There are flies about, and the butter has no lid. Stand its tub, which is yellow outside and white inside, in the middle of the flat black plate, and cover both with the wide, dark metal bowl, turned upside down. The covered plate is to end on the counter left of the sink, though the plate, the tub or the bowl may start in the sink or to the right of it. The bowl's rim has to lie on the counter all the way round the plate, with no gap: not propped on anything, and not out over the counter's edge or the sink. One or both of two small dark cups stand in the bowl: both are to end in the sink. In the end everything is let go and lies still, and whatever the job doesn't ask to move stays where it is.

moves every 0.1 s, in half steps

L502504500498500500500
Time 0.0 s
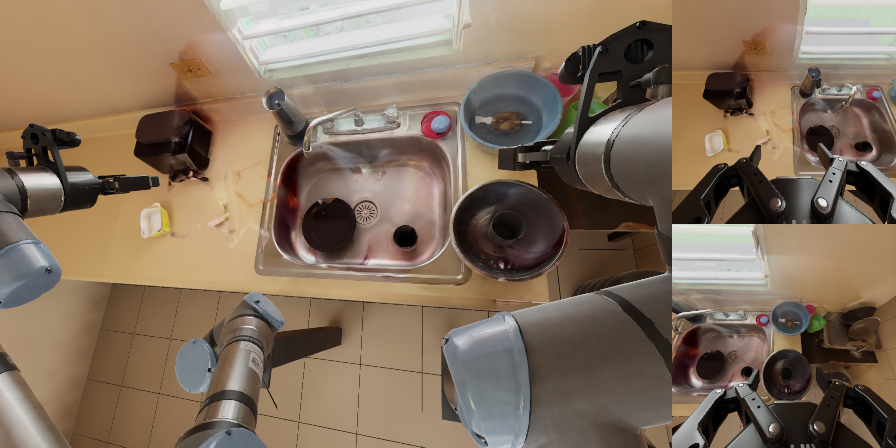C567 R547613303503588547600499494088 L362615316503589546600500494088

L510512500492498499500
L524528501483498495500
L539544499471496494500
L556560496460494495500
L570574495449492499500
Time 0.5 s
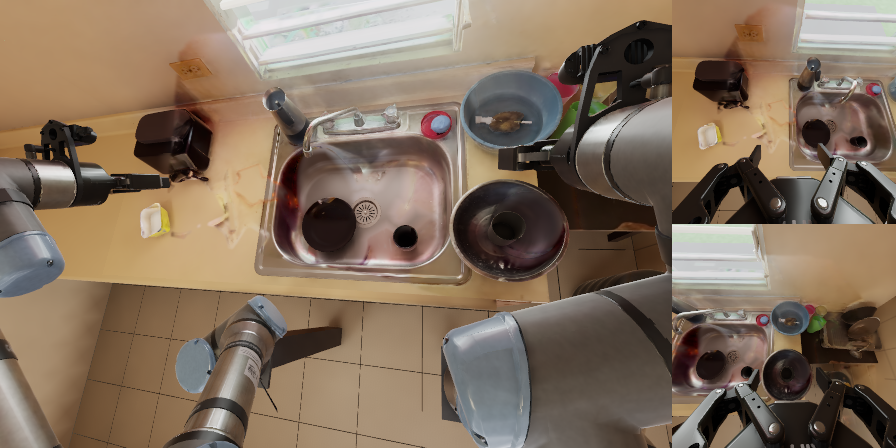C567 R547613303503588547600499494088 L367620316504593536600497496088

L585584494442490507500
L595590491436490516500
L605592491435490531500
L612588490439494543500
L618582492447496555500
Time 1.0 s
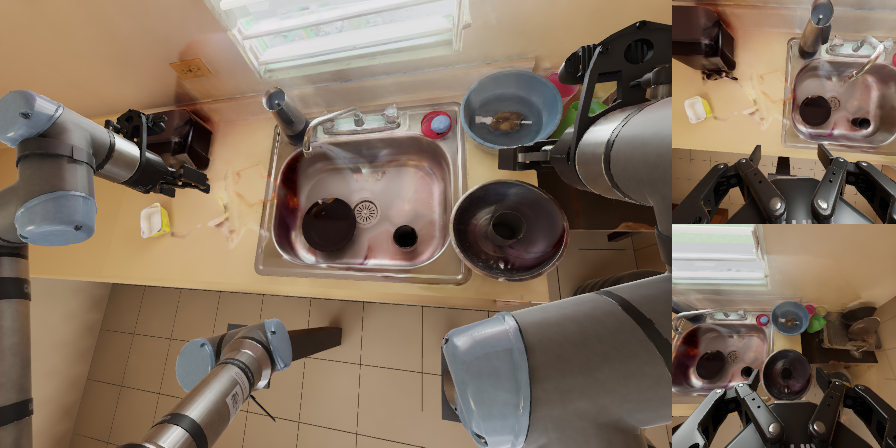C567 R547613303503588547600499494088 L381634314494600504600506501088

L623574495457502565500
L626566499470506572500
L630556502482512574500
L631546506494516574500
L627538508504518568500
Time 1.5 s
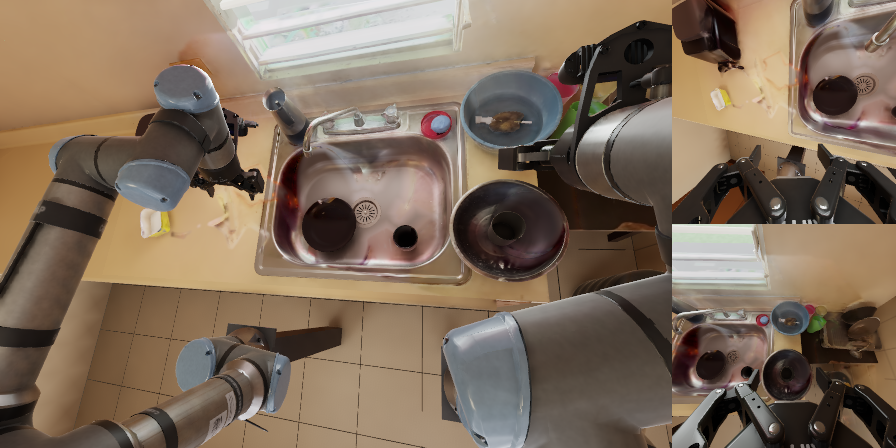C567 R547613303503588547600499494088 L399644314459591489591540494088

L619530506509520559500
L603522505511518549500
L579514505512516535500
L553508502508510522500
L530504502506506513500
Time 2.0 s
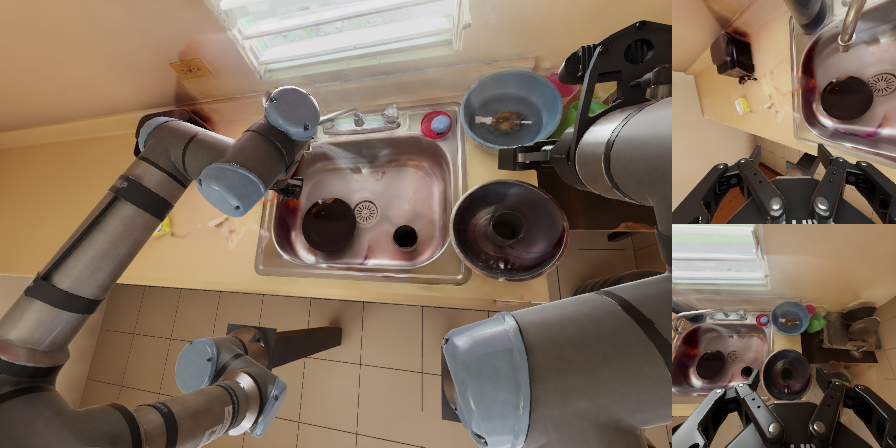C567 R547613303503588547600499494088 L413647314439579498579561489088

L516502501503504507500
L508500501
L504500501
hold
hold
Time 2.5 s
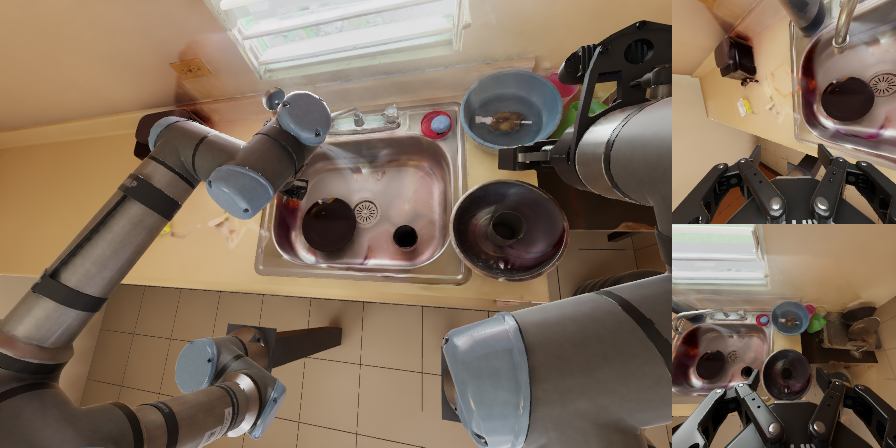C567 R547613303503588547600499494088 L415647315437578499577563489088

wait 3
L505510505
L523536521500496502500
L549576542502494502500
L580626564503490505500
L608680577505486507500
L629734581504484509500
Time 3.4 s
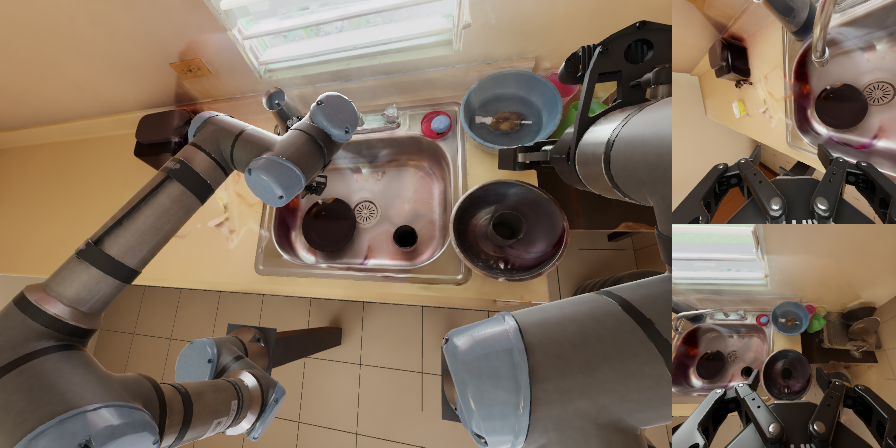C567 R547613303503588547600499494088 L423661321435576498576564492088

L605696560504486509500
L610728551504486511500
L611756537506486511500
L587710524504488509500
L587738512506488511500
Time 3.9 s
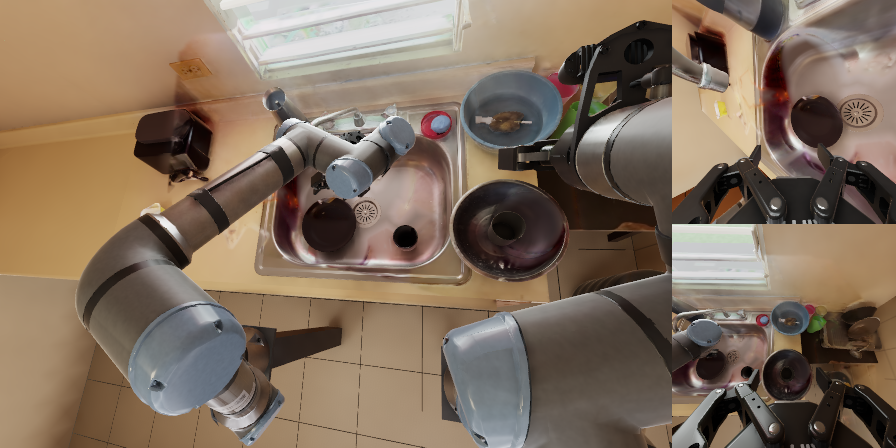C567 R547613303503588547600499494088 L440695329432573495573569499088

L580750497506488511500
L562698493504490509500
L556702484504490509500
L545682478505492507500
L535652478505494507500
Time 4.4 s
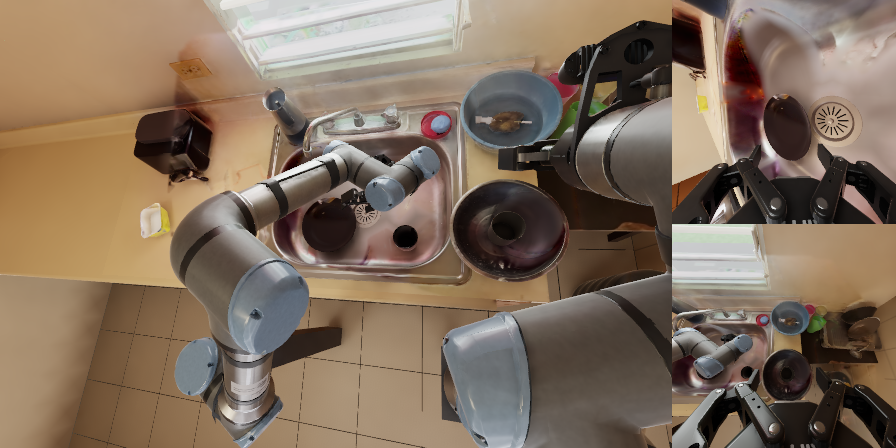C567 R547613303503588547600499494088 L449726328428569493569572505088

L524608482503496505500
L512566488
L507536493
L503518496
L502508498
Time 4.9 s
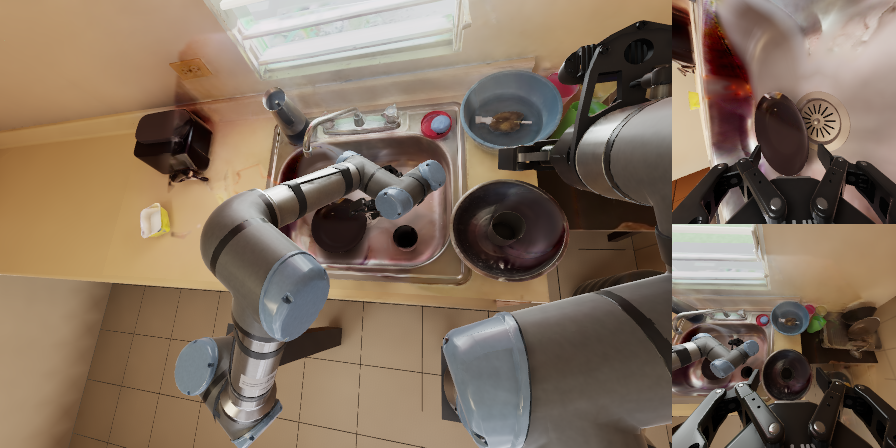C567 R547613303503588547600499494088 L451736327427568493568573506088

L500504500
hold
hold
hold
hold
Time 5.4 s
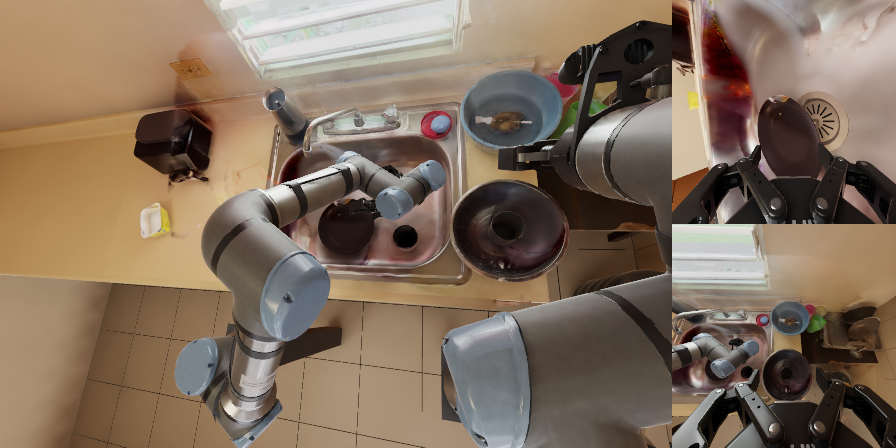C567 R547613303503588547600499494088 L452737327427568493568573507088

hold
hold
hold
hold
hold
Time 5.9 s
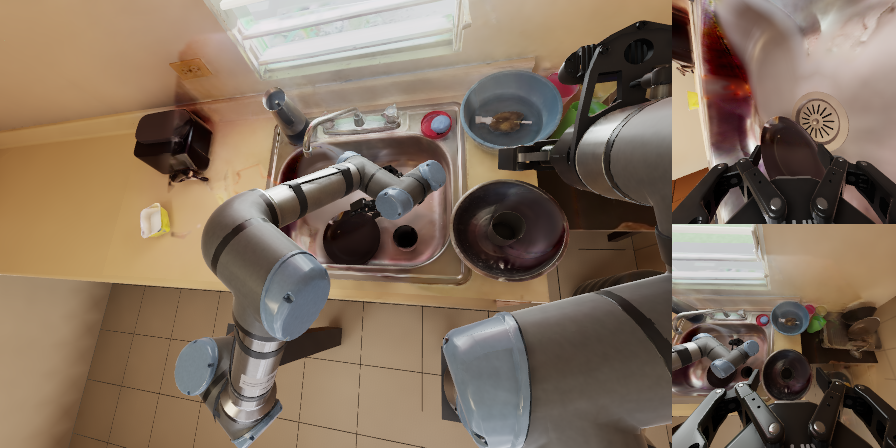C567 R547613303503588547600499494088 L452737327427568493568573507088

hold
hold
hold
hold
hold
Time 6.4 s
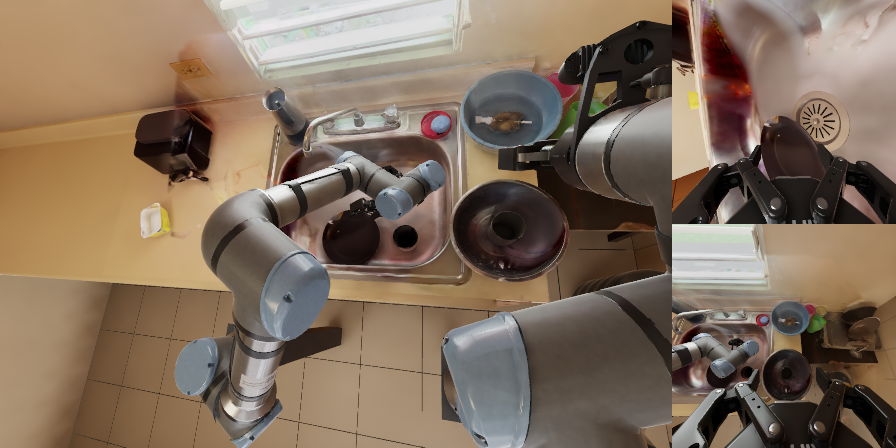C567 R547613303503588547600499494088 L451737326427568492568573506088

hold
L512502500500492500500
L536506501500476498500
L571508499501454496500
L598506496500436498500
L609500492500426500500
L597496492500434502500
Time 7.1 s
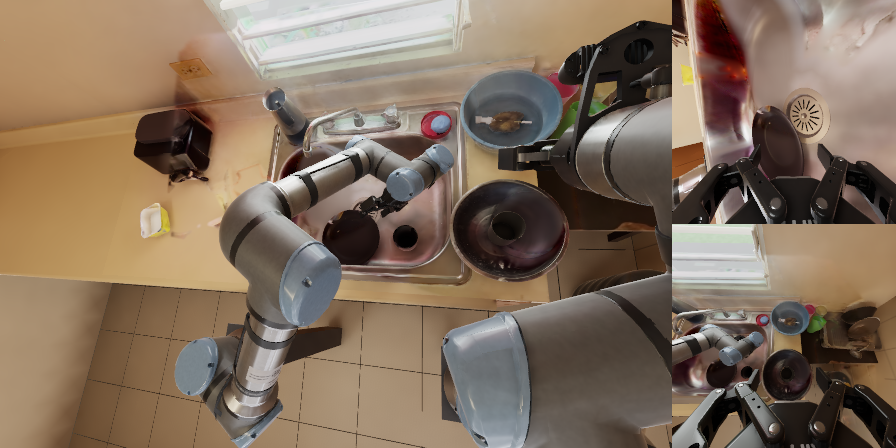C567 R547613303503588547600499494088 L461737326432569476565572522088

L571494493500452502500
L543496496500470502500
L525498499500484502500
L512500500502492502500
L506500501
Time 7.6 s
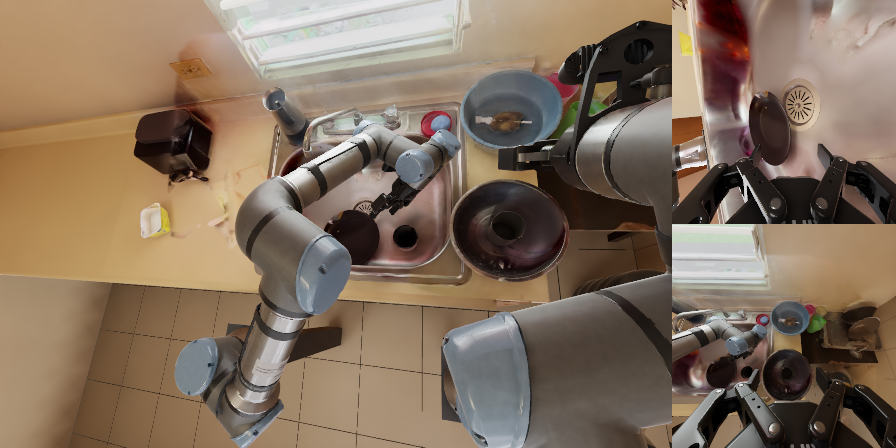C567 R547613303503588547600499494088 L468737325436568465560573532088

hold
hold
hold
hold
hold
hold
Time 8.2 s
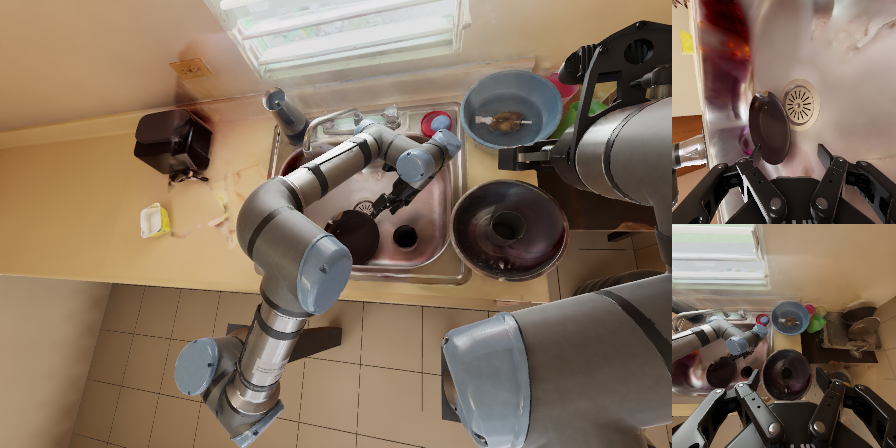C567 R547613303503588547600499494088 L469737325436568465559573533088

L498502498498500498460
L496504497498500498460
L496504497498500500460
L494504499
L494502499500500500460
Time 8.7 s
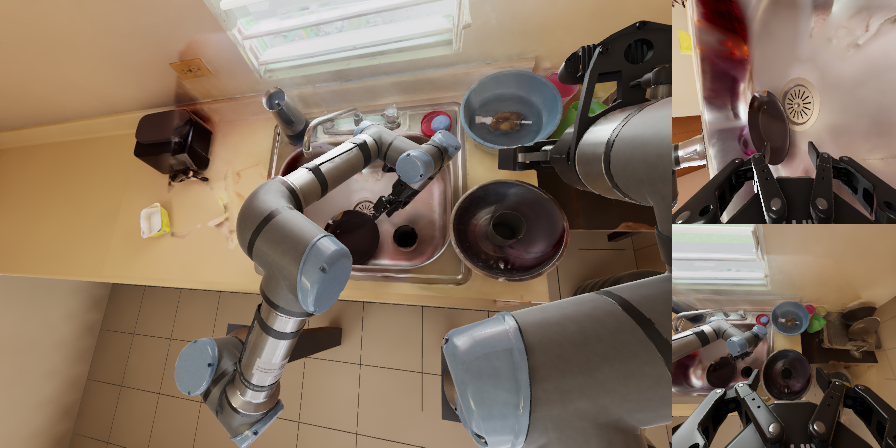C567 R547613303503588547600499494088 L468738325436568464560573533055

L494504499500500500460
L494504499502500500474
L494504499502500500475
L494502499502500500478
L496502499502500500489
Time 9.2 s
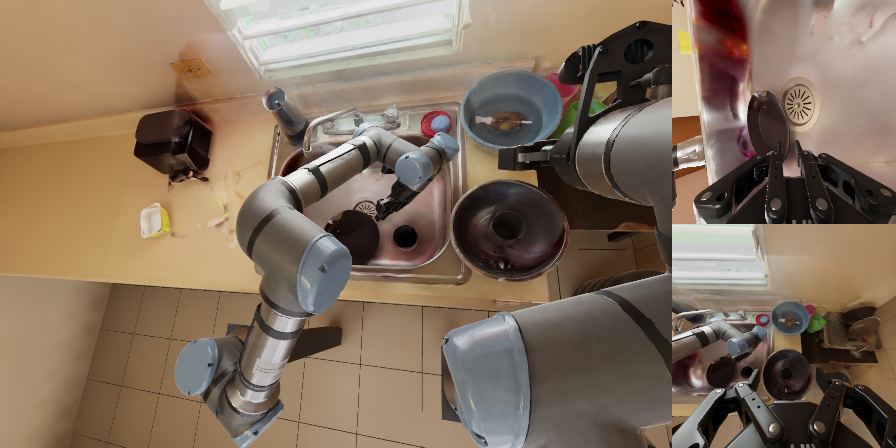C567 R547613303503588547600499494088 L467739324436568464560573533022

L496502499
L496502499
L496502499
L494502499
L494502499
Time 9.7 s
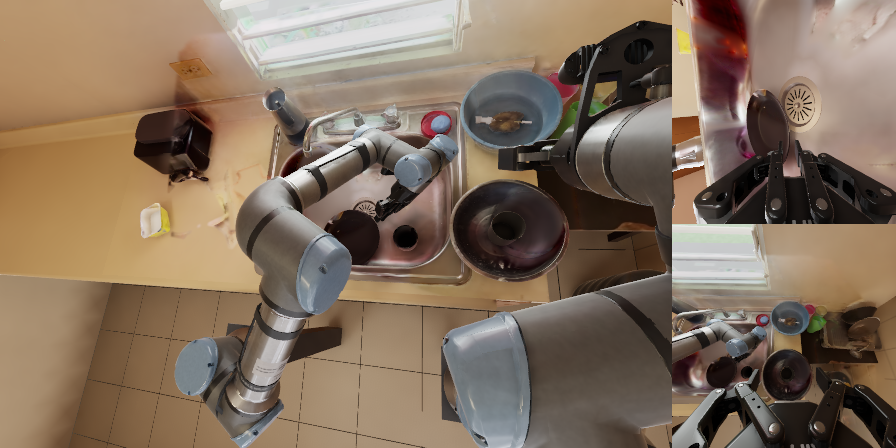C567 R547613303503588547600499494088 L467740324436568465559573533022

L494502499
L494502499
L494500499
L494500499
L496500501
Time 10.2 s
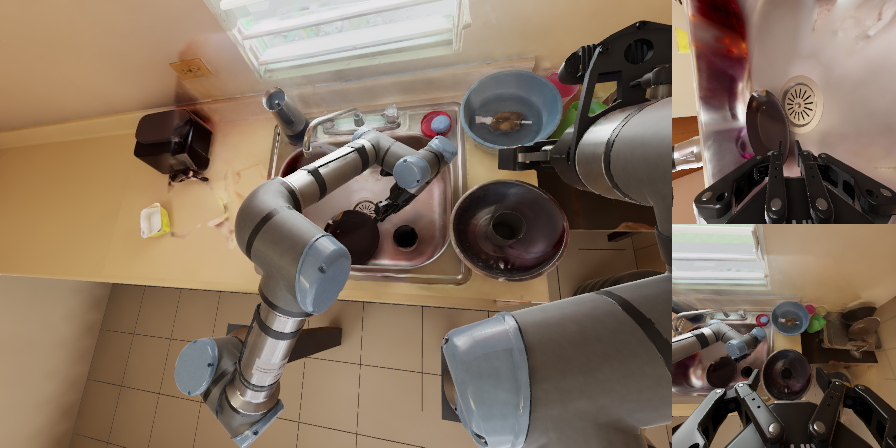C567 R547613303503588547600499494088 L466740323436568465559573533022

L496502501
L496502501
L494502499
L494502499
L494502499
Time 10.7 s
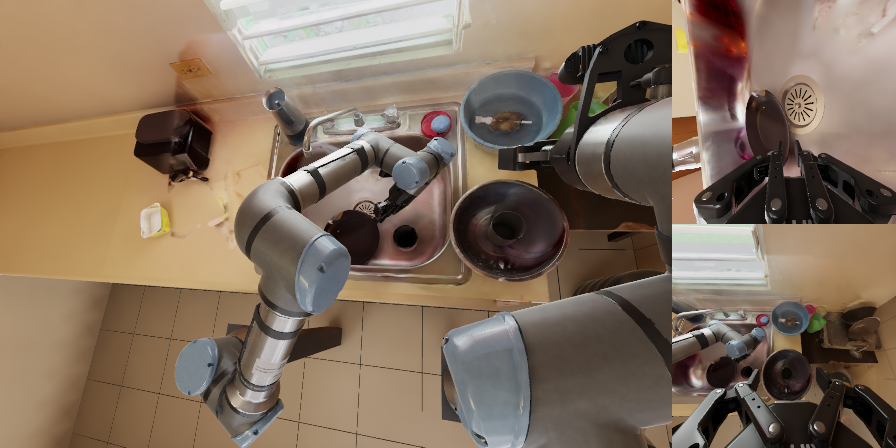C567 R547613303503588547600499494088 L465741323436568465559573533022

L494502499
L494502499
L494502499
L494502499
L496500501
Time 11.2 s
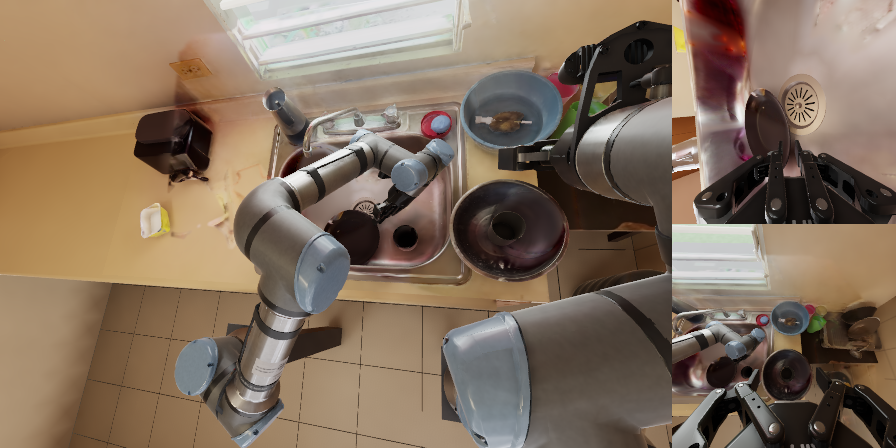C567 R547613303503588547600499494088 L464742323436568465559573533022

L496500501
L496500501
L496502501
L496502499
L494502499
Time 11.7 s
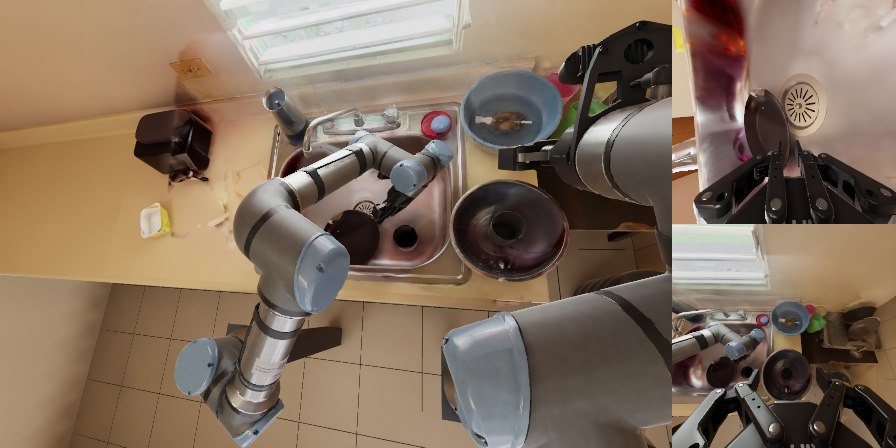C567 R547613303503588547600499494088 L464743322436568465559573533022

L496500499
L496500499
L496500501
L496502501
L494502501
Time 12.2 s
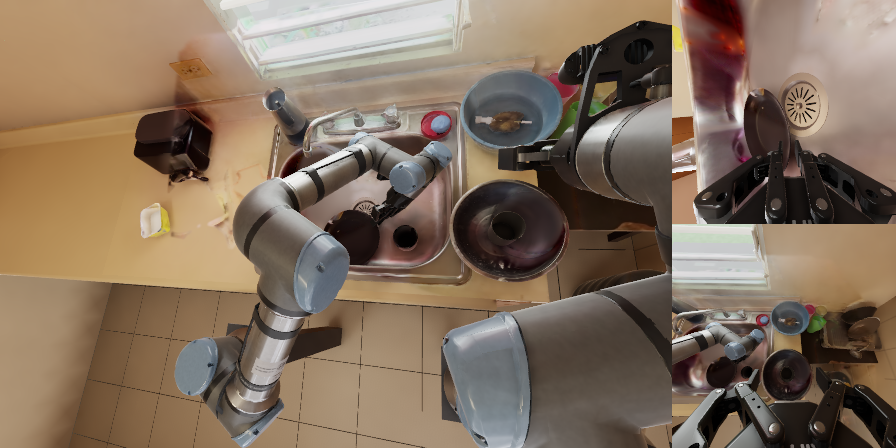C567 R547613303503588547600499494088 L463743322436568465559573533022

L494502499
L494502499
L494502499
L494502499
L494502499
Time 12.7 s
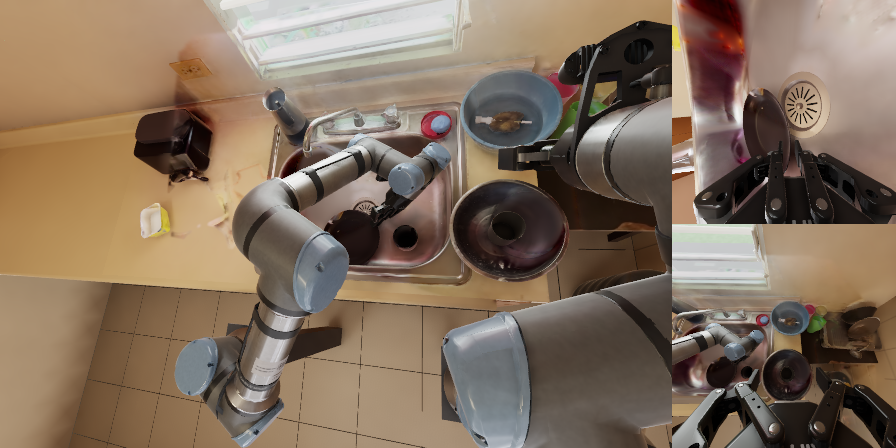C567 R547613303503588547600499494088 L462744321436568465559573533022

L496502499
L496502499
L496502501
L494502501
L494502501
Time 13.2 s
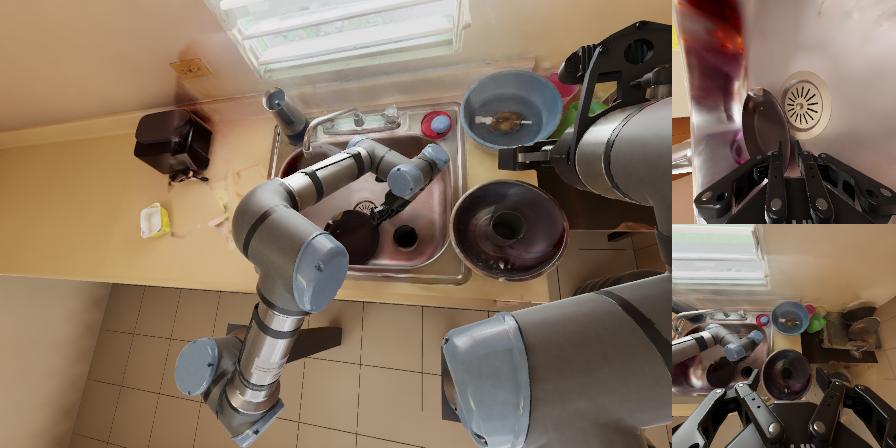C567 R547613303503588547600499494088 L462745321436568465559573533022

L494502499
L496500499
hold
hold
L500496502
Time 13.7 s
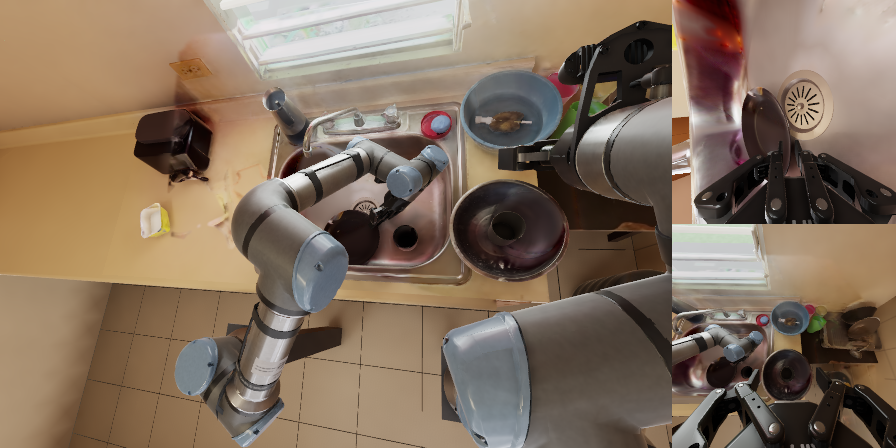C567 R547613303503588547600499494088 L461746321436568465559573533022

L500496502
hold
hold
hold
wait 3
L500502500500500500478
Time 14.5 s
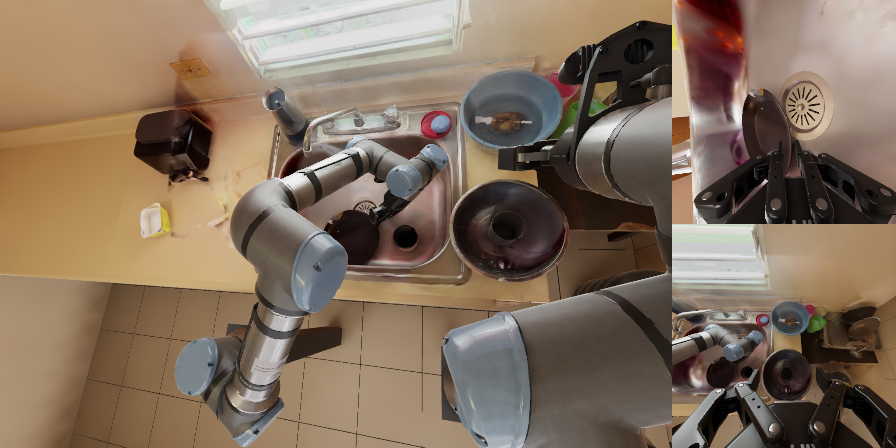C567 R547613303503588547600499494088 L461745321436568465559573533022

L500502500500500500478
L500502500500500500478
hold
L500500500500500500486
L500500500498500500494
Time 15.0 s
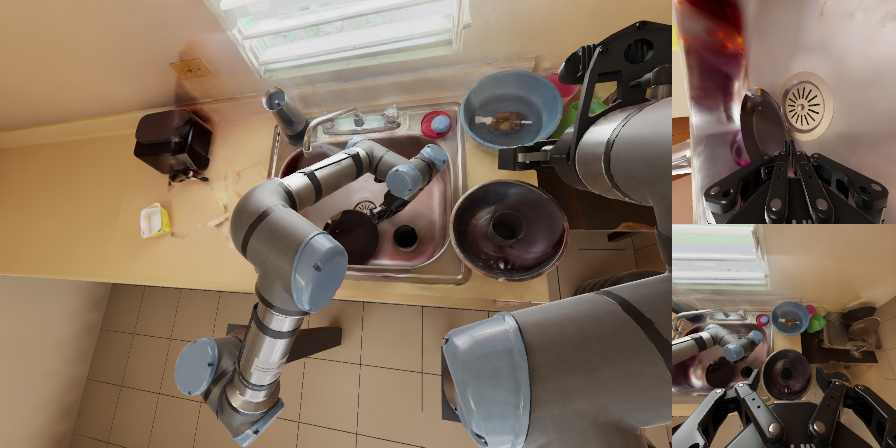C567 R547613303503588547600499494088 L461745321436568465560573533006

L500500500498500500494
L500500500498500500494
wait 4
L496492501
L491482502502502500495
L485460505502506500495
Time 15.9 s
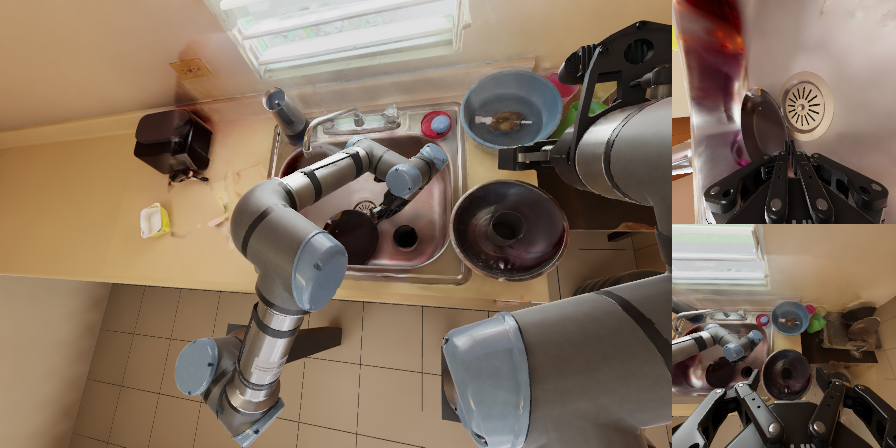C567 R547613303503588547600499494088 L461745321436568464560573532006

L476440508502510498495
L453416510502524498495
L431402509500538498495
L413390508500552498495
L401384508500560500495
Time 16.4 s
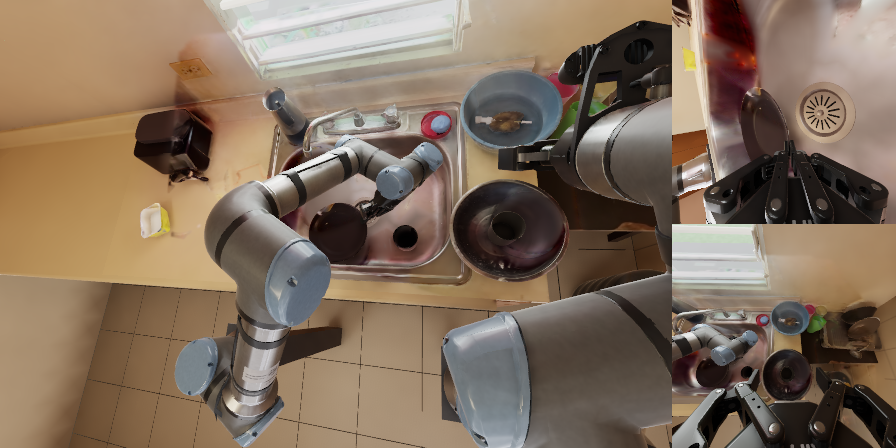C567 R547613303503588547600499494088 L453733322432568474564573523006

L391374504500562500495
L386368501502560500495
L381360492502550500495
L408390493502536500495
L407388487502526500495
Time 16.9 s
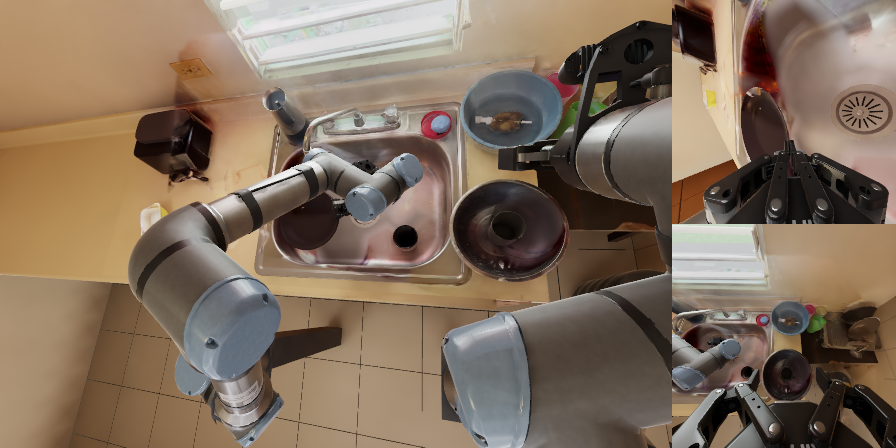C567 R547613303503588547600499494088 L437714322427568494568573505006

L406384482500516500495
L399372477500510500495
L391362471
L413392476
L411388473502500500495
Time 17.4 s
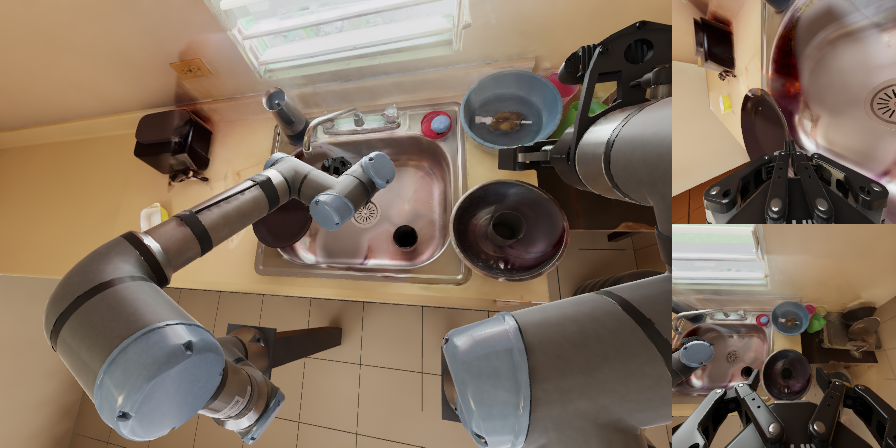C567 R547613303503588547600499494088 L422697319427568497568573501006

L408384472
L398372469
L398372469
L402378469
L419400475
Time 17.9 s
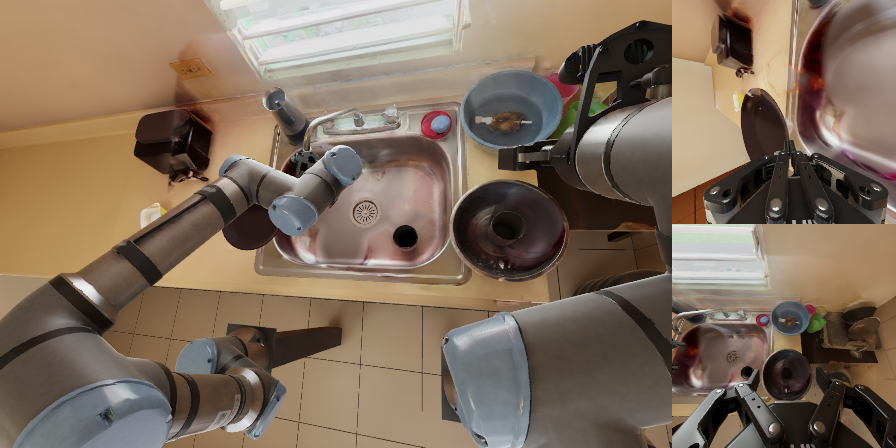C567 R547613303503588547600499494088 L408679314427568497568573501006

L435418480500498500495
L456444486
L473466493
L485480495
L492490499
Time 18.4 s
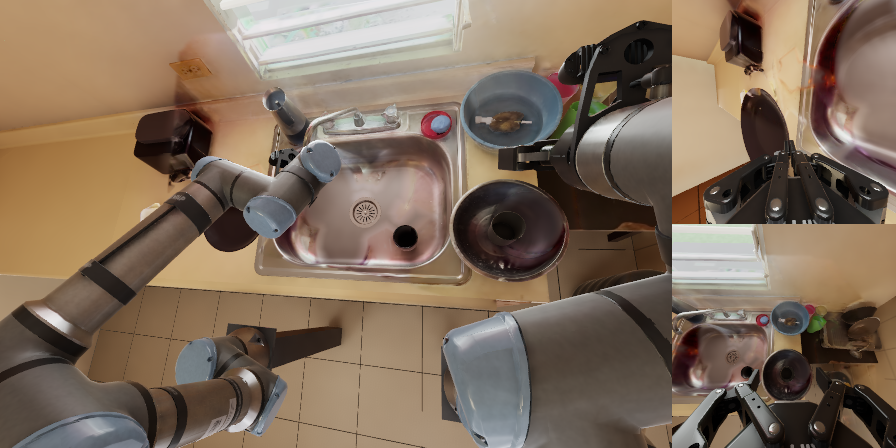C567 R547613303503588547600499494088 L402671312427568497568573502006

L496494499
L498496500
hold
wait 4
L488510510500496500495
L454536530502484500495
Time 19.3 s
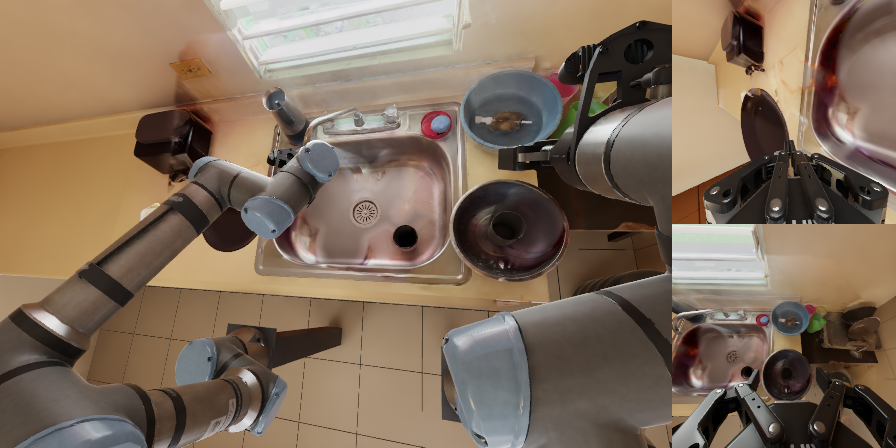C567 R547613303503588547600499494088 L401670313427568497568573502006

L400574554502466500495
L338616573500446500495
L280650577500430500495
L312626558500440500495
L287640541500436500495
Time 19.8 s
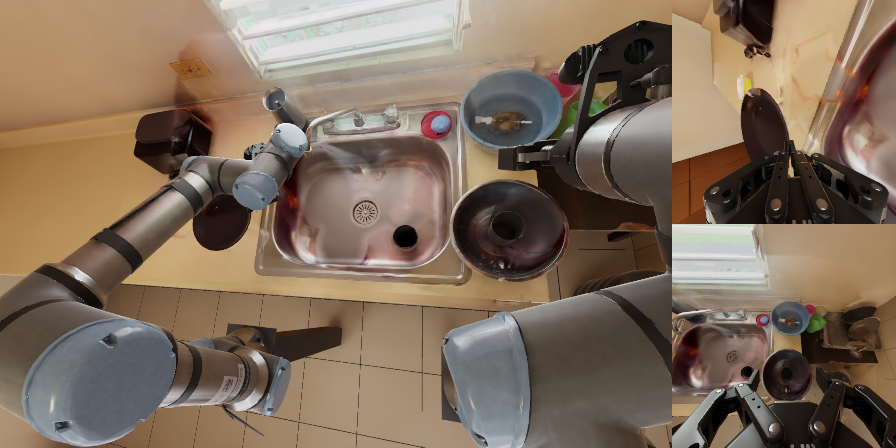C567 R547613303503588547600499494088 L378686322430568478565573520006

L281642520500436500495
L327612510500450500495
L332608495500452500495
L370586490498462500495
L408560489498472500495
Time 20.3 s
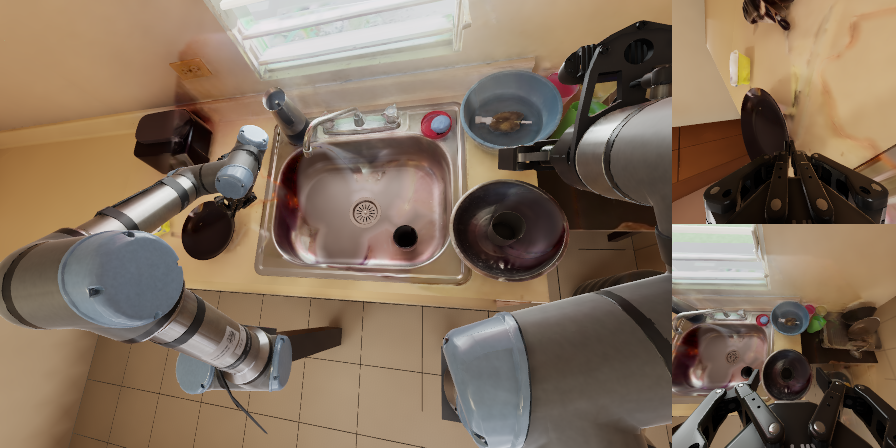C567 R547613303503588547600499494088 L352703324438568461558573537006

L443540491498482500495
L469522494500490500495
L484512497
L494508499
L498506500
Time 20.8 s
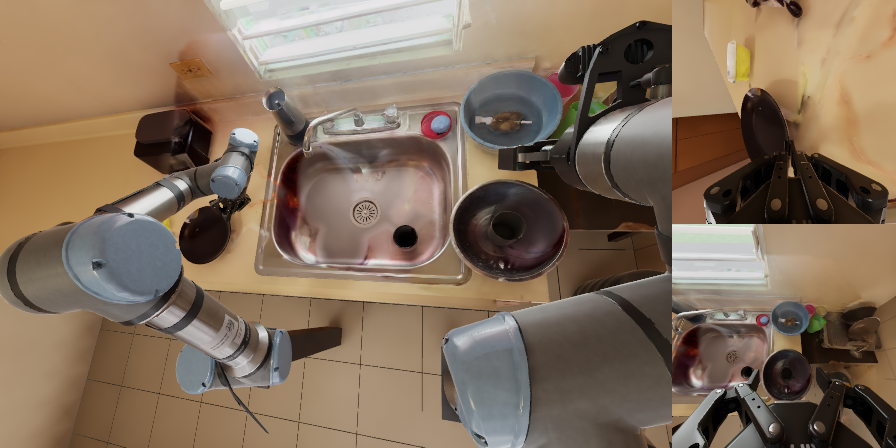C567 R547613303503588547600499494088 L347706323441568457555573540006

hold
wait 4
L500500500
L500502500
L500504500
L500506500
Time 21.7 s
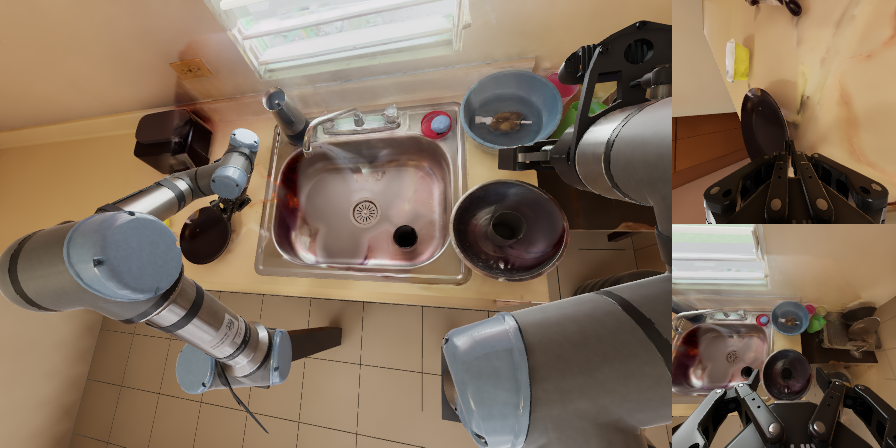C567 R547613303503588547600499494088 L346707323441568457555573540006

L500508500
L500508500
L500508500
L500506500
L500506498
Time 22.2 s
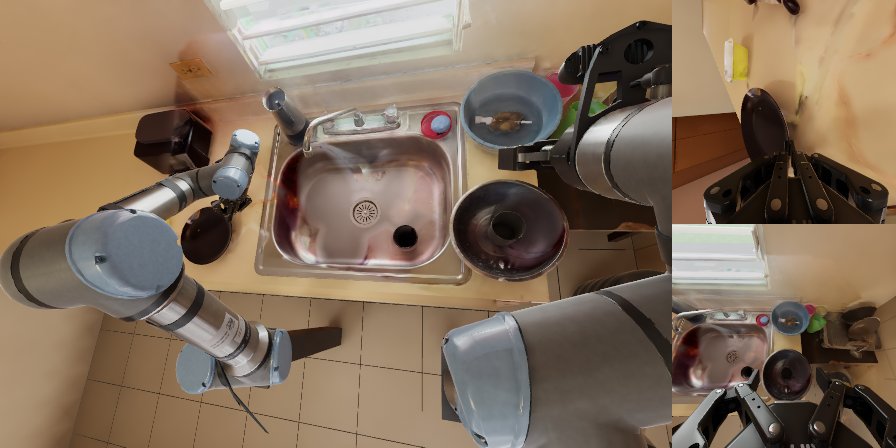C567 R547613303503588547600499494088 L346708323441568457555573540006

L500506498
L500508498
L500508500
L500506500
L500506500
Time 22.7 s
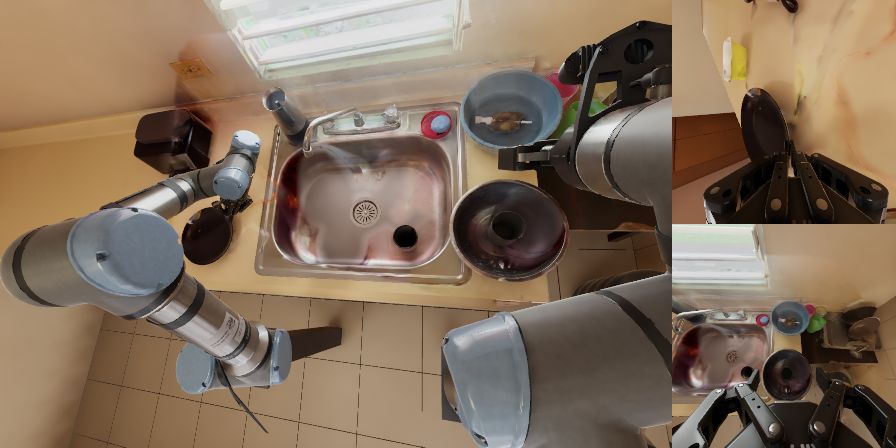C567 R547613303503588547600499494088 L347709323441568457555573540006

L500508500
L500508500
L500508500
L500508500
L500508500
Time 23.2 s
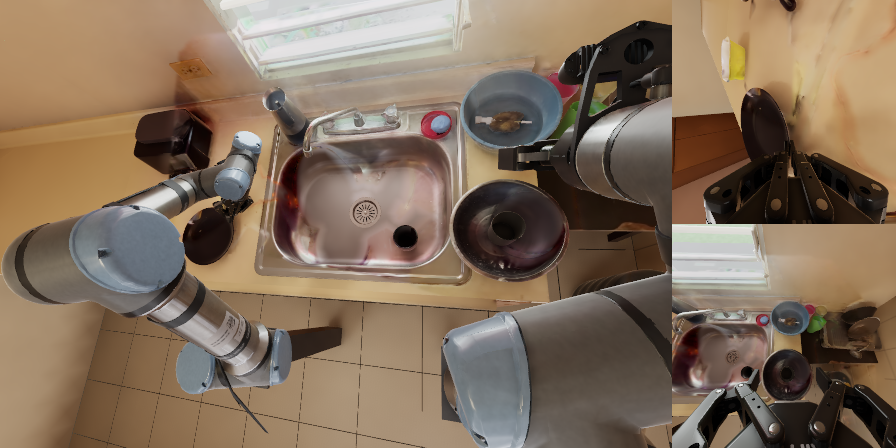C567 R547613303503588547600499494088 L347710323441568457555573540006

L500508498
L500500500
L500500500
L500498500
hold
L500496500500500500514
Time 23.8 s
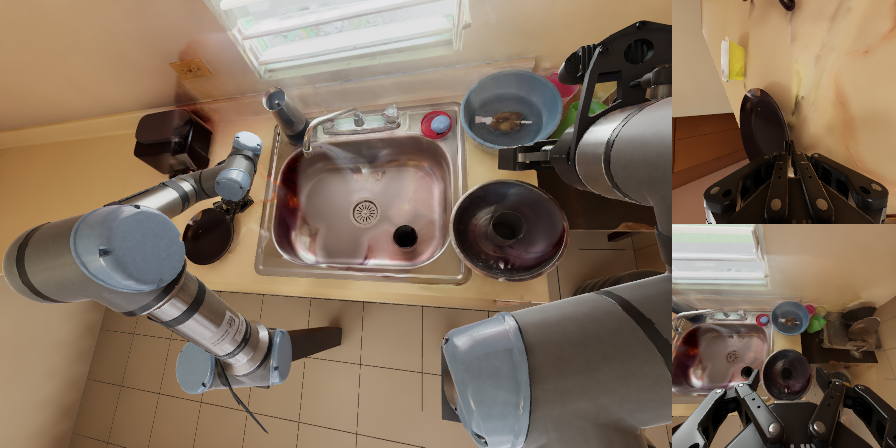C567 R547613303503588547600499494088 L346710323441568457555573540006

L502496500500500500509
L502496502500500500509
L502496502500500500509
L504494503500500500506
L504494503
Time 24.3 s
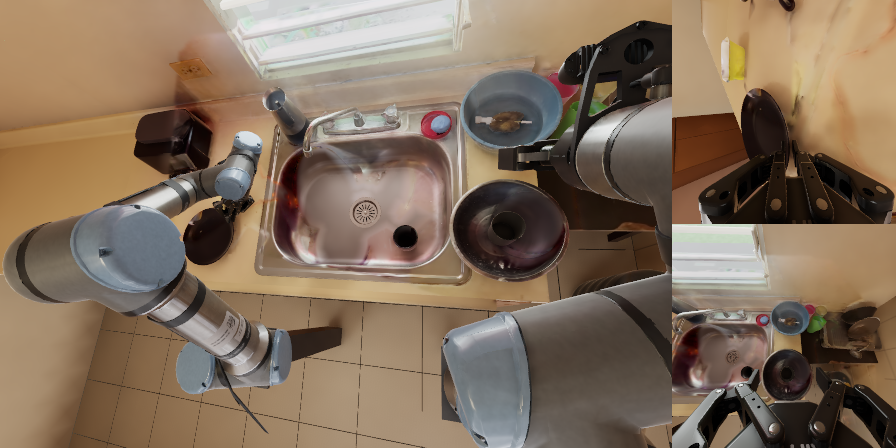C567 R547613303503588547600499494088 L347710323441568457555573540014

L507488505
L510482510
L518474514
L521466518
L510436520508504491500
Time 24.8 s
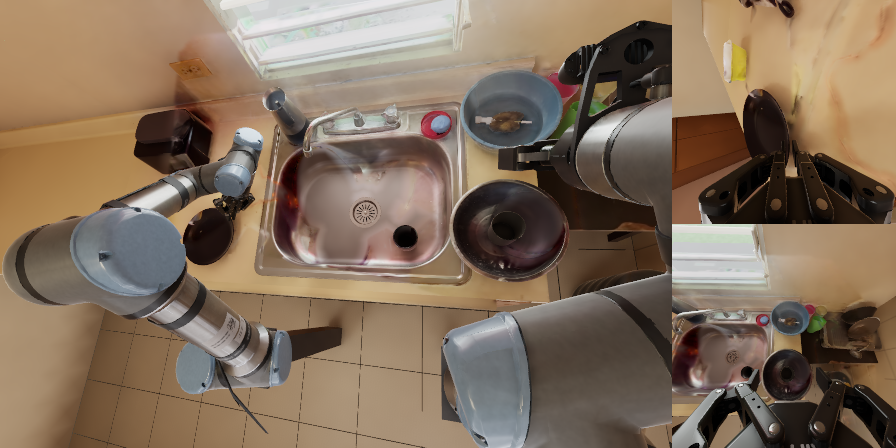C567 R547613303503588547600499494088 L348708325441568457555573540014

L496408520514510480500
L481390517517514473500
L467380512520518467500
L466396508518516469500
L469412504517514475500
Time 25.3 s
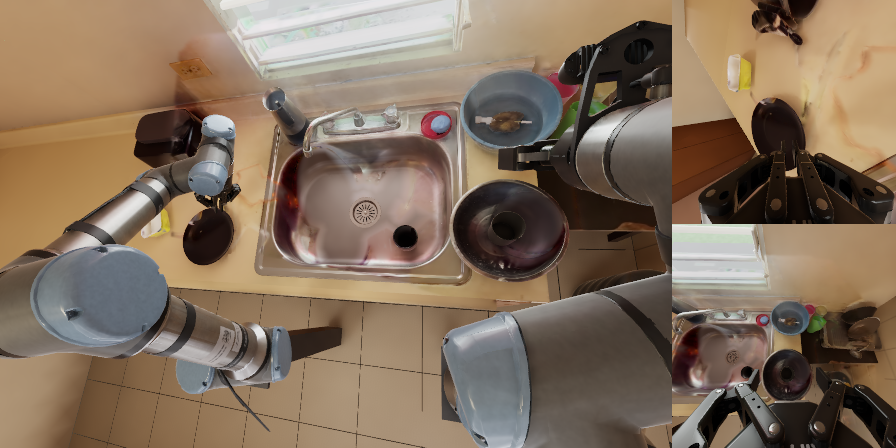C567 R547613303503588547600499494088 L346693327448579467567562541014

L477440502512510482500
L486462501508506489500
L492478500505504495500
L496488501
L498494500
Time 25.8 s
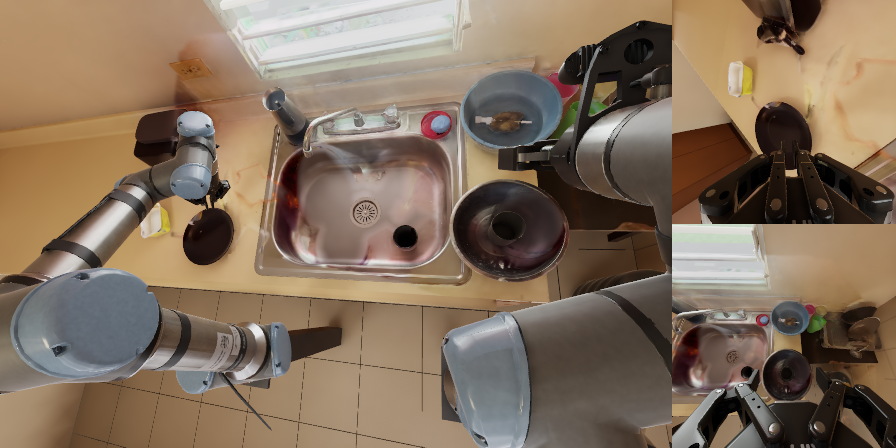C567 R547613303503588547600499494088 L344687328452583472572556541014

L500496500
hold
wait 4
L494502501498500498500
L481506505498500491500
L457512510497502483500
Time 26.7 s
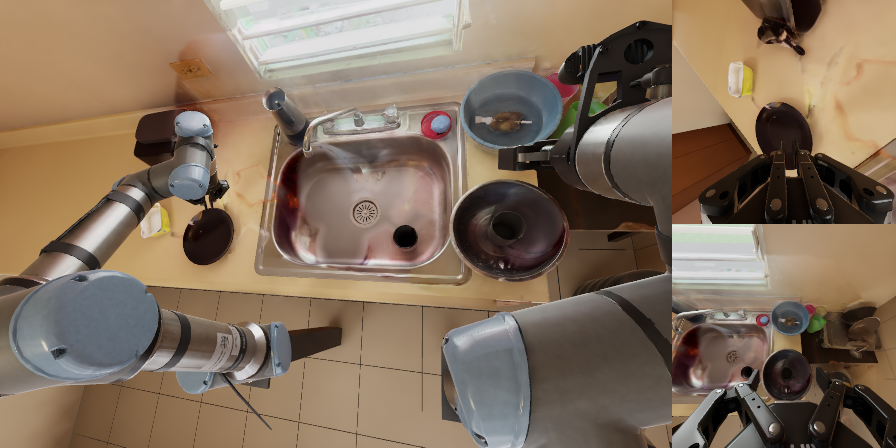C567 R547613303503588547600499494088 L343687328453583472573555541014

L429518519499504475500
L398524525500506467500
L368526530503508460500
L341528531509512455500
L320526527513514454500
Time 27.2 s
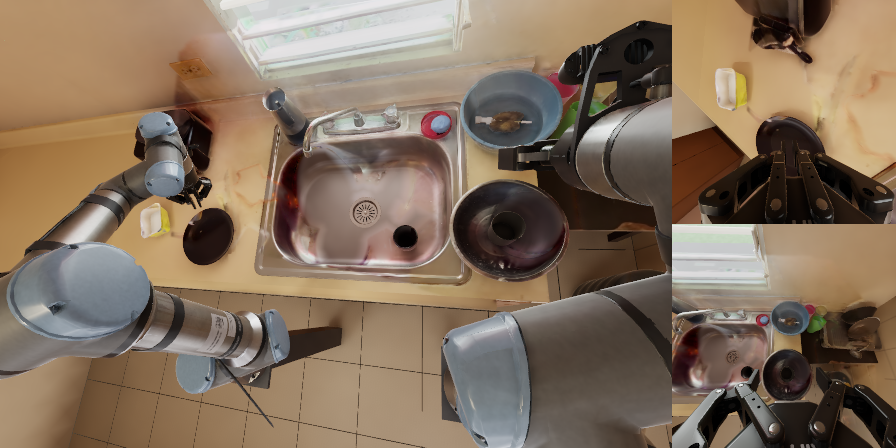C567 R547613303503588547600499494088 L328690331467591474582541539014

L303522522519518455500
L290518513522520459500
L287512505527522466500
L296508494528522473500
L311504487526522480500
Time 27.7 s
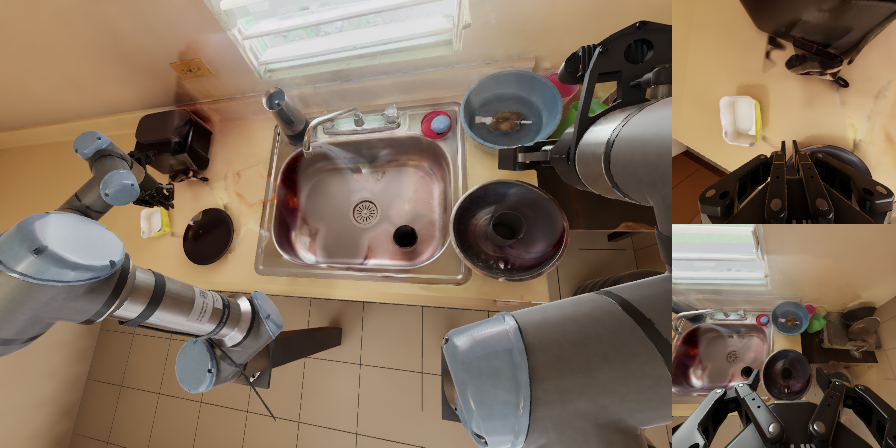C567 R547613303503588547600499494088 L298693333485598487592519533014

L340502484523518486500
L379500485518514491500
L421500489511510494500
L452500493507506497500
L476500498
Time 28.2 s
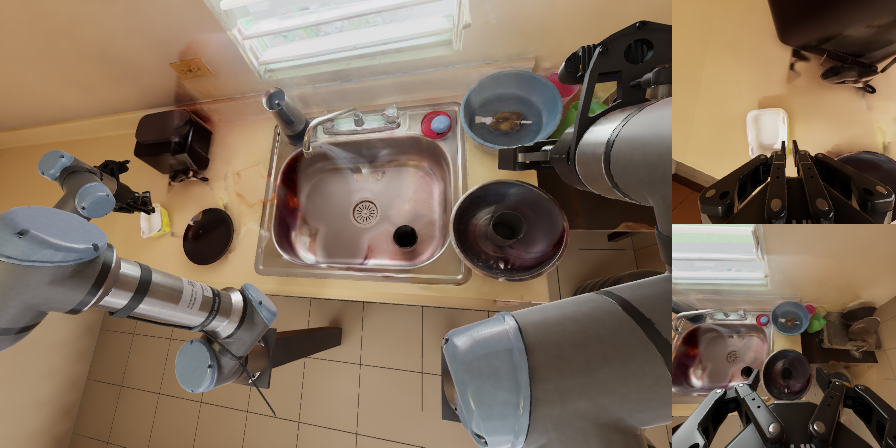C567 R547613303503588547600499494088 L281693331489599496595512528014

L488500498
L494500499
L496502499
hold
hold
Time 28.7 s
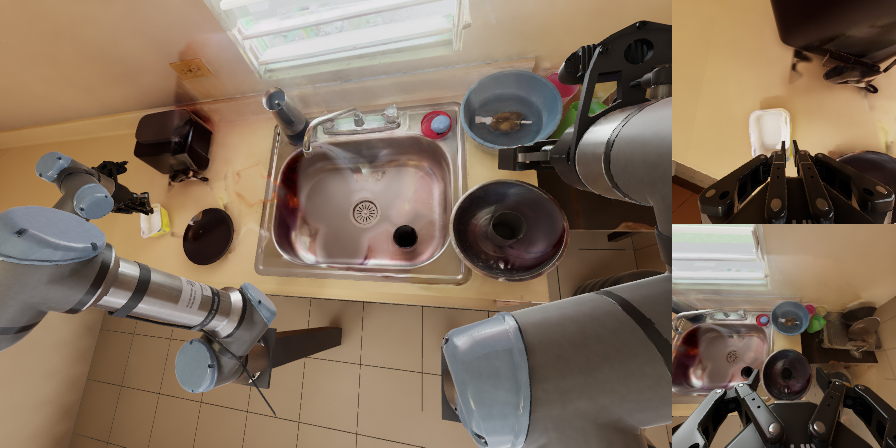C567 R547613303503588547600499494088 L280693331489599497595511528014

hold
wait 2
L500510500500498500522
L500522500500496500522
L500522500500496500522
L500528498500496500522
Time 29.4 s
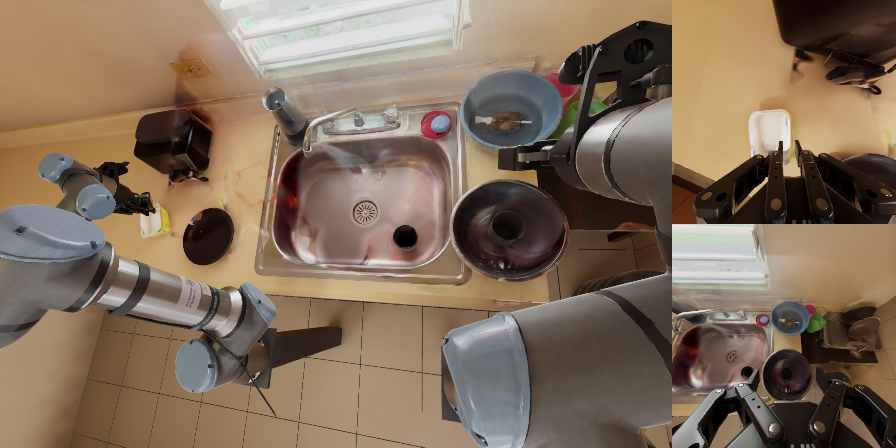C567 R547613303503588547600499494088 L279695331489599497595511529029

L500532498500496500514
L500530498
L500530498500496500500
L500530498
L498528498
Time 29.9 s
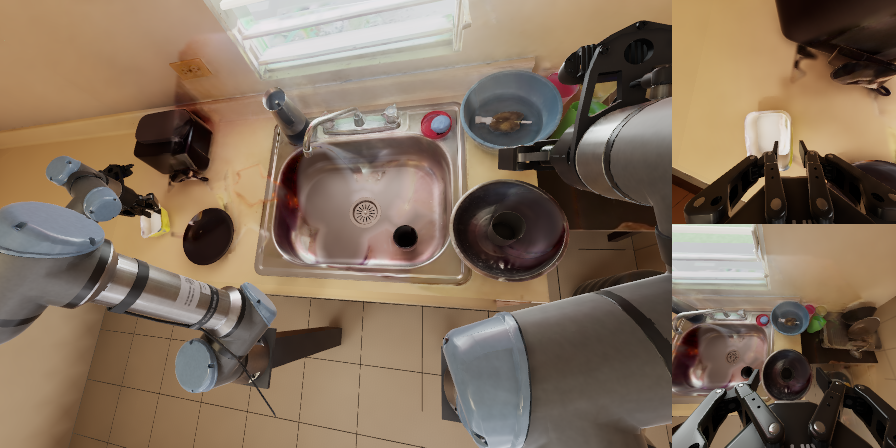C567 R547613303503588547600499494088 L279699331489599497595511530036

L500522498
L498522498
L500520498500498500500
L500520498
L500520498
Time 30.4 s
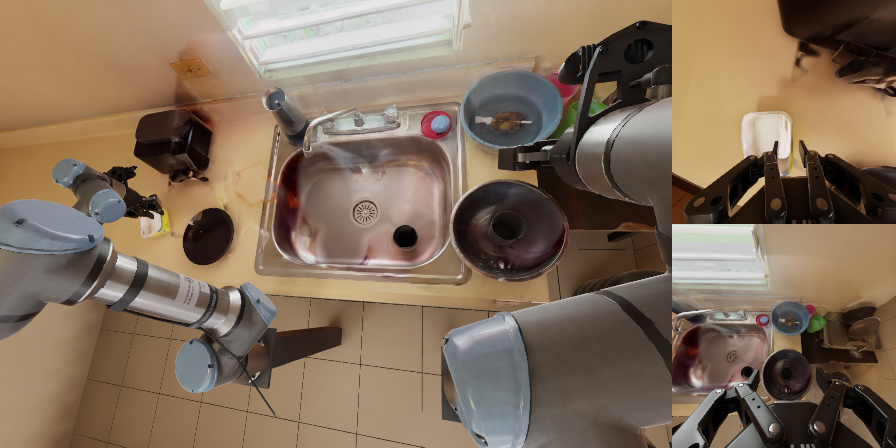C567 R547613303503588547600499494088 L279702331489599497594511531036

L500518498
L498518498
L498516498
L499514496
L501512496
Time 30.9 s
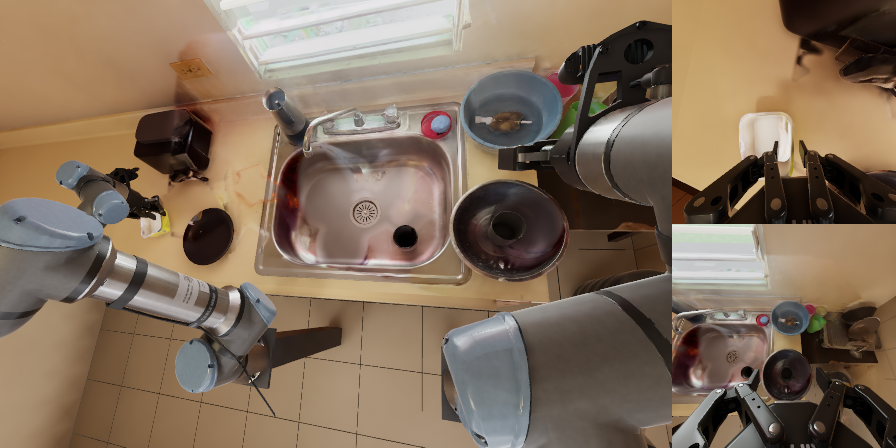C567 R547613303503588547600499494088 L279704331489599497594511531036

L501512496
L500510498
L500510498
L500510498
L500510498
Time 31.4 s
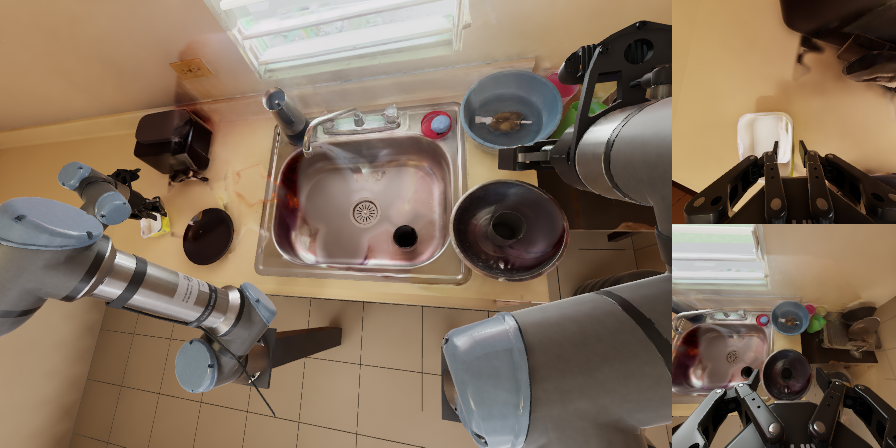C567 R547613303503588547600499494088 L278706331489599497594511531036

L500510498
L500510498
L500510498
L500510498
L502510498
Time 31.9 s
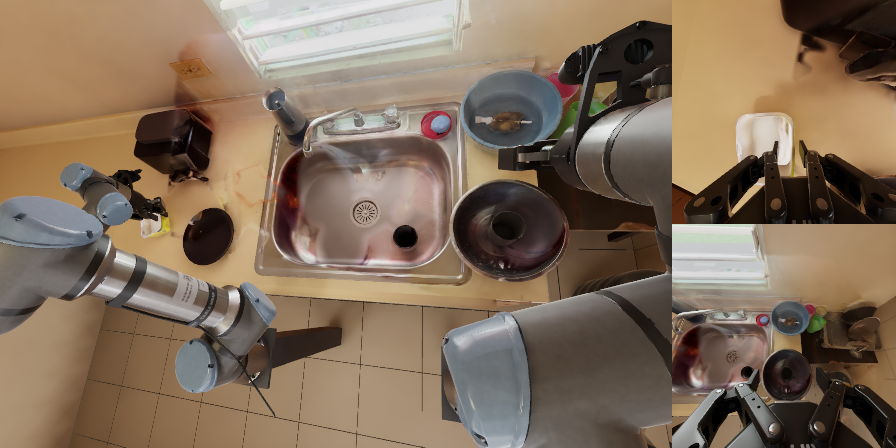C567 R547613303503588547600499494088 L278707331489599497594511531036

L502508498
L502506498
L502504498
L502504498
hold
hold
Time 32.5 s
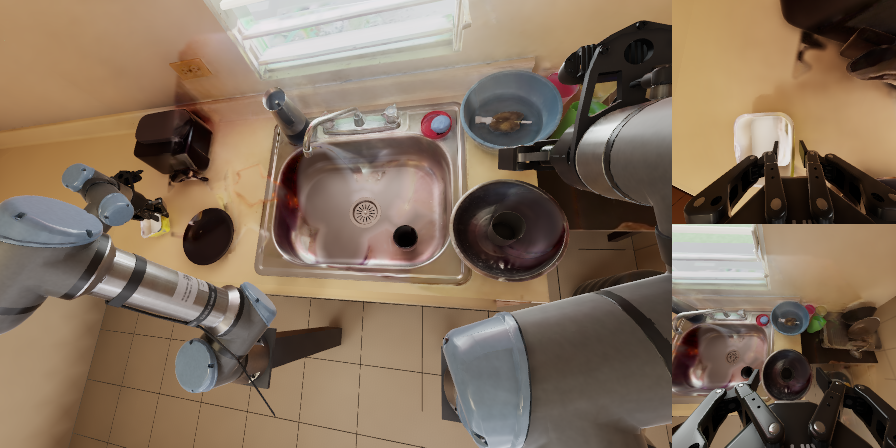C567 R547613303503588547600499494088 L278708331489599497594511531036

hold
hold
hold
L498498500500500500464
L498498500500500500464
L498498500500500500464
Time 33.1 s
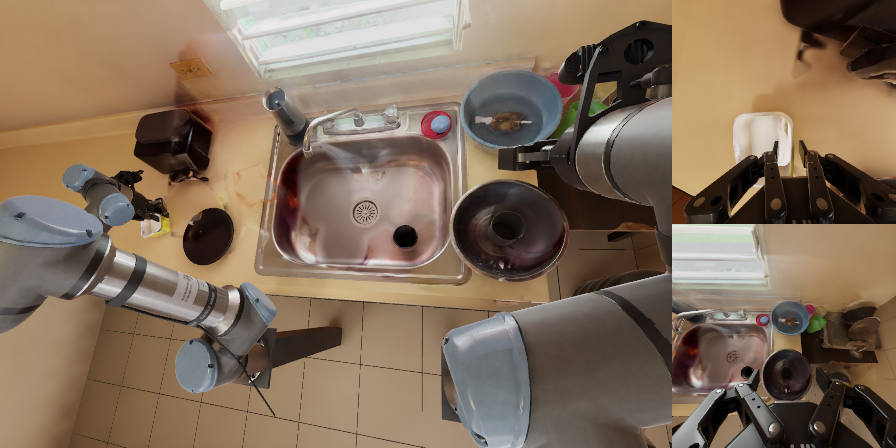C567 R547613303503588547600499494088 L279708331489599497594511531032

hold
L500498500500500500472
L500498500500500500488
hold
hold
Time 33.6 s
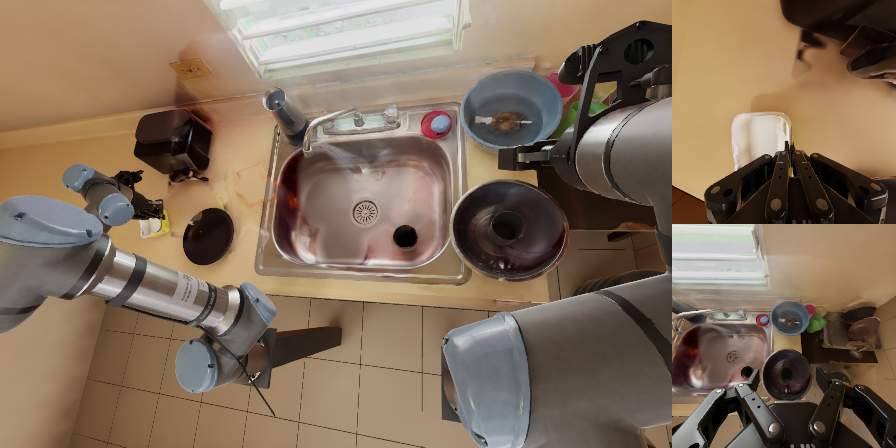C567 R547613303503588547600499494088 L279708331489599497594511531004

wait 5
L502488500
L506476499
L513446496
L521420496
L539404489
L554396486
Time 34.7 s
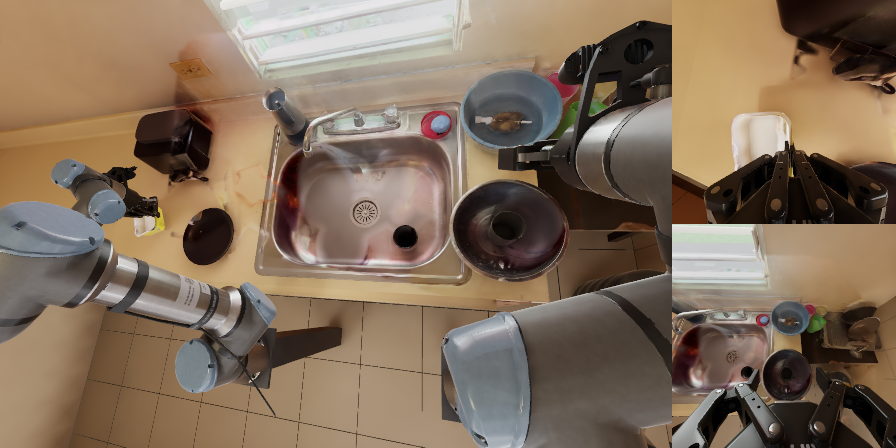C567 R547613303503588547600499494088 L281699330489599497594511531004

L556410484
L554426484
L541452487
L528472491
L515486495
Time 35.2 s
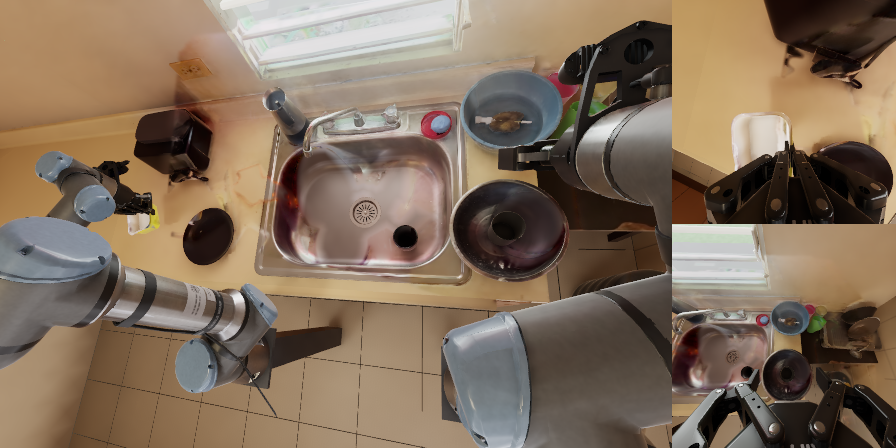C567 R547613303503588547600499494088 L287689328489599497594511531004

L509494498
L504498499
hold
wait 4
L523502496
L580508485
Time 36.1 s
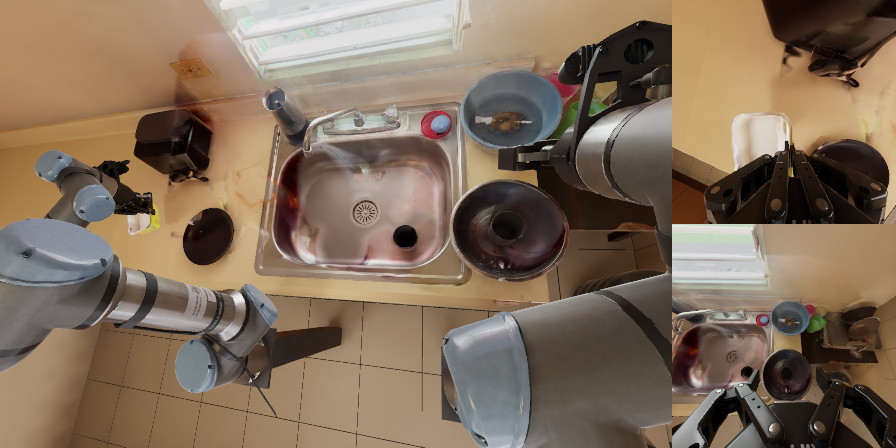C567 R547613303503588547600499494088 L289688328489599496594511531004

L653516466
L712524444
L735532428
L707532429
L646524446
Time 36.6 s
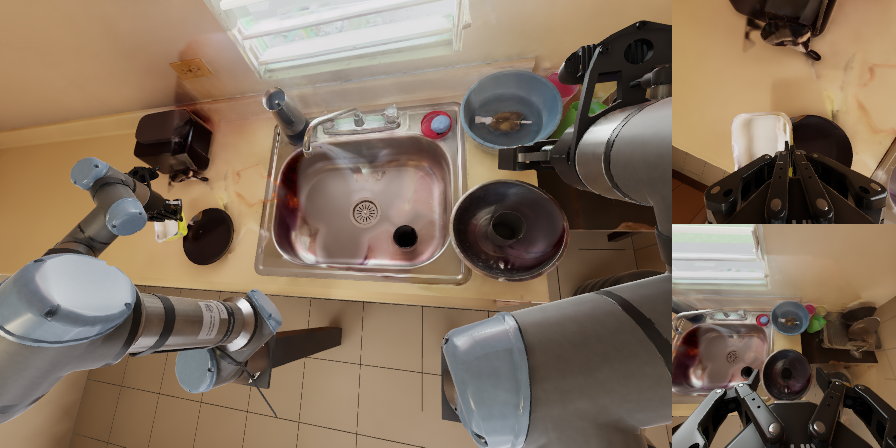C567 R547613303503588547600499494088 L317692320489599496594511531004

L590516464
L546508480
L522504492
L509502498
hold
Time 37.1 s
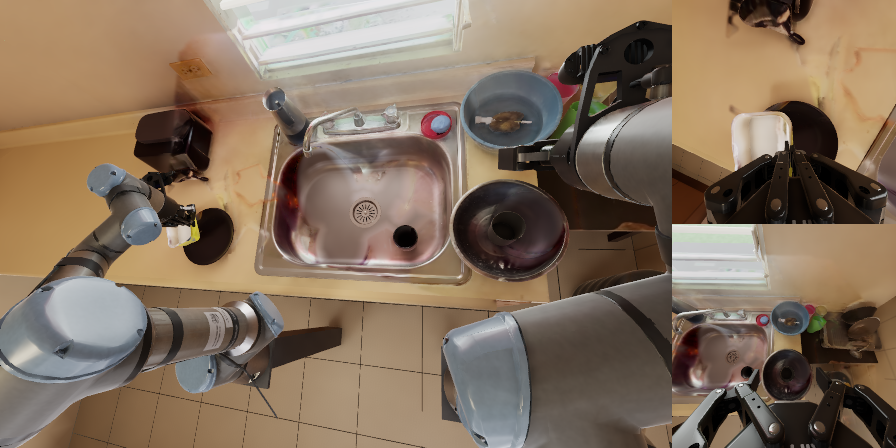C567 R547613303503588547600499494088 L326693317489599496594511531004

hold
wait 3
L526510493
L573530479
L599540470
L589534472
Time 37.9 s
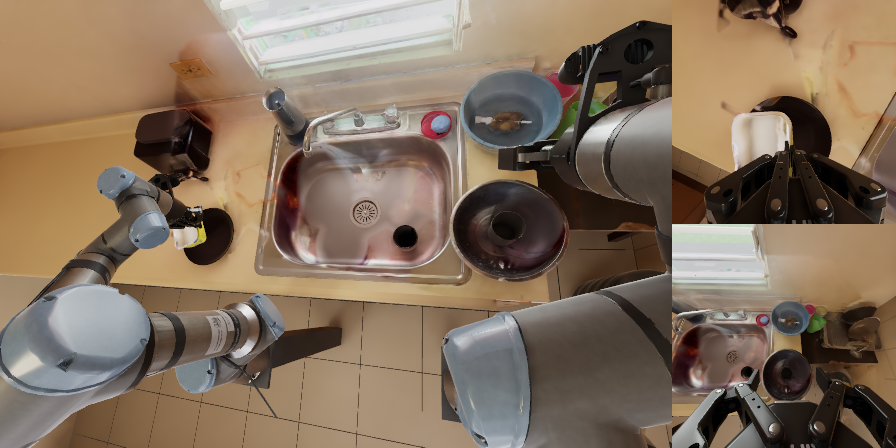C567 R547613303503588547600499494088 L332696315489599497594511531004

L563524479
L537514487
L518508493
L509504496
L504502499
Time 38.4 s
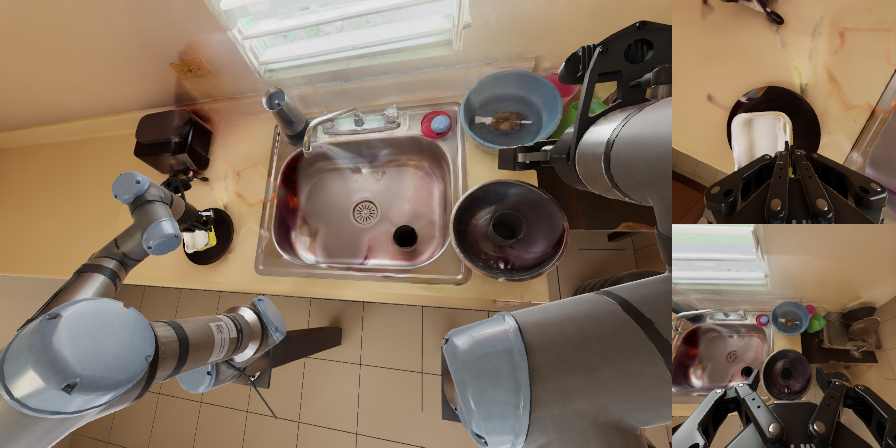C567 R547613303503588547600499494088 L338698313489599497594511531004

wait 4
L498502500
L498504500
L498506500
L498508500
L498508500
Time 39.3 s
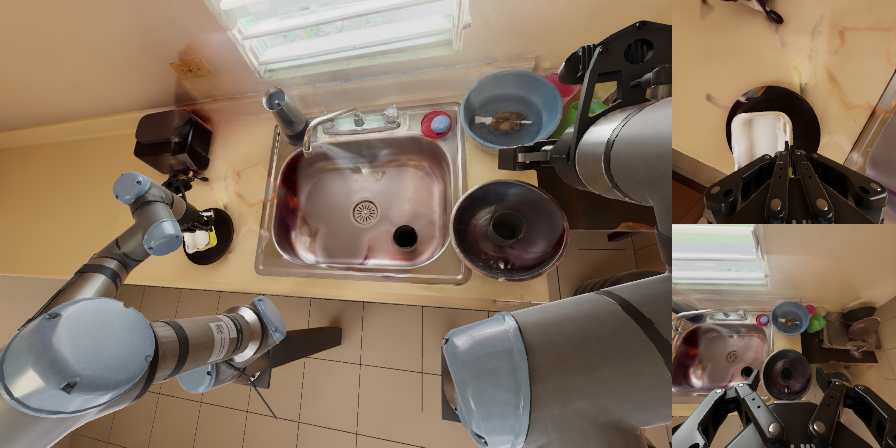C567 R547613303503588547600499494088 L338699313489599497594511531004

L498508500
L498510500
L500508500
L500508500
L500508500
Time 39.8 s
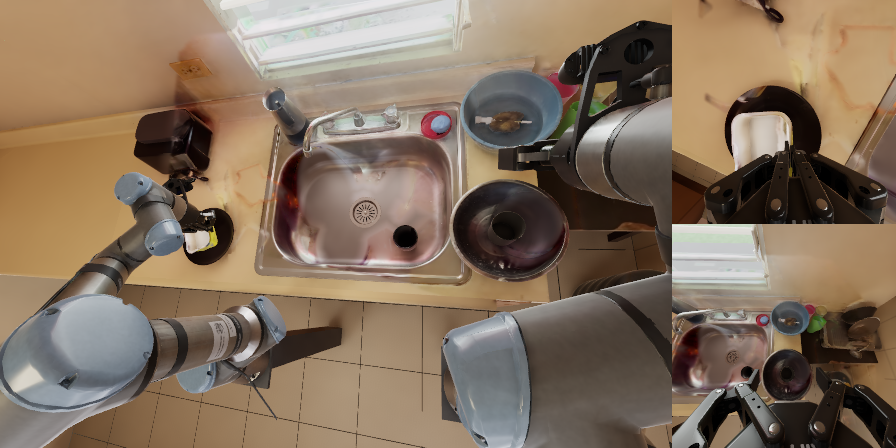C567 R547613303503588547600499494088 L338700313489599497594511531004

L500510500
L500510500
L500510500
L500510500
L500510500
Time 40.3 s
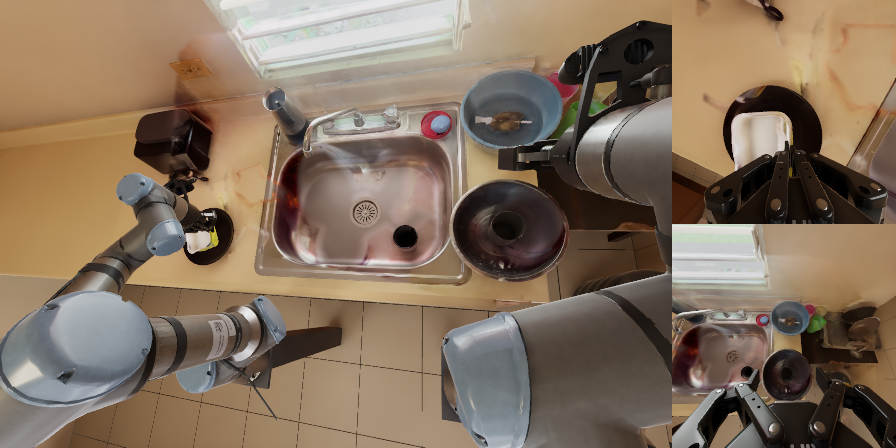C567 R547613303503588547600499494088 L338701313489599497594511531004

L500508500
L498508500
L498508500
L498508500498498500496
L498510500
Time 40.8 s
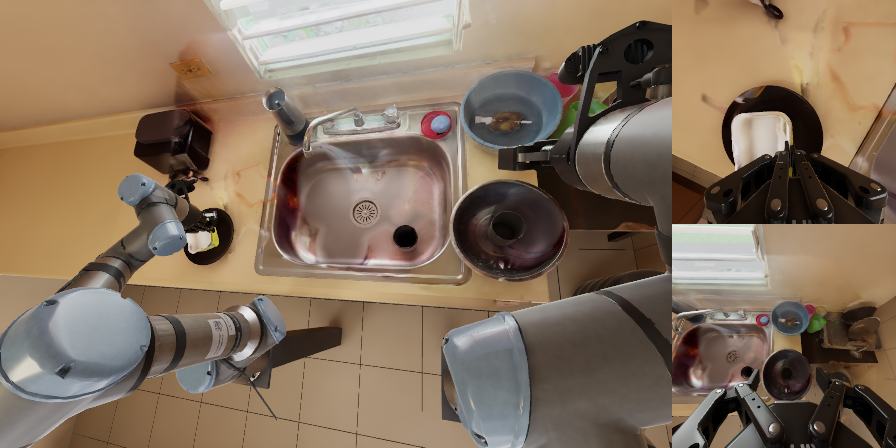C567 R547613303503588547600499494088 L338702313489599497594511531004

L500510500
L500510500
L500508502
L500508502
L500508500
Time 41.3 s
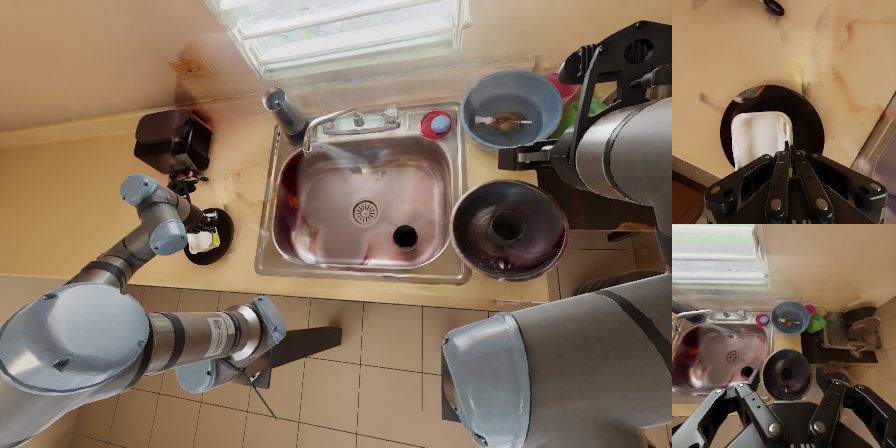C567 R547613303503588547600499494088 L338703313489599496594512532004

L500508500
L500508500
L500510500
L500510500
L500510500
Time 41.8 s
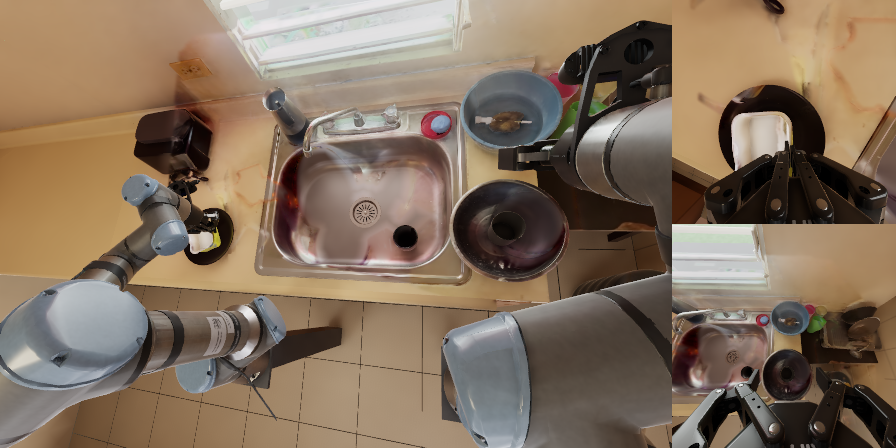C567 R547613303503588547600499494088 L338704313489599496594512532004

L500510500
L500508500
L500508500
L500510500
L500508498
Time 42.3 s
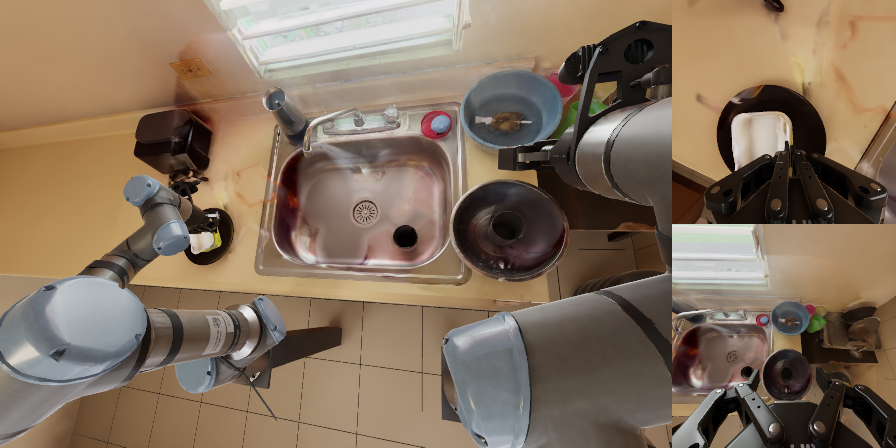C567 R547613303503588547600499494088 L338705314489599496594512532004

L500510498
L500510498
L500508498
L500508500
L500508500
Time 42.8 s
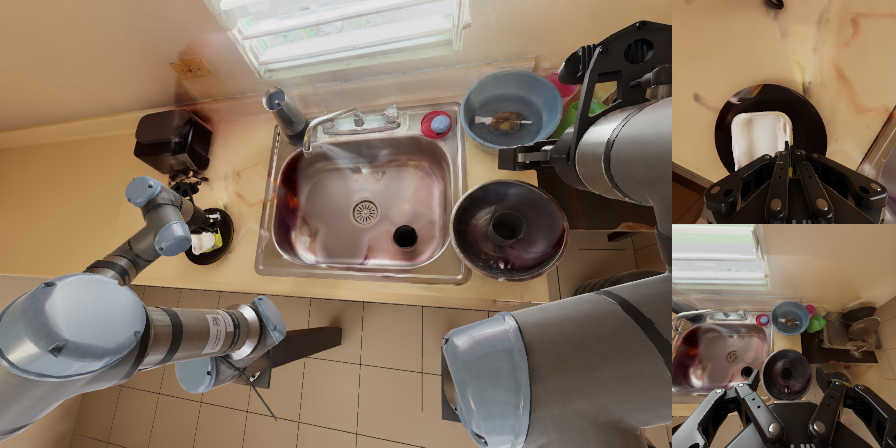C567 R547613303503588547600499494088 L338707314489599496594512532004

L500508500
L500510500
L500510498
L500500500
L500500500
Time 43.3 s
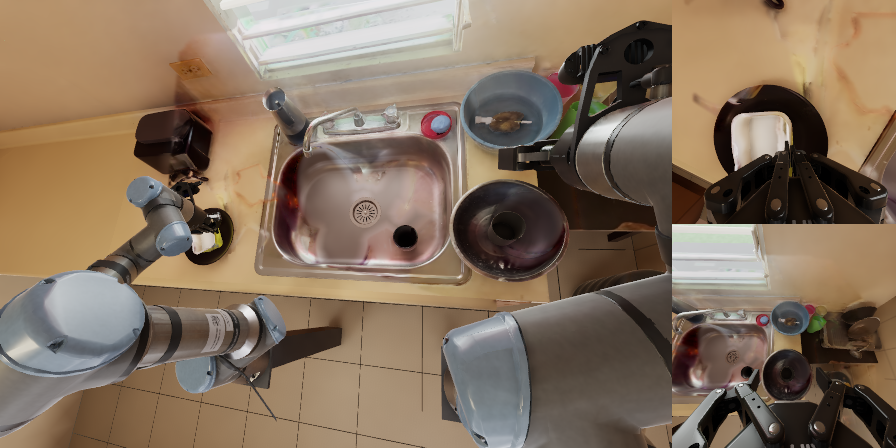C567 R547613303503588547600499494088 L337707314489599496594512532004

L500498500
L502496498
L502494498
L502492498
L502494498
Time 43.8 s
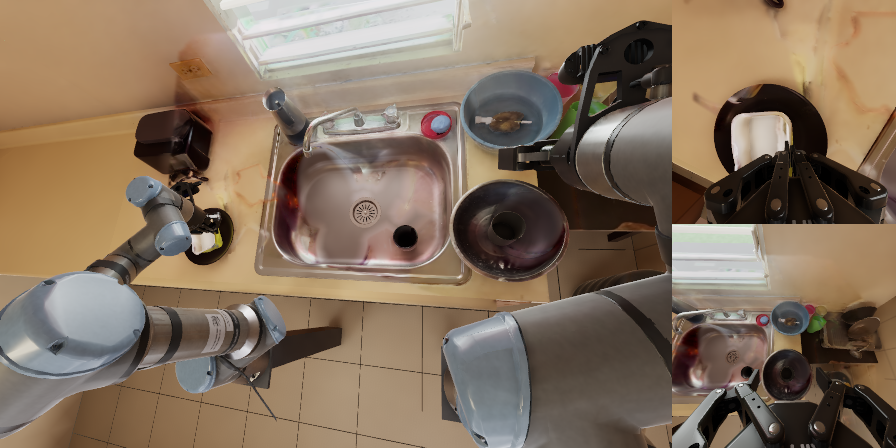C567 R547613303503588547600499494088 L338707314489599496594512532004

L500494500
hold
hold
hold
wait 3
L500500500500500500532
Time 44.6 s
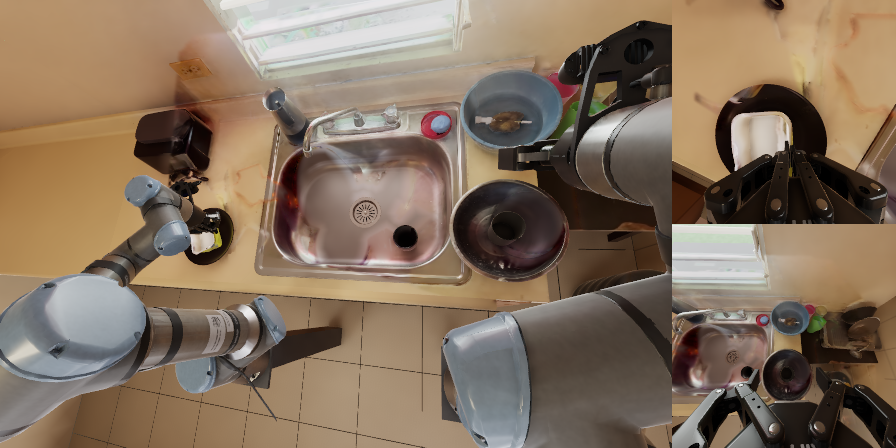C567 R547613303503588547600499494088 L338706314489599496594512532004

L500500500500500500532
L500500500500500500532
L500498500500500500532
L502486500502500500526
L502476498502502502509
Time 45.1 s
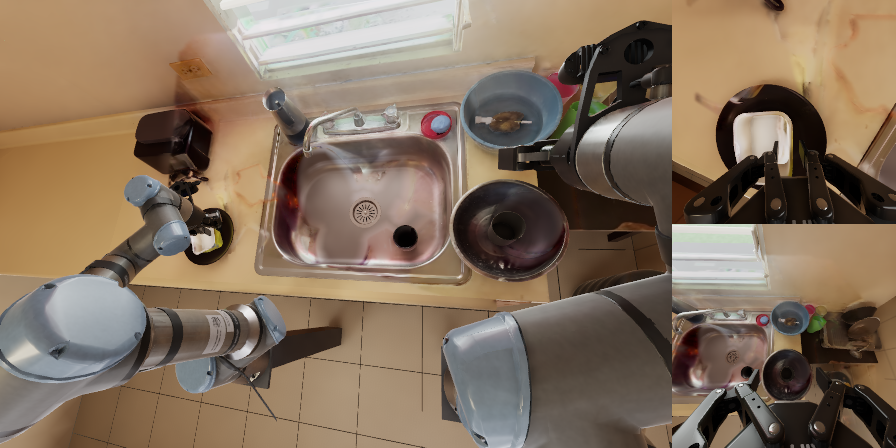C567 R547613303503588547600499494088 L338705314489599496594512532036

L504446499
L507422497501506504500
L520406492504518511500
L532400484507530518500
L543404478510540524500
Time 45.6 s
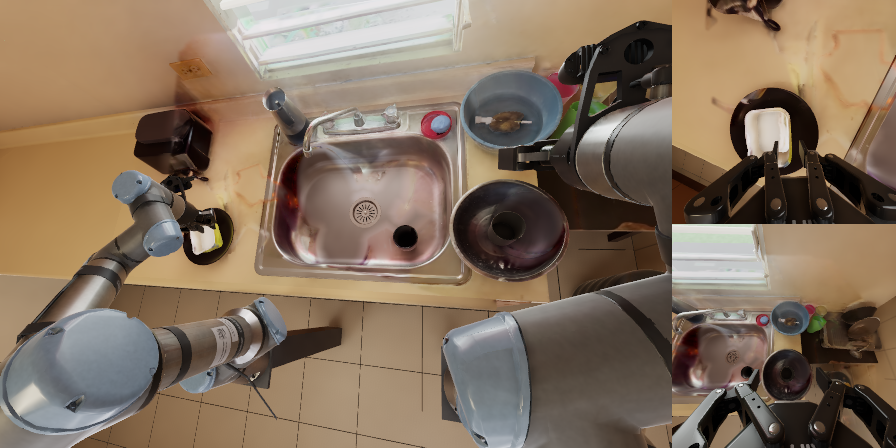C567 R547613303503588547600499494088 L340694313485599499595515526036

L550412475513546529500
L554418472513550531500
L556422472514552533500
L556424472514552533500
L556424472514552533500
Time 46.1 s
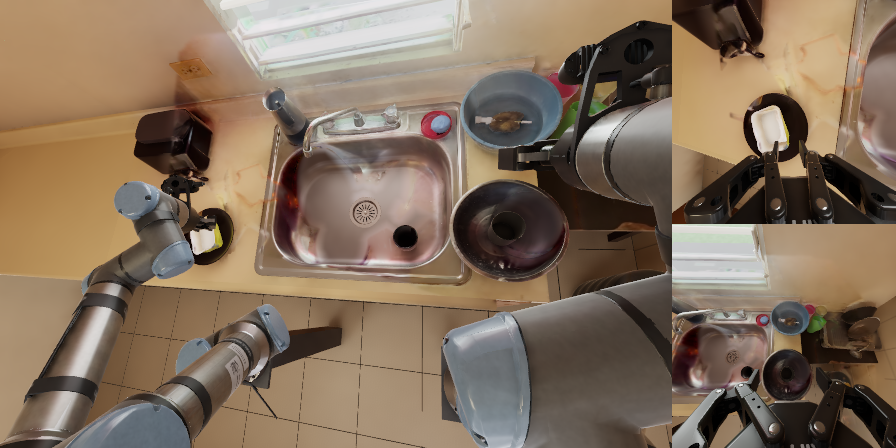C567 R547613303503588547600499494088 L347681309471595511596529503036

L558426472514552533500
L558426470514552533500
L558426470514552533500
L558424470514552533500
L554430473513550529500
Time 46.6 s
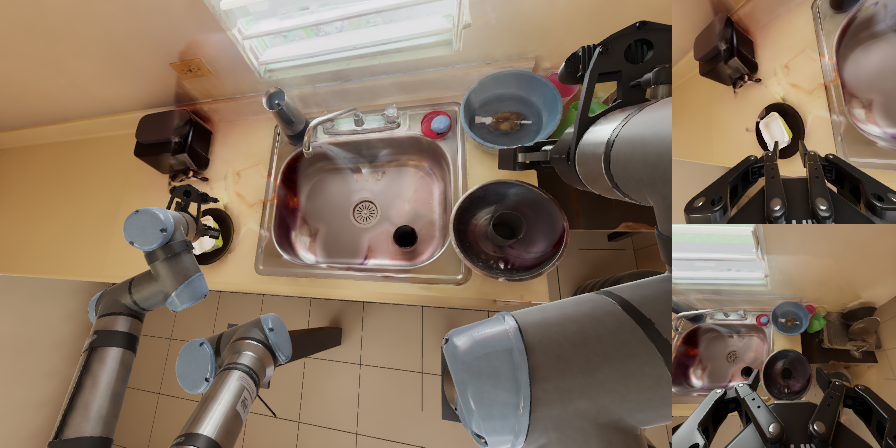C567 R547613303503588547600499494088 L356670305460587528587546481036

L549436477513546527500
L540448481510536522500
L532460484509530518500
L520474490506520513500
L514486492503512507500
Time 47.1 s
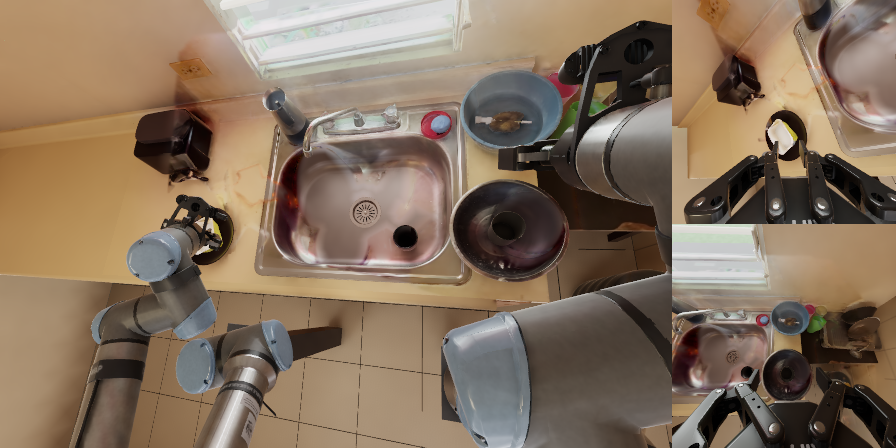C567 R547613303503588547600499494088 L362662302457581540577556468036

L507494495501506504500
L504498499
hold
hold
hold
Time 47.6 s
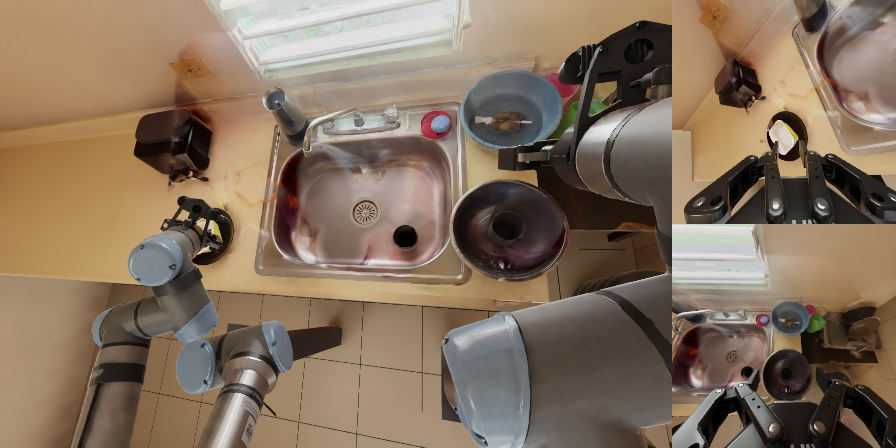C567 R547613303503588547600499494088 L362661302457580541575557467036

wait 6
R498544510492500500500
R499654528472500499500
R505796527445500500500
R506776522447500500500
R506720509459500500500
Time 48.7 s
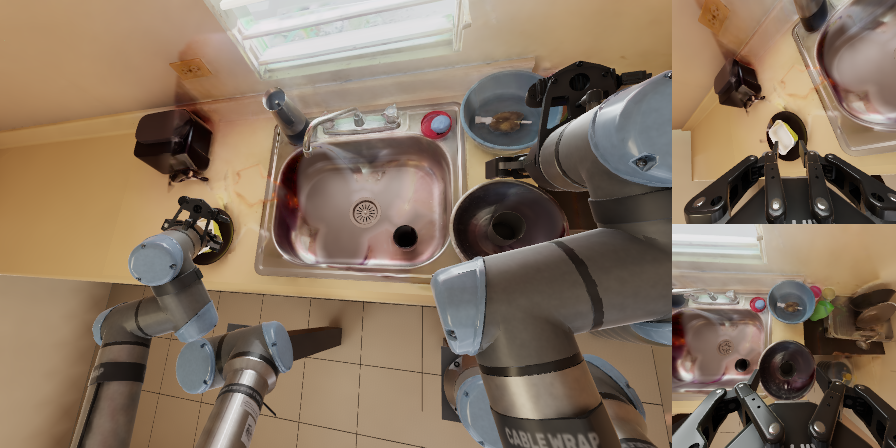C567 R547638307504595532600498494088 L362661302457580541575557467036

R515774474448502505500
R513710472461502503500
R520768437448504506500
R517704444460502505500
R516688434462502507500
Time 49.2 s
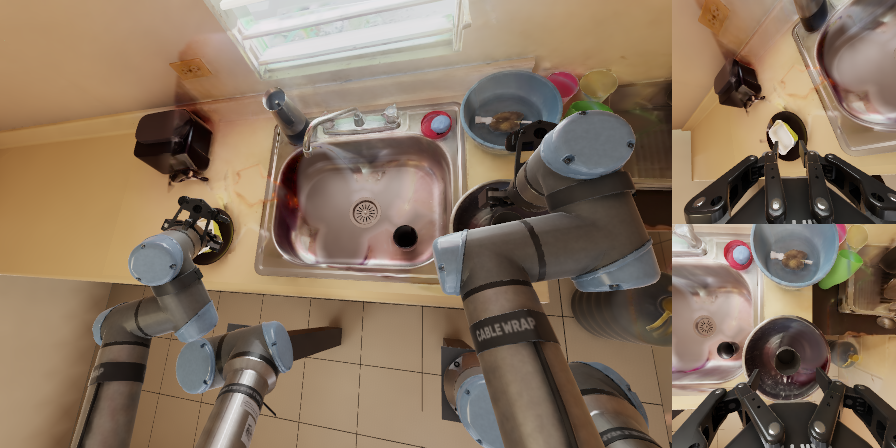C567 R549672302502600509600499493088 L362661302457580541575557467036

R512628449475502505500
R507582465483502503500
R504546478491500502500
R502522490
R501510494
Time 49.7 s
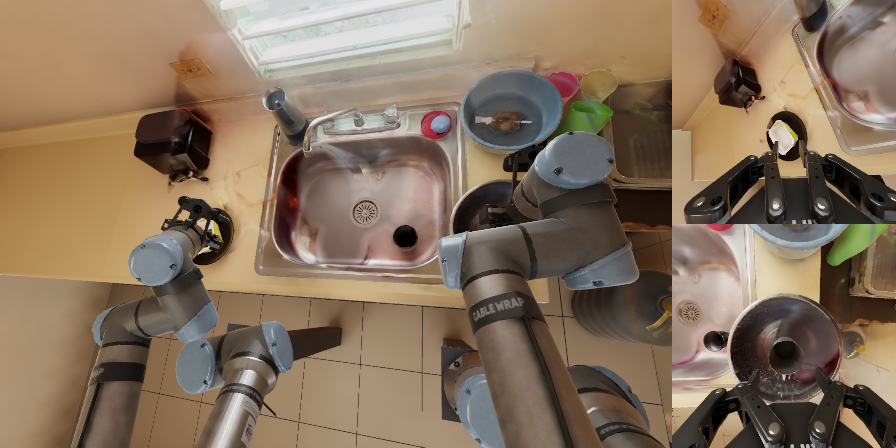C567 R550685297500600501600500493088 L362661302457580541575557467036

R500506498
hold
hold
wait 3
R499516506
R499558514
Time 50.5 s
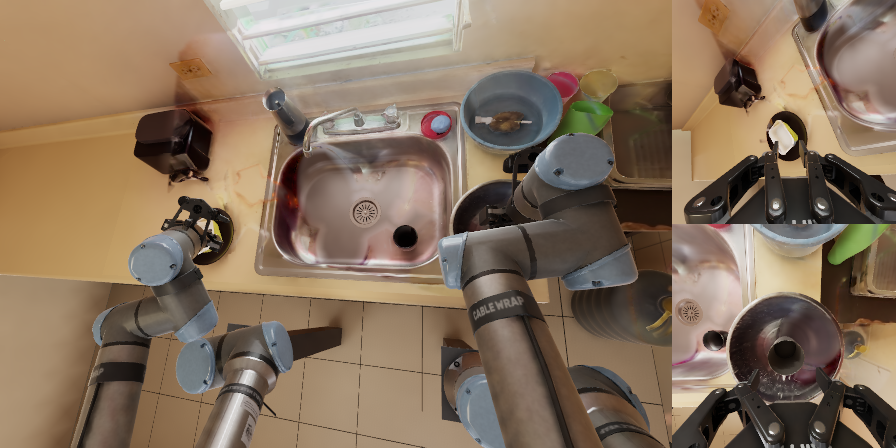C567 R550686297500600500600500493088 L362661302457580541575557467036

R501598518
R501610518
R500588512
R501560506
R500532502
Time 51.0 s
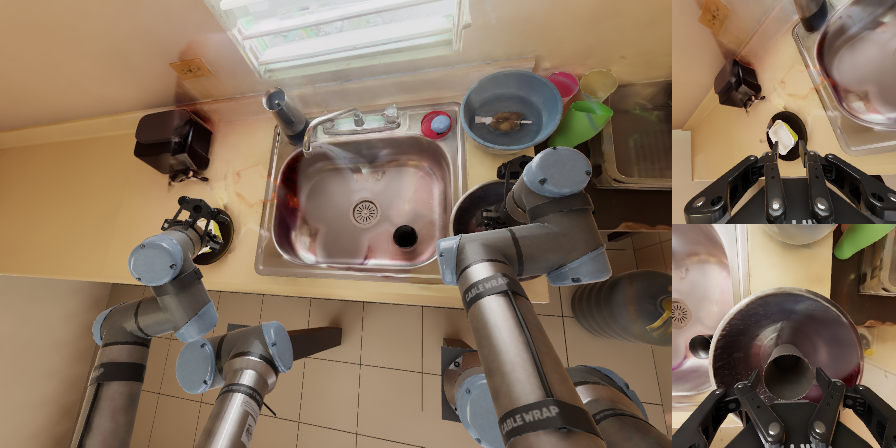C567 R550699299500600500600500493088 L362661302457580541575557467036

R500516500
R500508500
hold
hold
hold
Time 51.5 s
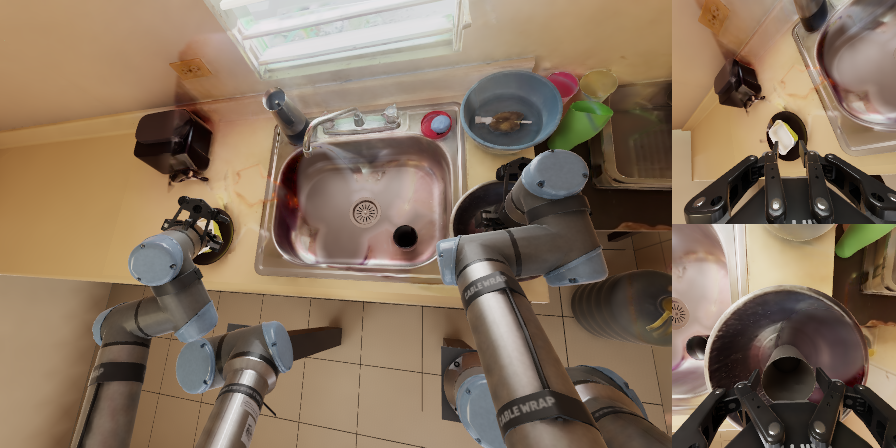C567 R550701299500600500600500493088 L362661302457580541575557467036

hold
hold
R500498500498502500460
R500498500498502500460
R500498500498500500460
hold
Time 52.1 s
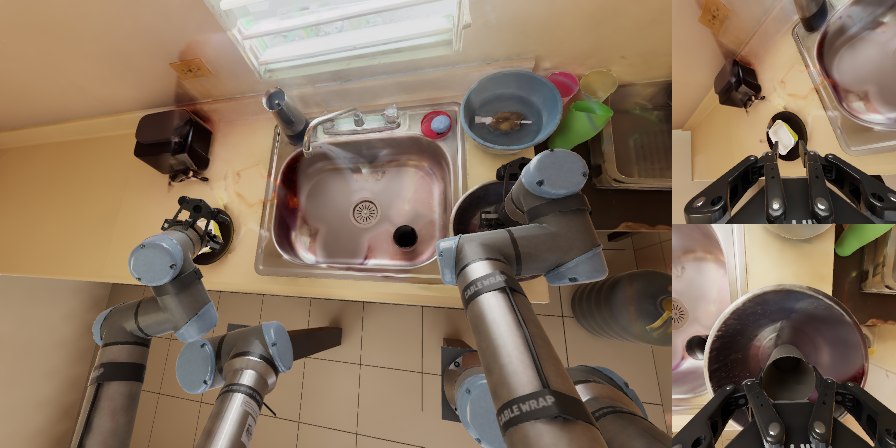C567 R550701299500600500600500493074 L362661302457580541575557467036

R500498502500500500460
R500500502502500500460
R500500502502500500460
hold
hold
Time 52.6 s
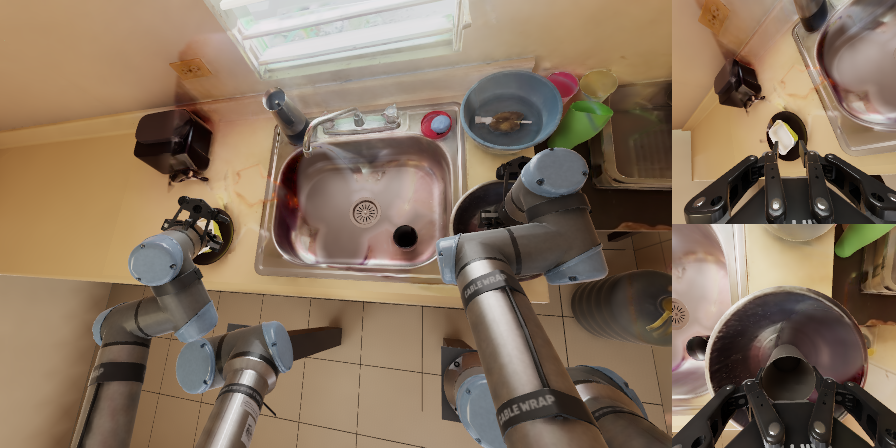C567 R550700300500600500600500493074 L362661302457580541575557467036

hold
hold
R498488500
R495474503
R488444508
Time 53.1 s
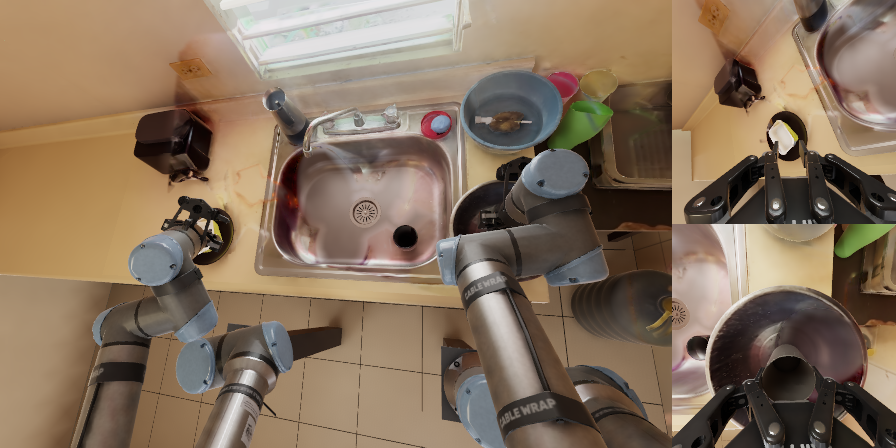C567 R550700299500600500600500493074 L362661302457580541575557467036

R481418515498500500490
R460392529
R441372544
R425360555
R413354563
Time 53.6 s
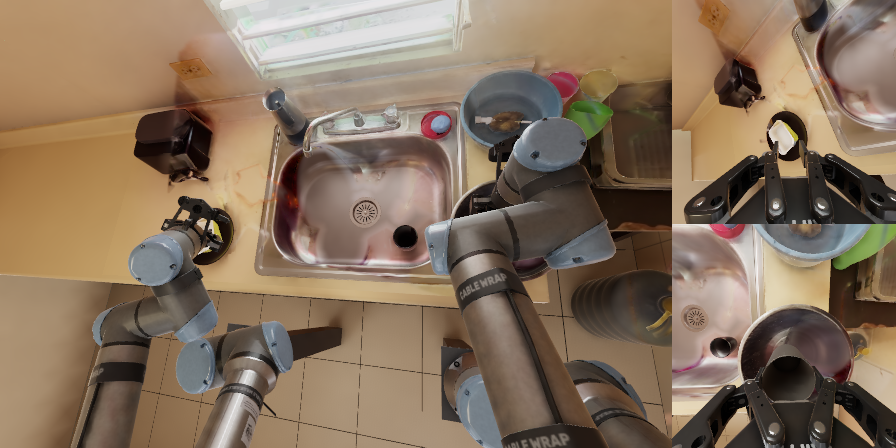C567 R543684304500600500600500493074 L362661302457580541575557467036

R432386550
R434396547
R439404543
R446416537
R453428532
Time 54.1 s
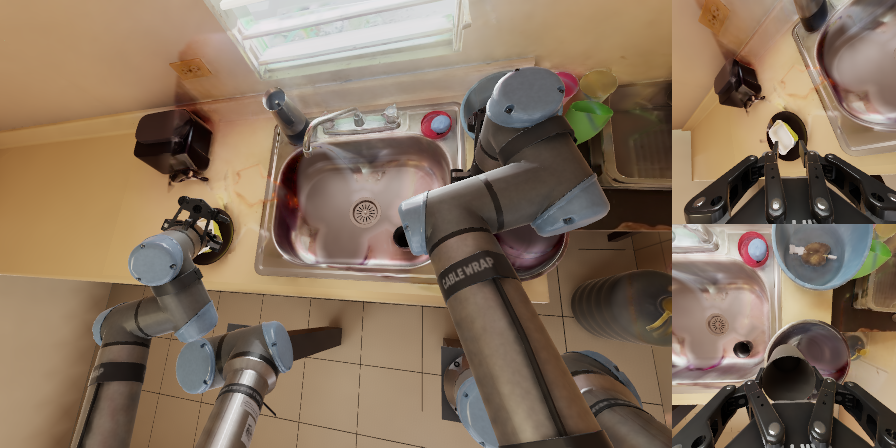C567 R534668312500600500600500493074 L362661302457580541575557467036

R467450522
R479468514
R488482508
R495490505
R498496502
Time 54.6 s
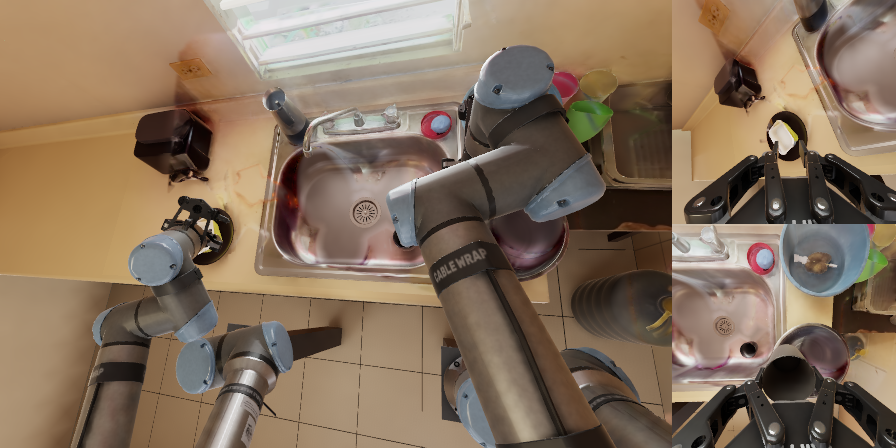C567 R530663314500600500600500493074 L362661302457580541575557467036

hold
hold
hold
hold
hold
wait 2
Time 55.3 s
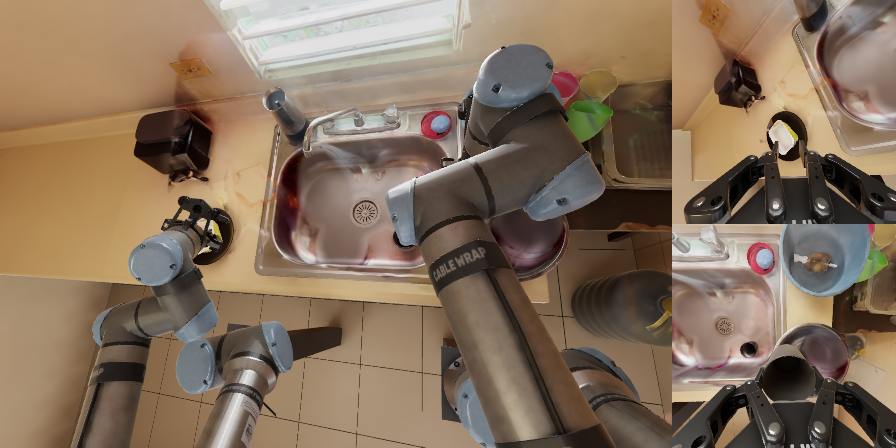C567 R530663314500600499600500493074 L362661302457580541575557467036

hold
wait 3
R492506511
R471532533
R437572565
R398620597
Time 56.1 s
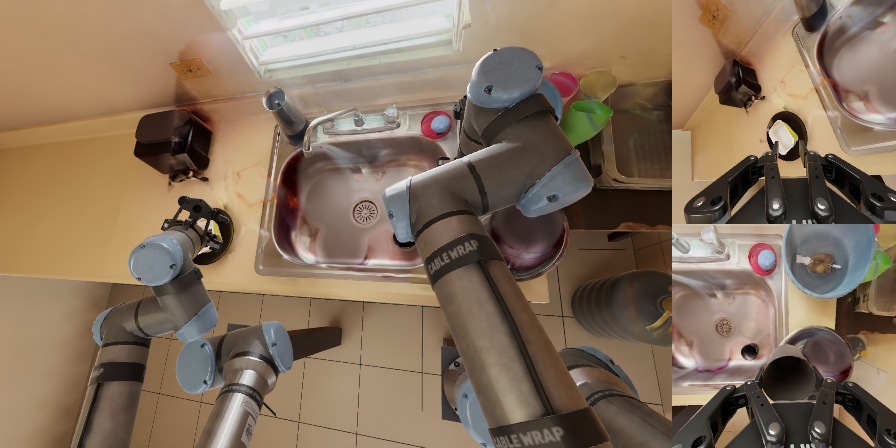C567 R527667317500600500600500493074 L362661302457580541575557467036

R360672618
R380648596
R361682592
R344710581
R373674560
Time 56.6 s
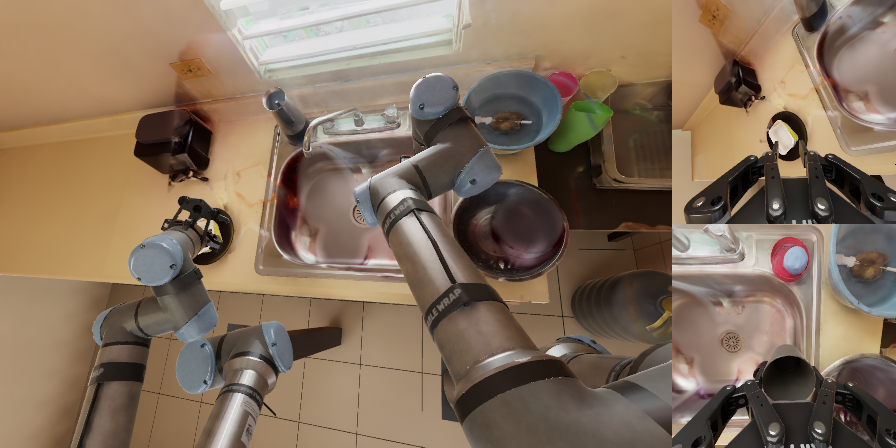C567 R508691333500600500600500493074 L362661302457580541575557467036

R361700549
R359712535
R390670522
R392676510
R407660499
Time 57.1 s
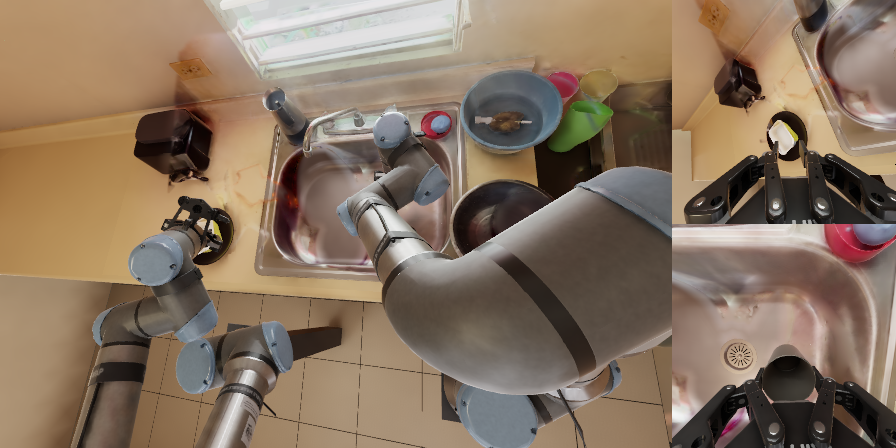C567 R489719338500600500600500493074 L362661302457580541575557467036

R424634494
R447596492
R467560494
R483532495
R491516496
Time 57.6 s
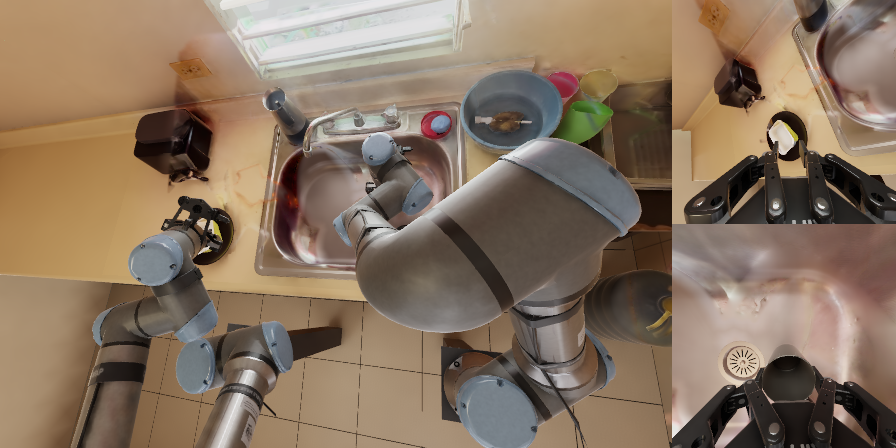C567 R481732338500600500600500493074 L362661302457580541575557467036

R496510497
R498506498
R498504498
hold
hold
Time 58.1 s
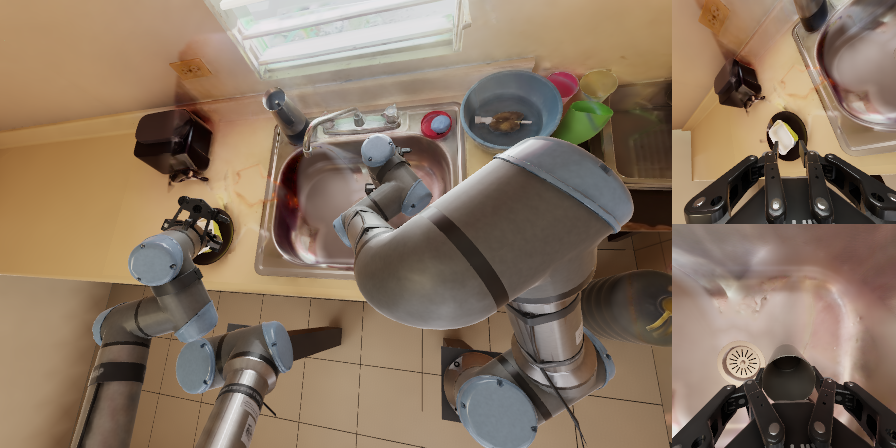C567 R481733337500600499600500493074 L362661302457580541575557467036

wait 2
R500502500
R500504500
R500506502
R500506502
R500506502
R500506502
R500506502
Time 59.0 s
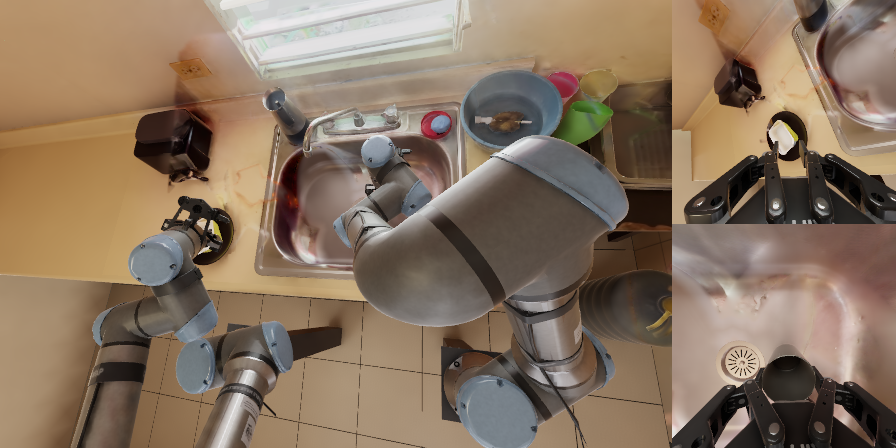C567 R481734337500600499600500493074 L362661302457580541575557467036

R500508502
R500508502
R500508502
R502508502
R502508502
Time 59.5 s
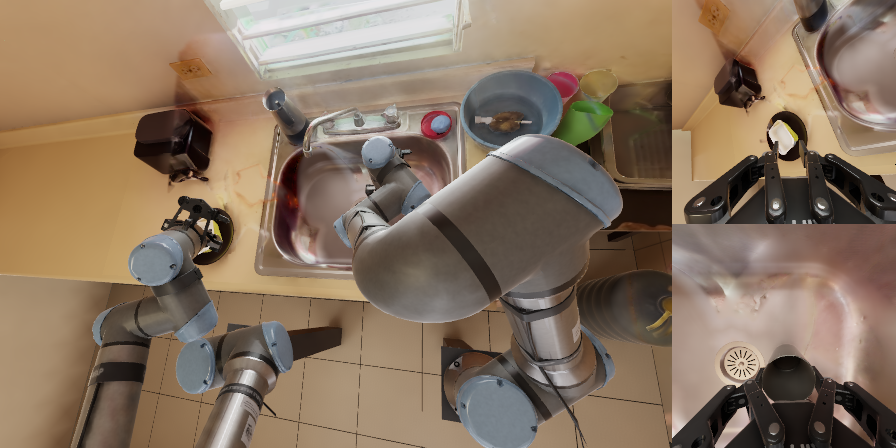C567 R480736337500600499600500493074 L362661302457580541575557467036

R502508502502500500490
R502506500
R502506500
R502506500
R502506502
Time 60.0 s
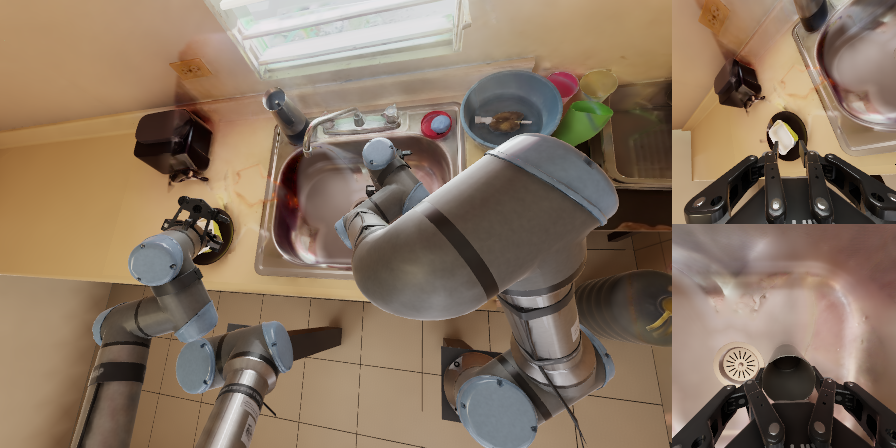C567 R481737337500600500600500493074 L362661302457580541575557467036

R500508502
R500508502
R500508502
R500508502
R500508500
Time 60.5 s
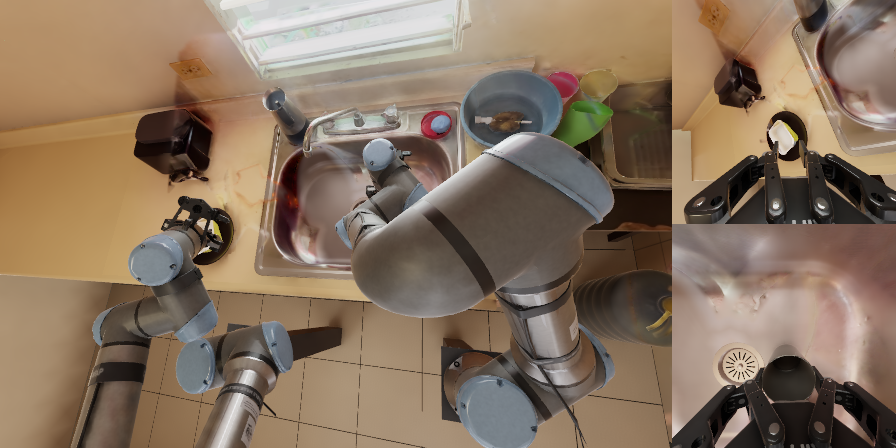C567 R480738338500600500600500493074 L362661302457580541575557467036

R500500500
hold
R500498498
R502496498
R502494498
R502492500
R500490502
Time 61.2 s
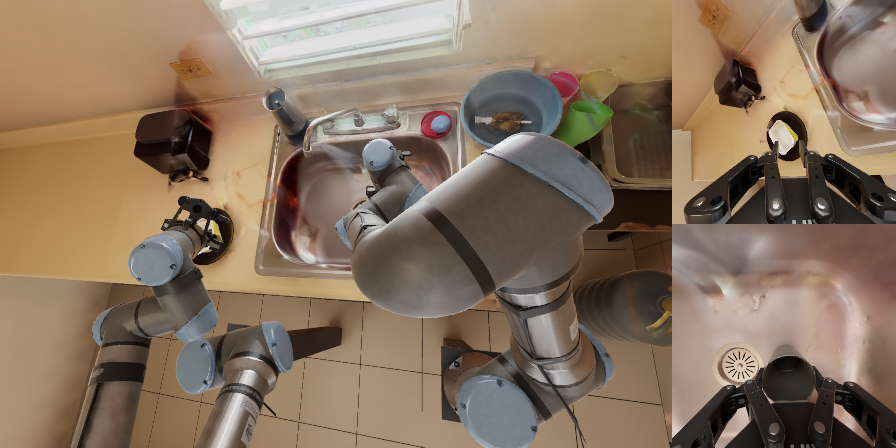C567 R481738337500600500600500493074 L362661302457580541575557467036

R500490502
R499492504
R499492504
R499494504
R499494504
R499496504
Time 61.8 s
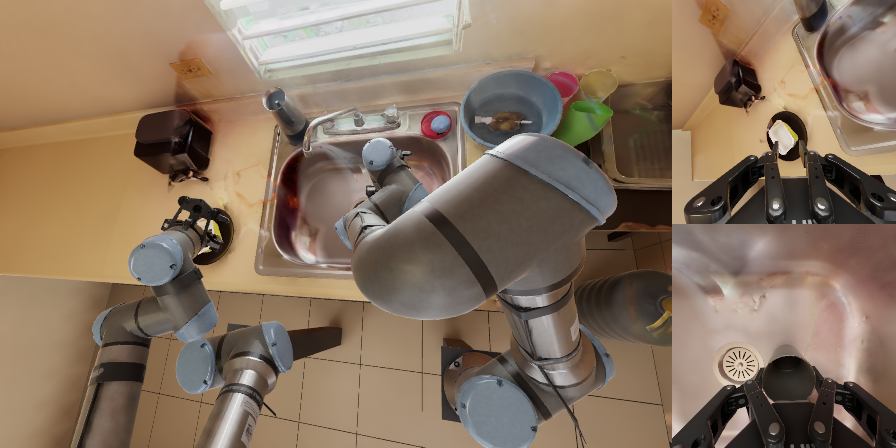C567 R481737337500600500600500493074 L362661302457580541575557467036

R499496504
hold
hold
hold
hold
hold
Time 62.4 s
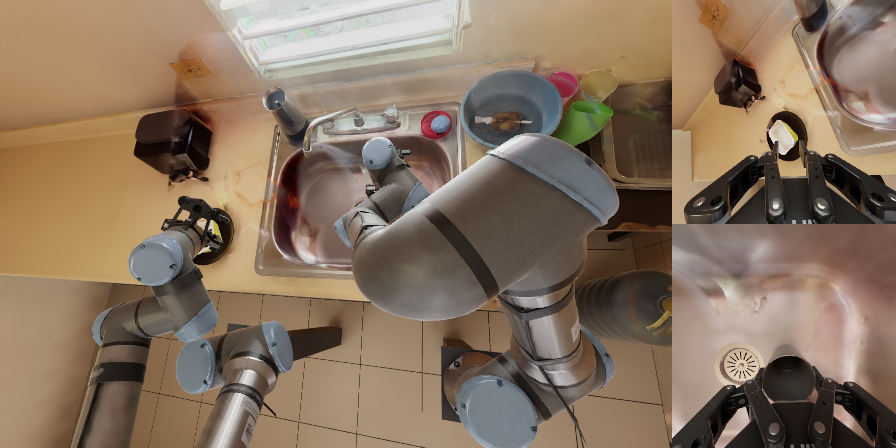C567 R480736338500600500600500493074 L362661302457580541575557467036

R500502498500500500514
R500500498500500500514
R500500498500500500514
R500498498500500500514
R500486498500500500510
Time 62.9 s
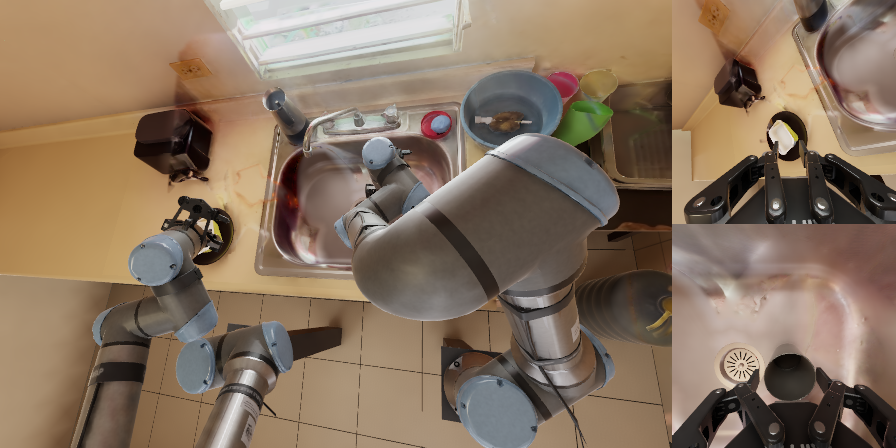C567 R480736338500600500600500493088 L362661302457580541575557467036

R500476498
R502446498
R502420498
R516386493
R530362489500502500500
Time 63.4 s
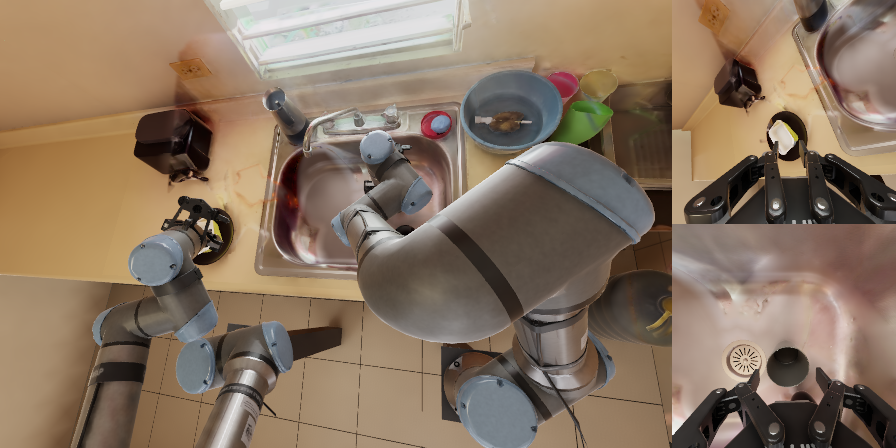C567 R481727337500600500600500493087 L362661302457580541575557467036

R552348481
R568342474500504500500
R581342468500506500500
R588344464500506500500
R571382471
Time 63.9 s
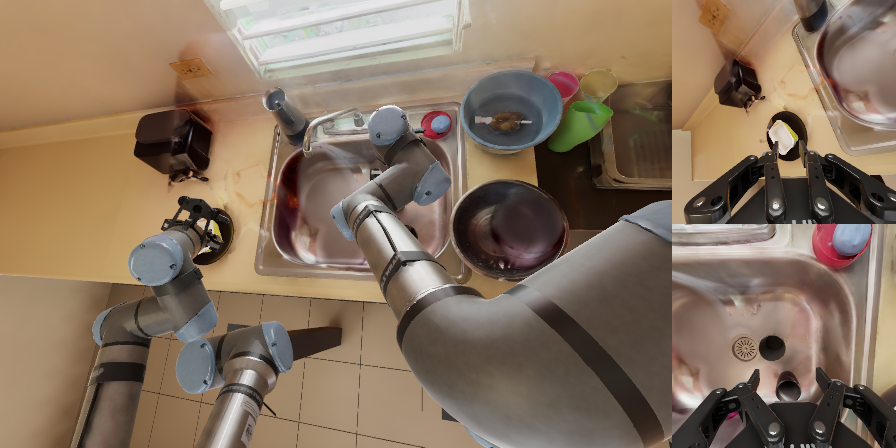C567 R491704334500600500600500491087 L362661302457580541575557467036

R571382469
R573380469500504500500
R582368467500506500500
R586356465
R584360467
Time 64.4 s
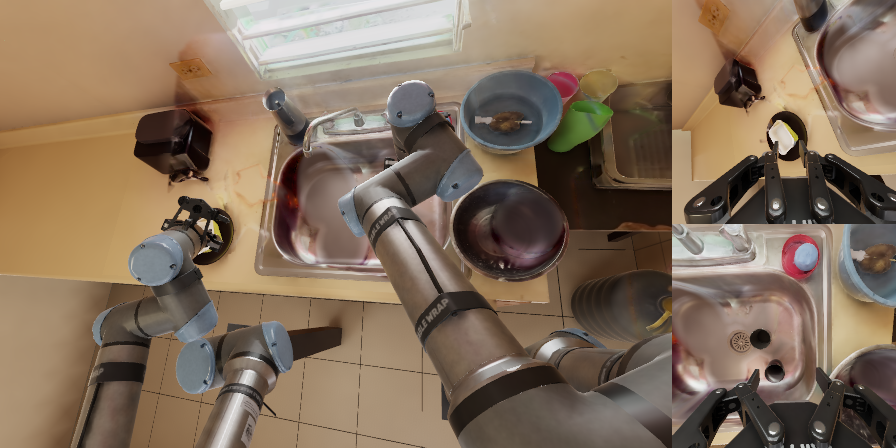C567 R502685329500600500599500488087 L362661302457580541575557467036

R579368468500506500500
R564392473
R553414479
R535442486
R522464492
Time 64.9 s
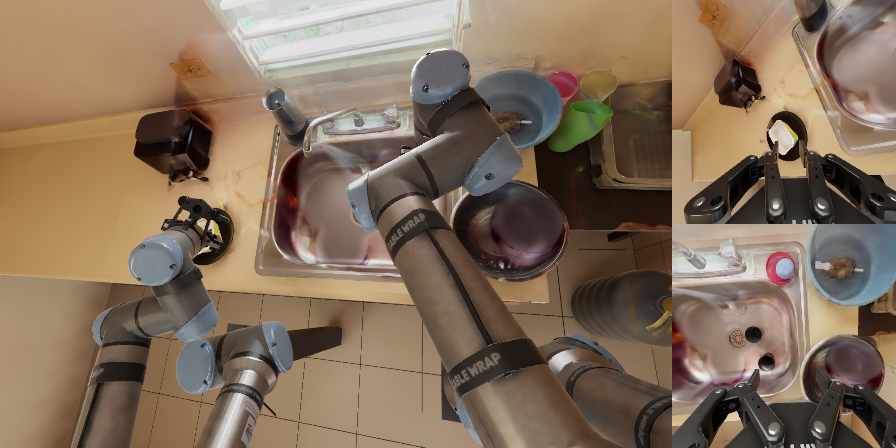C567 R511670326500600501599500486087 L362661302457580541575557467036

R511480496
R504490499
R502496500
hold
hold
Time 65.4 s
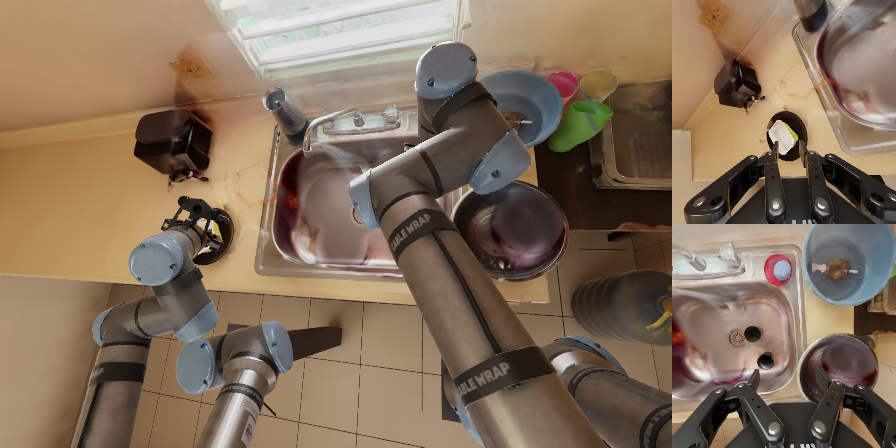C567 R513667325500600501599500486087 L362661302457580541575557467036

hold
R498504500
R498504500
R498504500
hold
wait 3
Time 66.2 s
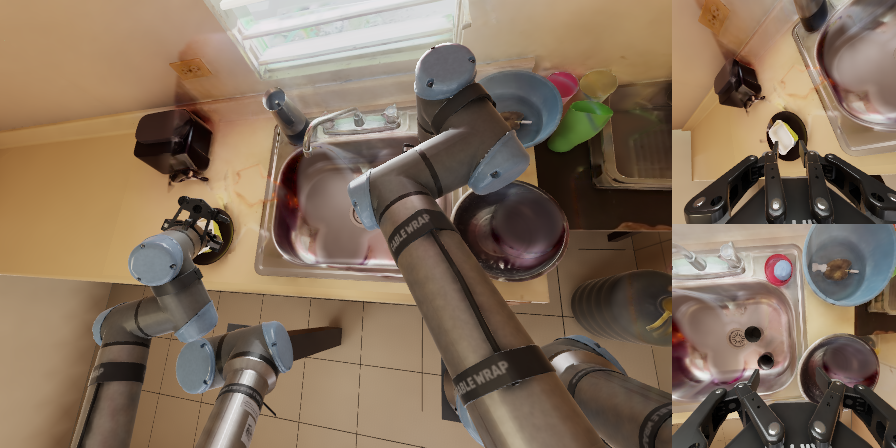C567 R512668325500600501599500486087 L362661302457580541575557467036

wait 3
R514494501
R553484500500504500500
R611470496500506500500
R673452488500510500500
R733436471500514500500
R697446470500512500500
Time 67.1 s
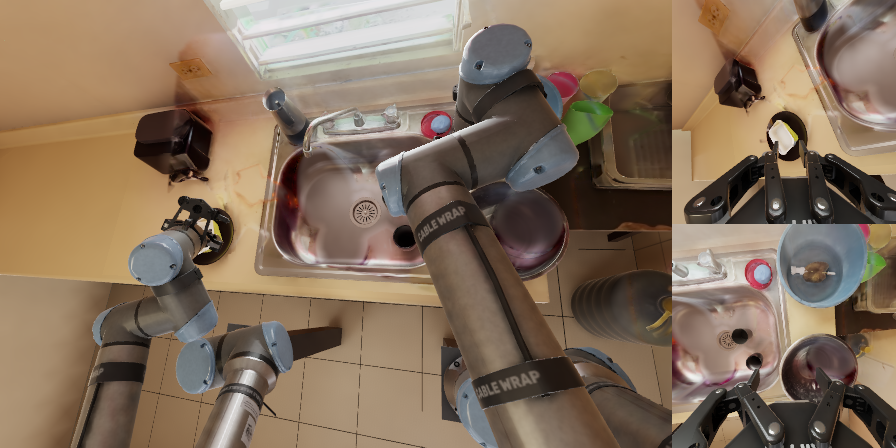C567 R531664324500600500598500482087 L362661302457580541575557467036

R726438447500516500500
R743432420500516500500
R695444429500514500500
R710438403500514500500
R707436382500516500500
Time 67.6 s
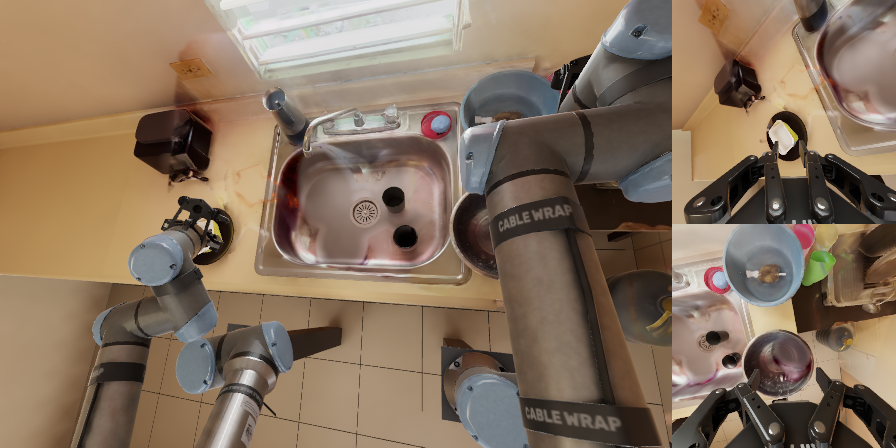C567 R563655314500600499597500475087 L362661302457580541575557467036

R704434365500516500500
R682438365502514500500
R639450388502512500500
R592466422502508500500
R552478453
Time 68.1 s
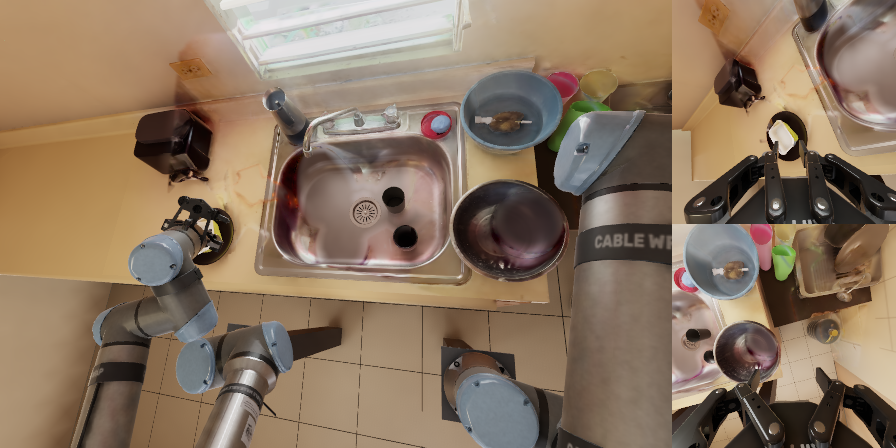C567 R588648297500600500595500468087 L362661302457580541575557467036

R527486475
R512492488
R507494495
R502494498
R502496498
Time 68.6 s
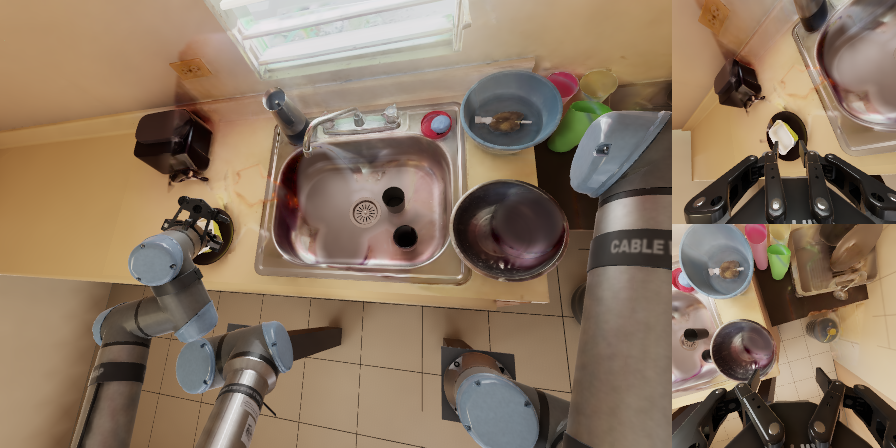C567 R590647295500600500594500467087 L362661302457580541575557467036

hold
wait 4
L507500505500504500500
L526500523500516500500
L557500552500532500500
L602502584502554500500
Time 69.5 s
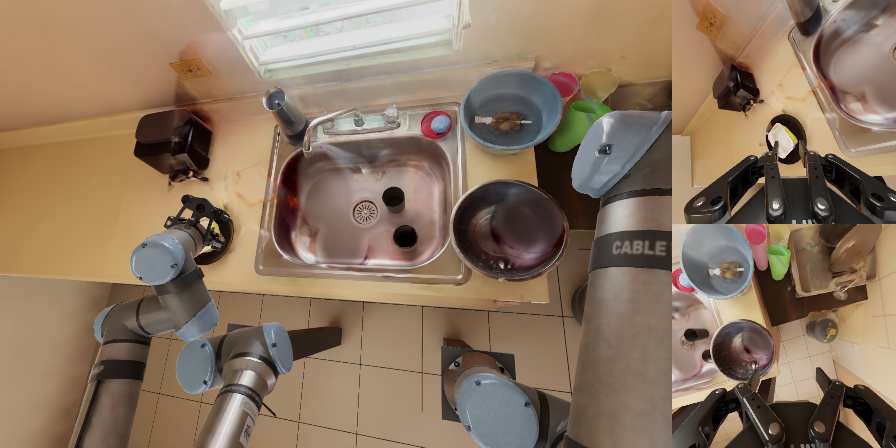C567 R590646294500600500594500467087 L365662305459580543573557463036

L652504612502576502500
L707512631503596505500
L676510604504580503500
L721518603505594505500
L768528591507606505500
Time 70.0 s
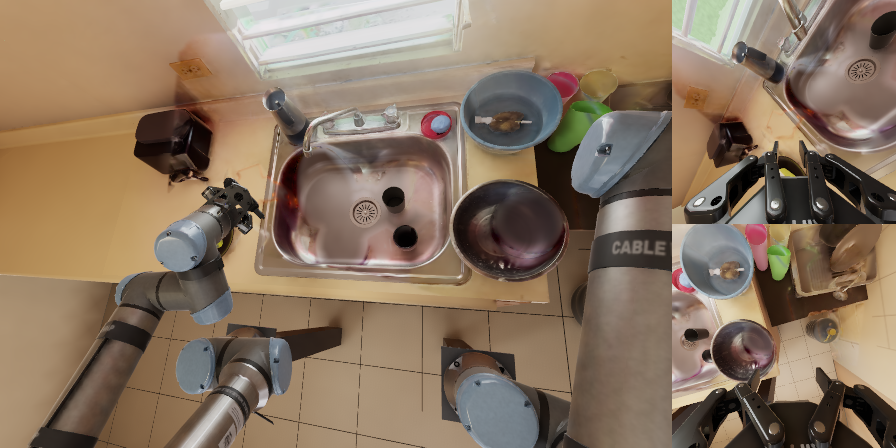C567 R590646294500600500594500467087 L391663321480579558550559437036

L723524568505588505500
L777536552509602506500
L710528531507576505500
L765542509511594506500
L704534500509572504500
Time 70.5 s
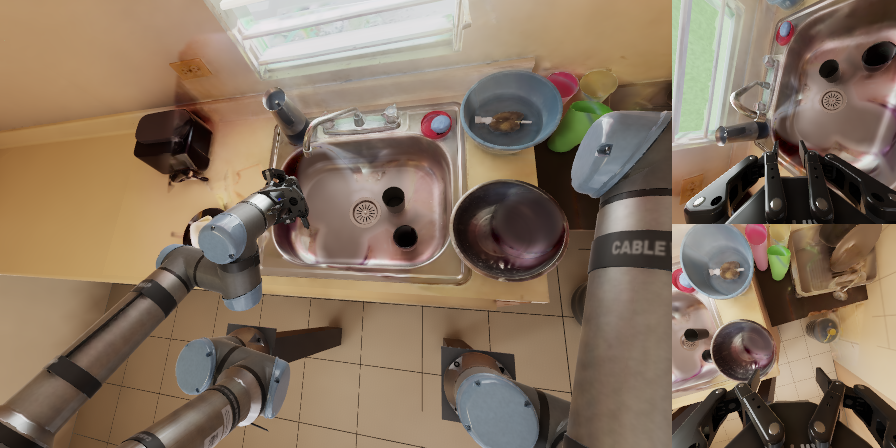C567 R590646294500600500594500467087 L428668329507577564514562423036

L764550472513592505500
L703540471511570504500
L758556437516590503500
L697544446512568502500
L742558405516586503500
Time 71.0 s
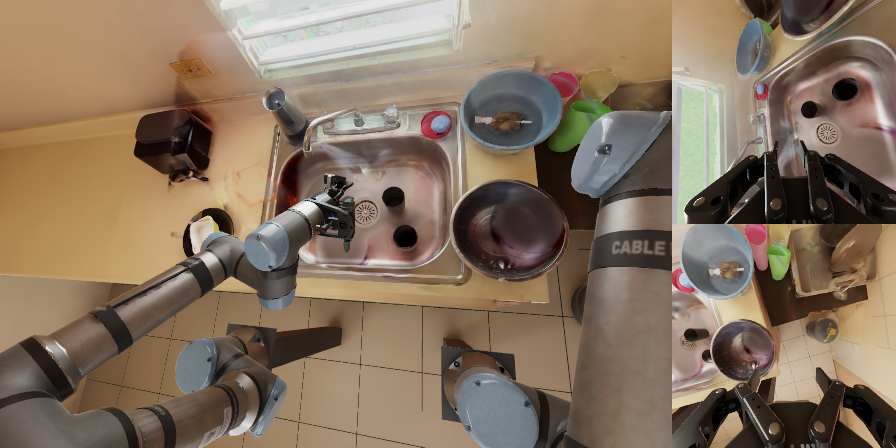C567 R590646294500600500594500467087 L463675324532573560481567428036

L684546421514564503500
L718560382518580501500
L732572346520588500500
L688560368516572499500
L686566346518576499500
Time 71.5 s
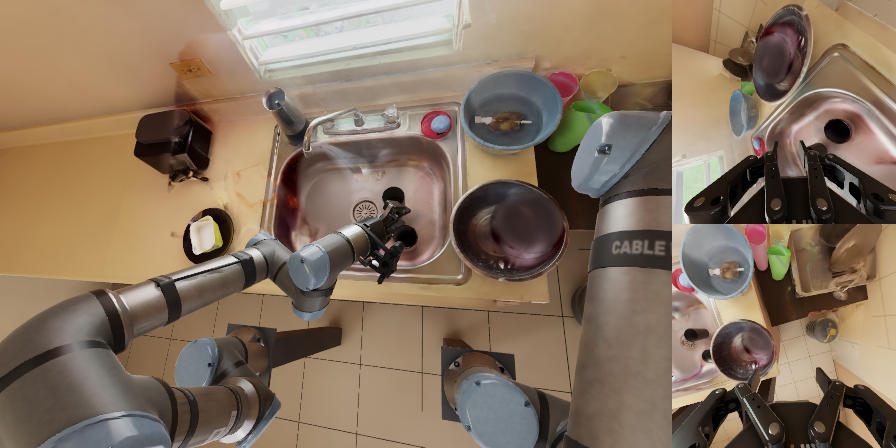C567 R590646294500600500594500467087 L495684306554569548455572448036

L666564340519570497500
L646560342517564497500
L614550369515552497500
L574534408509536498500
L543520445506522499500
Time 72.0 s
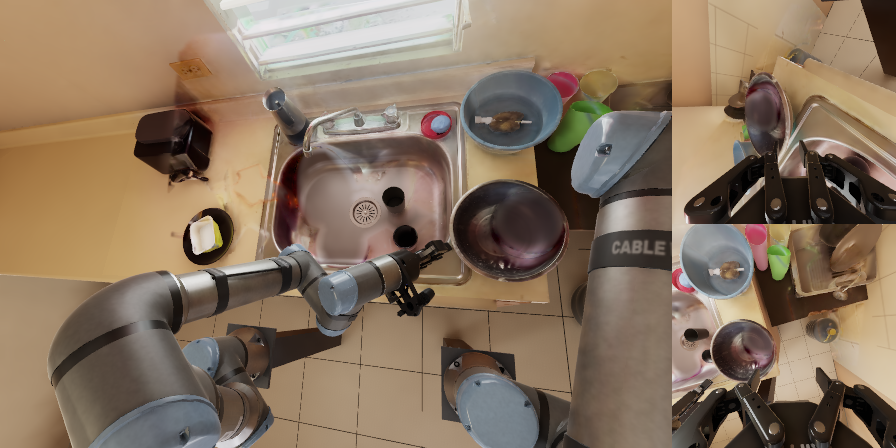C567 R590646294500600500594500467087 L515692286567565535443576469036

L522510472502512498500
L511504486
L505502493
L505500497
hold
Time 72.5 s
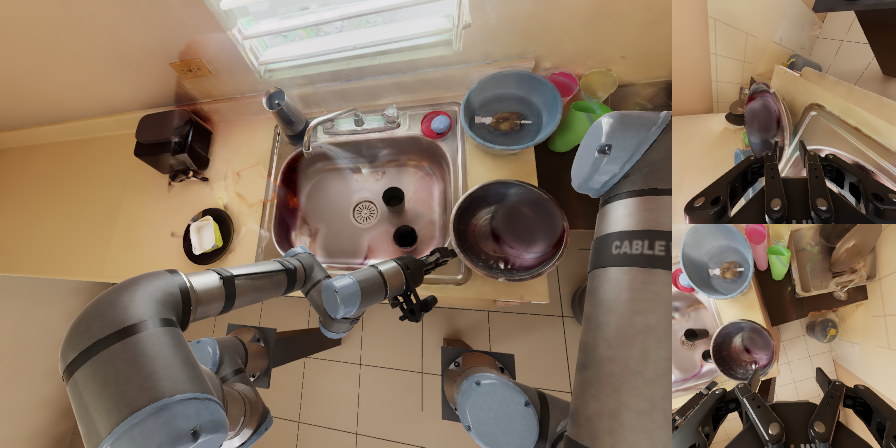C567 R590646294500600500594500467087 L517693283569564533442577472036

hold
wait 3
L518516512
L554550528
L572568538
L565562533
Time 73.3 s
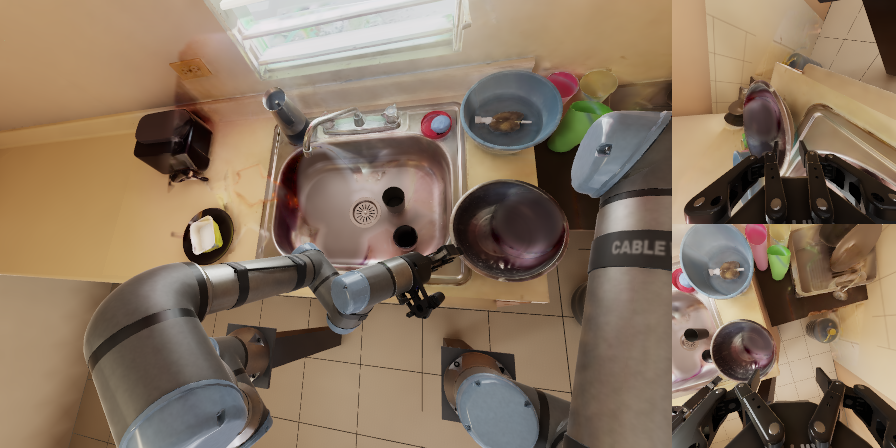C567 R590646294500600500594500467087 L522697286569564533442577472036

L547546523
L526528513
L513514507
L506506503
hold
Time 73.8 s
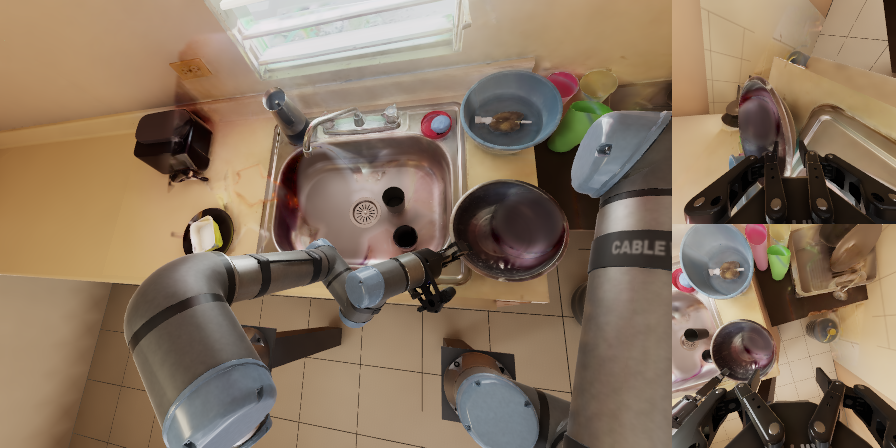C567 R590646294500600500594500467087 L526702288569564533442577472036

hold
hold
hold
hold
hold
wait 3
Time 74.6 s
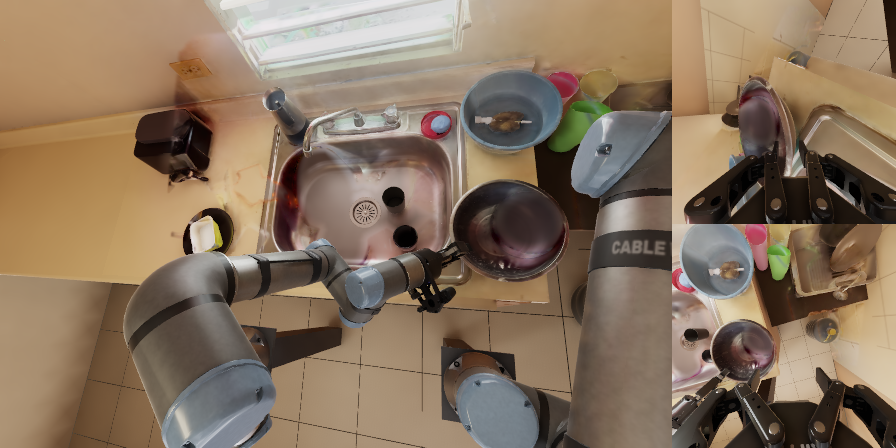C567 R590646294500600500594500467087 L526702288569564533442577472036

L500502500500500502464
L500502500500500502464
L500502500500500500464
hold
L502500500502500500472
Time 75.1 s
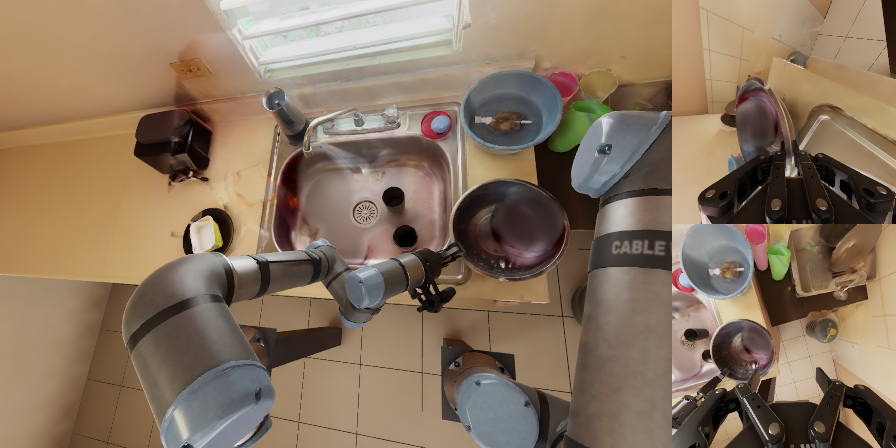C567 R590646294500600500594500467087 L526702288569565533442576472015

L502500500502500500485
L502500500500500500486
L500500500500500500486
L500500500500500500486
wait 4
L500490500
L498482500
L498462500
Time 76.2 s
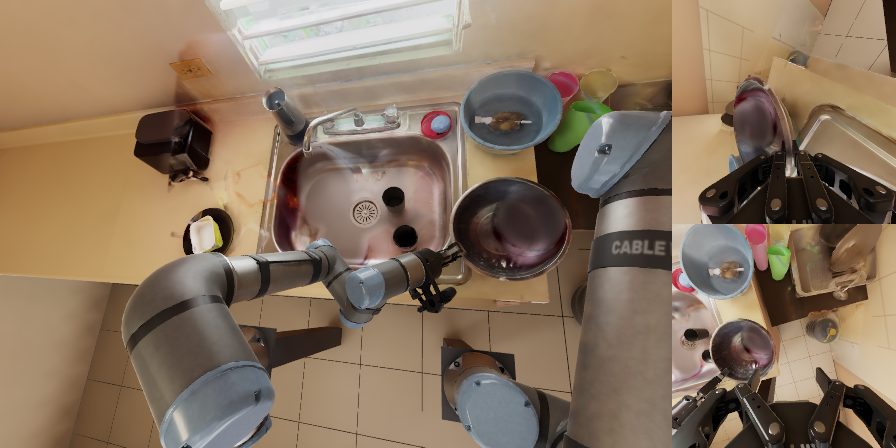C567 R590646294500600500594500467087 L526701288569565533442576472014

L498442500500500502490
L482426497493498515490
L469412494487498528490
L454410493480496541490
L445410492474496550490
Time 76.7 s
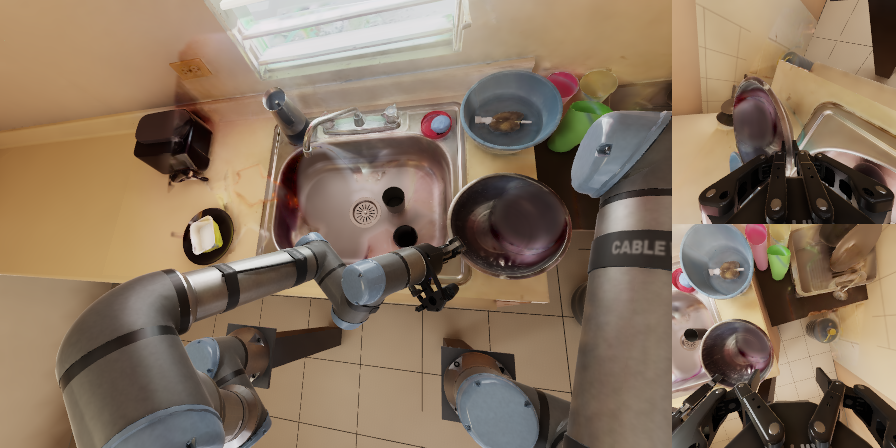C567 R590646294500600500594500467087 L523691288562573531435569468014

L437412488474496554490
L433414487471496558490
L431414487471494558490
L429414487471494558490
L429414487469492557490
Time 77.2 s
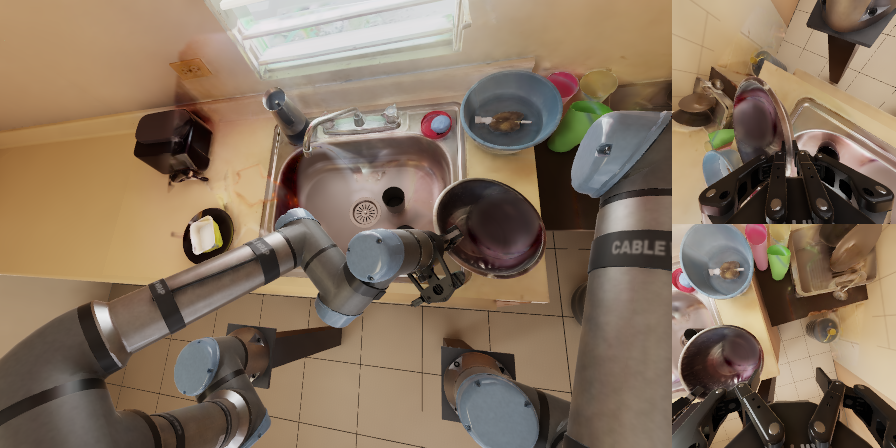C567 R590646294500600500594500467087 L514679286537591519420541458014

L429414487469492557490
L429414487469490555490
L429414487467490555490
L431414487467488555490
L431414487467488555490
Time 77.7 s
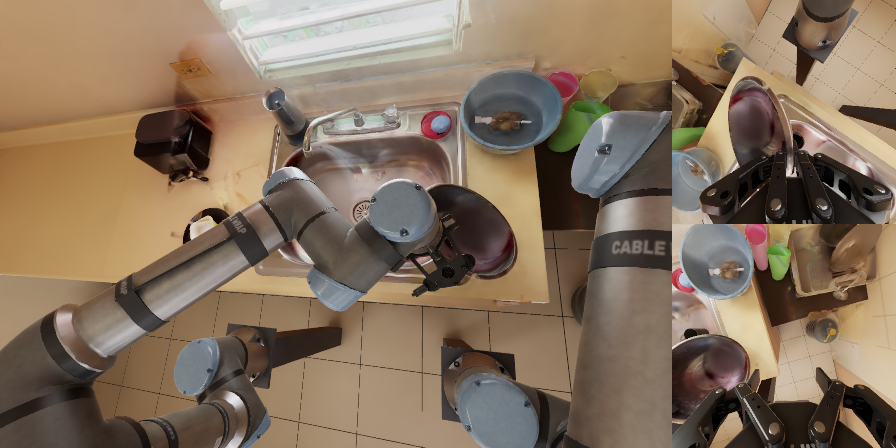C567 R590646294500600500594500467087 L504667285508600504414509449012

L431416487465486555490
L431416487465484555490
L433416487464484552490
L433416489464482552490
L433416489462482552490
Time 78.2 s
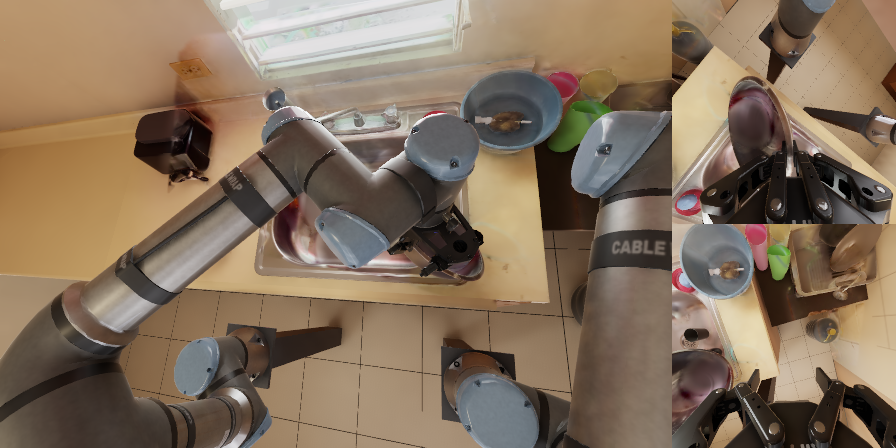C567 R590646294500600500594500467087 L494655283481597486421476444012

L433416489462482552490
L435418488460480549490
L435418488460480549490
L437418488459478547490
L437418488459478545490
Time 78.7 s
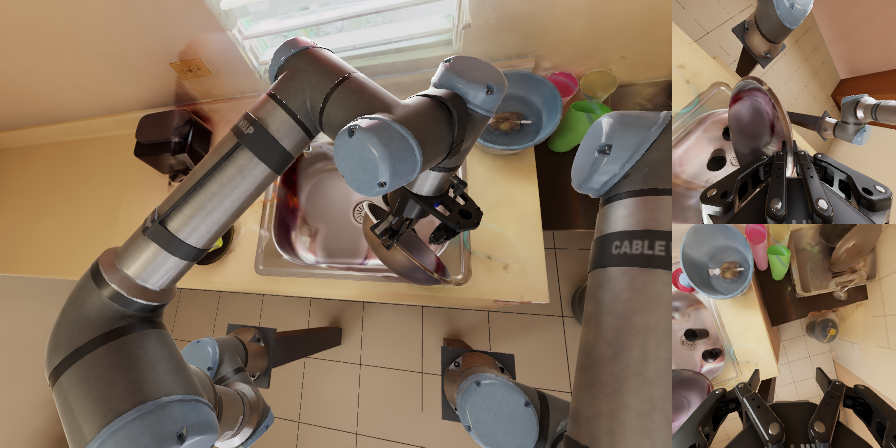C567 R590646294500600500594500467087 L485643281460584464437446445012

L439418489457476545490
L439418489457476543490
L445424490460478541490
L449430490462480538490
L459442492470482531490
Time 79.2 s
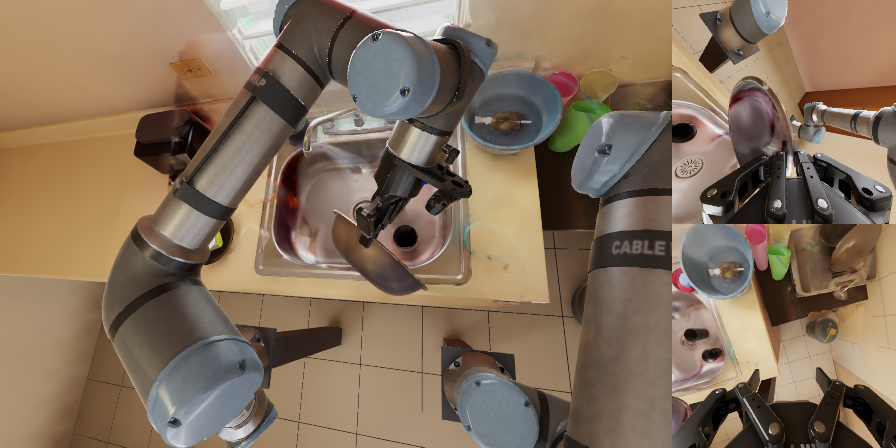C567 R590646294500600500594500467087 L476631280449564443457423452012

L467454494475486524490
L478468496483490515490
L486480497490494510490
L492488499495496505490
L494494499
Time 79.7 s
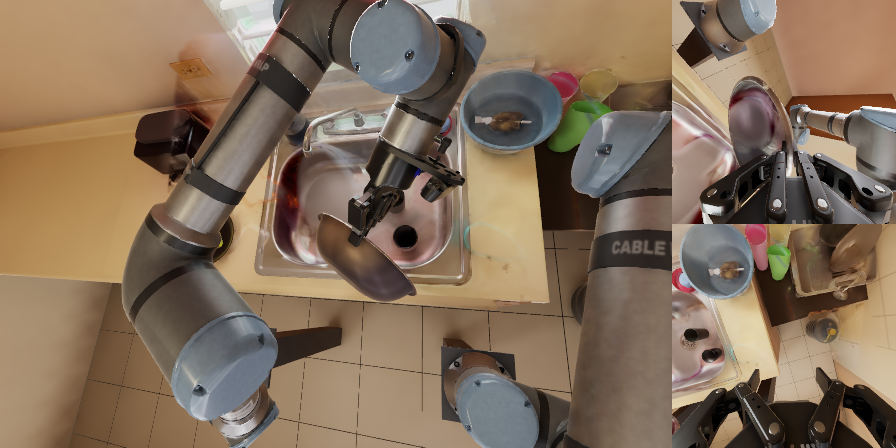C567 R590646294500600500594500467087 L473627279447555435465416457012

L496496499
hold
hold
hold
hold
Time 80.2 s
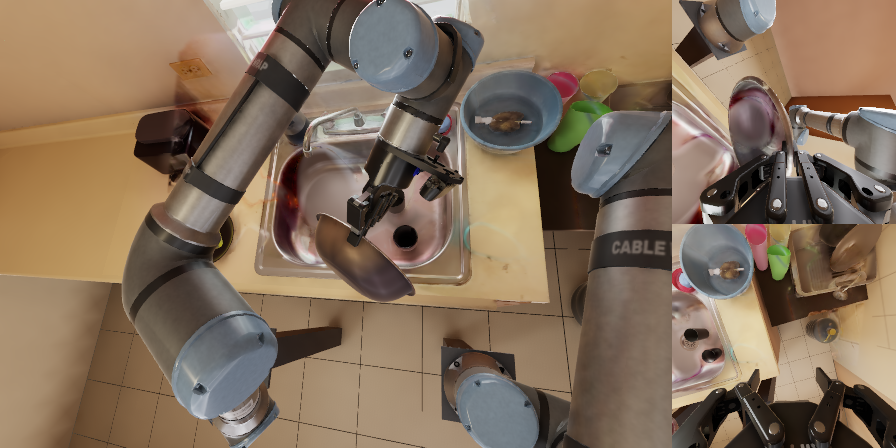C567 R590646294500600500594500467087 L473626279447554435466416457012

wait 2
L497502504
L488504518498494502490
L472510540496486501490
L451516566493474503490
L428524590491462502490
L401532614489452504490
L375540633487442504490
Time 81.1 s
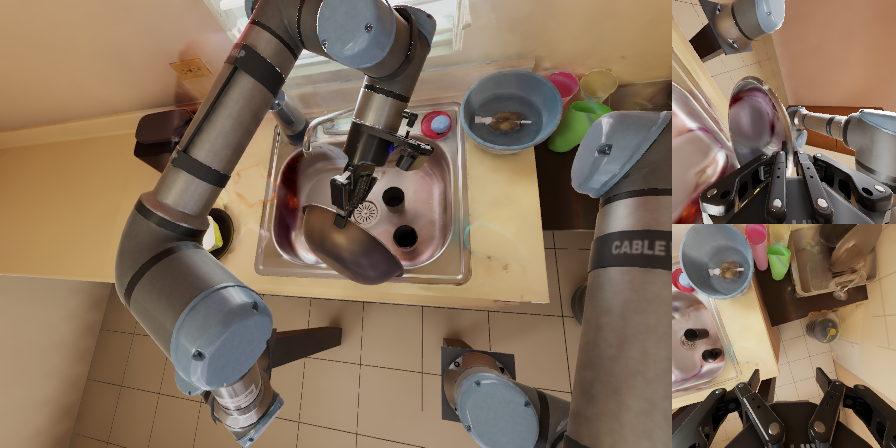C567 R590646294500600500594500467087 L464629290457551426474414456012

L347544644485432503490
L321548650483424503490
L295552649482416501490
L335540611486434499490
L318542604486430499490
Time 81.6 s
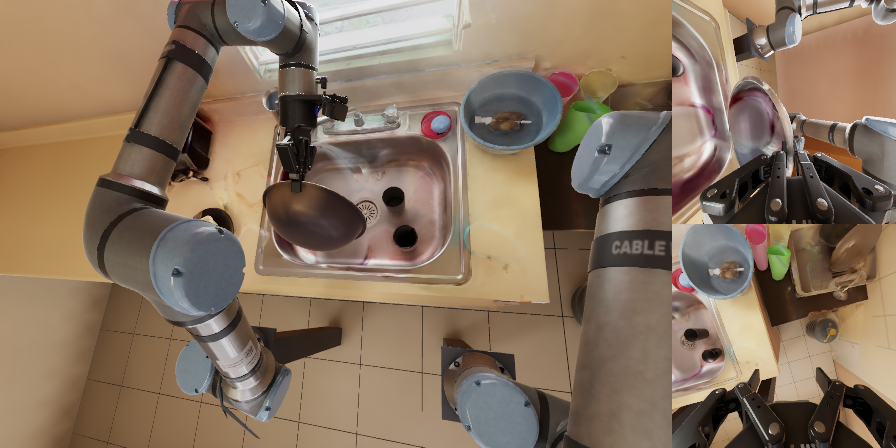C567 R590646294500600500594500467087 L439636311488543411492410457012

L299544594484424499490
L268550589482414497490
L311540566486430497490
L294542555485426495490
L281544540485420495490
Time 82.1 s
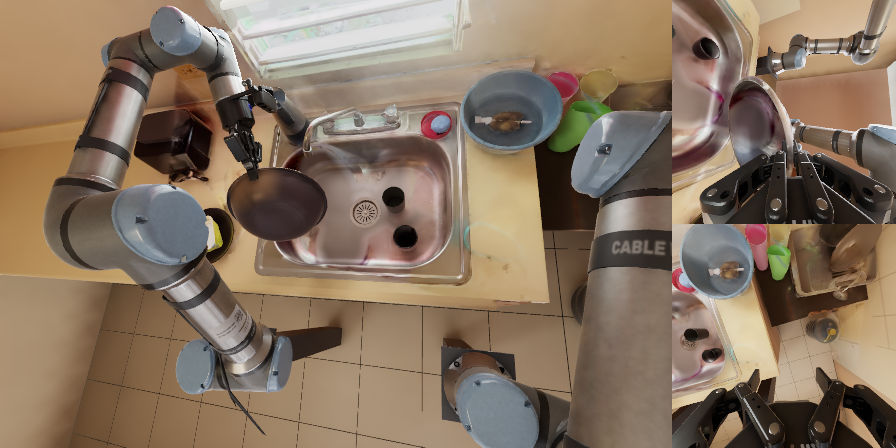C567 R590646294500600500594500467087 L409642323524536410506407465012

L257548528483412493490
L306538516487430493490
L298540501485426493490
L297540484485424491490
L286542470486418489490
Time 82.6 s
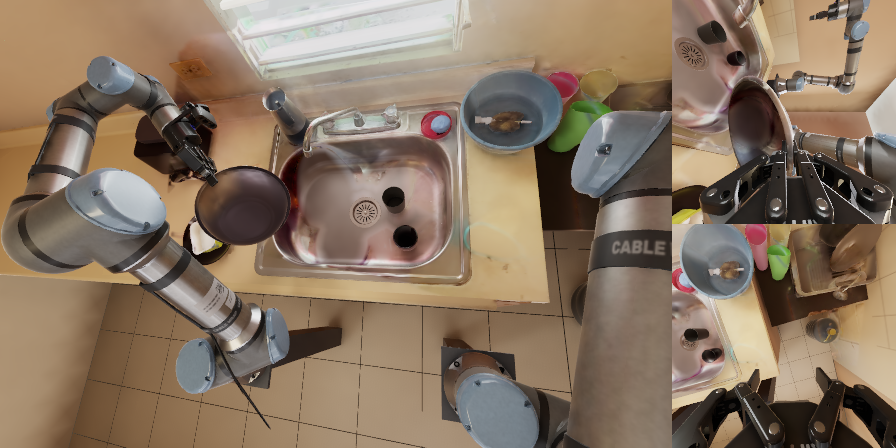C567 R590646294500600500594500467087 L377649325559527424515404477012

L280544457486414489490
L291542444488414488490
L307538435488418488490
L330534431490426488490
L354530434492434488490
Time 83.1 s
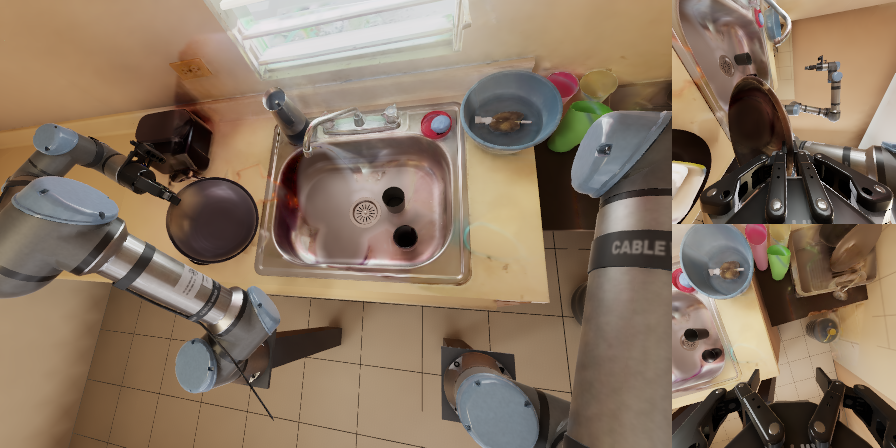C567 R590646294500600500594500467087 L347655318587518455516402490012

L379526439494444491490
L406520448495456493490
L434514461497468495490
L458510476498480498490
L476506485498488498490
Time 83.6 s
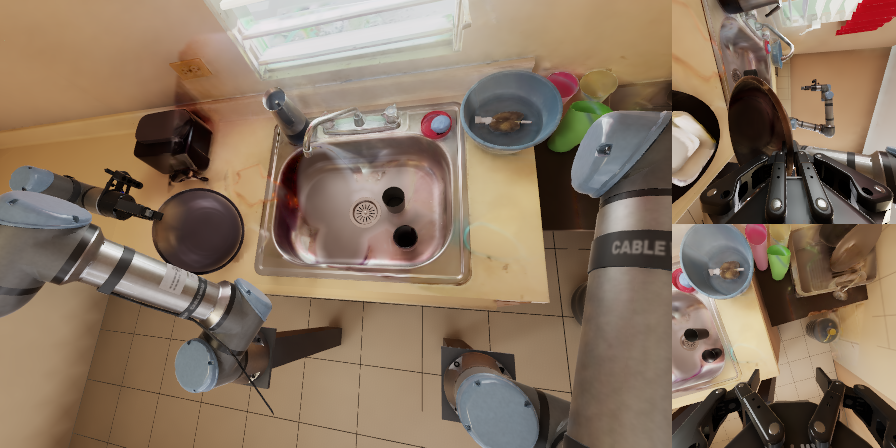C567 R590646294500600500594500467087 L333657311596514474514401496012

L489504494
L494502497
hold
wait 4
L501508504502502502490
L500516508
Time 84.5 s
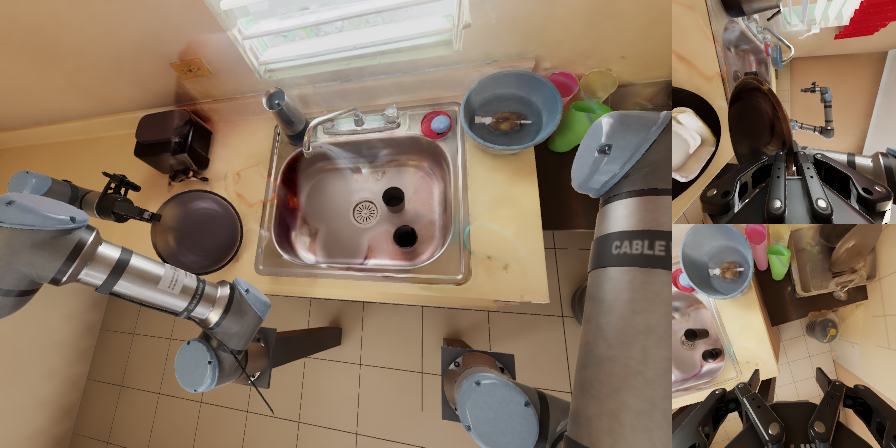C567 R590646294500600500594500467087 L332658310596514476513401497012

L500526512501502504490
L499530514501502506490
L491534515502500509490
L483536515504500513490
L481530513504500513490
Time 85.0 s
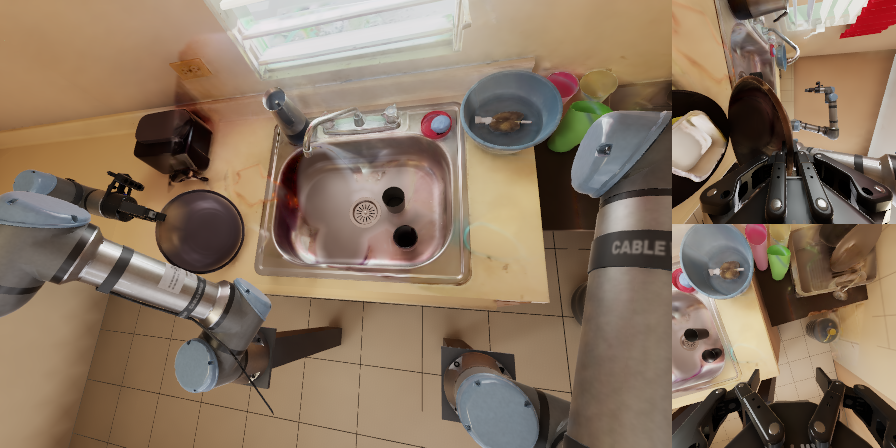C567 R590646294500600500594500467087 L331662312596517476517401496012

L473528511505500515490
L467528512505500517490
L466530510505500519490
L462530509505500519490
L460530509505500517490
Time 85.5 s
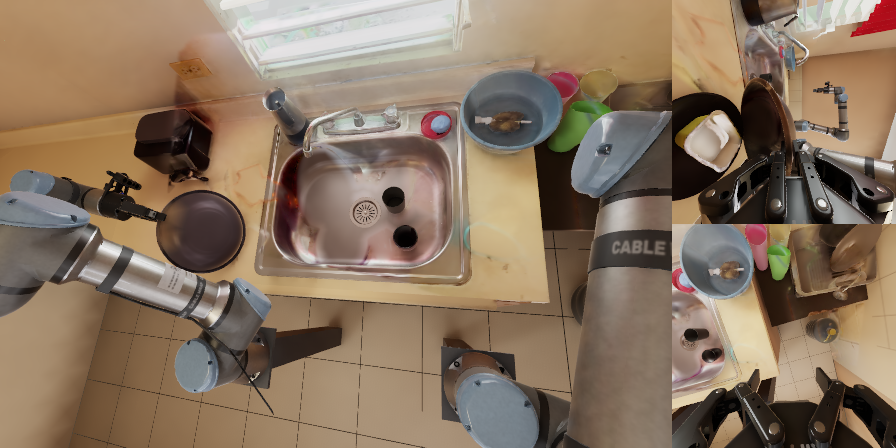C567 R590646294500600500594500467087 L327666313594525477525403494015

L462528509505502517490
L460530509505502515490
L459530511504500513490
L462530509504500511490
L462530509502500511490
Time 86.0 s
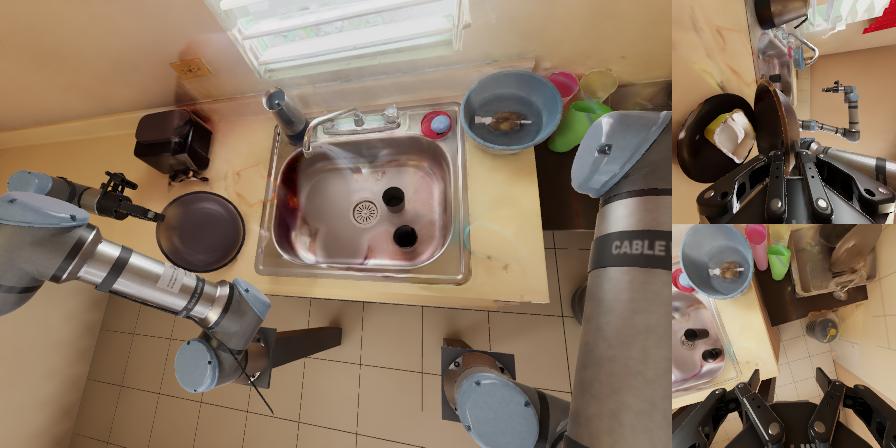C567 R590646294500600500594500467087 L321670315592532477531405492018

L462532509502500511490
L464530509502500511490
L464532509502500511490
L464534509502500509490
L466534508502500509490
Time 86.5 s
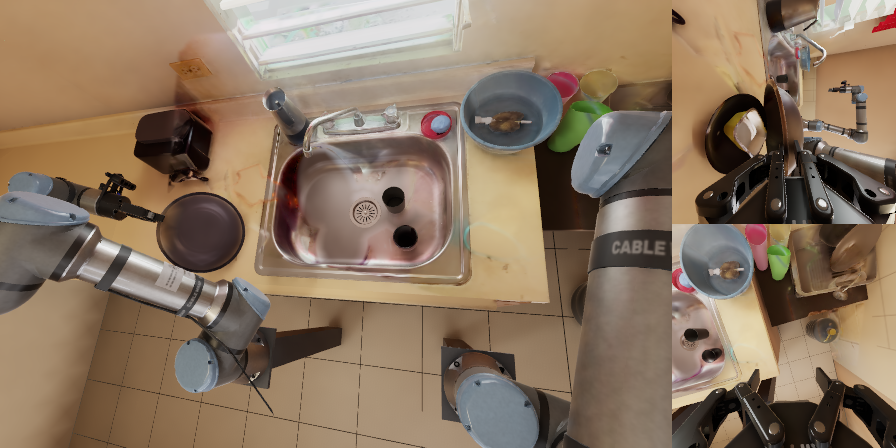C567 R590646294500600500594500467087 L316675316590537477536407491019

L466536508502500509490
L468536508504500509490
L468536506502500509490
L470536507502502509490
L468538506502502509490
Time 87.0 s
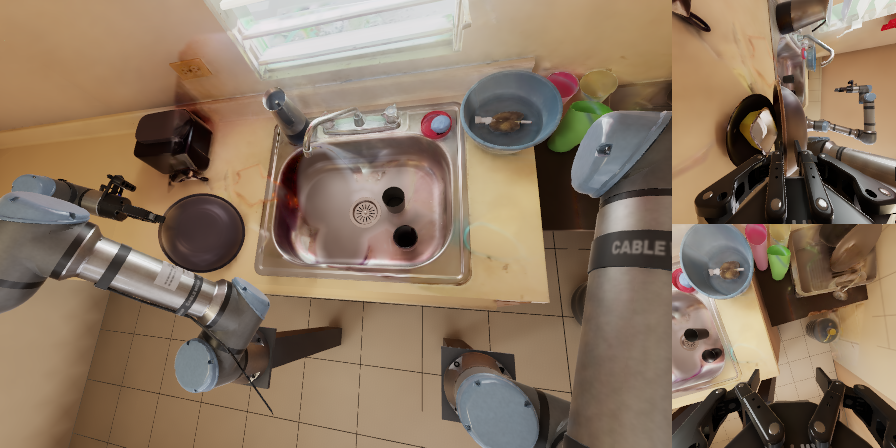C567 R590646294500600500594500467087 L312680317589540478539409490021

L470536507502502509490
L470538507502500509490
L472540507502500509490
L474540507502500509490
L475540505502500509490
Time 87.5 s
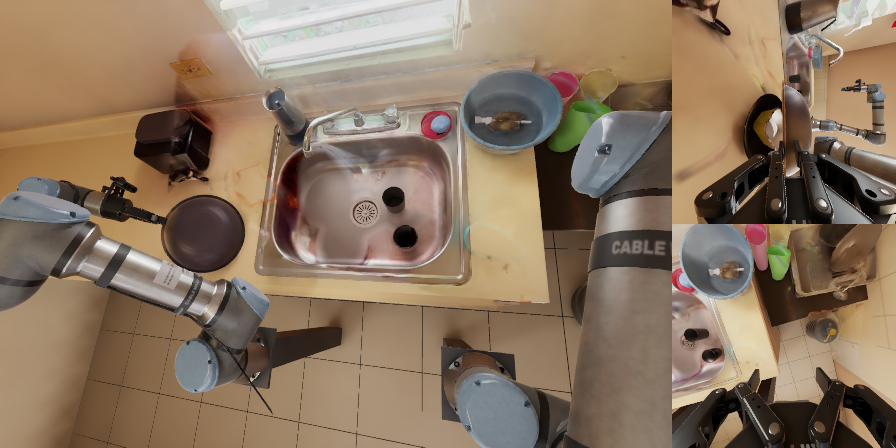C567 R590646294500600500594500467087 L308686318587544478543410489020

L475542505502500509490
L477540506502500509481
L479540504502500509486
L481542505502500509495
L485534503
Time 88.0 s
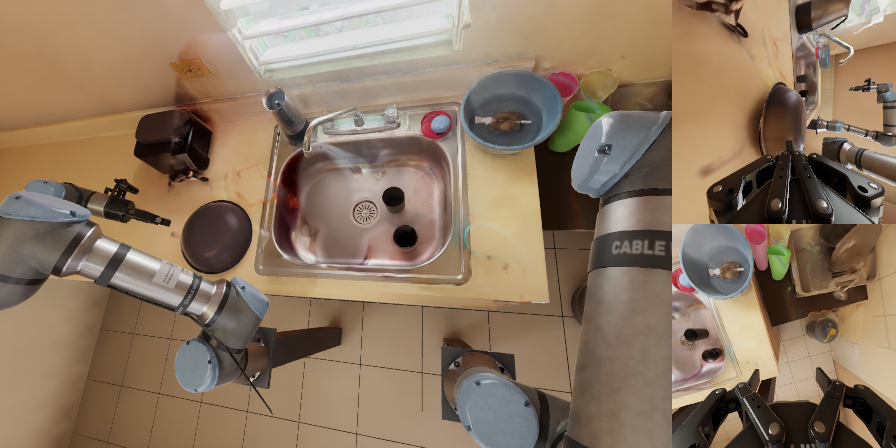C567 R590646294500600500594500467087 L305692318585548479547412488000

L485536503
L485536503501500504500
L487530502
L487530502501500504500
L489532502
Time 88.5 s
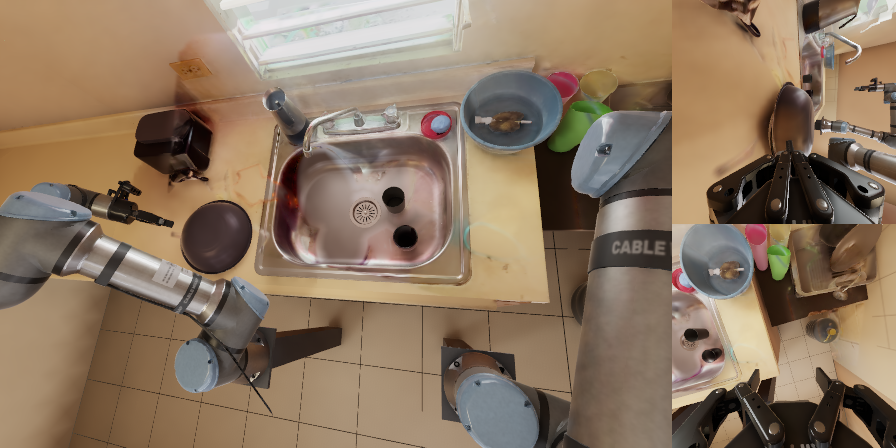C567 R590646294500600500594500467087 L303696319584550479549414487000

L492526500501500504500
L492526500501500506500
L492526500501500506500
L494522501
L494522501
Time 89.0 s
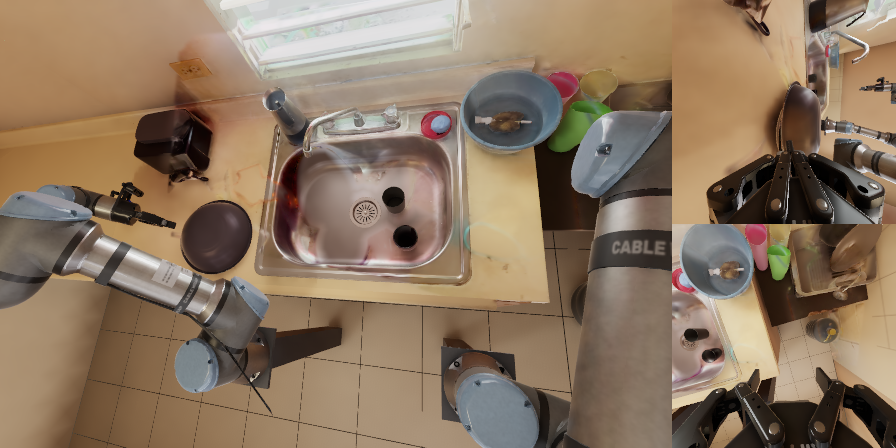C567 R590646294500600500594500467087 L302700319583552480551415487000

L494522501501502504500
L494520501
L494520501501502504500
L496520501501500504500
L496520501501500506500
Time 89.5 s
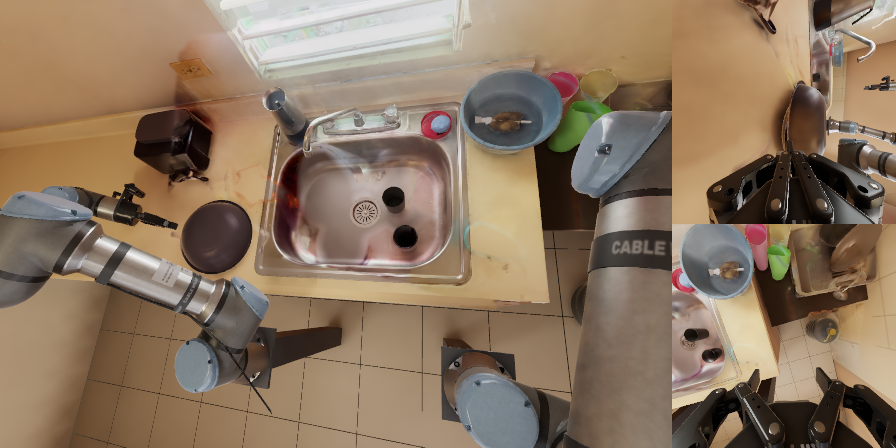C567 R590646294500600500594500467087 L301703319582554480552416486000

L498516502
L498514502
L498512502
L498510502
L498510502502500502500
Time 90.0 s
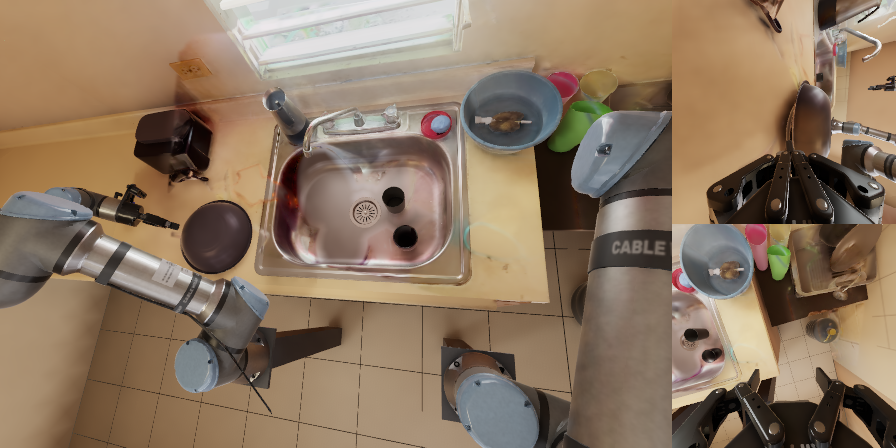C567 R590646294500600500594500467087 L300705319581556480554417486000

L498510502
L498510500
L498510500502500502500
L498510500
L498510500
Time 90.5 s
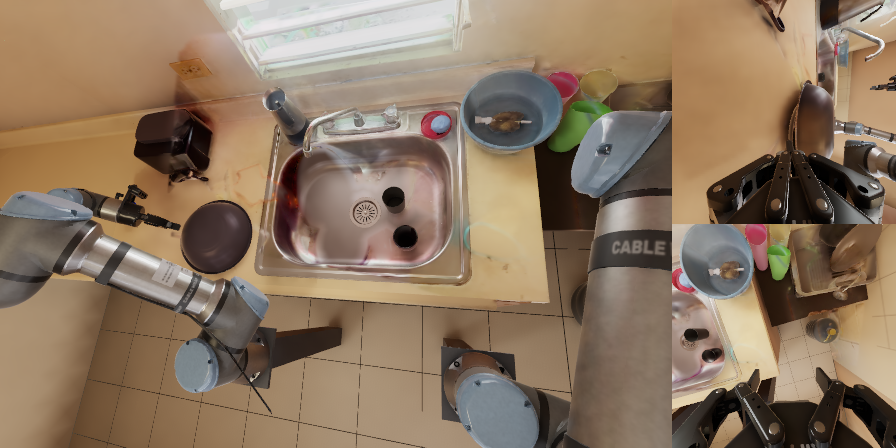C567 R590646294500600500594500467087 L300707319580556480555417486000

L498510502501502504500
L498510502
L498508502
L500508502
L500508502
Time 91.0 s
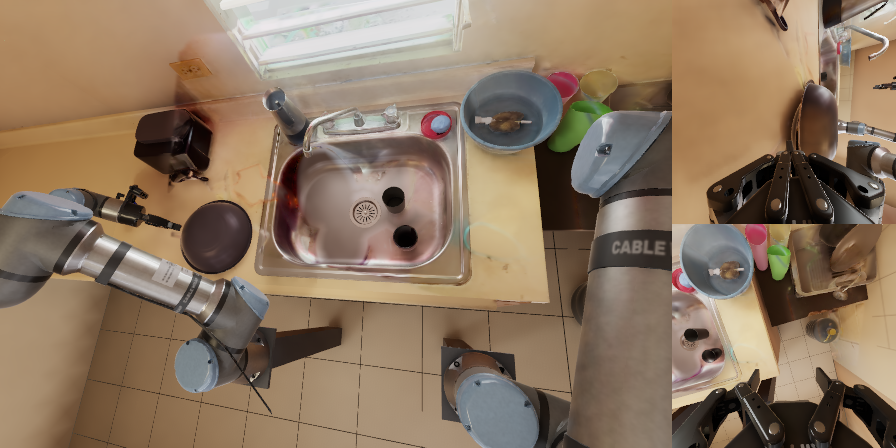C567 R590646294500600500594500467087 L300708319579558480556418485000

L500508500
L500508500500500502500
L500506500
L500506500
hold
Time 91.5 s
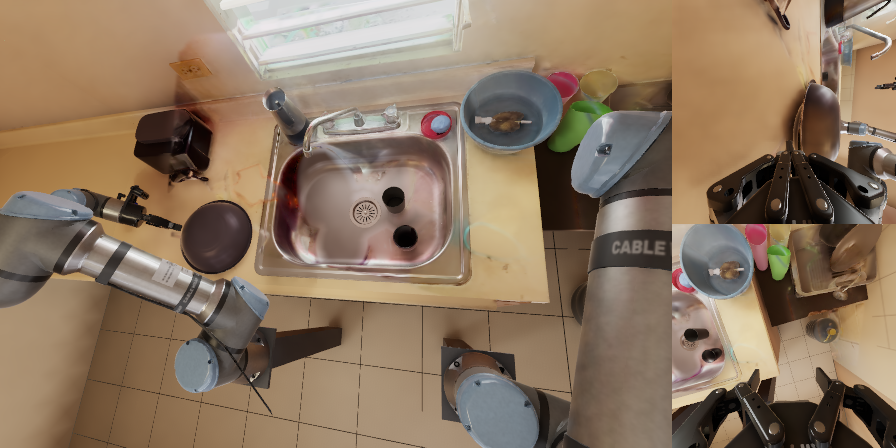C567 R590646294500600500594500467087 L300709319579558480556419486000

hold
hold
hold
hold
L496498501500500500514
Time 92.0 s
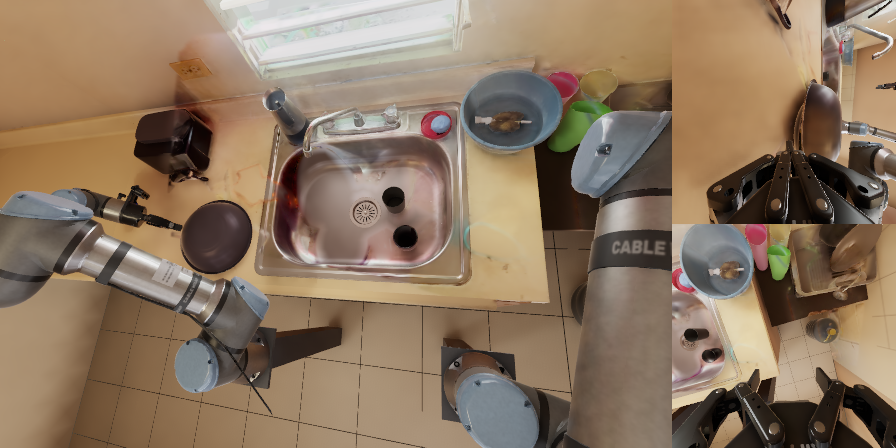C567 R590646294500600500594500467087 L300709319579558480557419485000

L491498502500500500514
L487498504500500500514
L483498505500500500514
L477488506500500500507
L472478507
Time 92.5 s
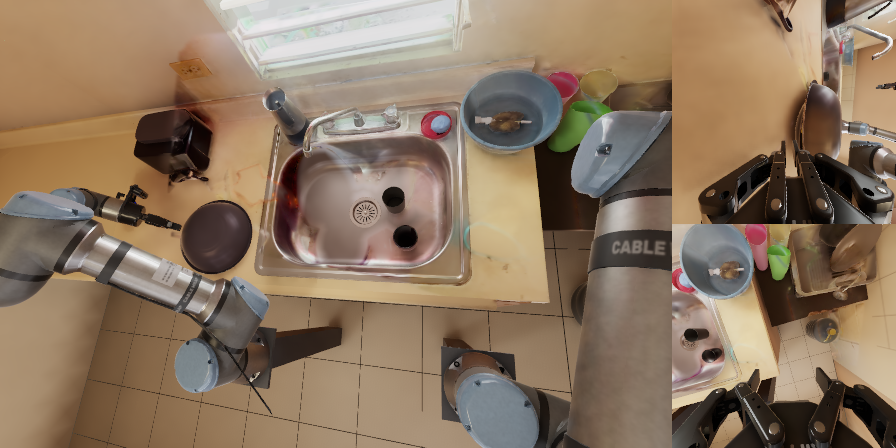C567 R590646294500600500594500467087 L298709320579559480557419485014

L468464506
L466454508
L464446507
L464442507
L473454505
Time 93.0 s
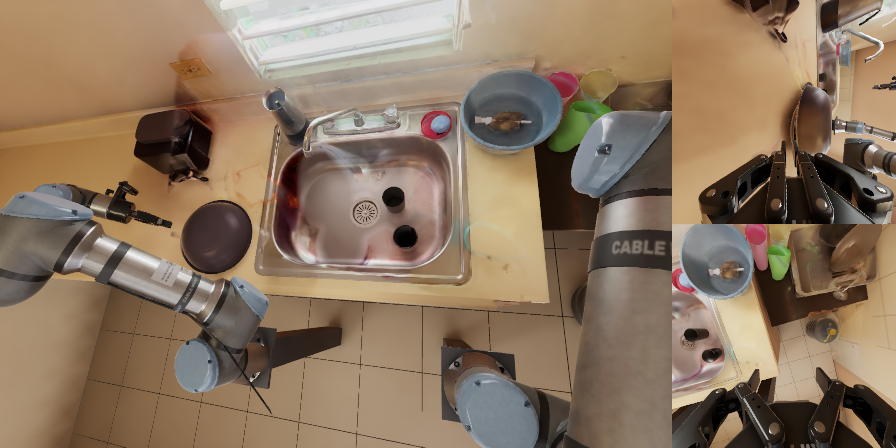C567 R590646294500600500594500467087 L293702321578559480557419485014

L481468503
L489482502
L494490501
L496496499
hold
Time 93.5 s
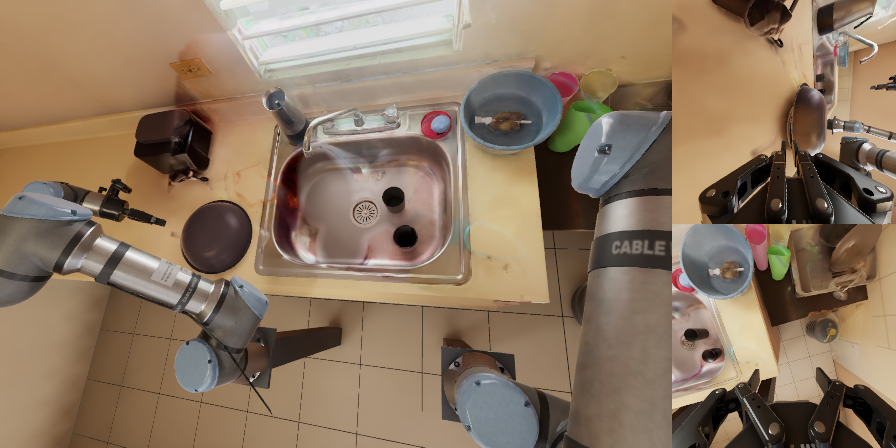C567 R590646294500600500594500467087 L291699322579559480557419485014

hold
hold
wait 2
L502482500500500500540
L502462500500500500540
L502440500500500500540
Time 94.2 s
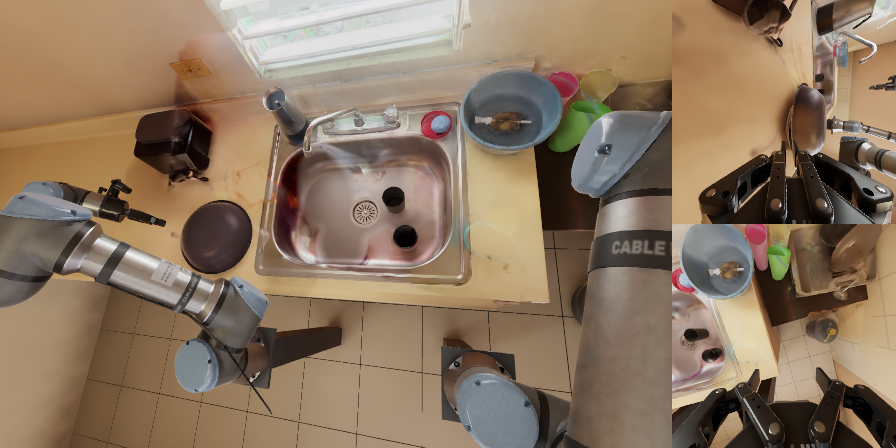C567 R590646294500600500594500467087 L291698321579558480556419486018

L500424502502500500540
L500416502502500500540
L500412502502500500540
L500432502500500500534
L500450502500500502534
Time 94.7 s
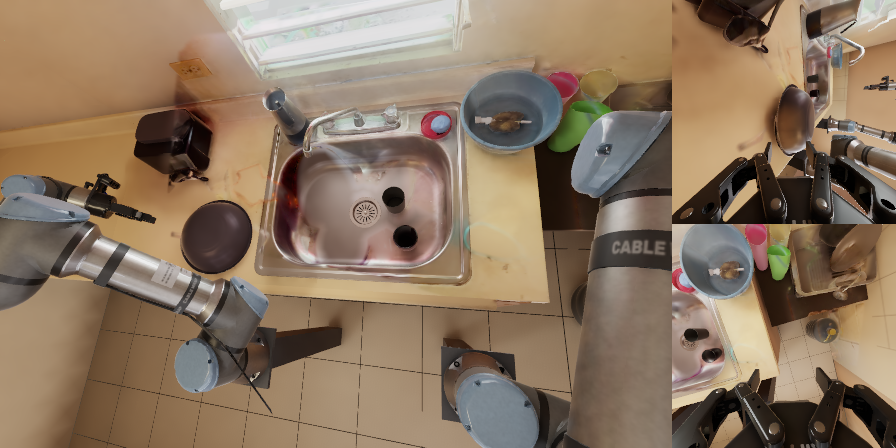C567 R590646294500600500594500467087 L291687321579558480556419485063

L500470502500500502530
L500482502500500502519
L500488500500500500505
L500492500
L500494500
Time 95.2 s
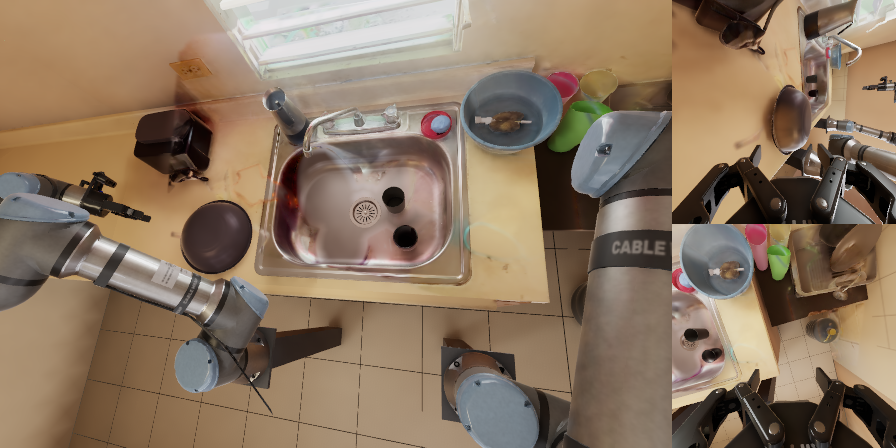C567 R590646294500600500594500467087 L291684321579558480556419485087

L500496500
hold
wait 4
L506502503502502502500
L521502506507508507500
L549502511514520513500
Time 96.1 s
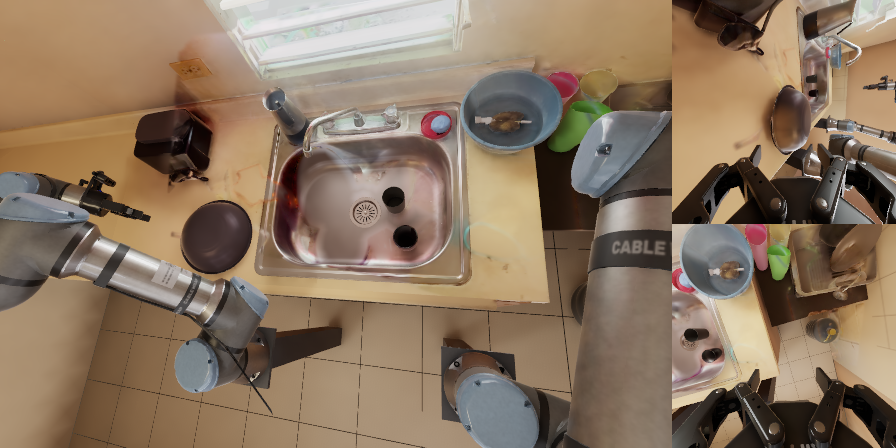C567 R590646294500600500594500467087 L292684322578559480557419484087

L582502517525534521500
L616502520534548527500
L647504519542562534500
L672506514549574540500
L695512504555584543500
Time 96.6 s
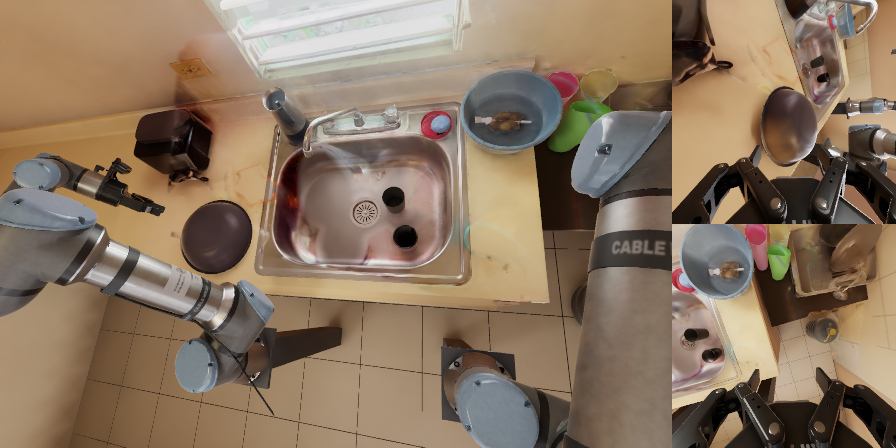C567 R590646294500600500594500467087 L310684325562574474560434455087

L707516490559592546500
L716522476561598546500
L715528459561600546500
L710532446561600546500
L695536435557598543500
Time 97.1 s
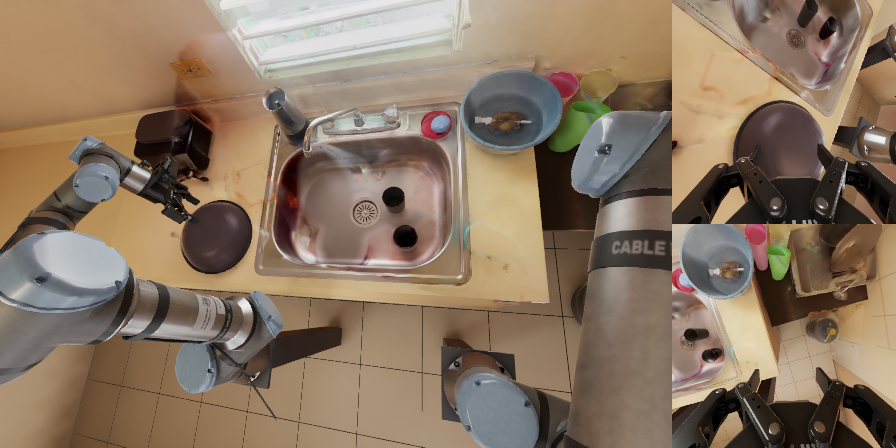C567 R590646294500600500594500467087 L342687321529593478538468413087

L678538428553592541500
L656538426548584537500
L632536427541572532500
L604530436534558527500
L574524451525542519500
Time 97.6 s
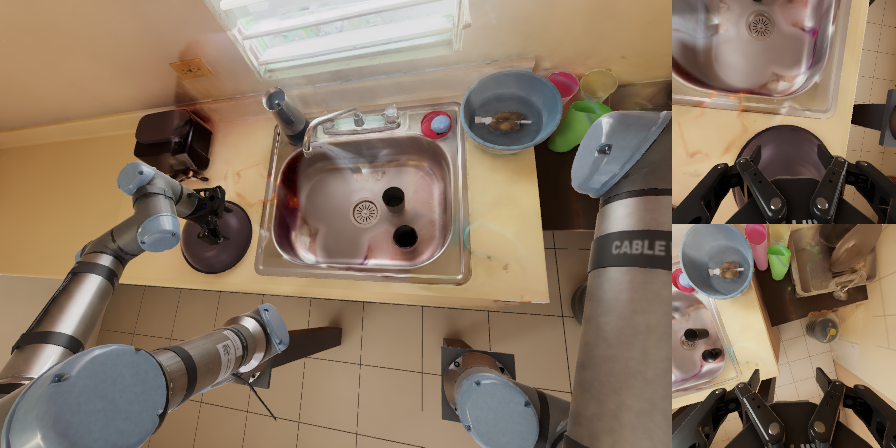C567 R590646294500600500594500467087 L364692311505600495502494400087

L547516468516528513500
L526510480509516508500
L512506490504508503500
L505504495
L503502496
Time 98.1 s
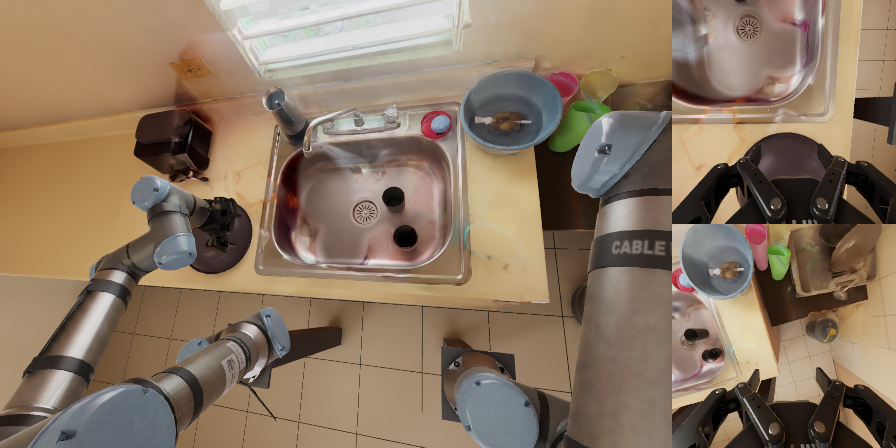C567 R590646294500600500594500467087 L368694308500600500493500400087

hold
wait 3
L500512500
L500524500
L498532500
L498540500
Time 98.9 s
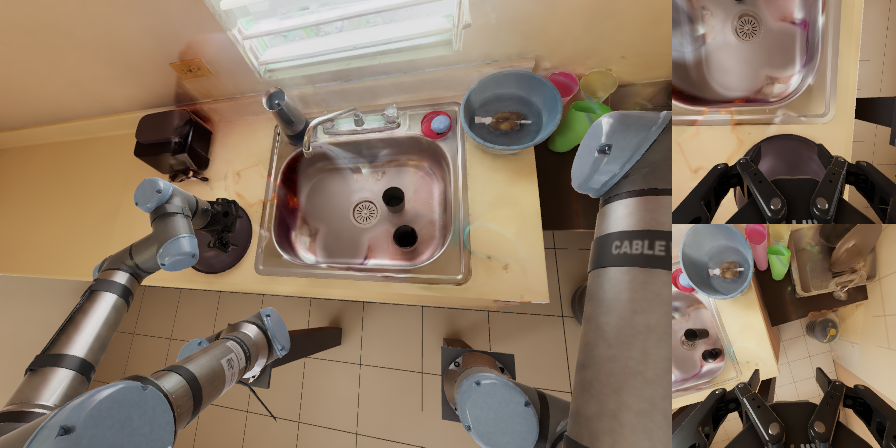C567 R590646294500600500594500467087 L369695308501600500493500400087

L498544500
L498542500
L498544500
L498546500
L498544502
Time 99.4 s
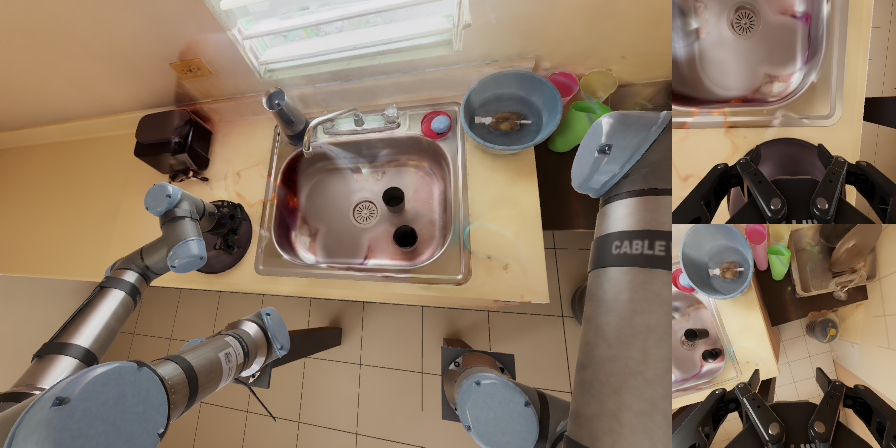C567 R590646294500600500594500467087 L369702308501600500493500400087

L498544502
L498546502502500502500
L500544500
L496542499
L494542499
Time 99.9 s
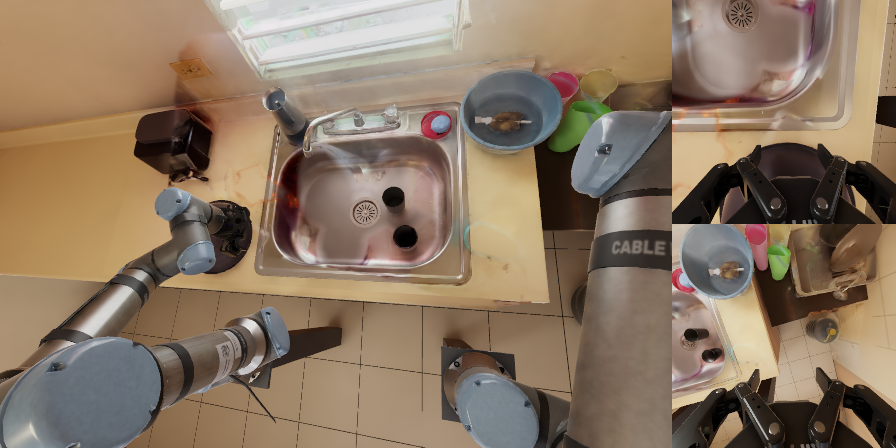C567 R590646294500600500594500467087 L368709308500600500493500400087

L494536501
L487530502
L482522501
L477514502
L475508501
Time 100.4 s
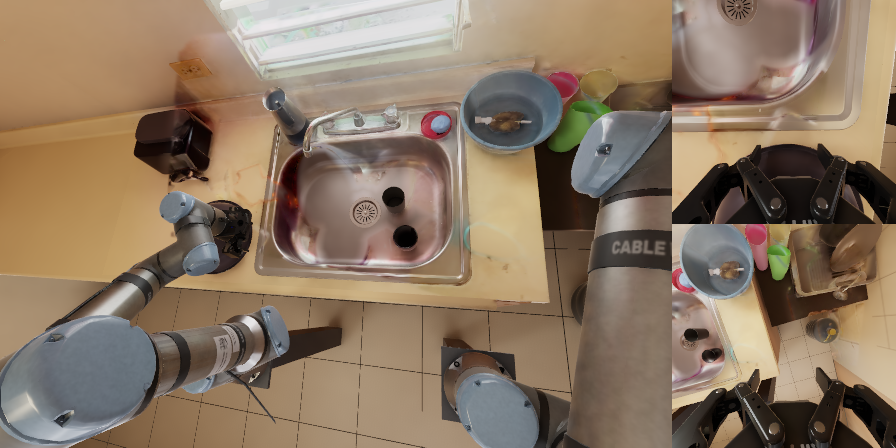C567 R590646294500600500594500467087 L367713308500600500493500400087

L475504501
L477502502
L481500503
L481500503
L483500503
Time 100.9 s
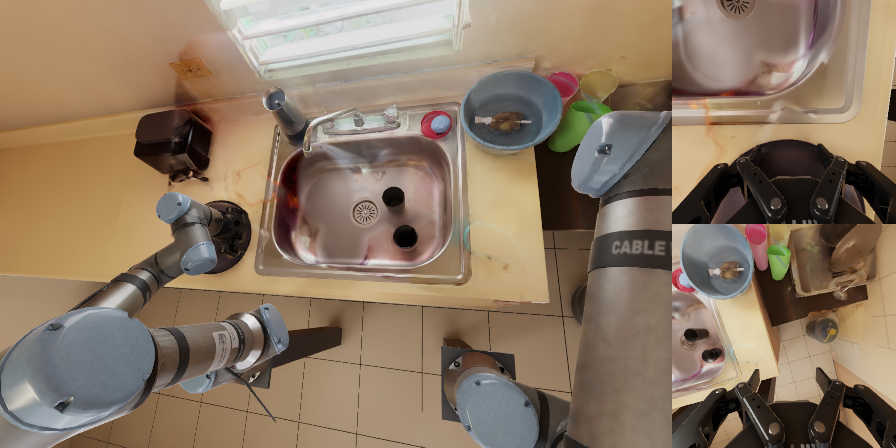C567 R590646294500600500594500467087 L364713308500600500493500400087

L483500503
L483500503
L485500503
L485500503
L487500504
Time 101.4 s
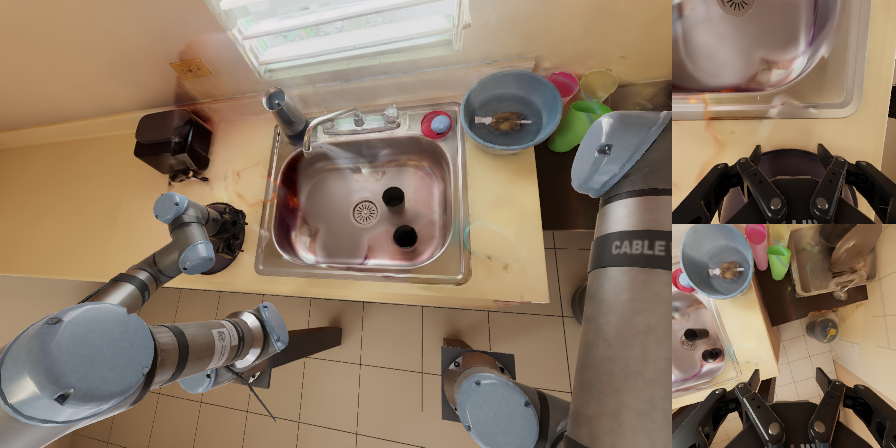C567 R590646294500600500594500467087 L362713308500600500493500400087

L487500504
L487498502
L487498502
L489498502
L489500502
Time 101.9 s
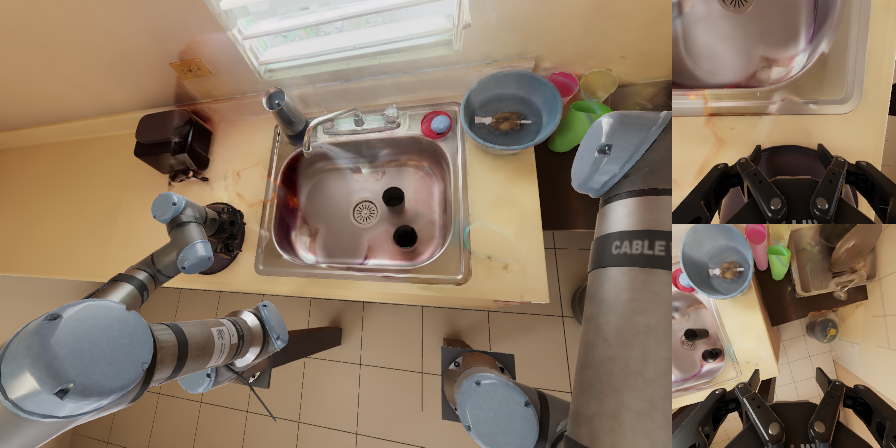C567 R590646294500600500594500467087 L360713308500600500493500400087

L491500502
L491500502
L491500502
L489500502
L489500502
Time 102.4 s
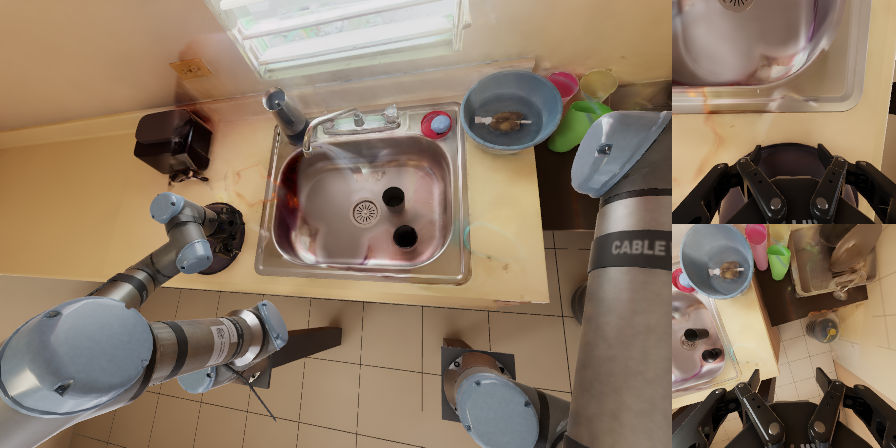C567 R590646294500600500594500467087 L359713308500600500493500400087

L489500502
L489498502
L491498502
L493498503
L496500501
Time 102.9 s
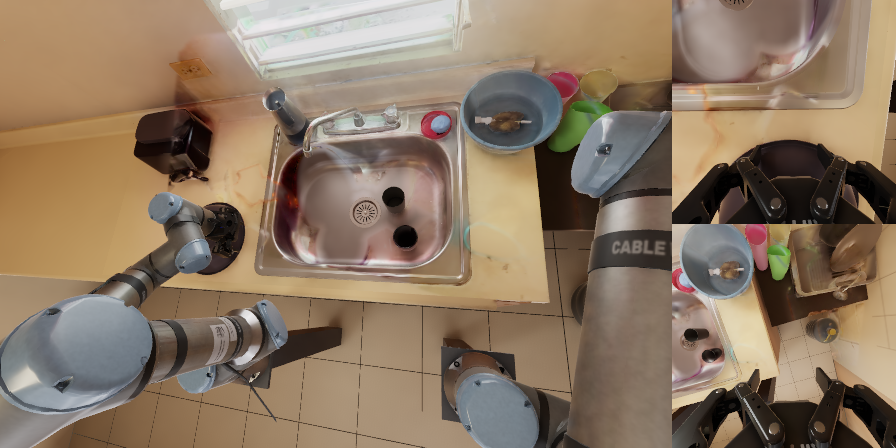C567 R590646294500600500594500467087 L358713308500600500493500400087

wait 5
L502494500
L504490501
L510478500
L514468501
L518442499
L521418498
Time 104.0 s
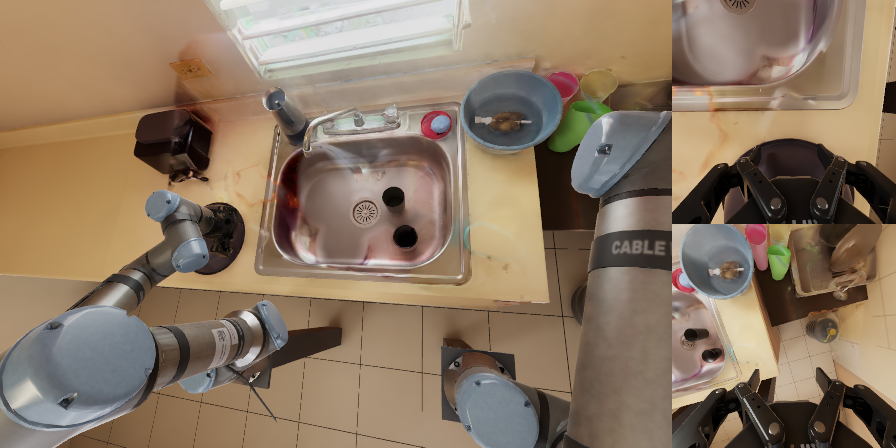C567 R590646294500600500594500467087 L359710309500600500493500400087

L519386497
L516360499
L513342498
L511330498
L511324498
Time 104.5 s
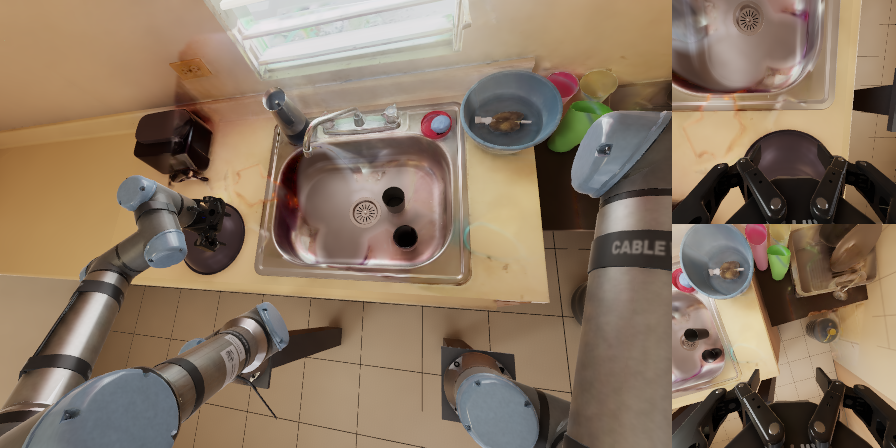C567 R590646294500600500594500467087 L361689309500600500493500400087

L509322496
L509322496
L509322496
L509334496
L509346498
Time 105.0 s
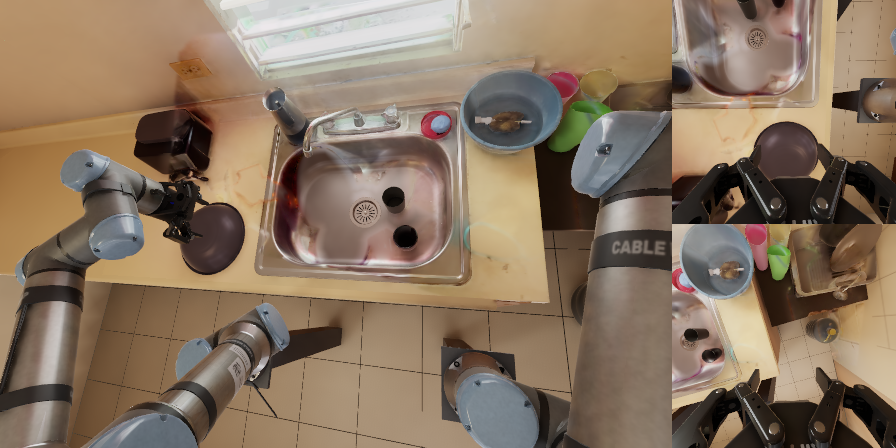C567 R590646294500600500594500467087 L362663309500600500493500400087

L507376497
L507400497
L505434497
L505460497
L502478498
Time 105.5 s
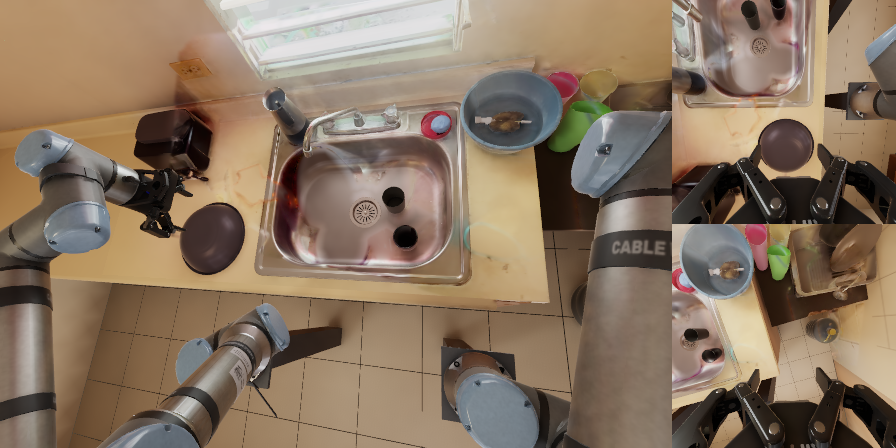C567 R590646294500600500594500467087 L362649309500600500493500400087

L502488498
L502494498
hold
hold
L500504500
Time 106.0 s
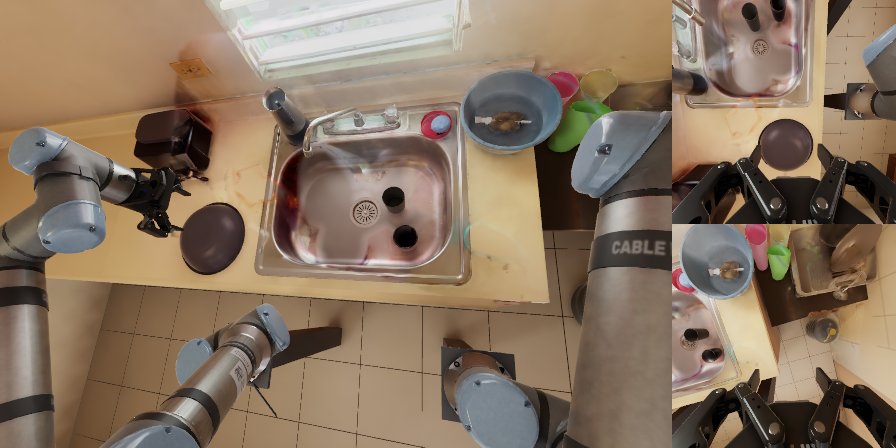C567 R590646294500600500594500467087 L362648308499600500493500400087

L500504500
L500504500
L500504502
hold
hold
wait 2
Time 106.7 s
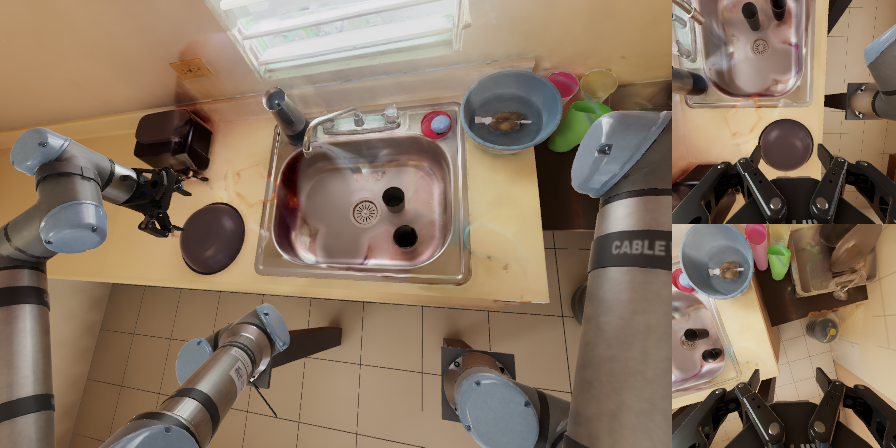C567 R590646294500600500594500467087 L362648309499600500493500400087

hold
hold
hold
hold
hold
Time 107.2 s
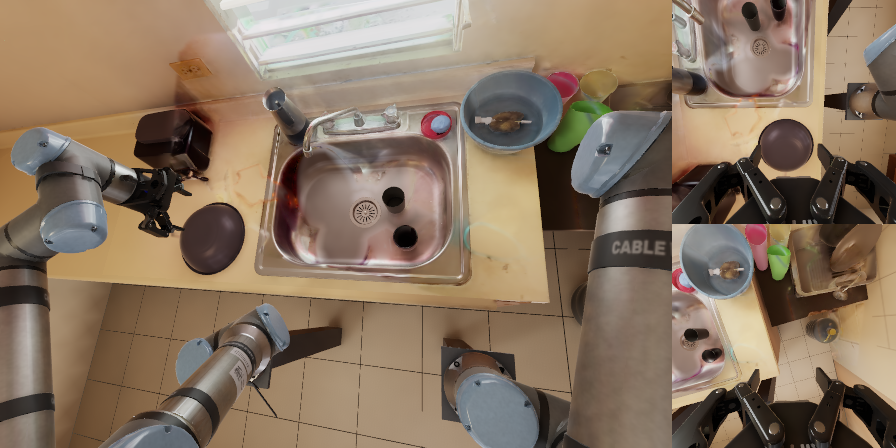C567 R590646294500600500594500467087 L362648309500600500493500400087

hold
hold
hold
hold
hold
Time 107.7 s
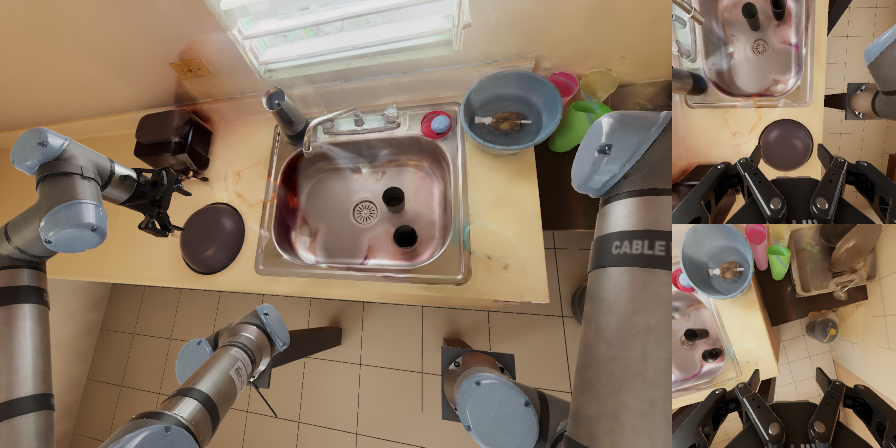C567 R590646294500600500594500467087 L362648309500600500493500400087

done
